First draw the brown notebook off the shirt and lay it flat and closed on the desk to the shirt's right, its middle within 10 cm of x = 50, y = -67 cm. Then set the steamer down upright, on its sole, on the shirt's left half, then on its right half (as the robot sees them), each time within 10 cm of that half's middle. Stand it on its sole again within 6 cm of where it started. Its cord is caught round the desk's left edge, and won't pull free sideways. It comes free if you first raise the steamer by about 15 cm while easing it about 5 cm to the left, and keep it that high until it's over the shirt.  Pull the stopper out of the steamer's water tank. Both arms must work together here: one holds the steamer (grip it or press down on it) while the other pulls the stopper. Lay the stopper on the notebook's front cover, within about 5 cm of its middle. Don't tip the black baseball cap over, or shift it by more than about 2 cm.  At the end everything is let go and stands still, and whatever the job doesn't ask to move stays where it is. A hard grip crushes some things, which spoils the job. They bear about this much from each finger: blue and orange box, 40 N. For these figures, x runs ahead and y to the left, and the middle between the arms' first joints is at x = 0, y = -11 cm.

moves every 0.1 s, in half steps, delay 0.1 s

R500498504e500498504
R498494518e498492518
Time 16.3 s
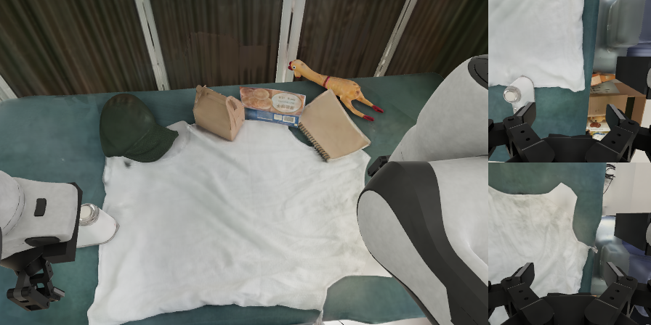C558 R553635305498600504514504401085e568555185 L429636290500600502513502401085e443555170

R496488538500504500500e494482540
R496482564498508500500e491470569
R493482594496510502500e486458603
R492484622494514501500e483452637
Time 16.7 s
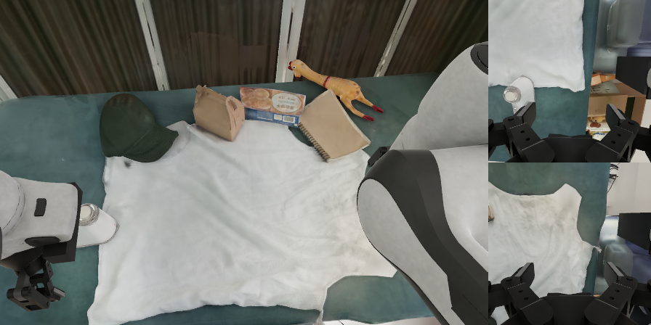C558 R552632310498600506513506401085e568552190 L429636290500600502513502401085e443555170

R491492650494516501500e477452669
R493504672492520501500e475458694
R493518690492522501500e473470714
R494534704490522503500e473488730
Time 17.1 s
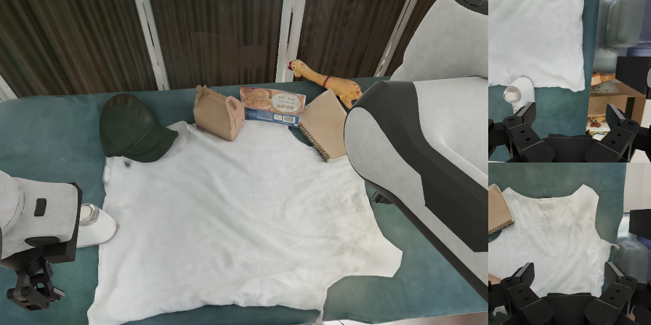C558 R551629330498600506505506400085e565548210 L429636290500600502513502401085e443555170

R495554715490524503500e472508742
R496574721492524501500e472532746
R496594723492524501500e474556747
R497614717492524501500e477580739
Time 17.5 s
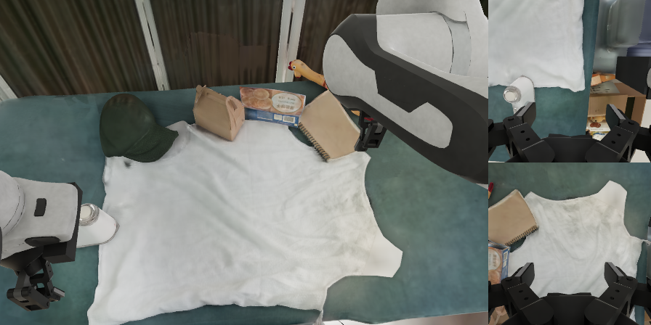C558 R551636359498600504496504400085e562549239 L429636290500600502513502401085e443555170

R498630709492524501500e477602729
R499644695494524501500e481620713
R500652679496522502500e483634693
R502656661496520502500e487642670
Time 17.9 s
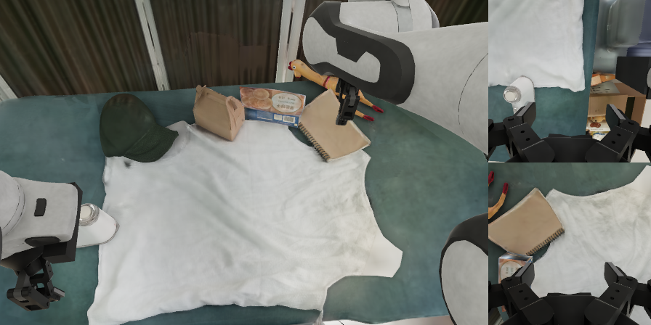C558 R551655384499600502486502401085e559561267 L429636290500600502513502401085e443555170

R502652641498520502500e489644648
R502644621498518500500e492642626
R502630603500516500500e494632602
R502612585500514500500e496618582
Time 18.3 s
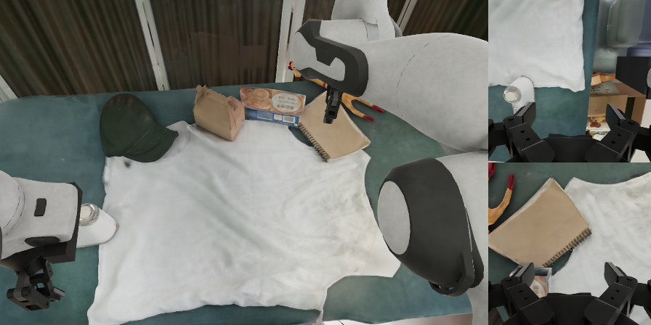C558 R551677400500600500478500402085e557577285 L429636290500600502513502401085e443555170

R502590566500512502500e498600562
R503562551500510502500e500574544
R502536536502508502500e499550528
R502518524
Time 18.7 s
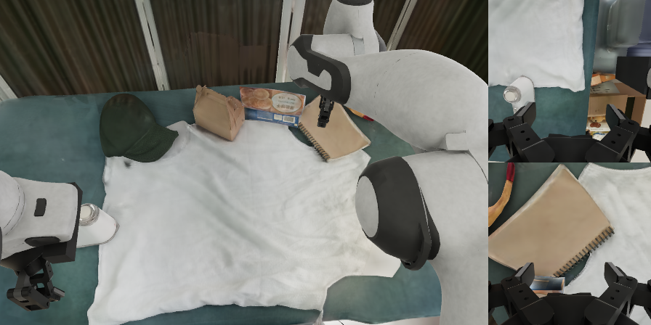C558 R552687407500600500475500403085e557588292 L429636290500600502513502401085e443555170

R500508516
R499506512
R499508508
R499512506
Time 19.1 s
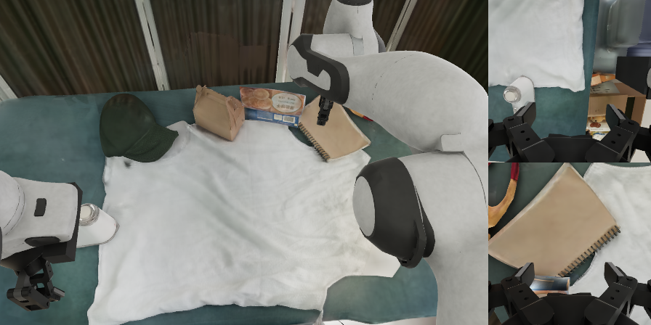C558 R551687408500600501474501403085e557590293 L429636290500600502513502401085e443555170

R500512504
R500510504
R500504502
hold
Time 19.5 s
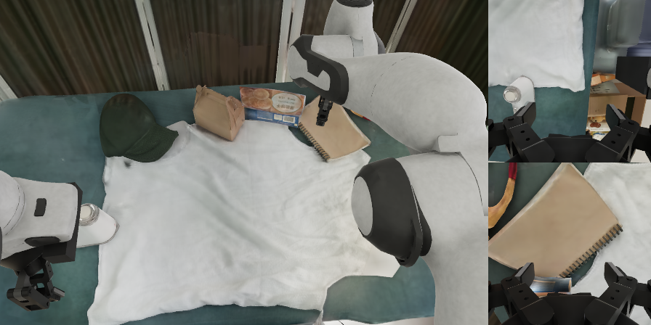C558 R552689409499600501473501404085e557591294 L429636290500600502513502401085e443555170

hold
R500496498
R500498496
R500498496
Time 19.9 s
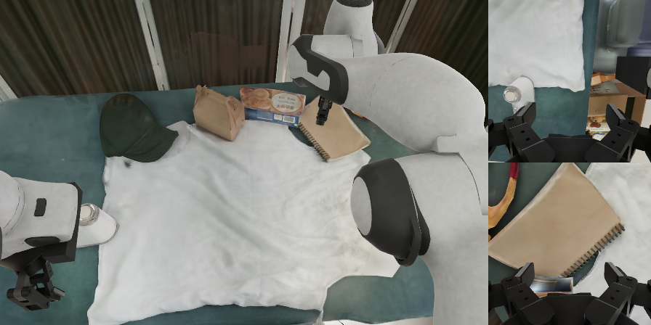C558 R552689409499600501473501404085e557591294 L429636290500600502513502401085e443555170

R501500494
R498500496
R498498496
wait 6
R498516504500500500460
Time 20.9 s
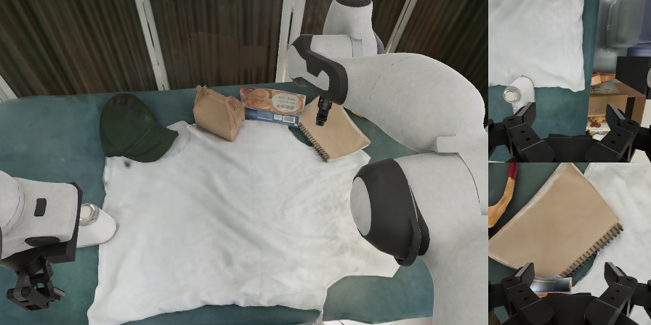C558 R551689409499600501473501404085e557592294 L429636290500600502513502401085e443555170

R495534510500500500460
R491552513500500500460
R490566521500502500460
R489572525502502500460
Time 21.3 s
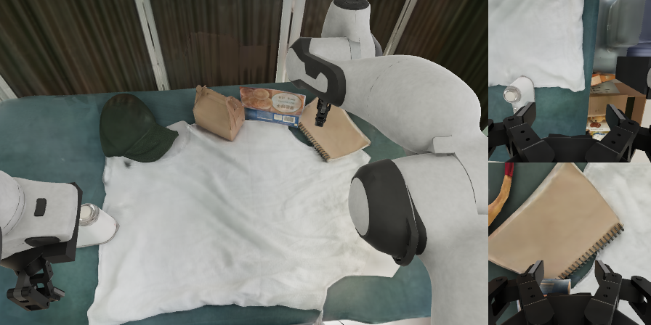C558 R551693409500600499473499404053e557594295 L429636290500600502513502401085e443555170

R489568529502502500460
R491556529504502500460
R493546527506502501466
R495538526506500501475
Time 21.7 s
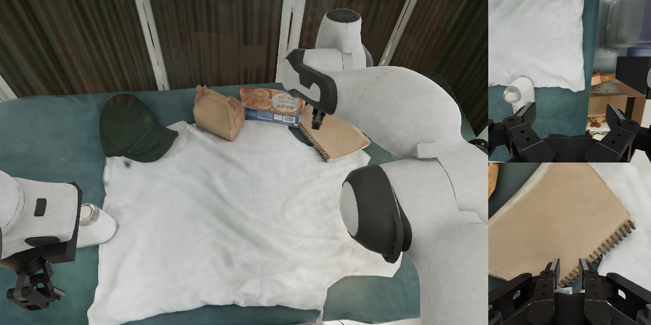C558 R549701410500600498472498404015e556600298 L429636290500600502513502401085e443555170

R498534524506500501485
R498526522506500501494
R500526520506500501500
R500526520506500501500
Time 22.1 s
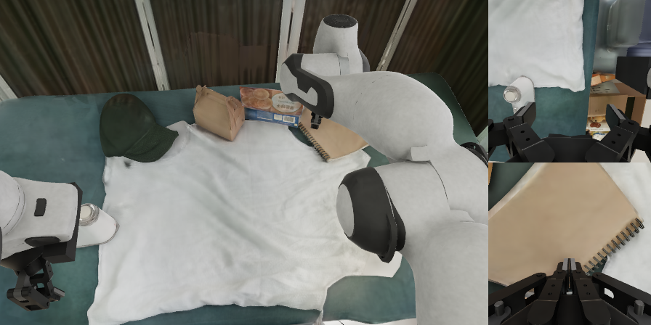C558 R549704410500600498472498404001e556603299 L429636290500600502513502401085e443555170

R500528518506500501500
R500530518506500501499
R500526518508500501499
R500522520508500501499
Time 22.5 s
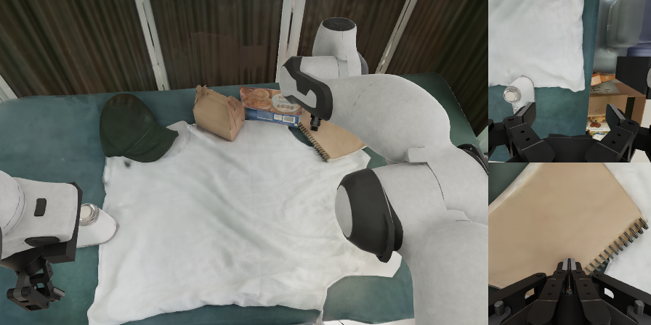C558 R549706410500600497472497404001e556604299 L429636290500600502513502401085e443555170

R500516520508502501499
R500516520508502501499
R500516518508500501499
R500516518508500501499
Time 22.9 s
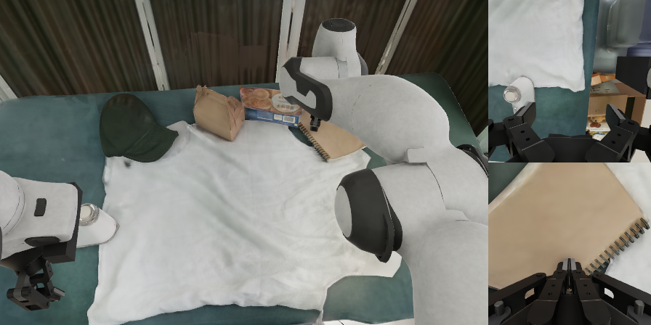C558 R549706411500600498472498404001e556605299 L429636290500600502513502401085e443555170

R500516516506500501499
R501516514
R501516512
R501516512
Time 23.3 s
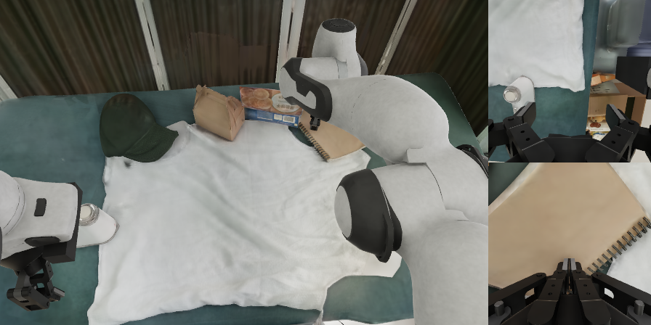C558 R549706411500600498472499404001e556605299 L429636290500600502513502401085e443555170

R501516512
R501516512
R501516512
R501516512
R501516512
R501516512
R501516512
R501516512
R502514504
R504512496
R507510491
R510508483
R514508477
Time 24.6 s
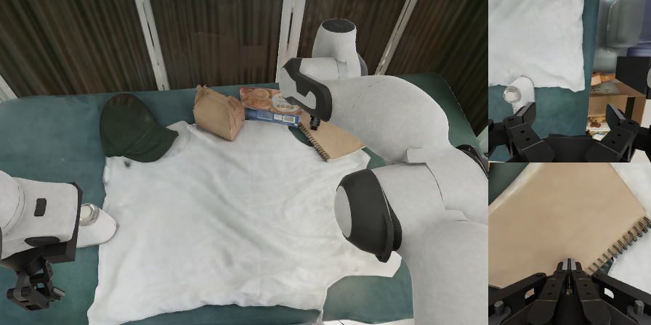C558 R549706411500600499472499404001e556604299 L429636290500600502513502401085e443555170

R521508472
R527508469
R534508465
R540508462
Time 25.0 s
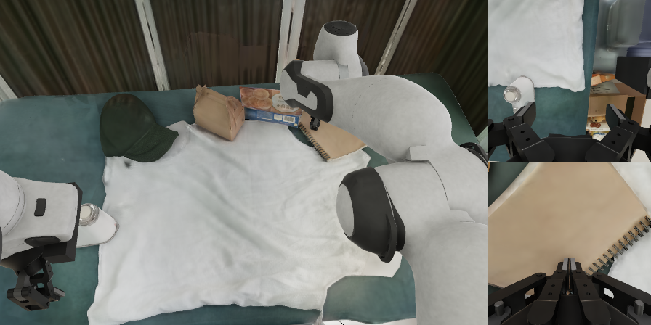C558 R549706411499600502471502404001e556602298 L429636290500600502513502401085e443555170

R544508458
R551508455
R557508451494498497499
R557510449494496497499
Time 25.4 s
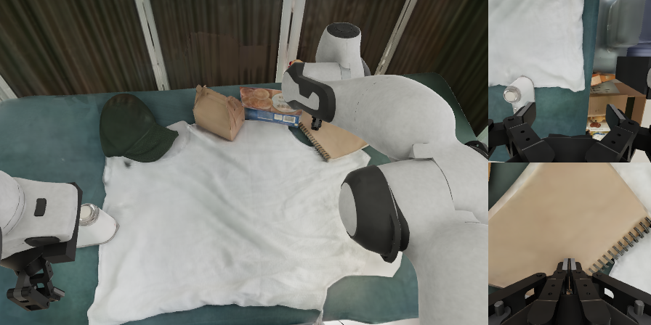C558 R551706411499600504470503405001e556600298 L429636290500600502513502401085e443555170

R557510447492494497499
R555510447492494499499
R554510445492494499499
R552510445492494499499
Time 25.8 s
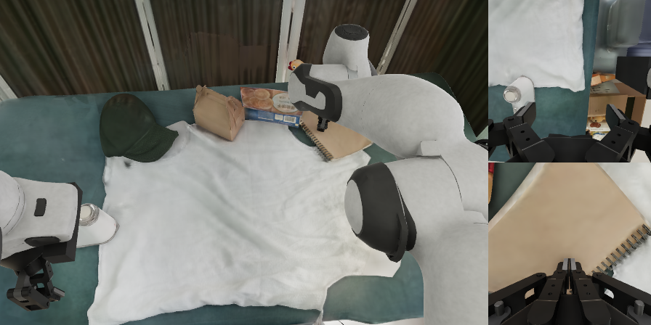C558 R555706410499600504469503405001e558598297 L429636290500600502513502401085e443555170

R552510443492494497499
R552510441492494497499
R552510437492492497499
R555510435492492497499
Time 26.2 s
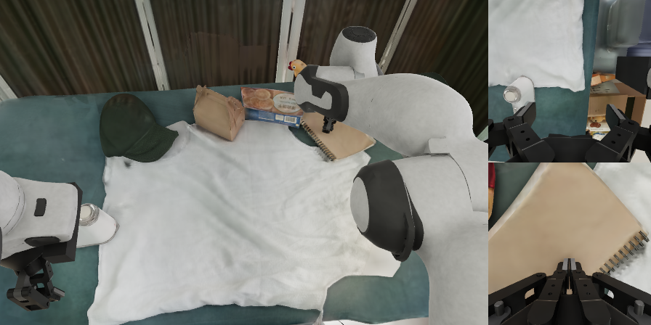C558 R558706408499600504469504405001e559596296 L429636290500600502513502401085e443555170

R555510433492492499499
R555510431490494499499
R555512431490494499499
R553512431490494499499
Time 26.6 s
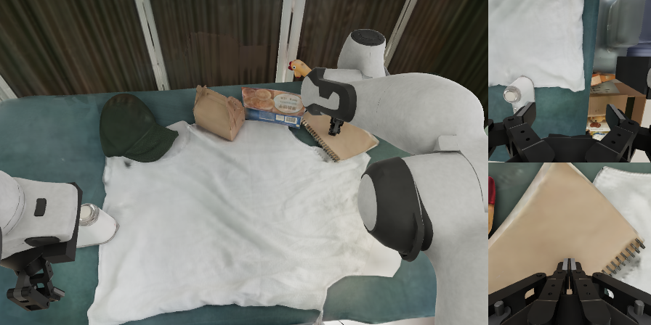C558 R563706405499600504469504405001e561593295 L429636290500600502513502401085e443555170

R553512431492494499499
R551512429492494499499
R551514427492494499499
R551514427490494499499
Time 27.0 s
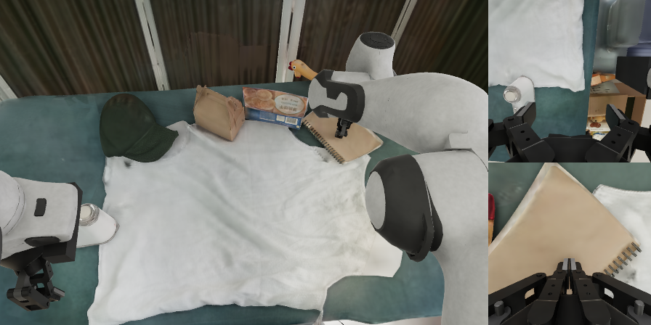C558 R567706403499600505469504405001e562591294 L429636290500600502513502401085e443555170

R551514427490494499499
R551514427490492499499
R549514426490492499499
R541504432490494499499
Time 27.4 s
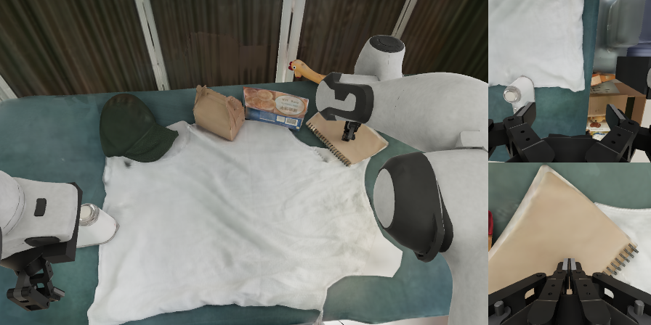C558 R572706400499600504469504405001e564588293 L429636290500600502513502401085e443555170

R530492439492494499499
R517482451492494501540
R501470466494494503540
R479470492495496508540
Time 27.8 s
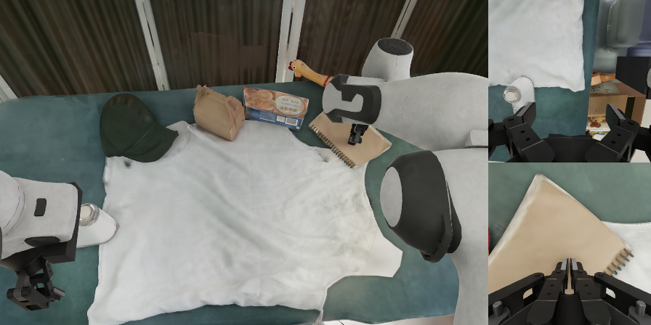C558 R575705398499600504468503405013e565587292 L429636290500600502513502401085e443555170

R459472512497500514540
R443474531496502518540
R435482544496504522540
R436490554496506522540
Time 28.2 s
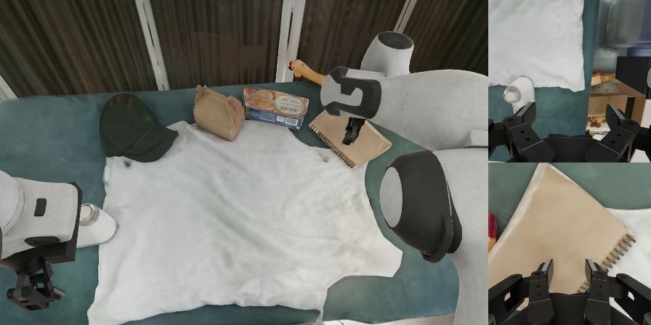C558 R569702403494600505467503406049e564589293 L429636290500600502513502401085e443555170

R438498558496508522536
R458500542496506516527
R462500540496504516518
R464496537494504516509
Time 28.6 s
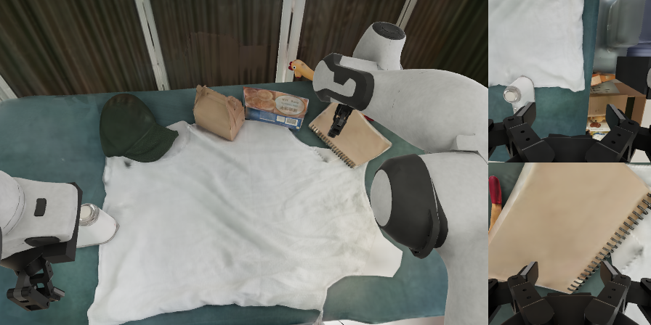C558 R561703411487599507463502407084e564596296 L429636290500600502513502401085e443555170

R462492534494504516500
R471490525495504514500
R474490522495502512500
R476492518495502512500
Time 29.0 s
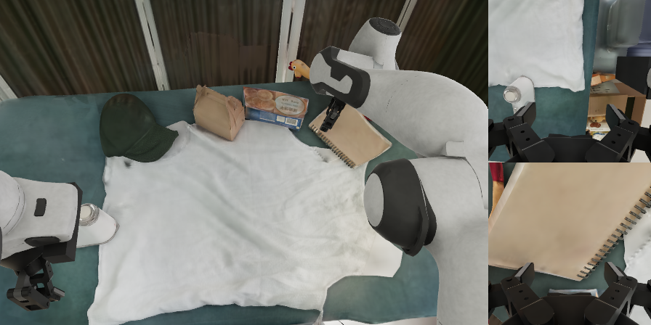C558 R557703416483598508461500408085e564602299 L429636290500600502513502401085e443555170

R478490516495502510500
R481490512495502510500
R481490510495502510500
R481490510495502510500
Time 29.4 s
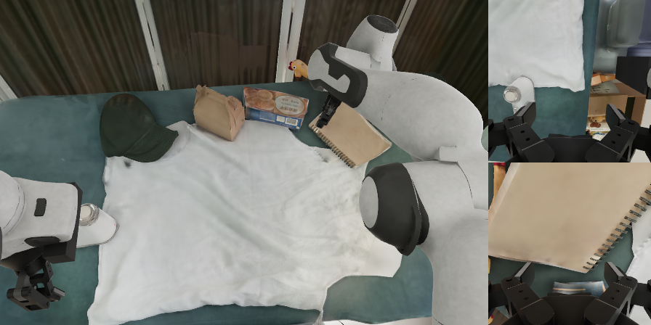C558 R555703419480598508459500409085e564606300 L429636290500600502513502401085e443555170

R481488508495502510500
R483488506495500510500
R488488501495500508500
R492488497495500508500
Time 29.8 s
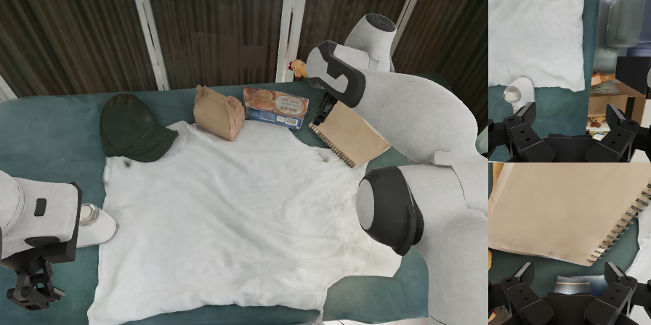C558 R553703421479597509459499409085e564609301 L429636290500600502513502401085e443555170

R495488493495500506500
R495488491493498505500
R495486491493498505500
R495488491493498505500
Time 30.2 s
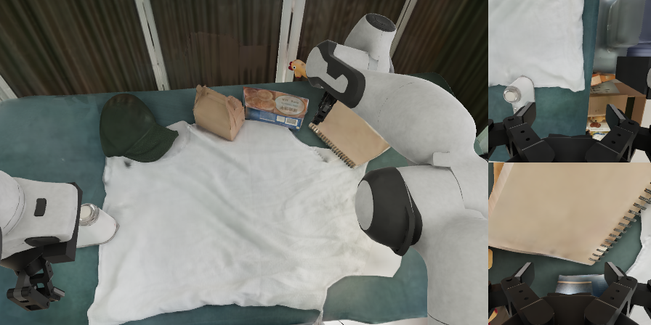C558 R553703421478597508459498409085e564610301 L429636290500600502513502401085e443555170

R497488494496500504500
R498494496
R500498496
hold
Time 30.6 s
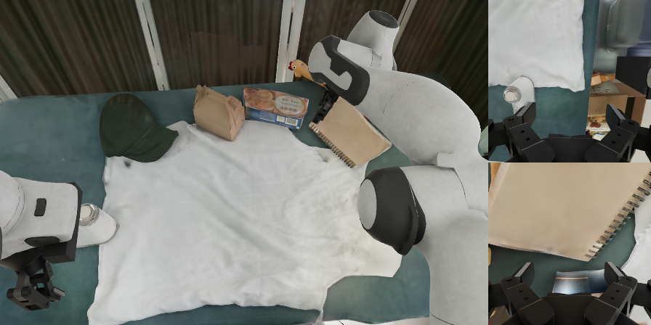C558 R552701421476597507458496409085e565610301 L429636290500600502513502401085e443555170

hold
hold
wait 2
R494514495499490494500
R487528491497482492500
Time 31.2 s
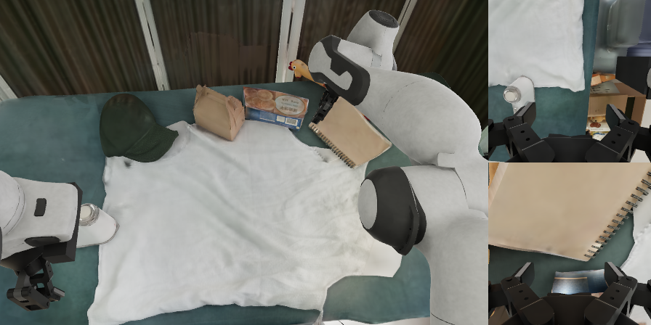C558 R552702420476597506459496409085e565610301 L429636290500600502513502401085e443555170

R479538490497474490500
R473546491497470488500
R476542498499474490500
R484536502501482494500
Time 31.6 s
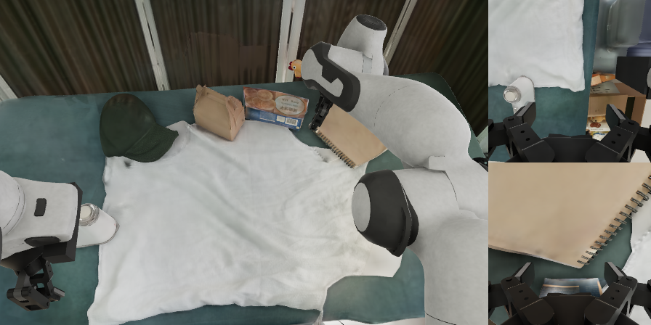C558 R549708418481598501468494405085e563614302 L429636290500600502513502401085e443555170

R501524506502488496500
R515516508502490498500
R524508502502492498500
R528502497502492496500
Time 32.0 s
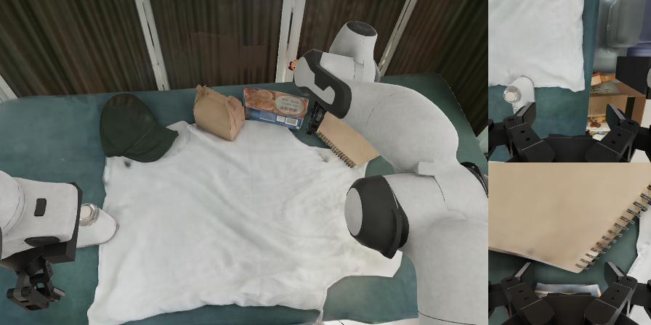C558 R549711418482598500470495405085e562617302 L429636290500600502513502401085e443555170

R533502487502494496500
R534502479502494496500
R537502471501494494500
R544502464501494494500
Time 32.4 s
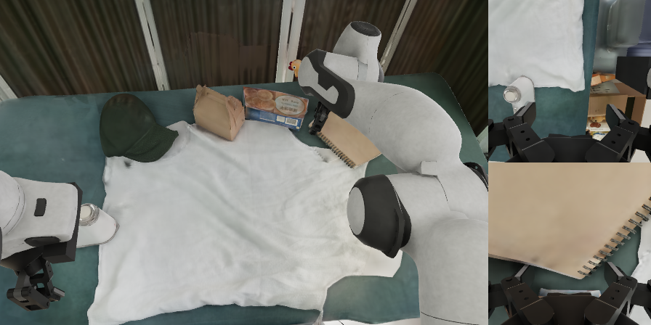C558 R551711417482598500470495405085e563616302 L429636290500600502513502401085e443555170

R548502457501494494500
R553502453501494492500
R555502449499496492500
R555502447499496492500
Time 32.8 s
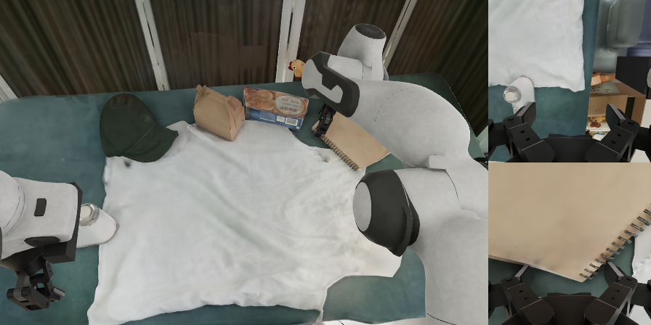C558 R555711414484599500471495404085e564611301 L429636290500600502513502401085e443555170

R556502445499496492500
R556502445499496492500
R556502445501496492500
R556502445501494494500
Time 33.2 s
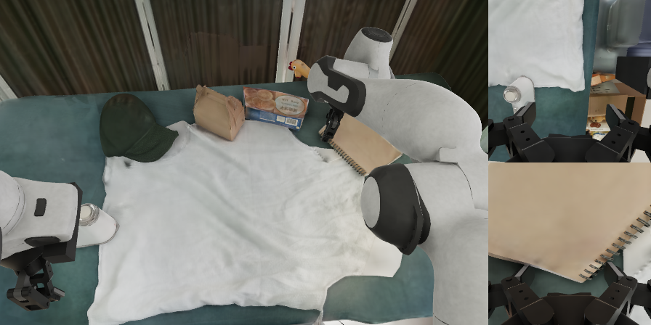C558 R560711411486599499471495404085e565605300 L429636290500600502513502401085e443555170

R556502443501494494500
R558502441499496494500
R558502441499496492500
R558502443499496492500
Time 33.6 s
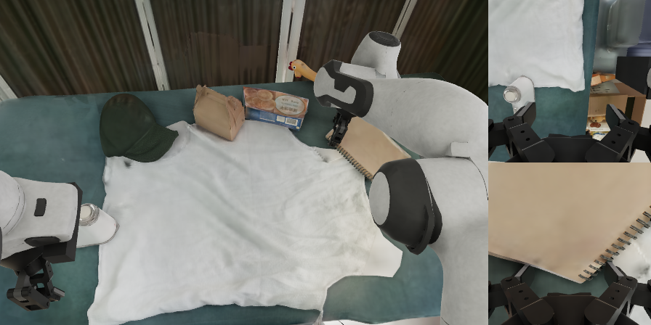C558 R565711406487599499471495404085e567601298 L429636290500600502513502401085e443555170

R556504443501496492500
R556504443501496492500
R556504441501496494500 L487510511500500496500
R558502439501496494500 L474520522501500490500
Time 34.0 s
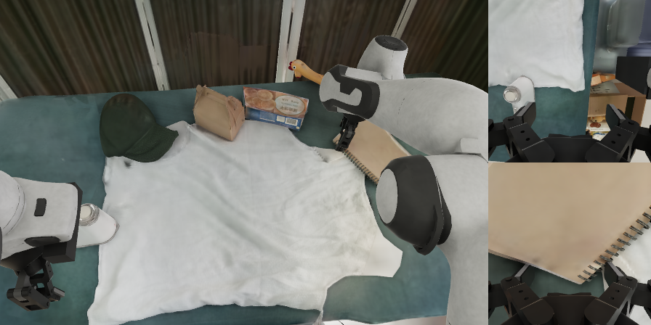C558 R569711402489599498471495404085e568597297 L429636290500600502513502401085e443554170

R560502440 L463532532501500486500
R560504440 L456540540502500482500
R558504439 L455544544500500480500
R558504439 L455542546500502480500
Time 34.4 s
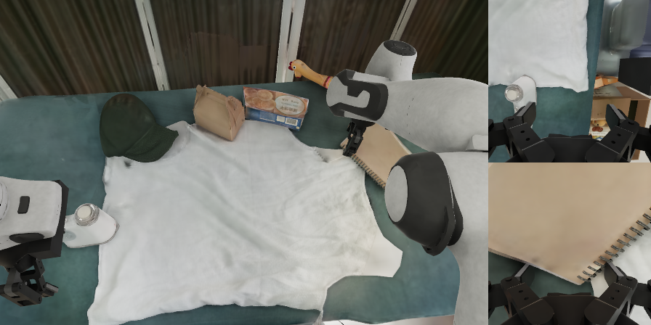C558 R574711398490600498472495404085e569593295 L424640293507600504514503401085e441552175

R558502439 L455540548500502480500
R558502439 L455538550502502480500
R558502439 L455538550502500482500
R556502439 L455540550502500482500
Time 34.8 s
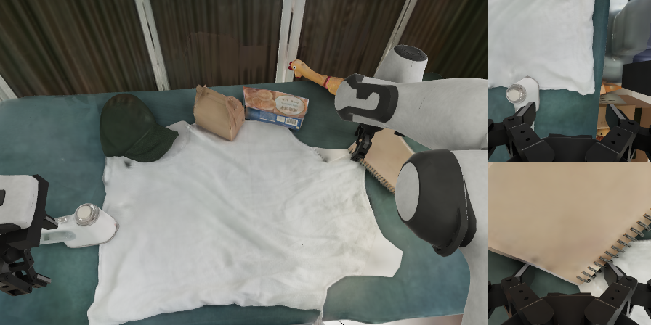C558 R579711394491600498472495404085e571590293 L417645298516599504515502401085e438549183

R556502439 L455540550502502482500
R556502439 L455540552502502482500
R556502437 L455540552502502482500
R554502437 L455542554502502482500
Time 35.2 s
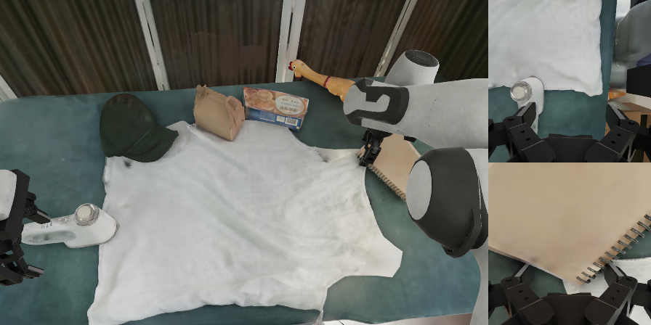C558 R584711390491600498472495404085e573587292 L411650302524597505516502401085e435547194

R554502437 L455542554502502482500
R554502437 L455544554502502482500
R554502437 L455544554502502482500
R554502437 L453544554502502482500
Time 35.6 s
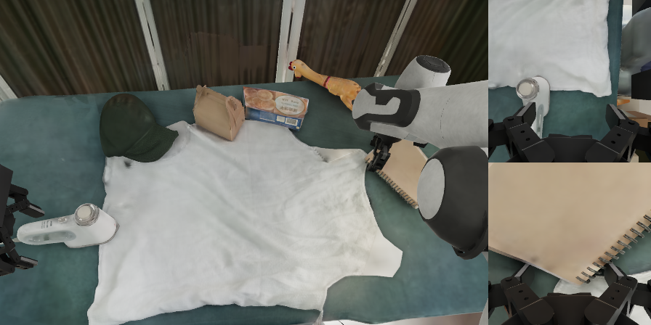C558 R588711386491600498472495404085e575585290 L405655308533594507516501401085e432546205

R554502439 L453544552502502482500
R554502439 L455542550500504482500
R552502439 L455542548500504482500
R552502437 L455540548500504482500
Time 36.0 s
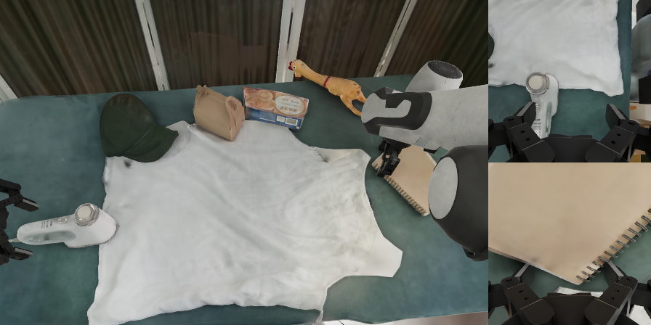C558 R593711381491600498472495404085e576582288 L398660314540591508517502401085e429548218

R548502440 L453542548500504482500
R548502442 L451542547500504482500
R543502446 L449542545500502480500
R541502448 L449542545500502480500
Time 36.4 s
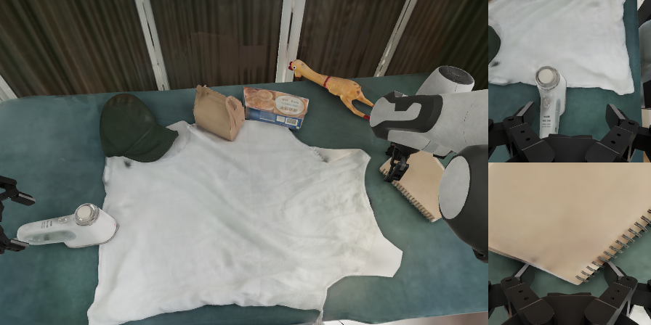C558 R597711378491600497472495404085e578581287 L393665319547588509517501401085e426551231

R533494455 L447544545500504480500
R528486461 L447544545502504482500
R521464466 L452542543501504486500
R517442470 L456538542501504490500
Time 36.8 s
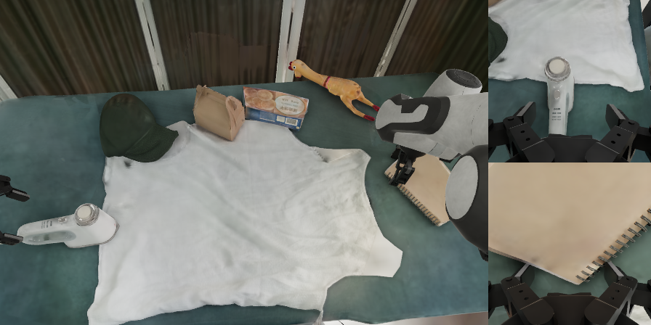C558 R600711376491600497472495404085e579579285 L386671324554584509518500402085e423556242

R513428471 L466530535501504494500
R509424471 L477522530501504494500
R507432467 L486516525503504494500
R505444466 L490512519503502494500
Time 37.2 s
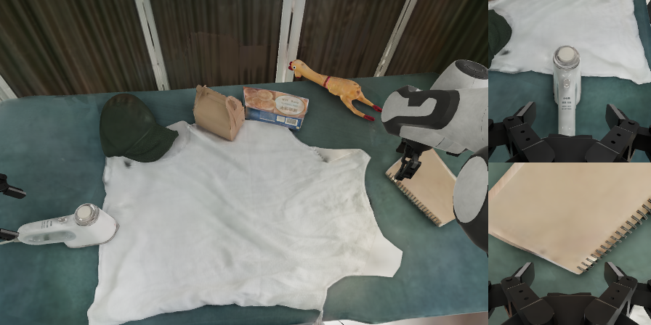C558 R601702376491600499472497404085e578575282 L382674328555583508517499401085e420560248

R508456465 L490510515
R508466465 L493508513
R507470467 L495508512
R507472467 L495508512
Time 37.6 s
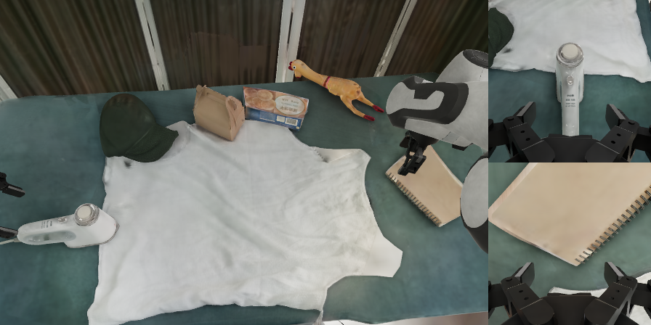C558 R601697376491600499472497404085e578573280 L380675328555583509517499402085e420561250

R507470469 L495508512
R507470469 L495510512
R507476469 L497508512
R505482468 L499508510
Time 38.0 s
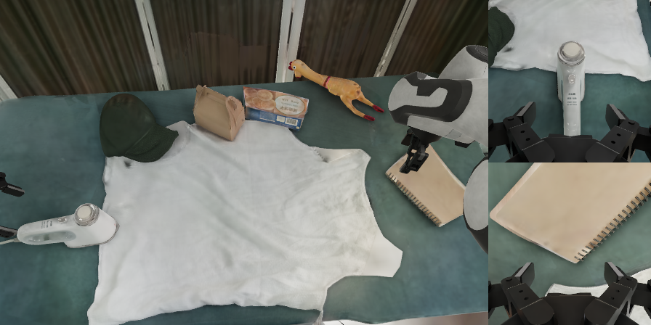C558 R601694376491600499472497404085e577572279 L380675329555583509517499402085e419562251

R505488468 L499506508
R505490468 L499504508
R507490469 L499504508
R507490471 L499504506
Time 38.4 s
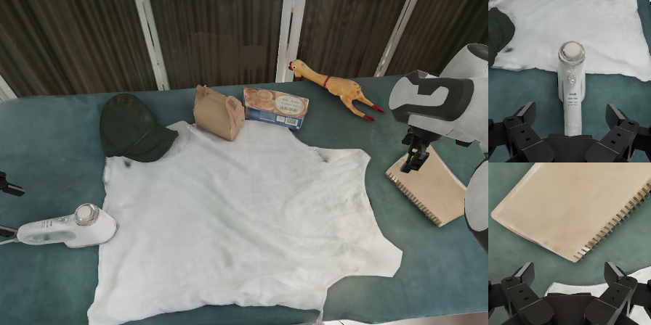C558 R601694375491600499472497404085e577571278 L380675330556583509517499401085e419563251

R505490472 L500504504
R502492480 L500504502
R497496490
R496500498
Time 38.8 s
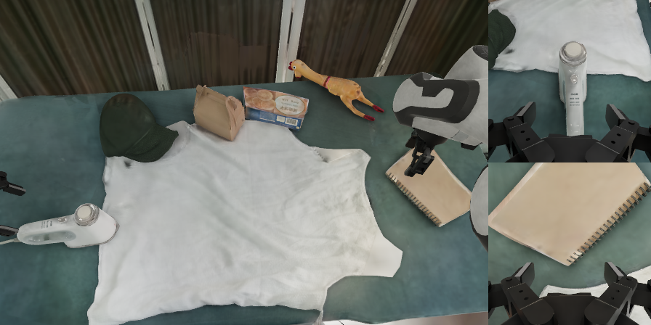C558 R602692372492600498473496404085e577569276 L380676330557582509516500401085e418563252

R498502504
R499504506
R501504506
R503504506
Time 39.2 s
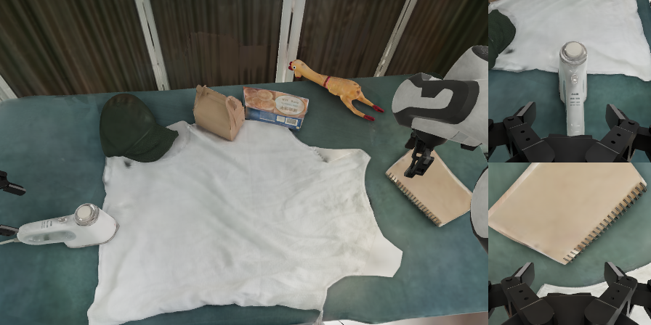C558 R602692371492600498473496404085e576568276 L380676330557582509516500401085e418564252

R501504506
R501504508
R499504508
R501504508
R499504508
R499504506
R499504506
R500504504
R500504504
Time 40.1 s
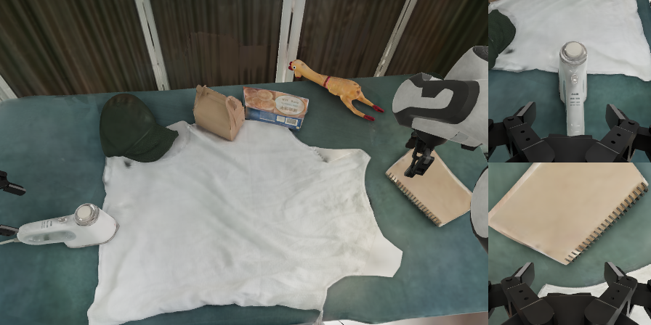C558 R602692372492600499473496404085e576568276 L380676330557582509516500401085e418564252

R500502504
R500500504
R500500504
R500498504
hold
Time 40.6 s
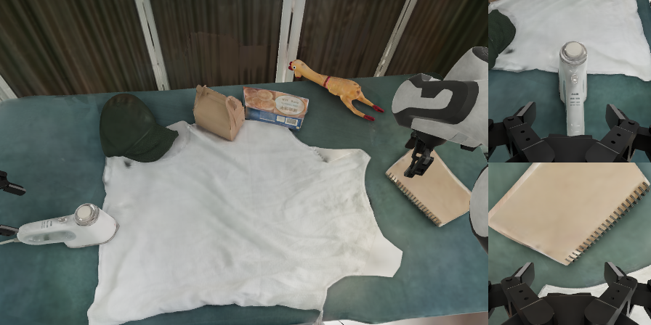C558 R602693372492600499473497404085e576569276 L380676330557582509516500401085e418564252

hold
hold
hold
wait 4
L514524497500498500480
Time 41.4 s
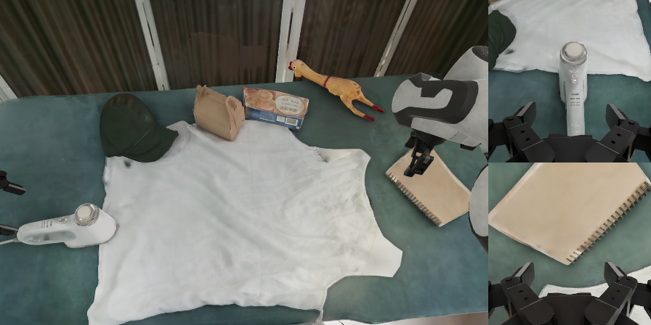C558 R602693372492600499473497404085e576569276 L380676330557582509516500401085e418563252

L526546497500496502480
L538564498500496502483
L540572502502496502492
L532560505
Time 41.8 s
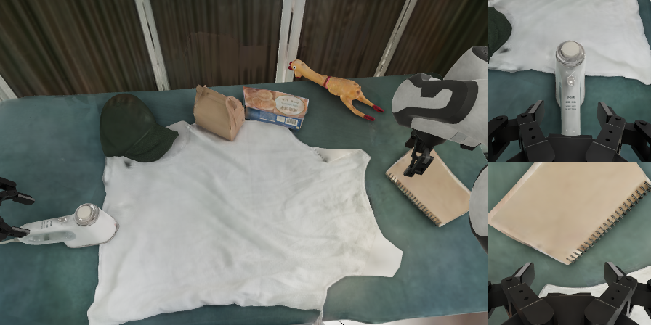C558 R602693372492600499473497404085e576569276 L384682328558581509518498402065e419564252

L523554508
L517548512
L513546515
L507538515
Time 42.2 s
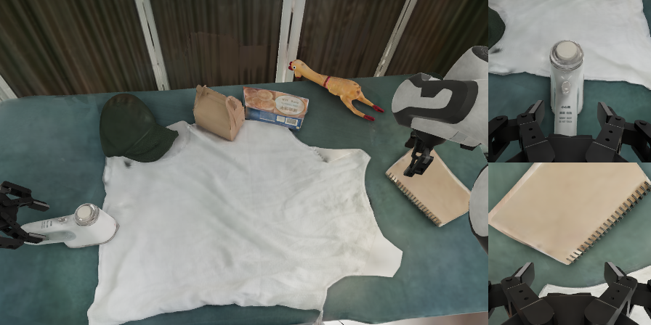C558 R602693372492600499473497404085e576569276 L389687328558581510519498402065e419564253

L505538515
L505536515
L505536515
L507536515
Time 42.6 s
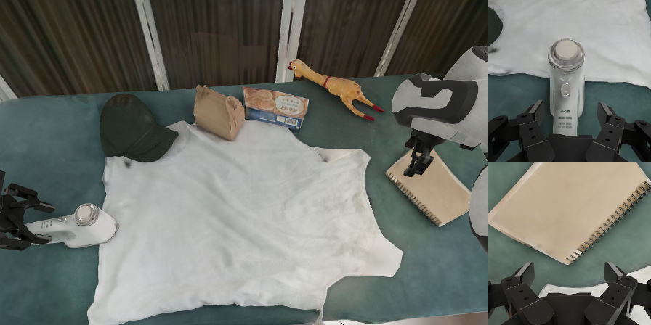C558 R602693372492600499473497404085e576569276 L390689328558581510519498402065e420565254

L507536515
L505536515
L503532514
L499528512
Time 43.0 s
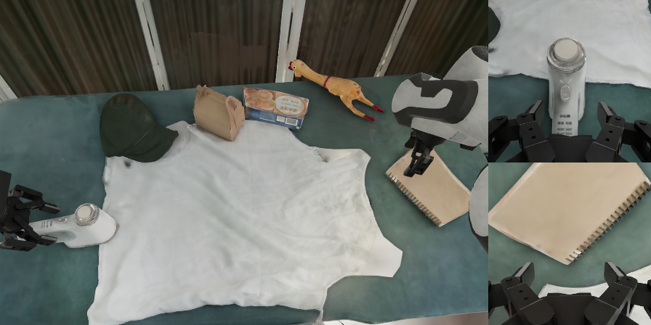C558 R602693372492600499473496404085e576569276 L392692329558581510519498402065e420565255

L497524512
L495522512
L495520514
L495520514
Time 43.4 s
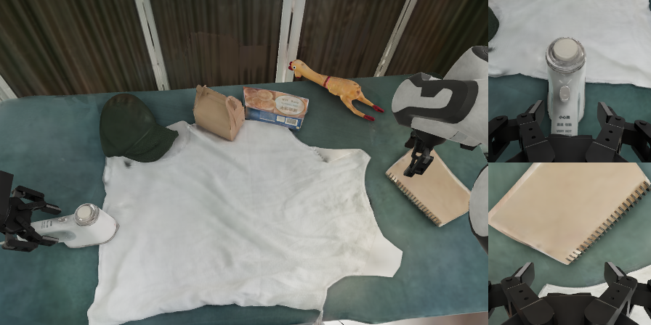C558 R602693372492600499473496404085e576569276 L392692329558581510519499402065e420565256

L497518512
L497514508
L497508508
L495500506
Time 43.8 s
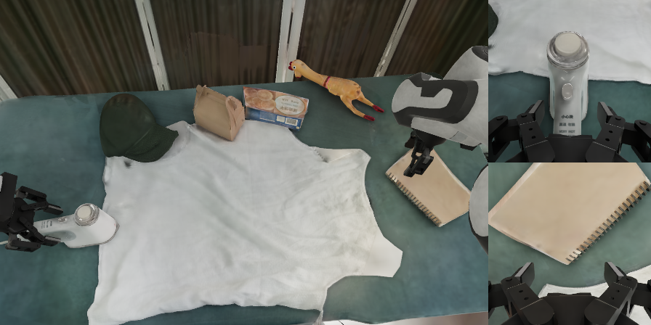C558 R602693372492600499473496404085e576569276 L392695330556582510519500402065e420566257

L495496506
L495496506
L498496502
L498498500
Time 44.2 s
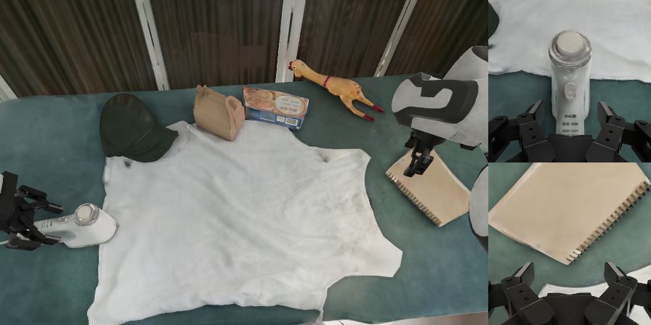C558 R602693372492600499473496404085e576569276 L391694331556582511518500402065e420567257

hold
hold
L500500498498500500460
L500500498498500500460
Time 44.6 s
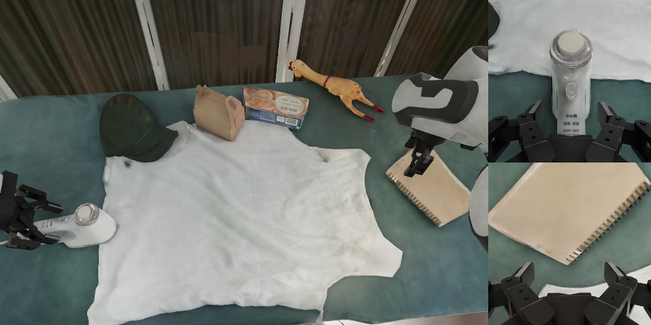C558 R602693372492600499473496404085e577569276 L391695331556582511518500402063e420567257

L500498498498500500460
L500498498498500500460
L500498498498500500460
L500498498498500500464
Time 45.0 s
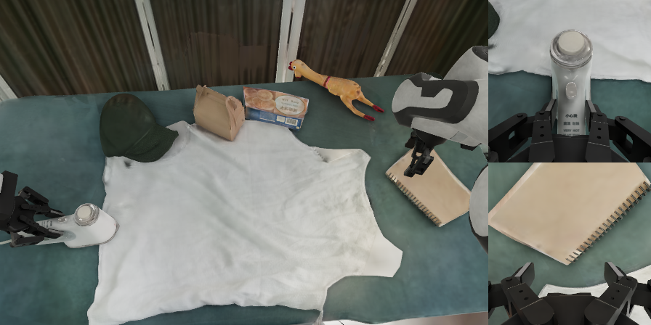C558 R602693372492600499473496404085e577569276 L391695331556582511518500402032e420567257

L500500498498500500469
L500500498498500500469
L500498498498500500469
hold
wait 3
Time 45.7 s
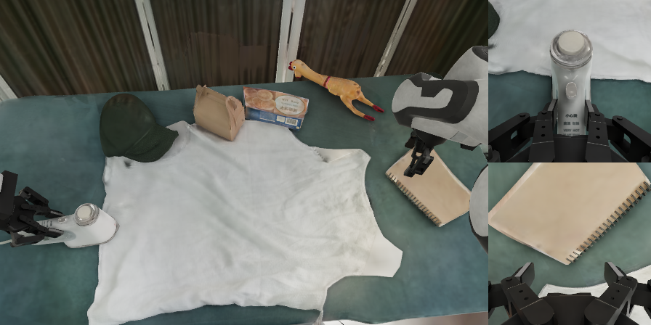C558 R602693372492600499473496404085e577569276 L391695331556582510518500402032e420567257

L496480496
L492460495
L478416496
L466372495
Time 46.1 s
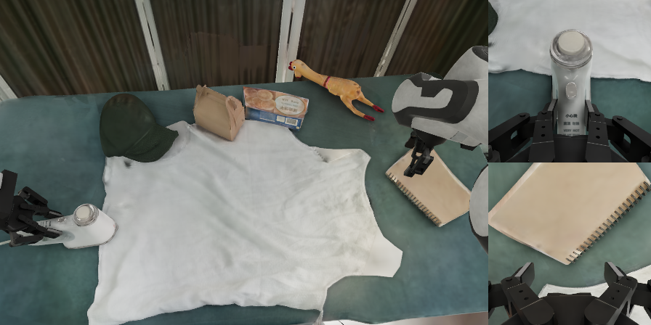C558 R602693372492600499473496404085e577569276 L390693330555583508518497402032e420566256

L458334498506498497490
L470358499508496497490
L472354497508496497490
L475352493506498497490
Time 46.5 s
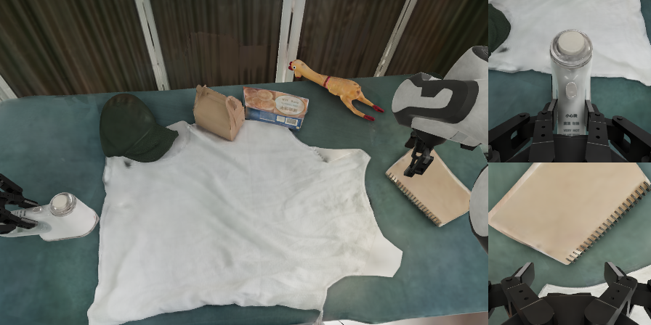C558 R602693372492600499473496404085e577569276 L382676330555583508518498402032e419562250

L471342493
L480374498
L492412501506498497490
L506448503504498496490
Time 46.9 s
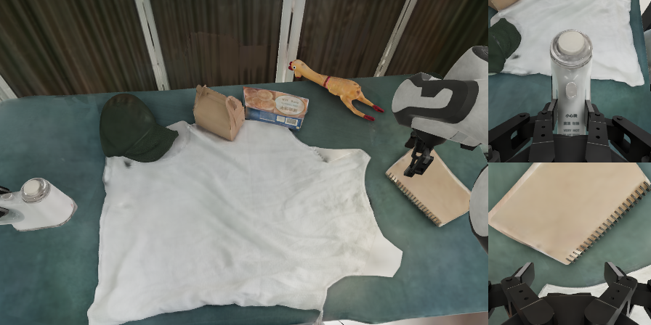C558 R602693372492600499473496404085e577569276 L377659329555583509519498402032e419558245

L512472501
L514478503
L512478503
L512478505
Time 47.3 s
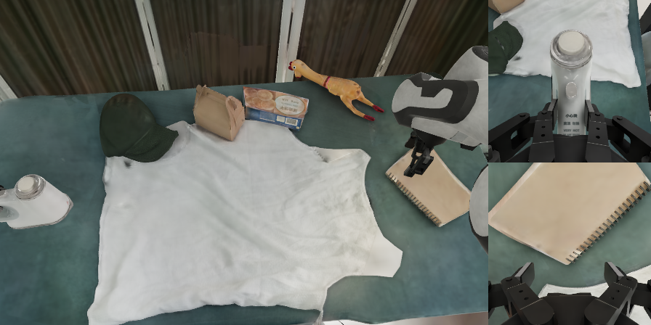C558 R602693372492600499473496404085e577569276 L378658328556583508519497402032e419558244

L510480505
L508482505
L506488505
L506496503
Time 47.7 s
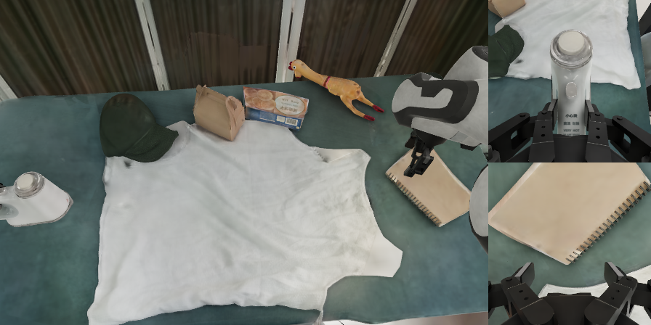C558 R602693372492600499473496404085e577569276 L378656329556582509518499402032e420557243

L504502502
L504504500
L502506498
L502506498
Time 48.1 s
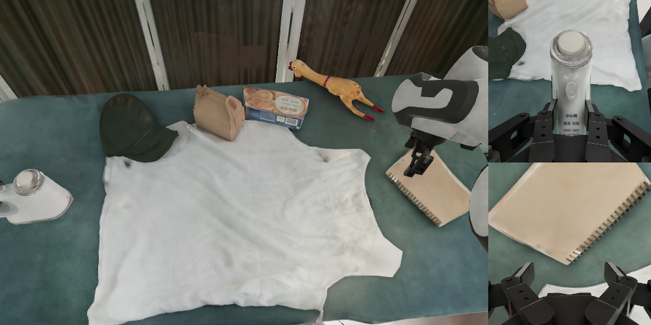C558 R602693372492600499473496404085e577569276 L379655329556582510519499402032e420557242

L500506498
hold
hold
hold
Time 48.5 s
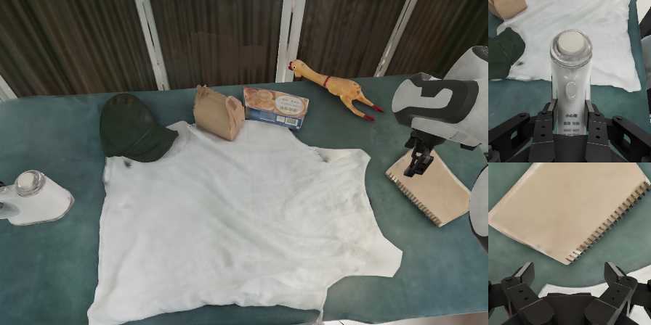C558 R602693372492600499473496404085e577569276 L379656329557582510519499402032e420557242

L527500507
L557500512
L583500516
L573498515
L577496514
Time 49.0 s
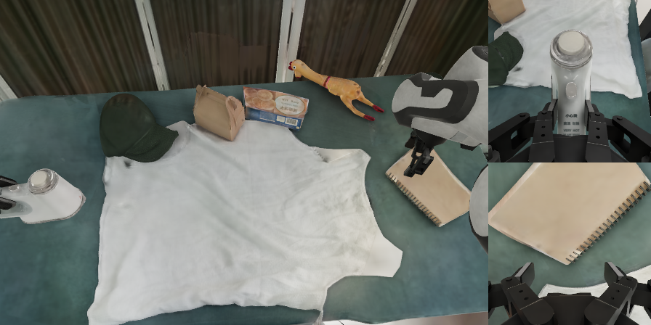C558 R602693372492600499473496404085e577569276 L388656331557582509518498402032e422556241

L577494510
L585494510
L570494507
L573494509
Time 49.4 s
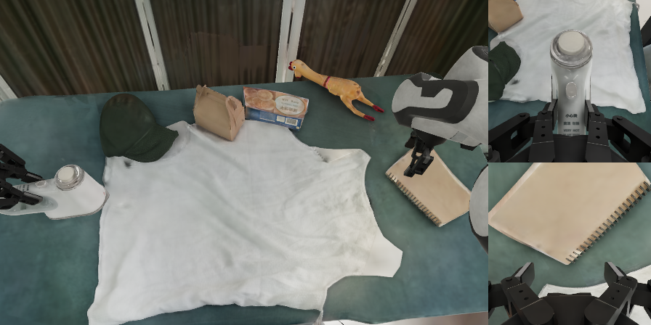C558 R602693372492600499473496404085e577569276 L400656333557582508518498402032e426554238

L577494510
L587494513
L571494509
L573494511
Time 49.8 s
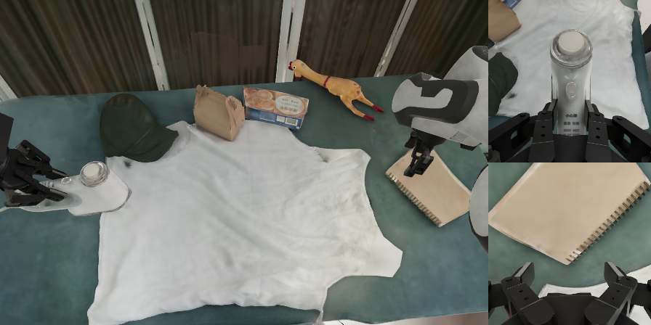C558 R602693372492600499473496404085e577569276 L411656335557582508518498402032e428552236

L575496511
L585496514
L569496511
L573494511
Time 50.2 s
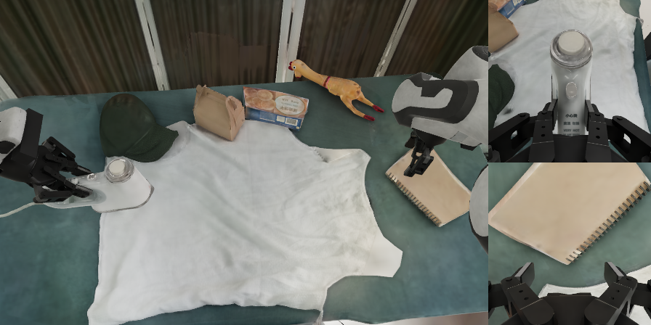C558 R602693372492600499473496404085e577569276 L423656337557582508518498402032e431551234

L575494513
L583494516
L567494513
L567508513
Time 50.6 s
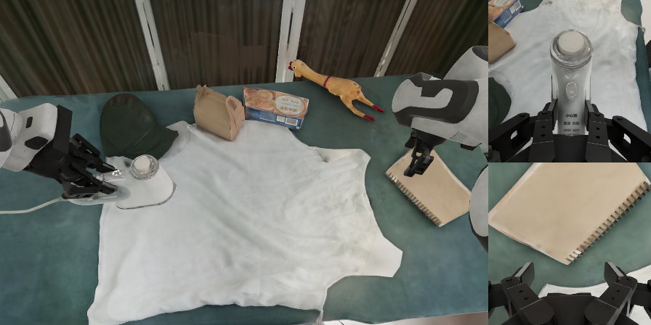C558 R602693372492600499473496404085e577569276 L435656339557582508518498402032e433550232

L569520513
L573528515
L567550515
L553568515
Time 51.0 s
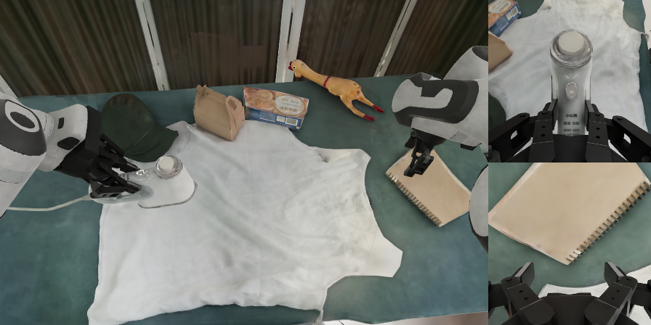C558 R602693372492600499473496404085e577569276 L446659340557582509518498402032e435551233

L529588513
L511602513
L499608514504502504490
L495606514506504505490
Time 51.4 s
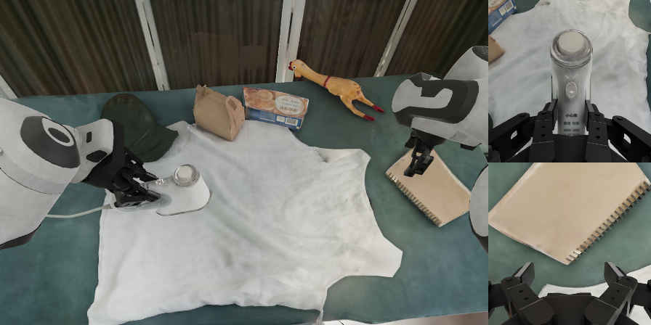C558 R602693372492600499473496404085e577569276 L450672340557582509521497402032e437553238

L494578516506506503490
L497570514506506503490
L496560516506506503490
L496556518508504503490
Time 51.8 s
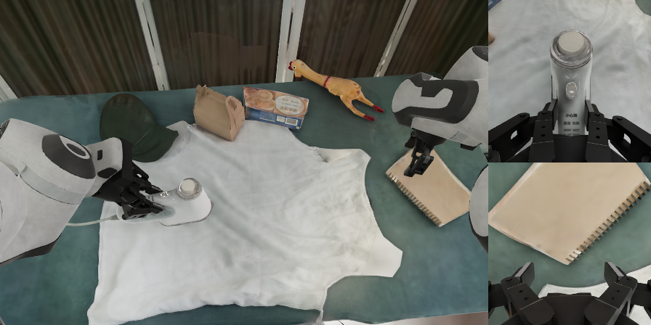C558 R602693372492600499473496404085e577569276 L450683339557582509521496402032e438556245

L494550518508504503490
L494546518506506503490
L494540518506506503490
L494534520506506501490
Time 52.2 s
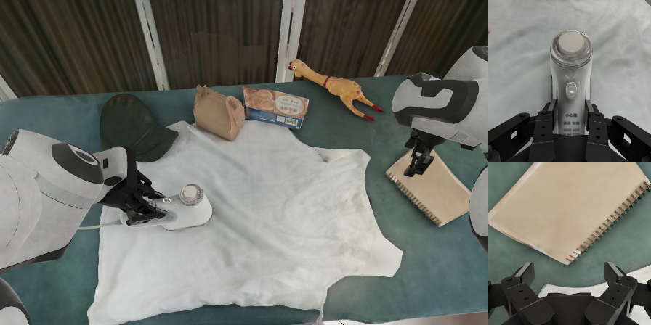C558 R602693372492600499473496404085e577569276 L450689339556582509521497402032e438558248

L494530522506504501490
L492526521506504501490
L492526521506504503490
L492528521508506503490
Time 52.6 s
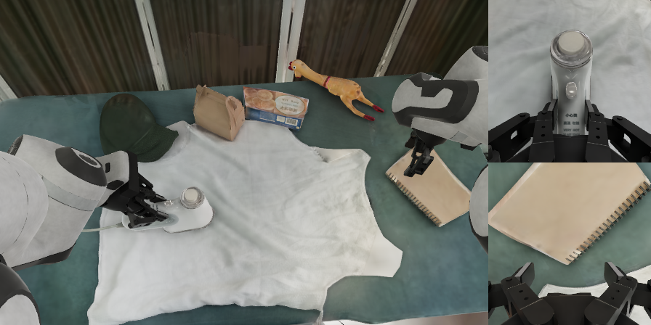C558 R602693372492600499473496404085e577569276 L450691339556582509521496402032e438559250

L494526522508506503490
L494522520506506501490
L494518520506506501490
L492514519506506501522
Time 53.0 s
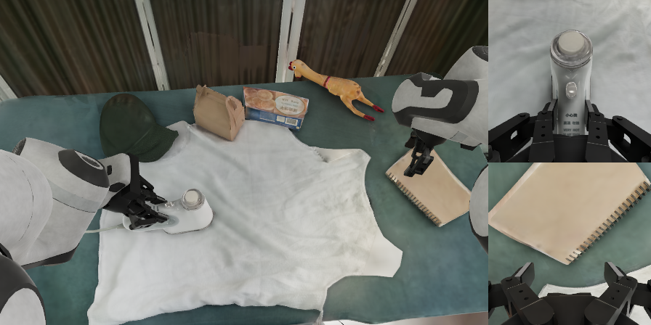C558 R602693372492600499473496404085e577569276 L450693339556582509521497402032e438560251

L494510520506504501522
L494510520506504501522
L494510518506506501516
L493516509504506502507
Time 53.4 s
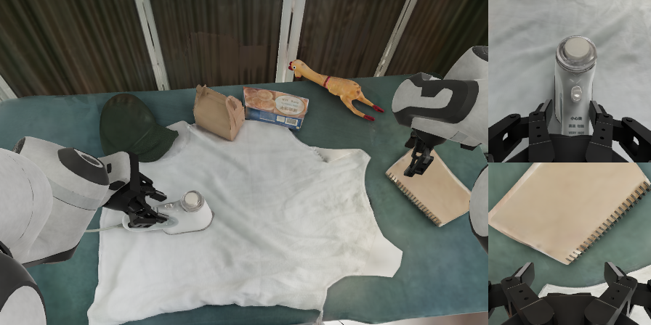C558 R602693372492600499473496404085e577569276 L450692341557582511520499402054e438560252

L494520503
L496520500
L498514500
L498508502
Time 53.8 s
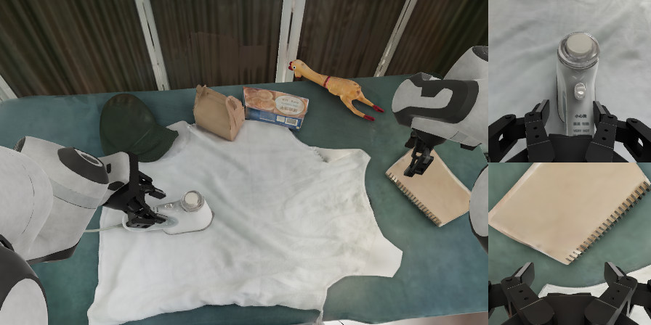C558 R602693372492600499473496404085e577569276 L450694341557582510518499402053e437561253

hold
hold
L498496500
L498496500
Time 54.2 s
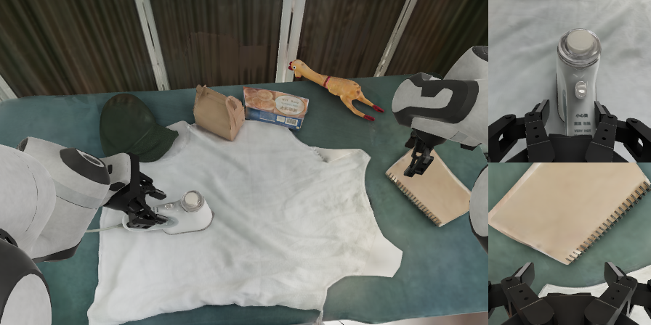C558 R602693372492600499473496404085e577569276 L450695342556582510518499402053e437561254

L498496500
L498496500
L498496500
L498496500
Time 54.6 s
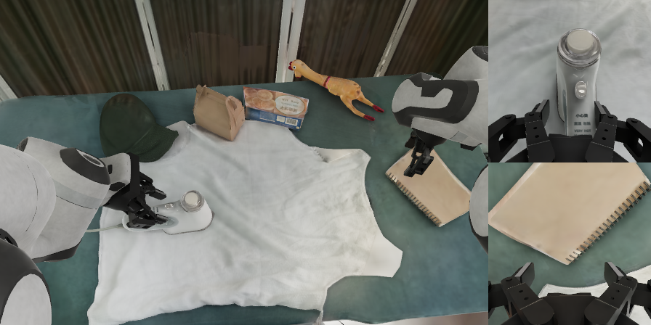C558 R602693372492600499473496404085e577569276 L450695342556582510518499402053e437561254

hold
hold
hold
L500496498
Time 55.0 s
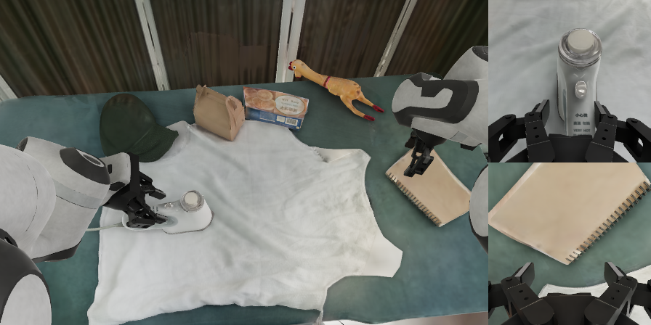C558 R602693372492600499473496404085e577569276 L449695342556582510518500402053e437561254

L502496496
L502496496
L502498496
L502498496
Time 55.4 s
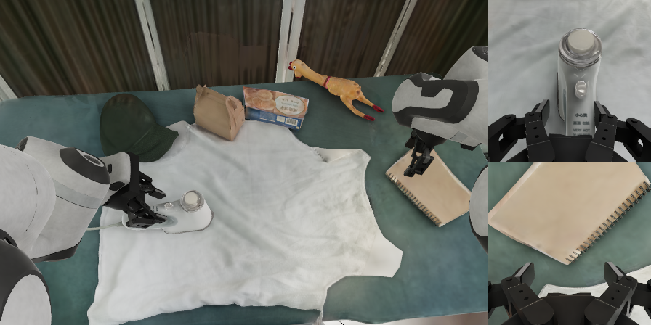C558 R602693372492600499473496404085e577569276 L449695342556582511518500402053e437561254

L502498496
L502498496
L502500496
L502500496
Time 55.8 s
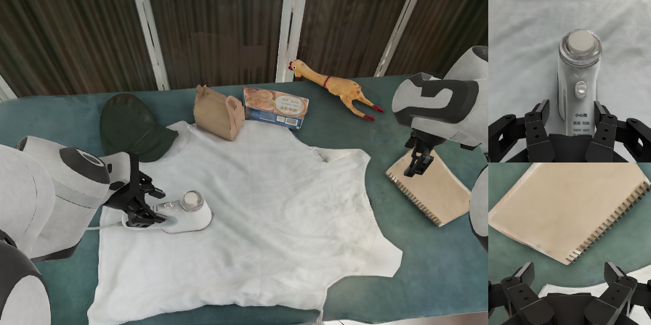C558 R602693372492600499473496404085e577569276 L449695342556582511518500402053e437561254

L502500496
L502500496
L502500496
L502500496
L502500496
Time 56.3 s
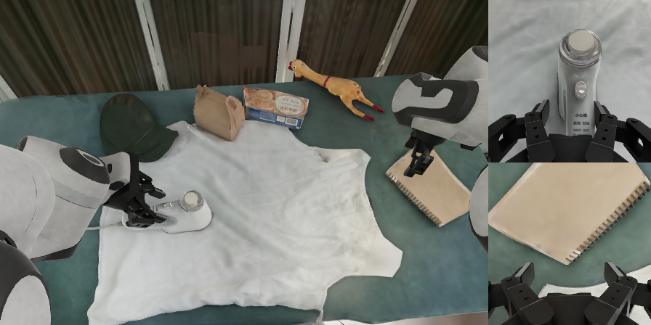C558 R602693372492600499473496404085e577569276 L449695342556582511518500402053e437561254

L502500496
L500500496
L500502496
hold
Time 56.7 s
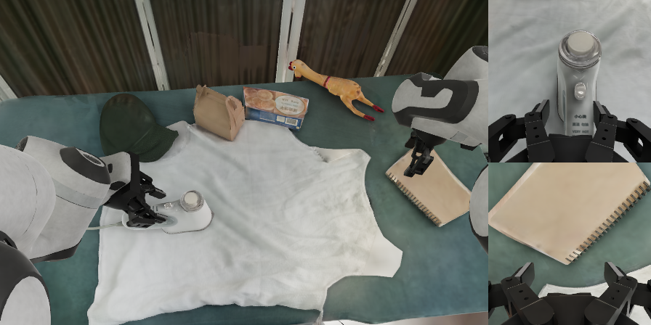C558 R602693372492600499473496404085e577569276 L450695342556582510518500402053e437561254

hold
hold
hold
hold
L500500500500500500460
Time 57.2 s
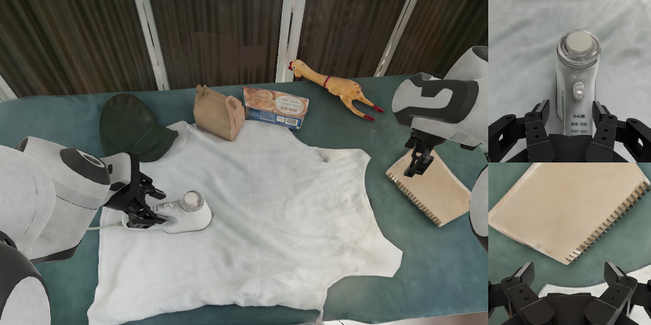C558 R602693372492600499473496404085e577569276 L450695341556582510518500402053e437561254

L500500500500500500460
L500500500500500500460
L498500502500500500460
L497500506500498500467
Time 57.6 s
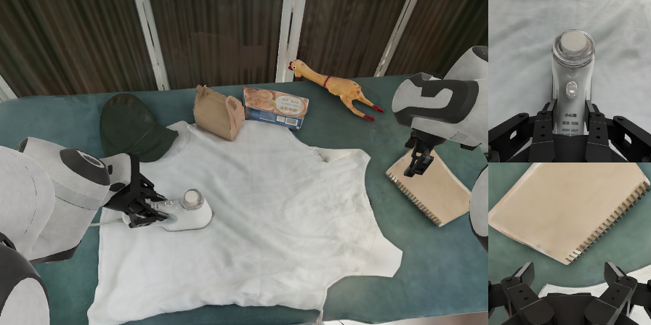C558 R602693372492600499473496404085e577569276 L450695341556582510518499402032e437561253

L497500506500498500468
L497500506500498500468
L497500506500500500468
L497500506
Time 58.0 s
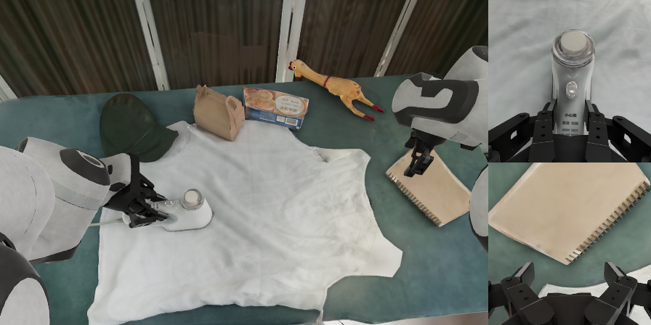C558 R602693372492600499473496404085e577569276 L450695341556582510518499402032e437561253

L497500506
L497500506
L497500506
L497486506
L497472506
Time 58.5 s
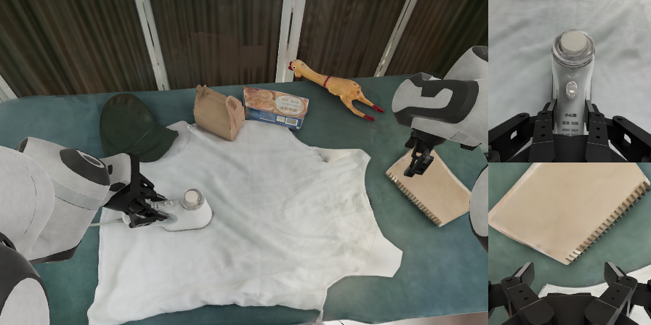C558 R602693372492600499473496404085e577569276 L450694341556582510518499402032e438561253

L521436508
L547402509
L578404508
L602418506
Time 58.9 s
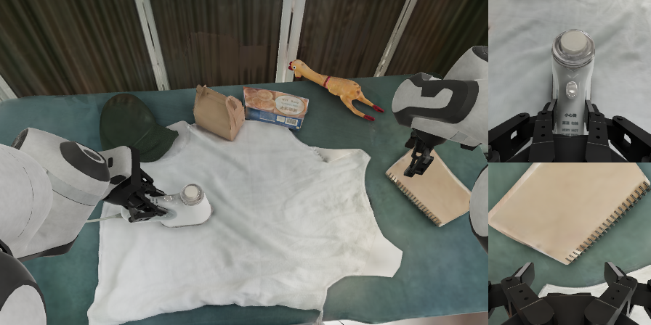C558 R602693372492600499473496404085e577569276 L452688344554583510519499402032e439559251

L610444501
L613470497
L608484501
L604488506
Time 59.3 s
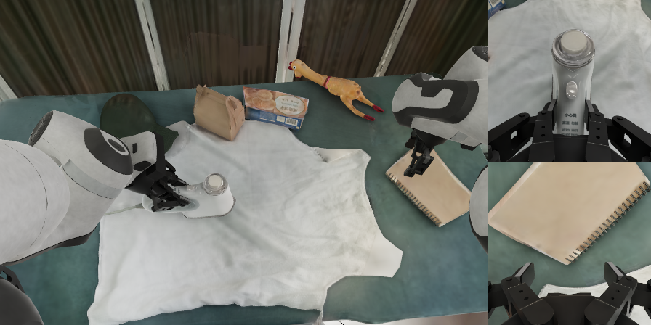C558 R602693372492600499473496404085e577569276 L468683344555583508517498402032e442557247

L605488512
L607488517504496496490
L607490521504496496490
L608492523504496496490
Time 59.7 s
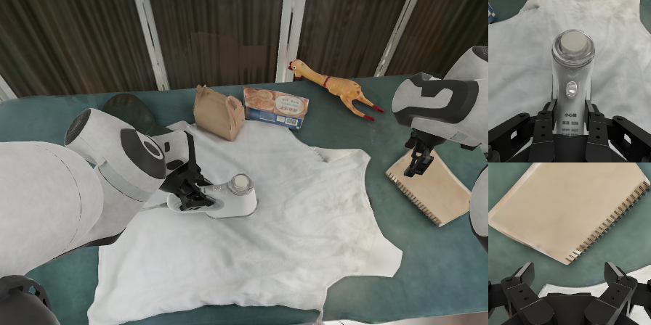C558 R602693372492600499473496404085e577569276 L482682345555583508517498402032e446558248

L608494525
L608494527
L610494527
L610494527
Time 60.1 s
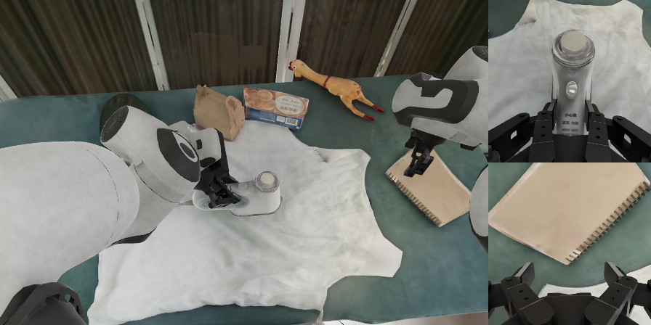C558 R602693372492600499473496404085e577569276 L496682346555583508517498402032e450559249

L610494527
L610496527
L612496527
L610496527
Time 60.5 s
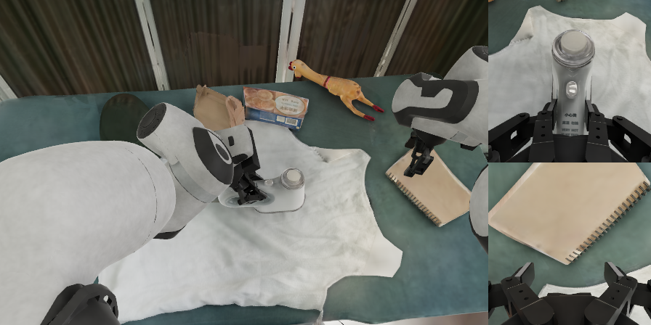C558 R602693372492600499473496404085e577569276 L511682348555583508518498402032e455562252

L610502529
L608508529
L602514528
L574512523
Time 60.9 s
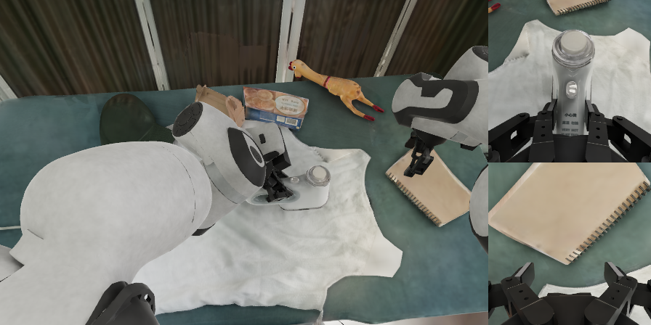C558 R602693372492600499473496404085e577569276 L525683350556583509518498402032e459565255

L552524521
L532530517
L525534516
L523532514
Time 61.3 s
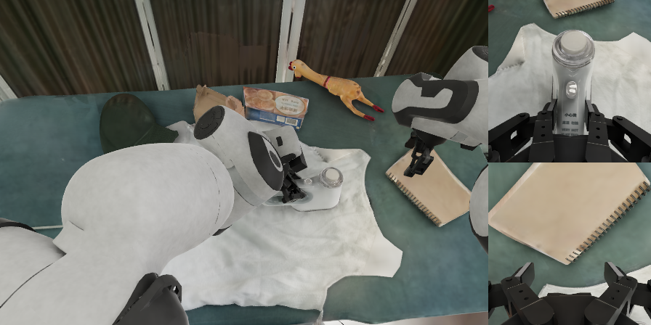C558 R602693372492600499473496404085e577569276 L530688351555583508518498402032e463569258

L523524514
L523518512506500497490
L521512512506500497490
L519508512506500497490
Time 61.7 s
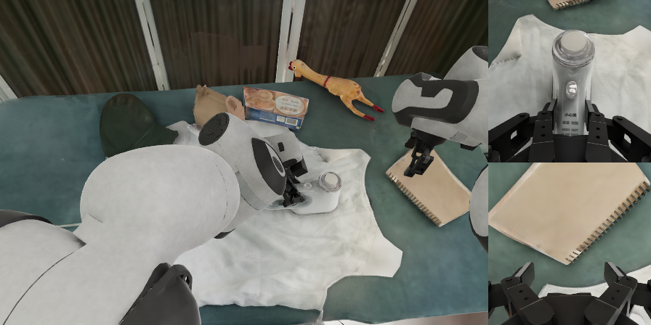C558 R602693372492600499473496404085e577569276 L531693351554584508519497402032e464572260

L517508510507502495490
L517510510507502495490
L515512508507502495490
L515510508506502497490
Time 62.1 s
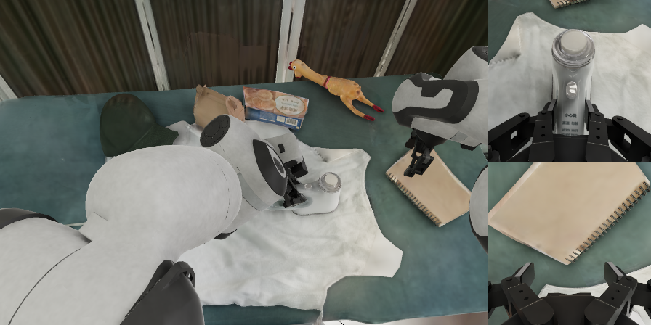C558 R602693372492600499473496404085e577569276 L531694352554583508519497402032e464573261

L515508508506502497490
L515506508506502497521
L515506508506502497521
L513506507506502497521
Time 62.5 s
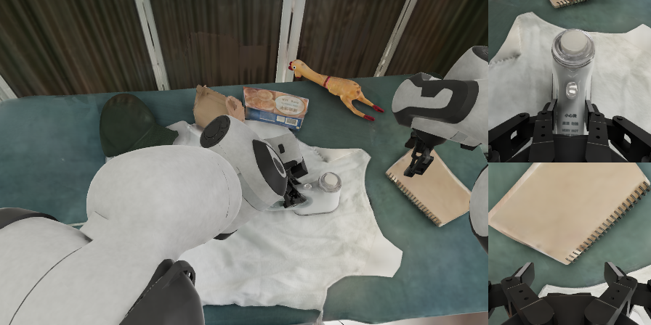C558 R602693372492600499473496404085e577569276 L531694352555583509519498402038e464573262

L512506505504502496515
L502510500502500498507
L496510500
L494506499
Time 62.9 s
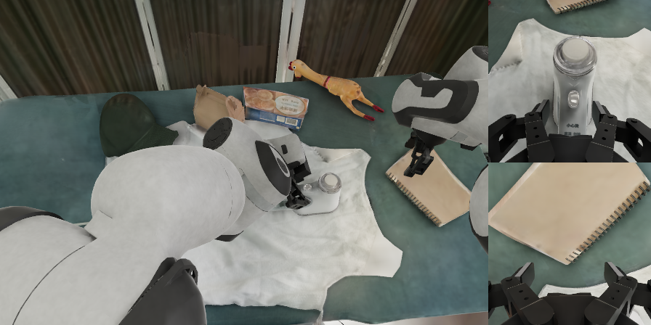C558 R602693372492600499473496404085e577569276 L533695353556582511519500402053e464574262

L496502498
hold
hold
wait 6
L500498498500500500460
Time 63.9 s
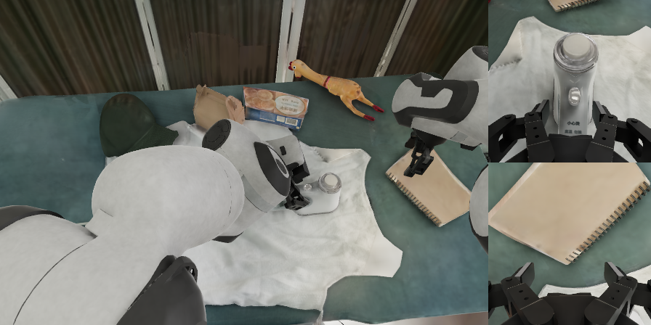C558 R602693372492600499473496404085e577569276 L533695353556582511519500402053e464574263

L500498498500500500460
L500498498500500500460
L498498498500500502460
L496500500500500502463
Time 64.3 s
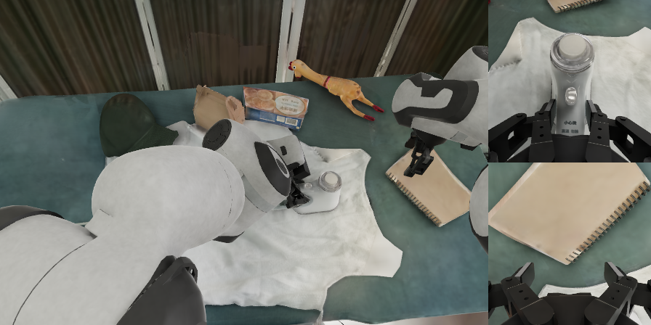C558 R602693372492600499473496404085e577569276 L533695353556582510519500402037e464574263

L496500500500500502463
L496500500500500502463
hold
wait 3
R484476496500500500460 L496490500
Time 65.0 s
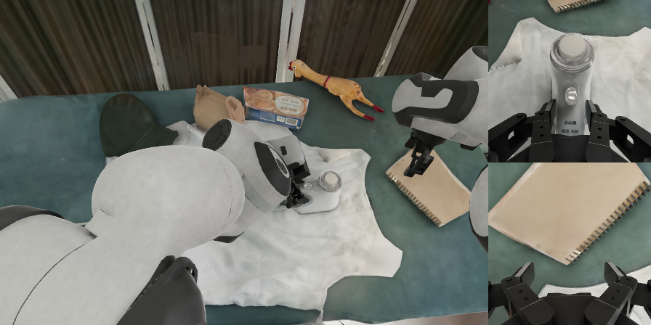C558 R602693372492600499473496404085e576568276 L533695353556582511519500402037e464574263

R469450493500500500460 L496478500
R455428490500500500464 L496468500
R459436486498500500473 L498468498
R448418481498500500483 L487426493
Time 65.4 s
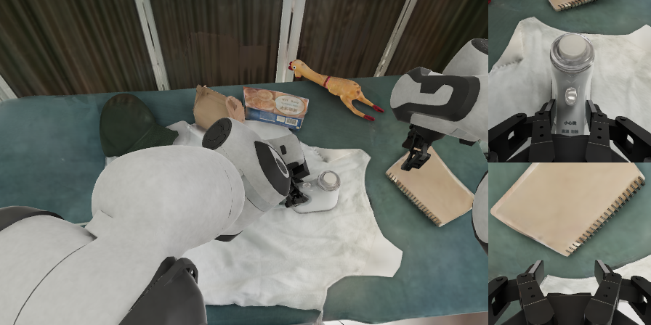C558 R597685373492600500473498404053e575565273 L532695353555583511518501402037e464573261

R436402476496500502492 L475384488
R430402473 L452384481
R426406473 L430398473496500496490
R428416473 L413426465494500495490
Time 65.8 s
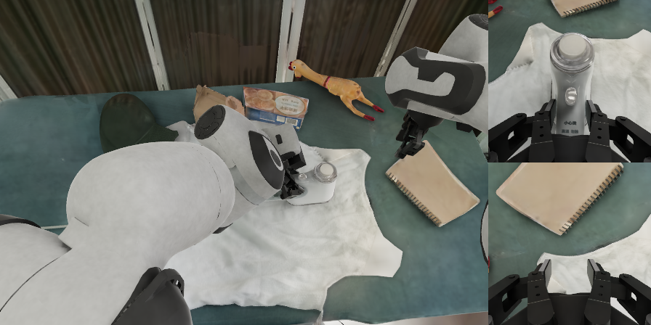C558 R588671371492600499473497404045e571560266 L526683354554583513519502402037e461568257

R450446477 L433454467494502495490
R444466474498498500500 L431472467496504496490
R436478474498494500500 L431478469496506496490
R420480472498492500500 L423478468498506496490
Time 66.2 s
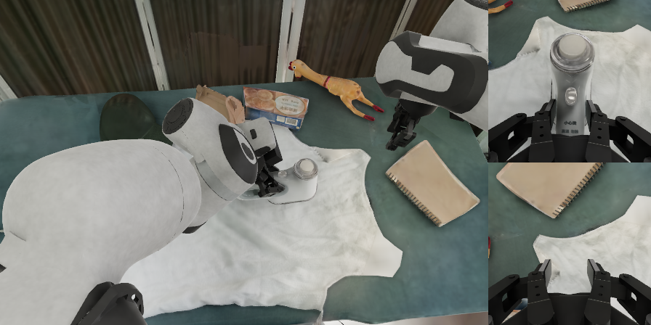C558 R579664369492600500473497404045e568556260 L514681352554584512521501402037e456563253

R434484477498494500500 L440474474499506494490
R430488477498494500500 L436470476501506494490
R426494475498494500500 L434468473501506492490
R416500474498492500500 L426470473501506492490
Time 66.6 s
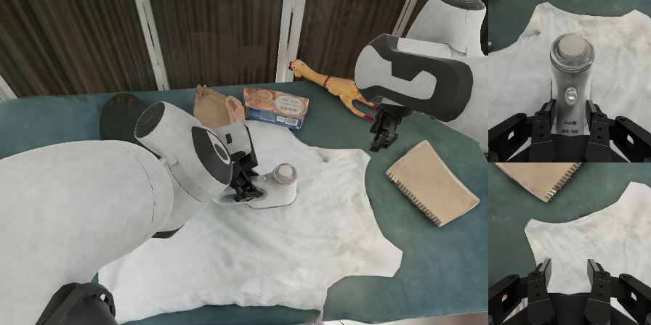C558 R568662366492600499477497403045e565554257 L502681349553584511521500402037e452560250

R434500479500494500500 L444470476499504492490
R432500481500494500500 L440470476501504492490
R428500481502492500500 L438468478501504492490
R417502482502492500500 L428470475501504492490
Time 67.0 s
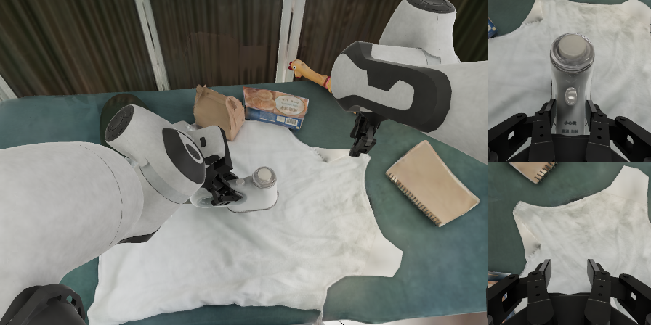C558 R557662363492600497481496402045e563553254 L490681347552584511521500402037e448558248

R435502488502494498500 L446470479501504490490
R431502487504494498500 L440470478501506492490
R427502489504494498500 L438470478501506492490
R417502486504492500500 L428470477501506492490
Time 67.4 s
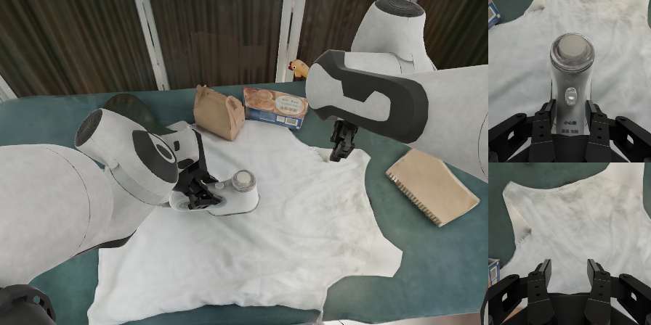C558 R546662360493600497484496401045e561552253 L479681345553584511521500402037e445557246

R435502492504494500500 L446470481501506492490
R431502491504494500500 L440470480501506492490
R429502491506494501500 L436470480503506492490
R417502488506492501500 L426472477503506494490
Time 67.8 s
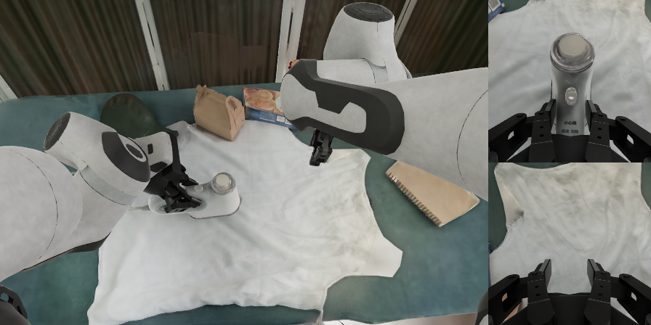C558 R534662358493600497488496401045e559552252 L468681343553584511521499402037e442556245

R435502490504494500500 L444472480503506494490
R429502489504494500500 L442472480501506492490
R427502491504494500500 L440472480501506492490
R417502490504492500500 L430472479501506492490
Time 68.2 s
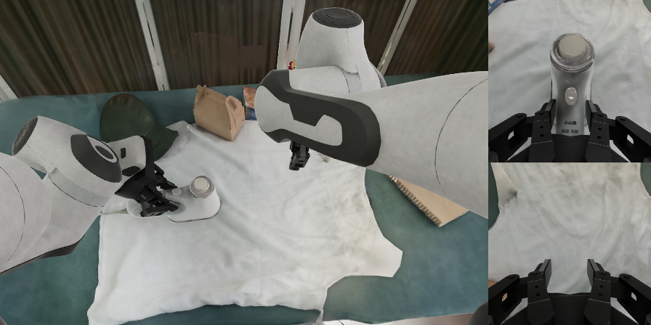C558 R523662355493600497492497400045e556552251 L456681341553584511521499402037e439555243

R432504493504494500500 L445472483503506494490
R428504493504494500500 L441472482503506492490
R424506495504494500500 L439472482503506492490
R414506496504492502500 L430472481503506492490
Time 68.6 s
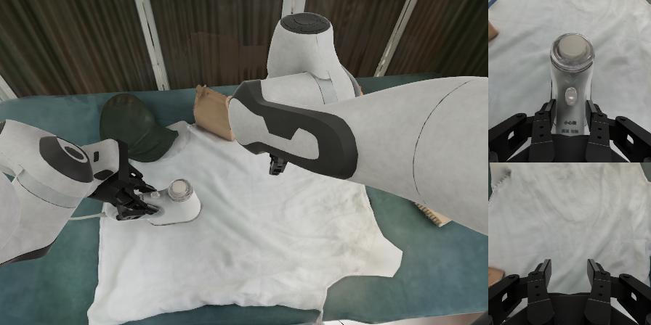C558 R512662352494600498495497400045e554552251 L444681339553584511521499402037e436555243

R430506499504494502500 L445472485503506492490
R424508501502494502500 L441472486503506492490
R419510504502494502500 L439472488503506492490
R407510505502492502500 L429472487503506492490
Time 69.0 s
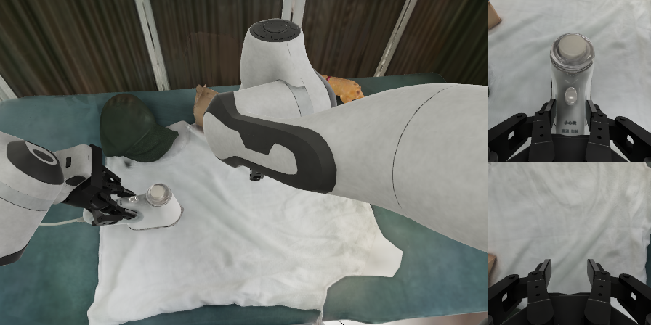C558 R502662348494600498499498400045e552552250 L433681336553584511521499402037e433555242

R421510510502494502500 L444470495503506492490
R417512510502494502500 L438470496503506492490
R412512511502494502500 L436472498503506494490
R401512508502494502500 L426476497503506494490
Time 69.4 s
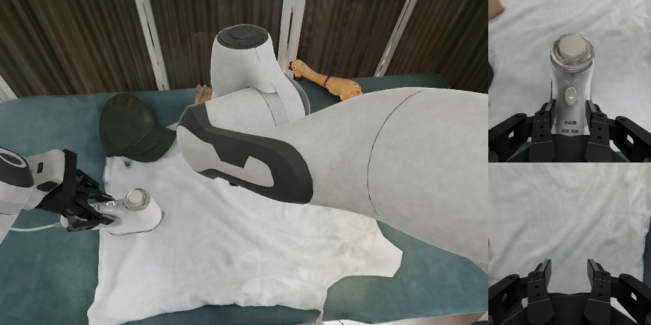C558 R491662345494600499503499400045e550553251 L422680333553584511521499402037e430555242

R416512512 L442478500503506492490
R413512509500494502500 L436482502503506492490
R411512509500492502500 L432486501501508492490
R401512508500492502500 L419488502501508492490
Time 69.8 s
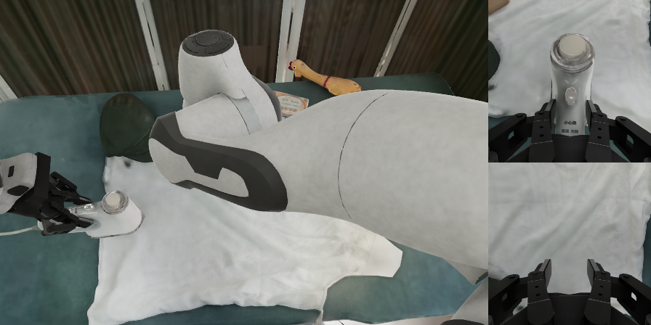C558 R480662343494600500506500400045e547554253 L411679330553584512522500402037e427555242

R417512510500494502500 L437488506501508492490
R413512506498494502500 L439500506501506494490
R409512505498494502500 L443512506501506494490
R399510502498492500500 L441522504501508492490
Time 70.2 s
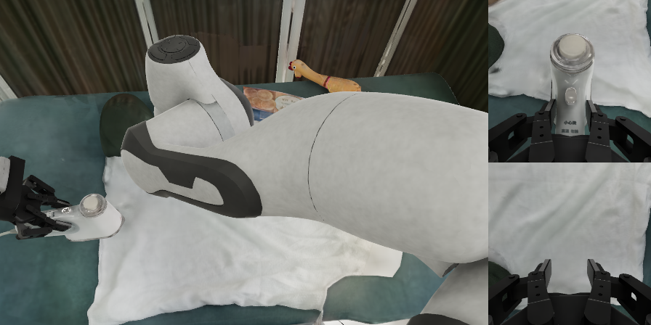C558 R468662342494600500510501400045e543556256 L400680329553584511522500402037e423557244

R419510504498494500500 L455518506501508492490
R415512502496494500500 L467526509503508492490
R411512501496494500500 L481532514503506492490
R402512498496492498500 L488540515503506492490
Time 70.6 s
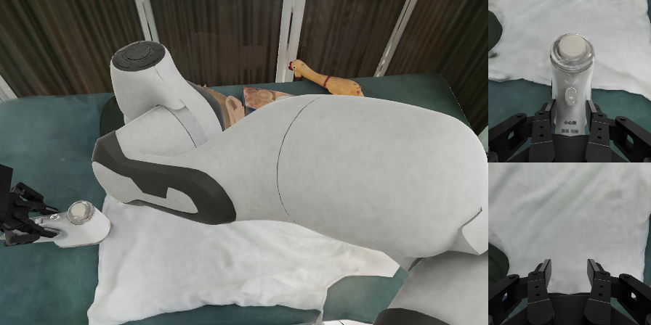C558 R457662340493600501513502401045e539559259 L393686327553584510521499402037e421560248

R419514502496494498500 L492528519503506492490
R416518500494494497500 L496526524505504492490
R412522499494494499500 L497522526507502493490
R411524501496494500500 L499520526507502493490
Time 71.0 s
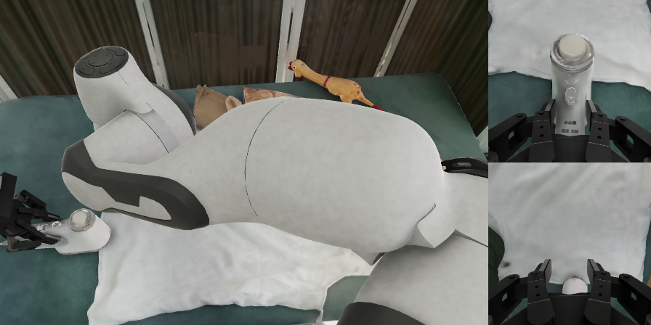C558 R446663337494600501517502401045e534563261 L393692326554584508519497402037e419563251

R408528499 L499518526507502495490
R410530499 L499518526509502495490
R410532499 L501510528509500495490
R410536499 L501506526509500495490
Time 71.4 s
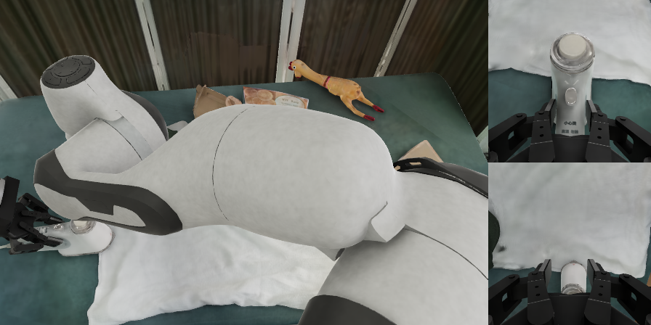C558 R434665335493600502519503402045e528567264 L392695326554584508519497402037e418564253

R412538499 L503504526507500495516
R412542499 L503504526507500495516
R435534506 L503504526507500495516
R439534506 L503504526506502497511
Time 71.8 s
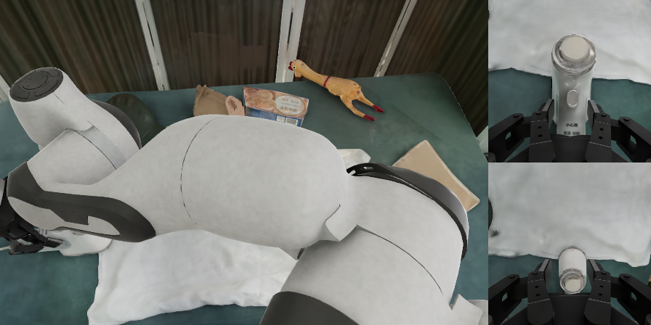C558 R423669332493600501519502402045e523573266 L392694327555583509519498402050e418564253

R445532509 L500508518
R447530509 L499510510
R457526508 L499510506
R461524508 L499508506
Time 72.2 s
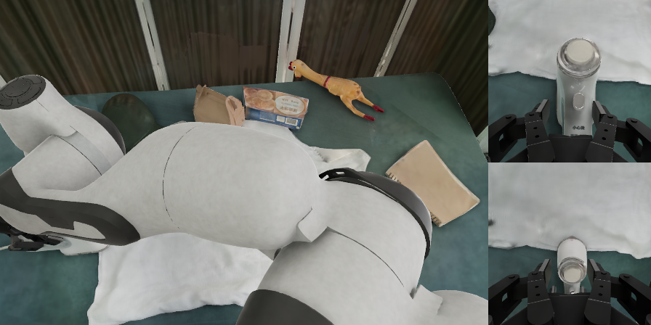C558 R417671332493600501519502402045e519578268 L392695329556582510518500402053e417565254

R465524509 L502506504
R469522509 L502504504
R469522507 L502504504
R471522507 L502504502
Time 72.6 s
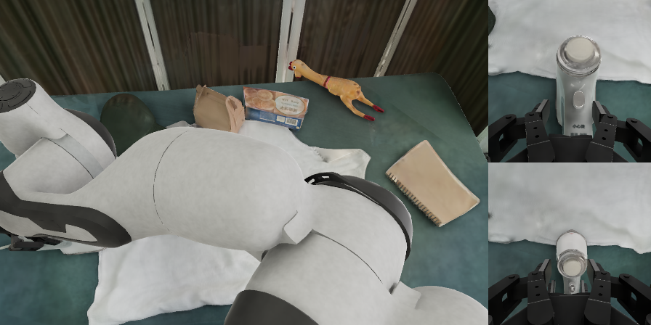C558 R414673331493600500519502402045e516581269 L392695329556582510518500402053e417565254

R471522507
R471522507
R477522508
R481520508
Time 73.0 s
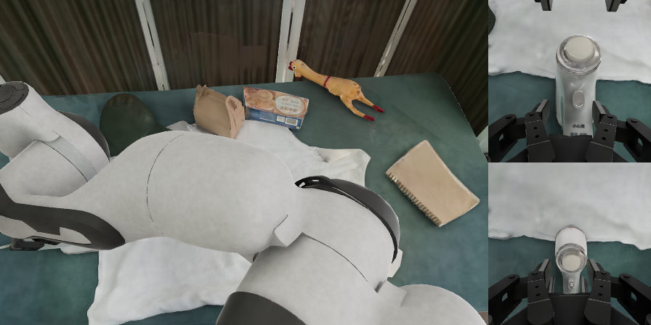C558 R411674331493600500519502402045e514583269 L392695329556582510518500402053e417566255

R487518509
R491516509 L502500500500500500460
R491514509 L502500500500500500460
R491514507 L502500500500500500460
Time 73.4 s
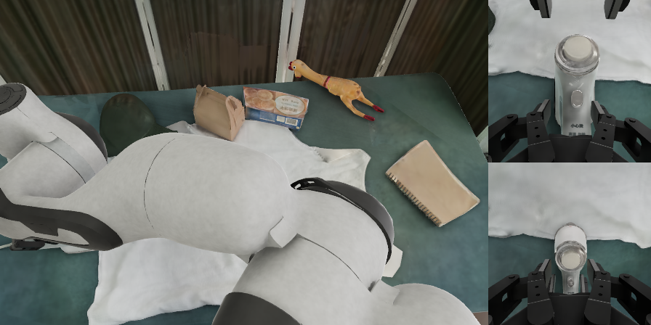C558 R411674331493600500519501402045e513584269 L393695329556582510518500402041e417566255

R489512507 L500498500500500500460
R489506507 L498500500500500500463
R493500505 L498500500500500500463
R495494506 L498498500500500500463
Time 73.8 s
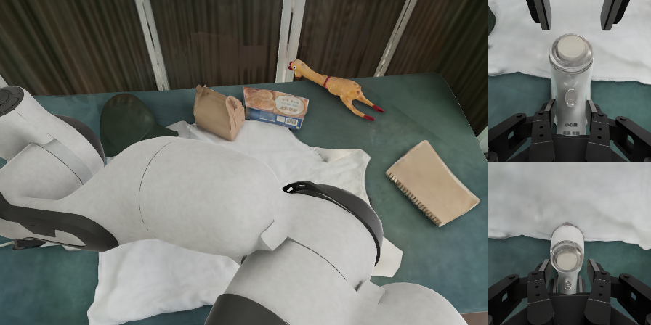C558 R410677332494600500519501402045e512586270 L393695329556582510518500402037e417566255

R500492502 L498498500
R502494500 L498498500
L498498500
R502500496 L498498500
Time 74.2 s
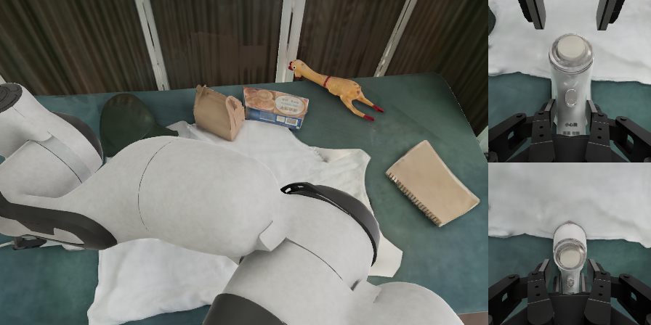C558 R409676332494600500518501402045e511587270 L393695329556582510518500402037e417566255

R502500496 L498498500
R502500496 L498500500
R502500496
R502500496
R502500496
R502500496
R502500496 L500500500
R502500496 L500500498
R502500496 L500500498
R502500496 L500500498
L500500498
L500500498
L500500498
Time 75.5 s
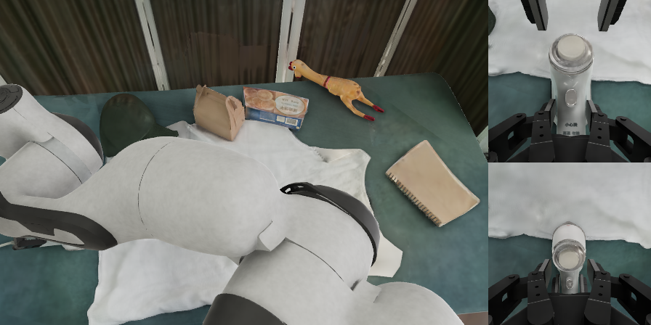C558 R409676332494600500519501402045e511587270 L393695329556582510518500402037e417566255

R500496500 L500500498
R496510500 L500500498
R492522499 L500500498
R492526499 L500500498
R488530503 L500500498
R485532507 L500500498
R483534508 L500500498
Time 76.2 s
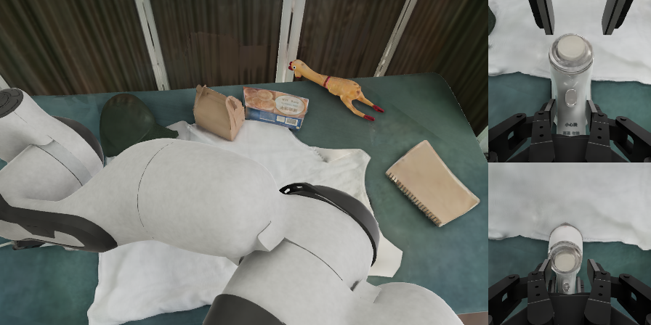C558 R410678331496600499519499402045e511587270 L393695329556582510518500402037e417566255

R483532510 L500500498
R483532512 L500500498
R483532512 L500500498
R483532514 L500500498
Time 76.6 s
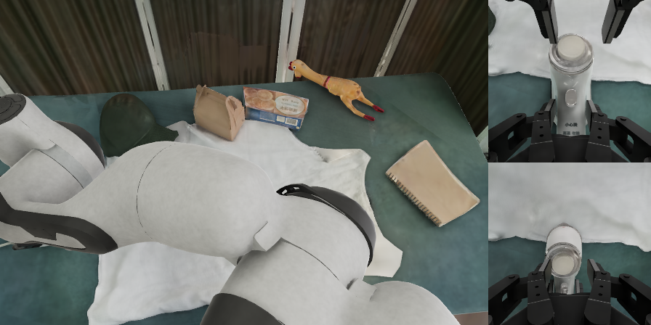C558 R410681330496600498519499402045e511588270 L393695329556582510518500402037e417566255

R483528514 L500498498
R485522515 L500498498
R485518515 L500500498
R485516515
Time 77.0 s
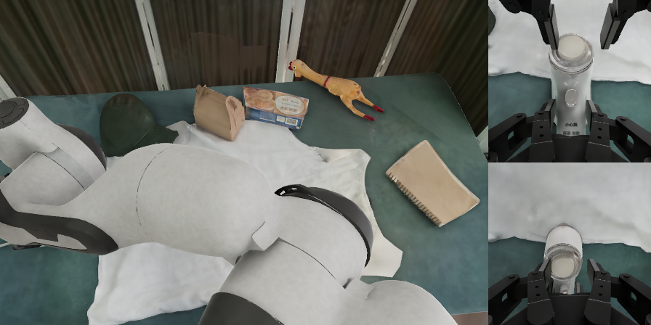C558 R410683330496600498519499402045e510589270 L393695329556582510518500402037e417566255

R485516515
R485516515
R487516513
R489510509
R491502507
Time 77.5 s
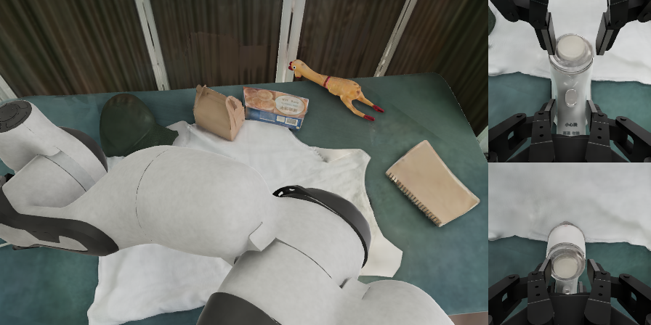C558 R409685331494600499519500402045e510590271 L393695329556582510518500402037e417566255

R493500505
R496498504
R498498504
hold
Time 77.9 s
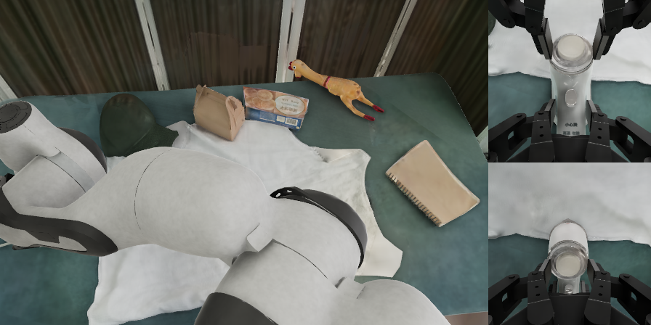C558 R407685332494600499519501402045e509591271 L393695329556582510518500402037e417566255

hold
R504498500
R504498498
R504498498
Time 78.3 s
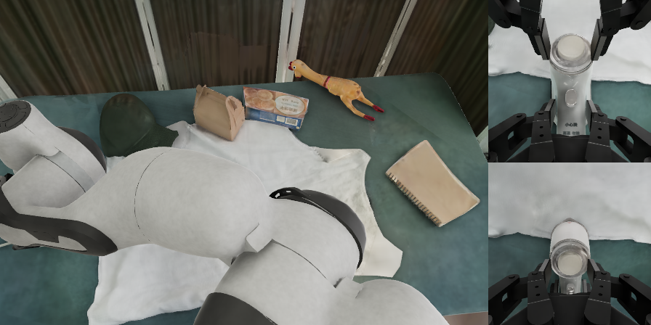C558 R407685332493600500519501402045e509592271 L393695329556582510518500402037e417566255

R504498498
R504498498
R504498496
R504498496
R504498496498502498460
R504498496498502498460
R502498498498502498460
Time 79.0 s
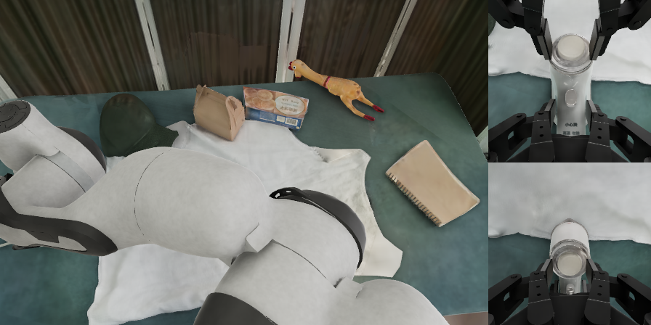C558 R407684332494600500519501402032e509592271 L393695329556582510518500402037e417566255

R504506498498502500468
R504508500498502500472
R502508498498502500472
R502508498498500500472
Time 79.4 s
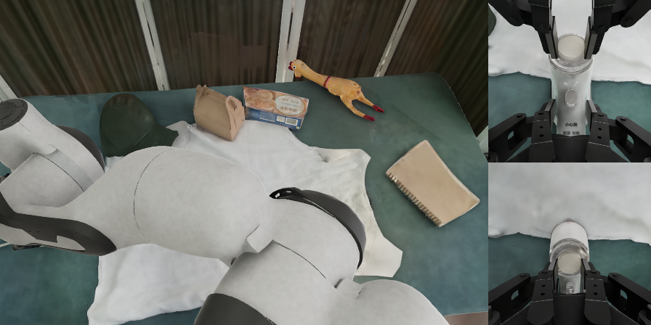C558 R407684332494600500519501402028e509591271 L393695329556582511518500402037e417566255

R502508498
R502508498
R502508498
R502508498
R502500500
R502492498
R502486500
R502478500
R504466498
R506452497
R513422491
R521392488
R526362482
R532336481 L494502503
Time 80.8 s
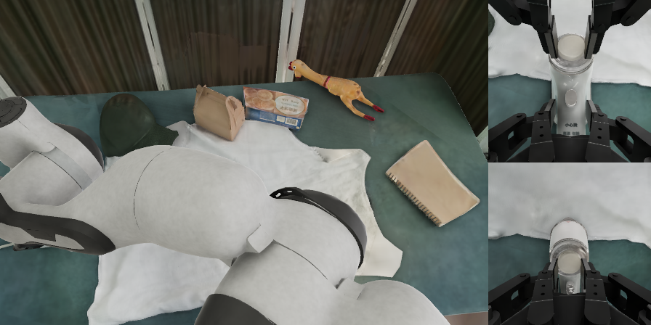C558 R408681331495600498518499402028e510589270 L394695329558581510518499402037e417565254

R530348483 L487506505
R526378484 L487504509
R518432480 L489502511
R512472479 L491500511
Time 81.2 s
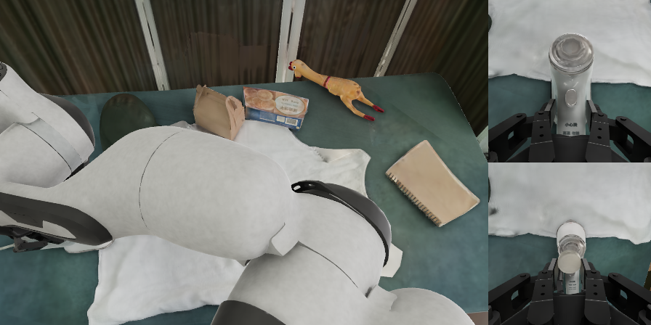C558 R411664332495600500517501402028e513583268 L394695328557582509518499402037e417565254

R506486480 L493500511
R504484482 L493500511
R501476488 L493500511
R501476492 L495500510
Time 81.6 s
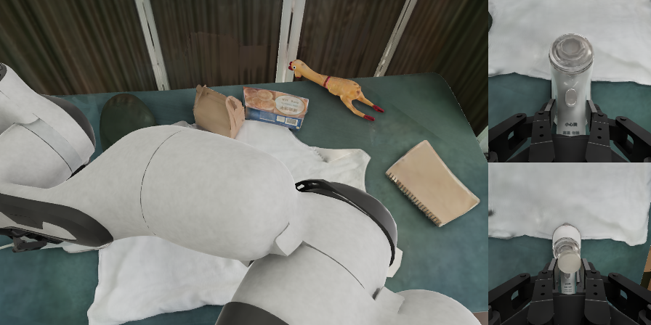C558 R412664329496600498518499402028e514581267 L393695328556582510518500402037e417565254

R500482498 L497500508
R500492500 L501500506
L502500504
R496508504 L504500504
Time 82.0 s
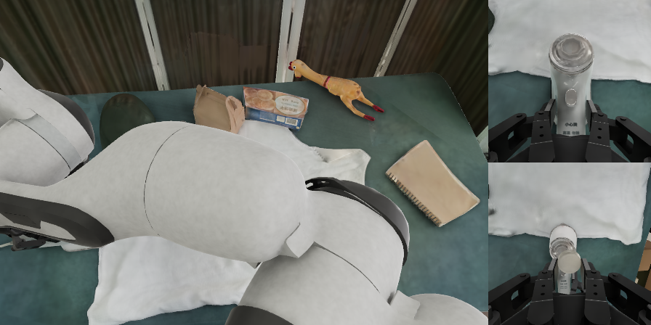C558 R412661329495600499519500402028e515579266 L392695329556582510518500402037e417565254

R496508504 L504500502
R496504504 L504500502
R496502504 L504500502
R496500504 L504500502
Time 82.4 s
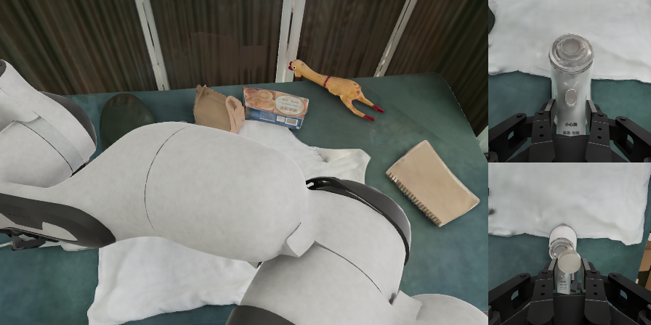C558 R412662329494600499519500402028e516579267 L392695329556582510518500402037e417566254

R496500504 L504500502
R496502504 L504500502
R496500504 L504500502
R496500504 L504500502
R505504515e500504504
R534510546502502500490e511500511
R582518590e530496523
R641530638502504498490e551488535
R708540675500504496490e574480543
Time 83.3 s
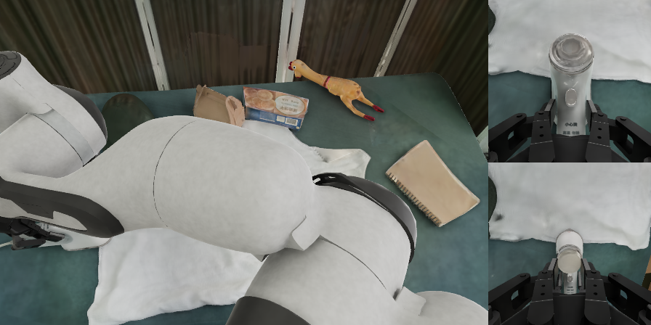C558 R420664339494600500518501402028e519579269 L392695329556582510518500402037e417566255

R668530629e561480530
R710530631500504496490e576470526
R757532630503506494490e591460519
R704520588503504494490e572462505
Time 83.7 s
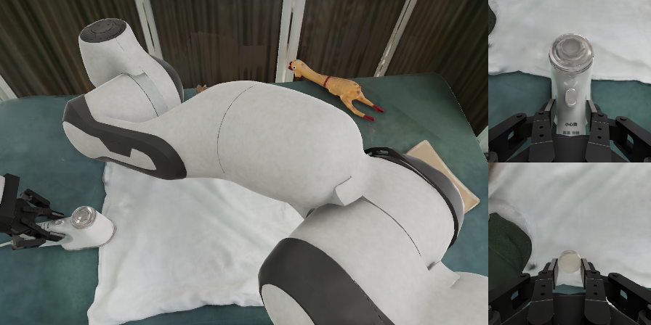C558 R451670365496600500516501401028e529578277 L392695329556582510518500402037e417566255

R766526594500506496490e592456505
R823530586500508496490e607452498
R754520553500506496490e583456492
R810524540498508496490e600454486
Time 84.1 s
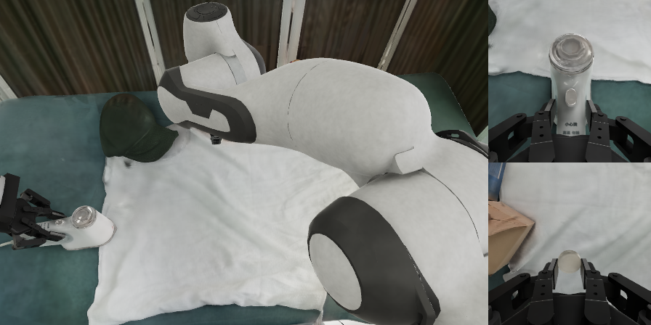C558 R495676384498600501511501401028e542575280 L392695330556582510518500402037e417566255

R702512508e564462480
R758518493500506498490e579458474
R814522473500508498490e592454465
R750516466500508498490e572458467
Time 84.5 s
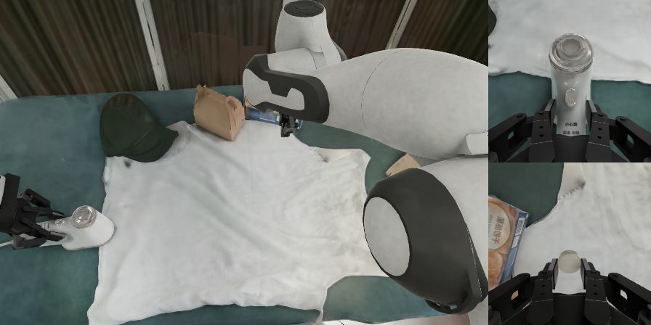C558 R535681389499600501508501400028e556572280 L392695330556582510518500402037e417566255

R787516442500510500490e582458460
R790516414500512500490e583458452
R705508422500508500490e556464457
R711510402500508500490e557464451
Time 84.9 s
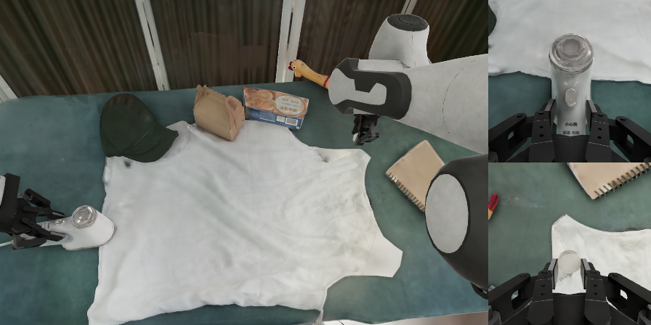C558 R582685382500600500501500400028e569568277 L392695330556582510518500402037e417566255

R698508391500508500490e551466449
R690508382500508500490e547466448
R664506386500508500490e541468450
R607500412502506500490e526474458
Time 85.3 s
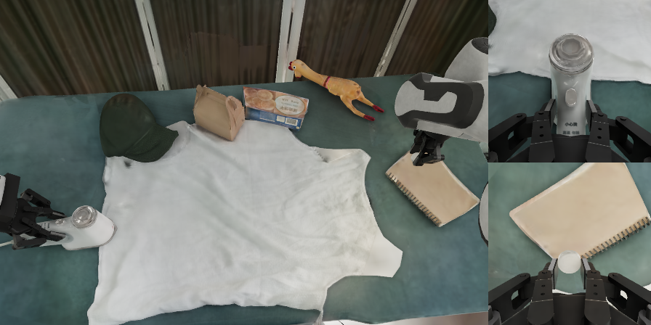C558 R613688368500600500496500400028e578566273 L392695330556582510518500402037e417566255

R543494446e507478469
R499490472
R481490486
R481490490
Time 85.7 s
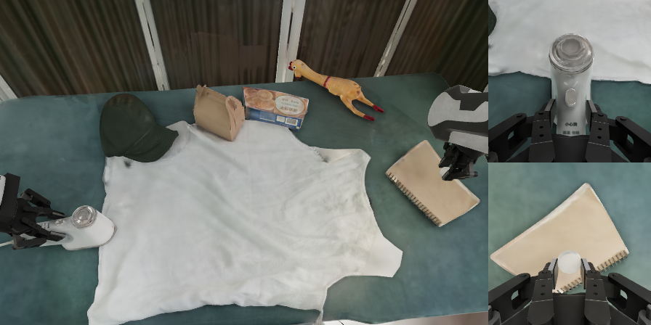C558 R621688363500600500495500400028e581564270 L392695330556582510518500402037e417566255

R485490488
R489492487
R493492487
R495494491
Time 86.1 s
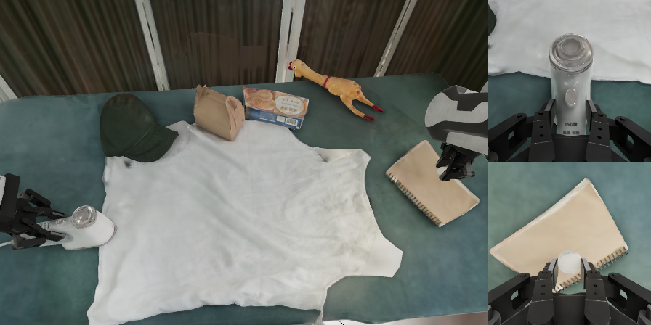C558 R619688362499600501495501400028e580563269 L392695330556582510518500402037e417566255

R499496494
hold
hold
R504502502
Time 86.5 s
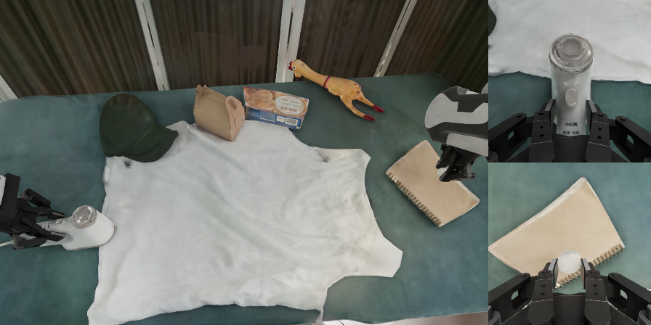C558 R619687361500600501495501400028e580563268 L392695330556582510518500402037e417566255

R502502502
R502502504
R502502504
R502502504
R502502504
R502502504
R502502504
R502526504
R502550504
R502550502
R500560502
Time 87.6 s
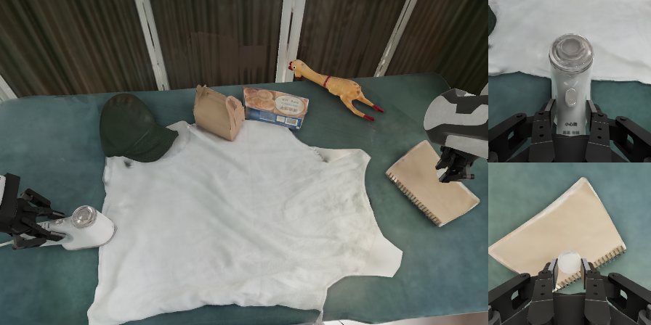C558 R619690361500600501495501400028e580564269 L392695330556582510518500402037e417566255

R500558502
R500552502
R500542502
R498536502
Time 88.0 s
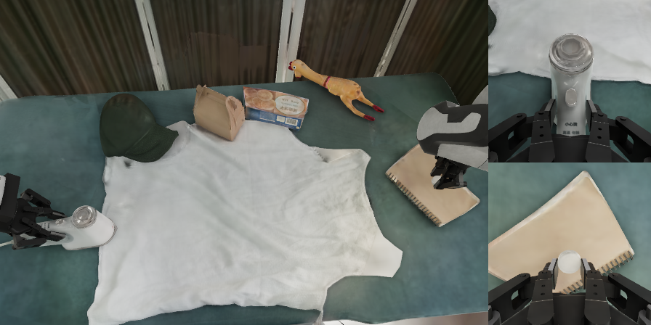C558 R619698361500600501495501400028e581567273 L392695330556582510518500402037e417566255

R498530504
R498526504
R498526504
R498526504
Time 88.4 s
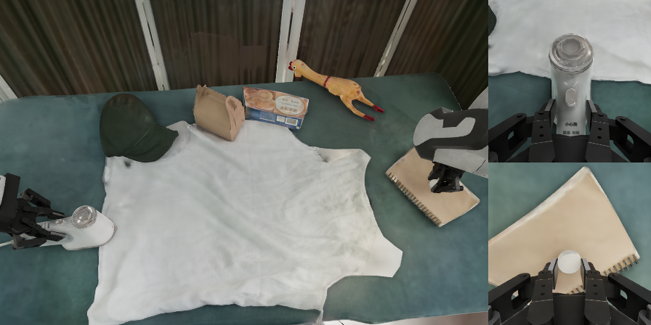C558 R619701361500600501495501400028e581568274 L392695330556582510518500402037e417566255

R497526506
R497524506
R497518506
R497512506
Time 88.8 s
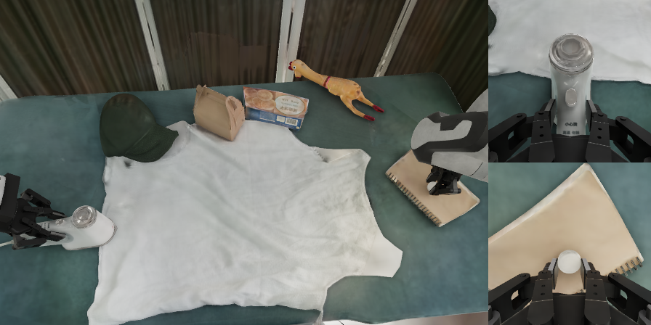C558 R619704360500600501495501400028e582569275 L392695330556582510518500402037e417566255

R497508506
R497506508
R497506508
R499504506
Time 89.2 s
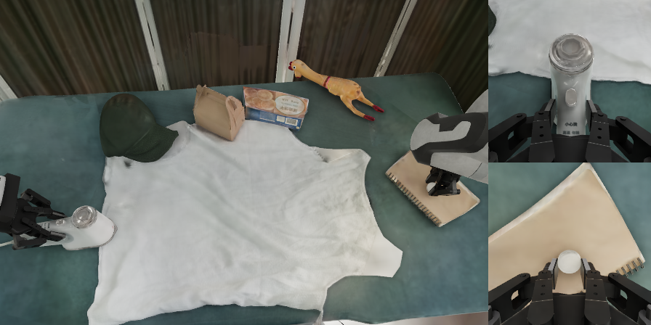C558 R619704360500600501495501400028e582570276 L393695330556582510518500402037e417566255

R499504506
R502502504
hold
hold
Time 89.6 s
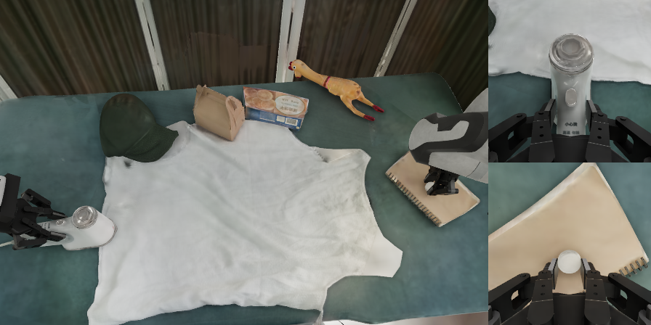C558 R619705361500600501495501400028e582570276 L393695329556582510518500402037e417566255

hold
hold
R500498498498500502527 L498500498500500500528
R500498498498500500527 L498500498500500500528
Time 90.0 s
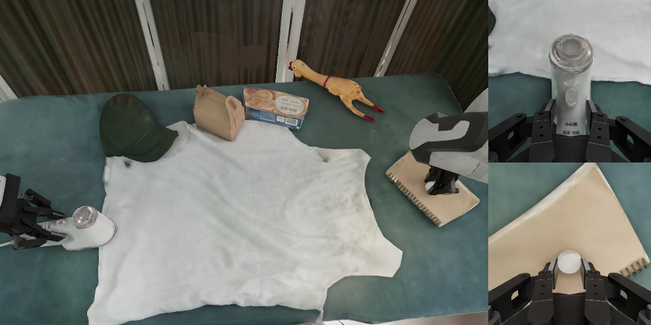C558 R619705361500600501495501400028e582570276 L393695329556582510518500402037e417566255

R498500498498500500527 L498500500500500500528
R498500498498500500519 L496496504500500502522
R498500496498500500510 L491492509502500502513
L489490511
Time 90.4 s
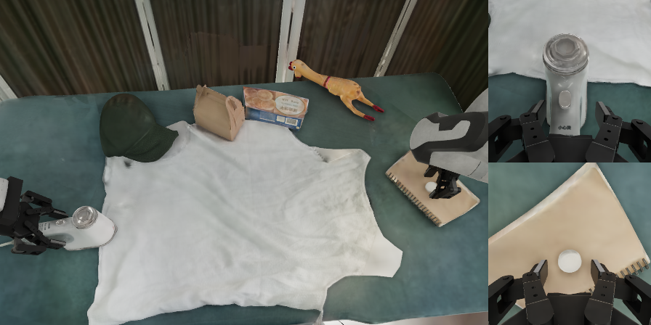C558 R619705362500600501495501400055e582570276 L394696328557582509518498402066e417566255

L489492511
L489494509
L489496507
L492500503
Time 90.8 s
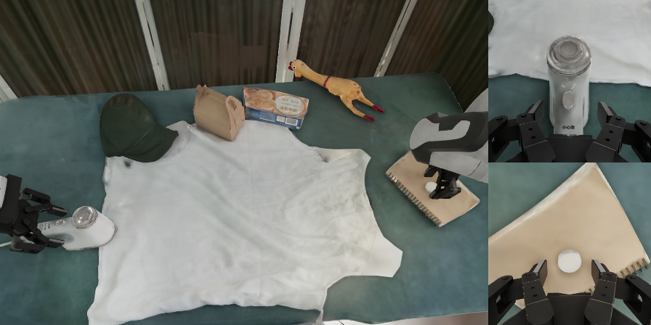C558 R619705361500600501495501400055e582570276 L393695329557582510518500402065e417565254

L494502501
L494504499
L496504498
R500480500 L498486500
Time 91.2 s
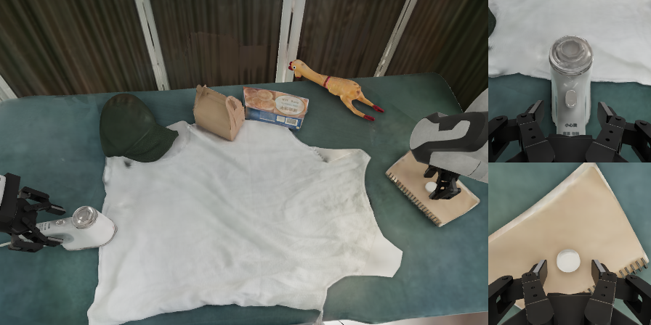C558 R619705361499600500495500400055e582570276 L393695329556582510518500402065e417565254

R500462500 L498468500
R500424500 L500428500
R500388498 L504394498
R500360496 L506364497
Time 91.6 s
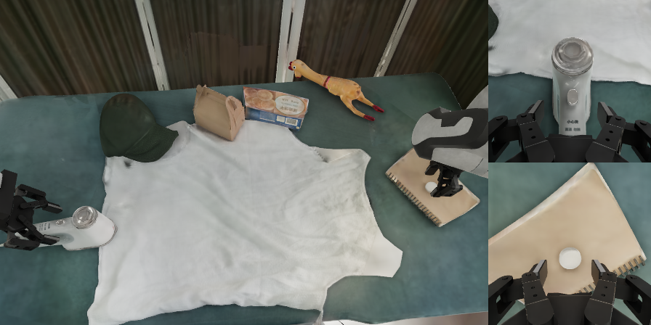C558 R619699362499600500495500400055e582568274 L392689330555583510518499402065e418563251

R501344492 L509348495
R501384488 L511388493
R499430486 L511434491
R500474484 L513476491
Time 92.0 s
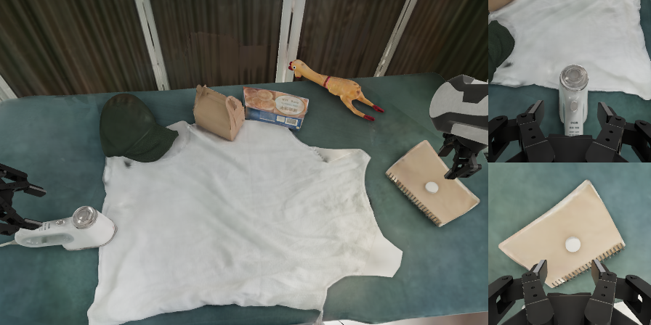C558 R619680363499600501496501400055e579562267 L391670331555583511519501402065e420558244

R500500484 L515500489
R499506486 L515508489
R501504486 L513508491
R501502490 L511506493
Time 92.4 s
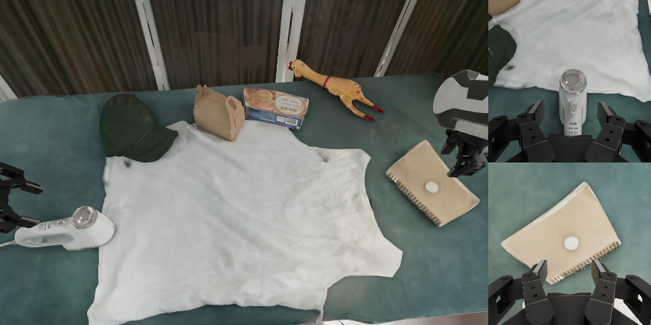C558 R619680362499600500496500400055e579561266 L392670330556582510519500402065e421557242

R501500494 L506502497
R498496498
R498496500
R500494500
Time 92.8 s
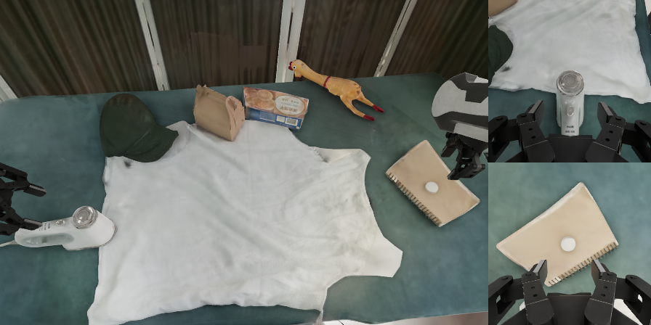C558 R619680361499600499495499400055e579561266 L393671329556582510518499402065e421557242

R500494500
hold
hold
hold
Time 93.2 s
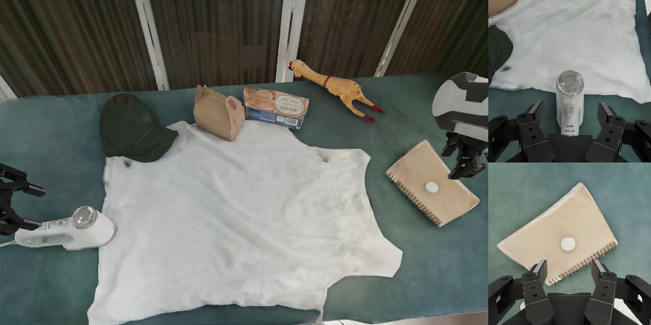C558 R619679361500600500495500400055e578560265 L392670329556582510518499402065e421557242

hold
hold
hold
hold
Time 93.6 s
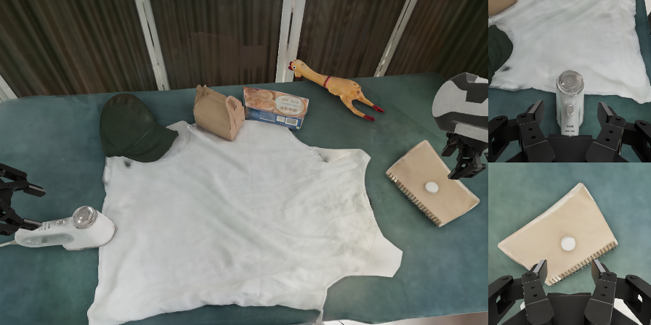C558 R619680361500600500495500400055e578560265 L392670329556582510518499402065e421557242

hold
hold
hold
hold
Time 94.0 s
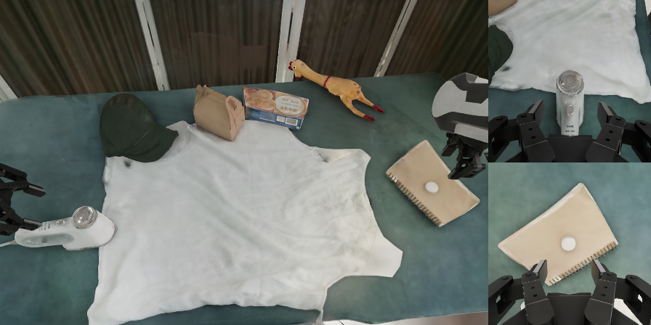C558 R619680361500600500495500400055e578560265 L392670329556582510518499402065e421557242

hold
hold
hold
hold
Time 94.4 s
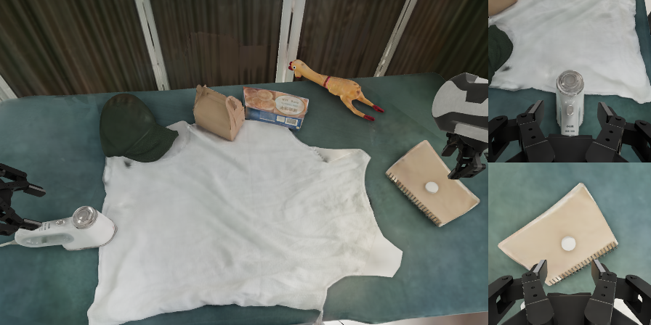C558 R619680361500600500495500400055e578560265 L392670329556582510518499402065e421557242

hold
hold
hold
hold
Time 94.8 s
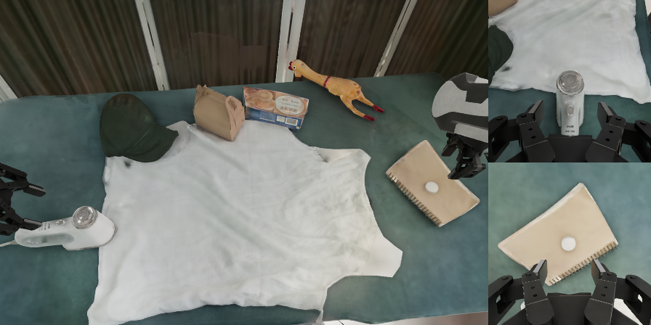C558 R619680361500600500495500400055e578560265 L392670329556582510518499402065e421557242

done
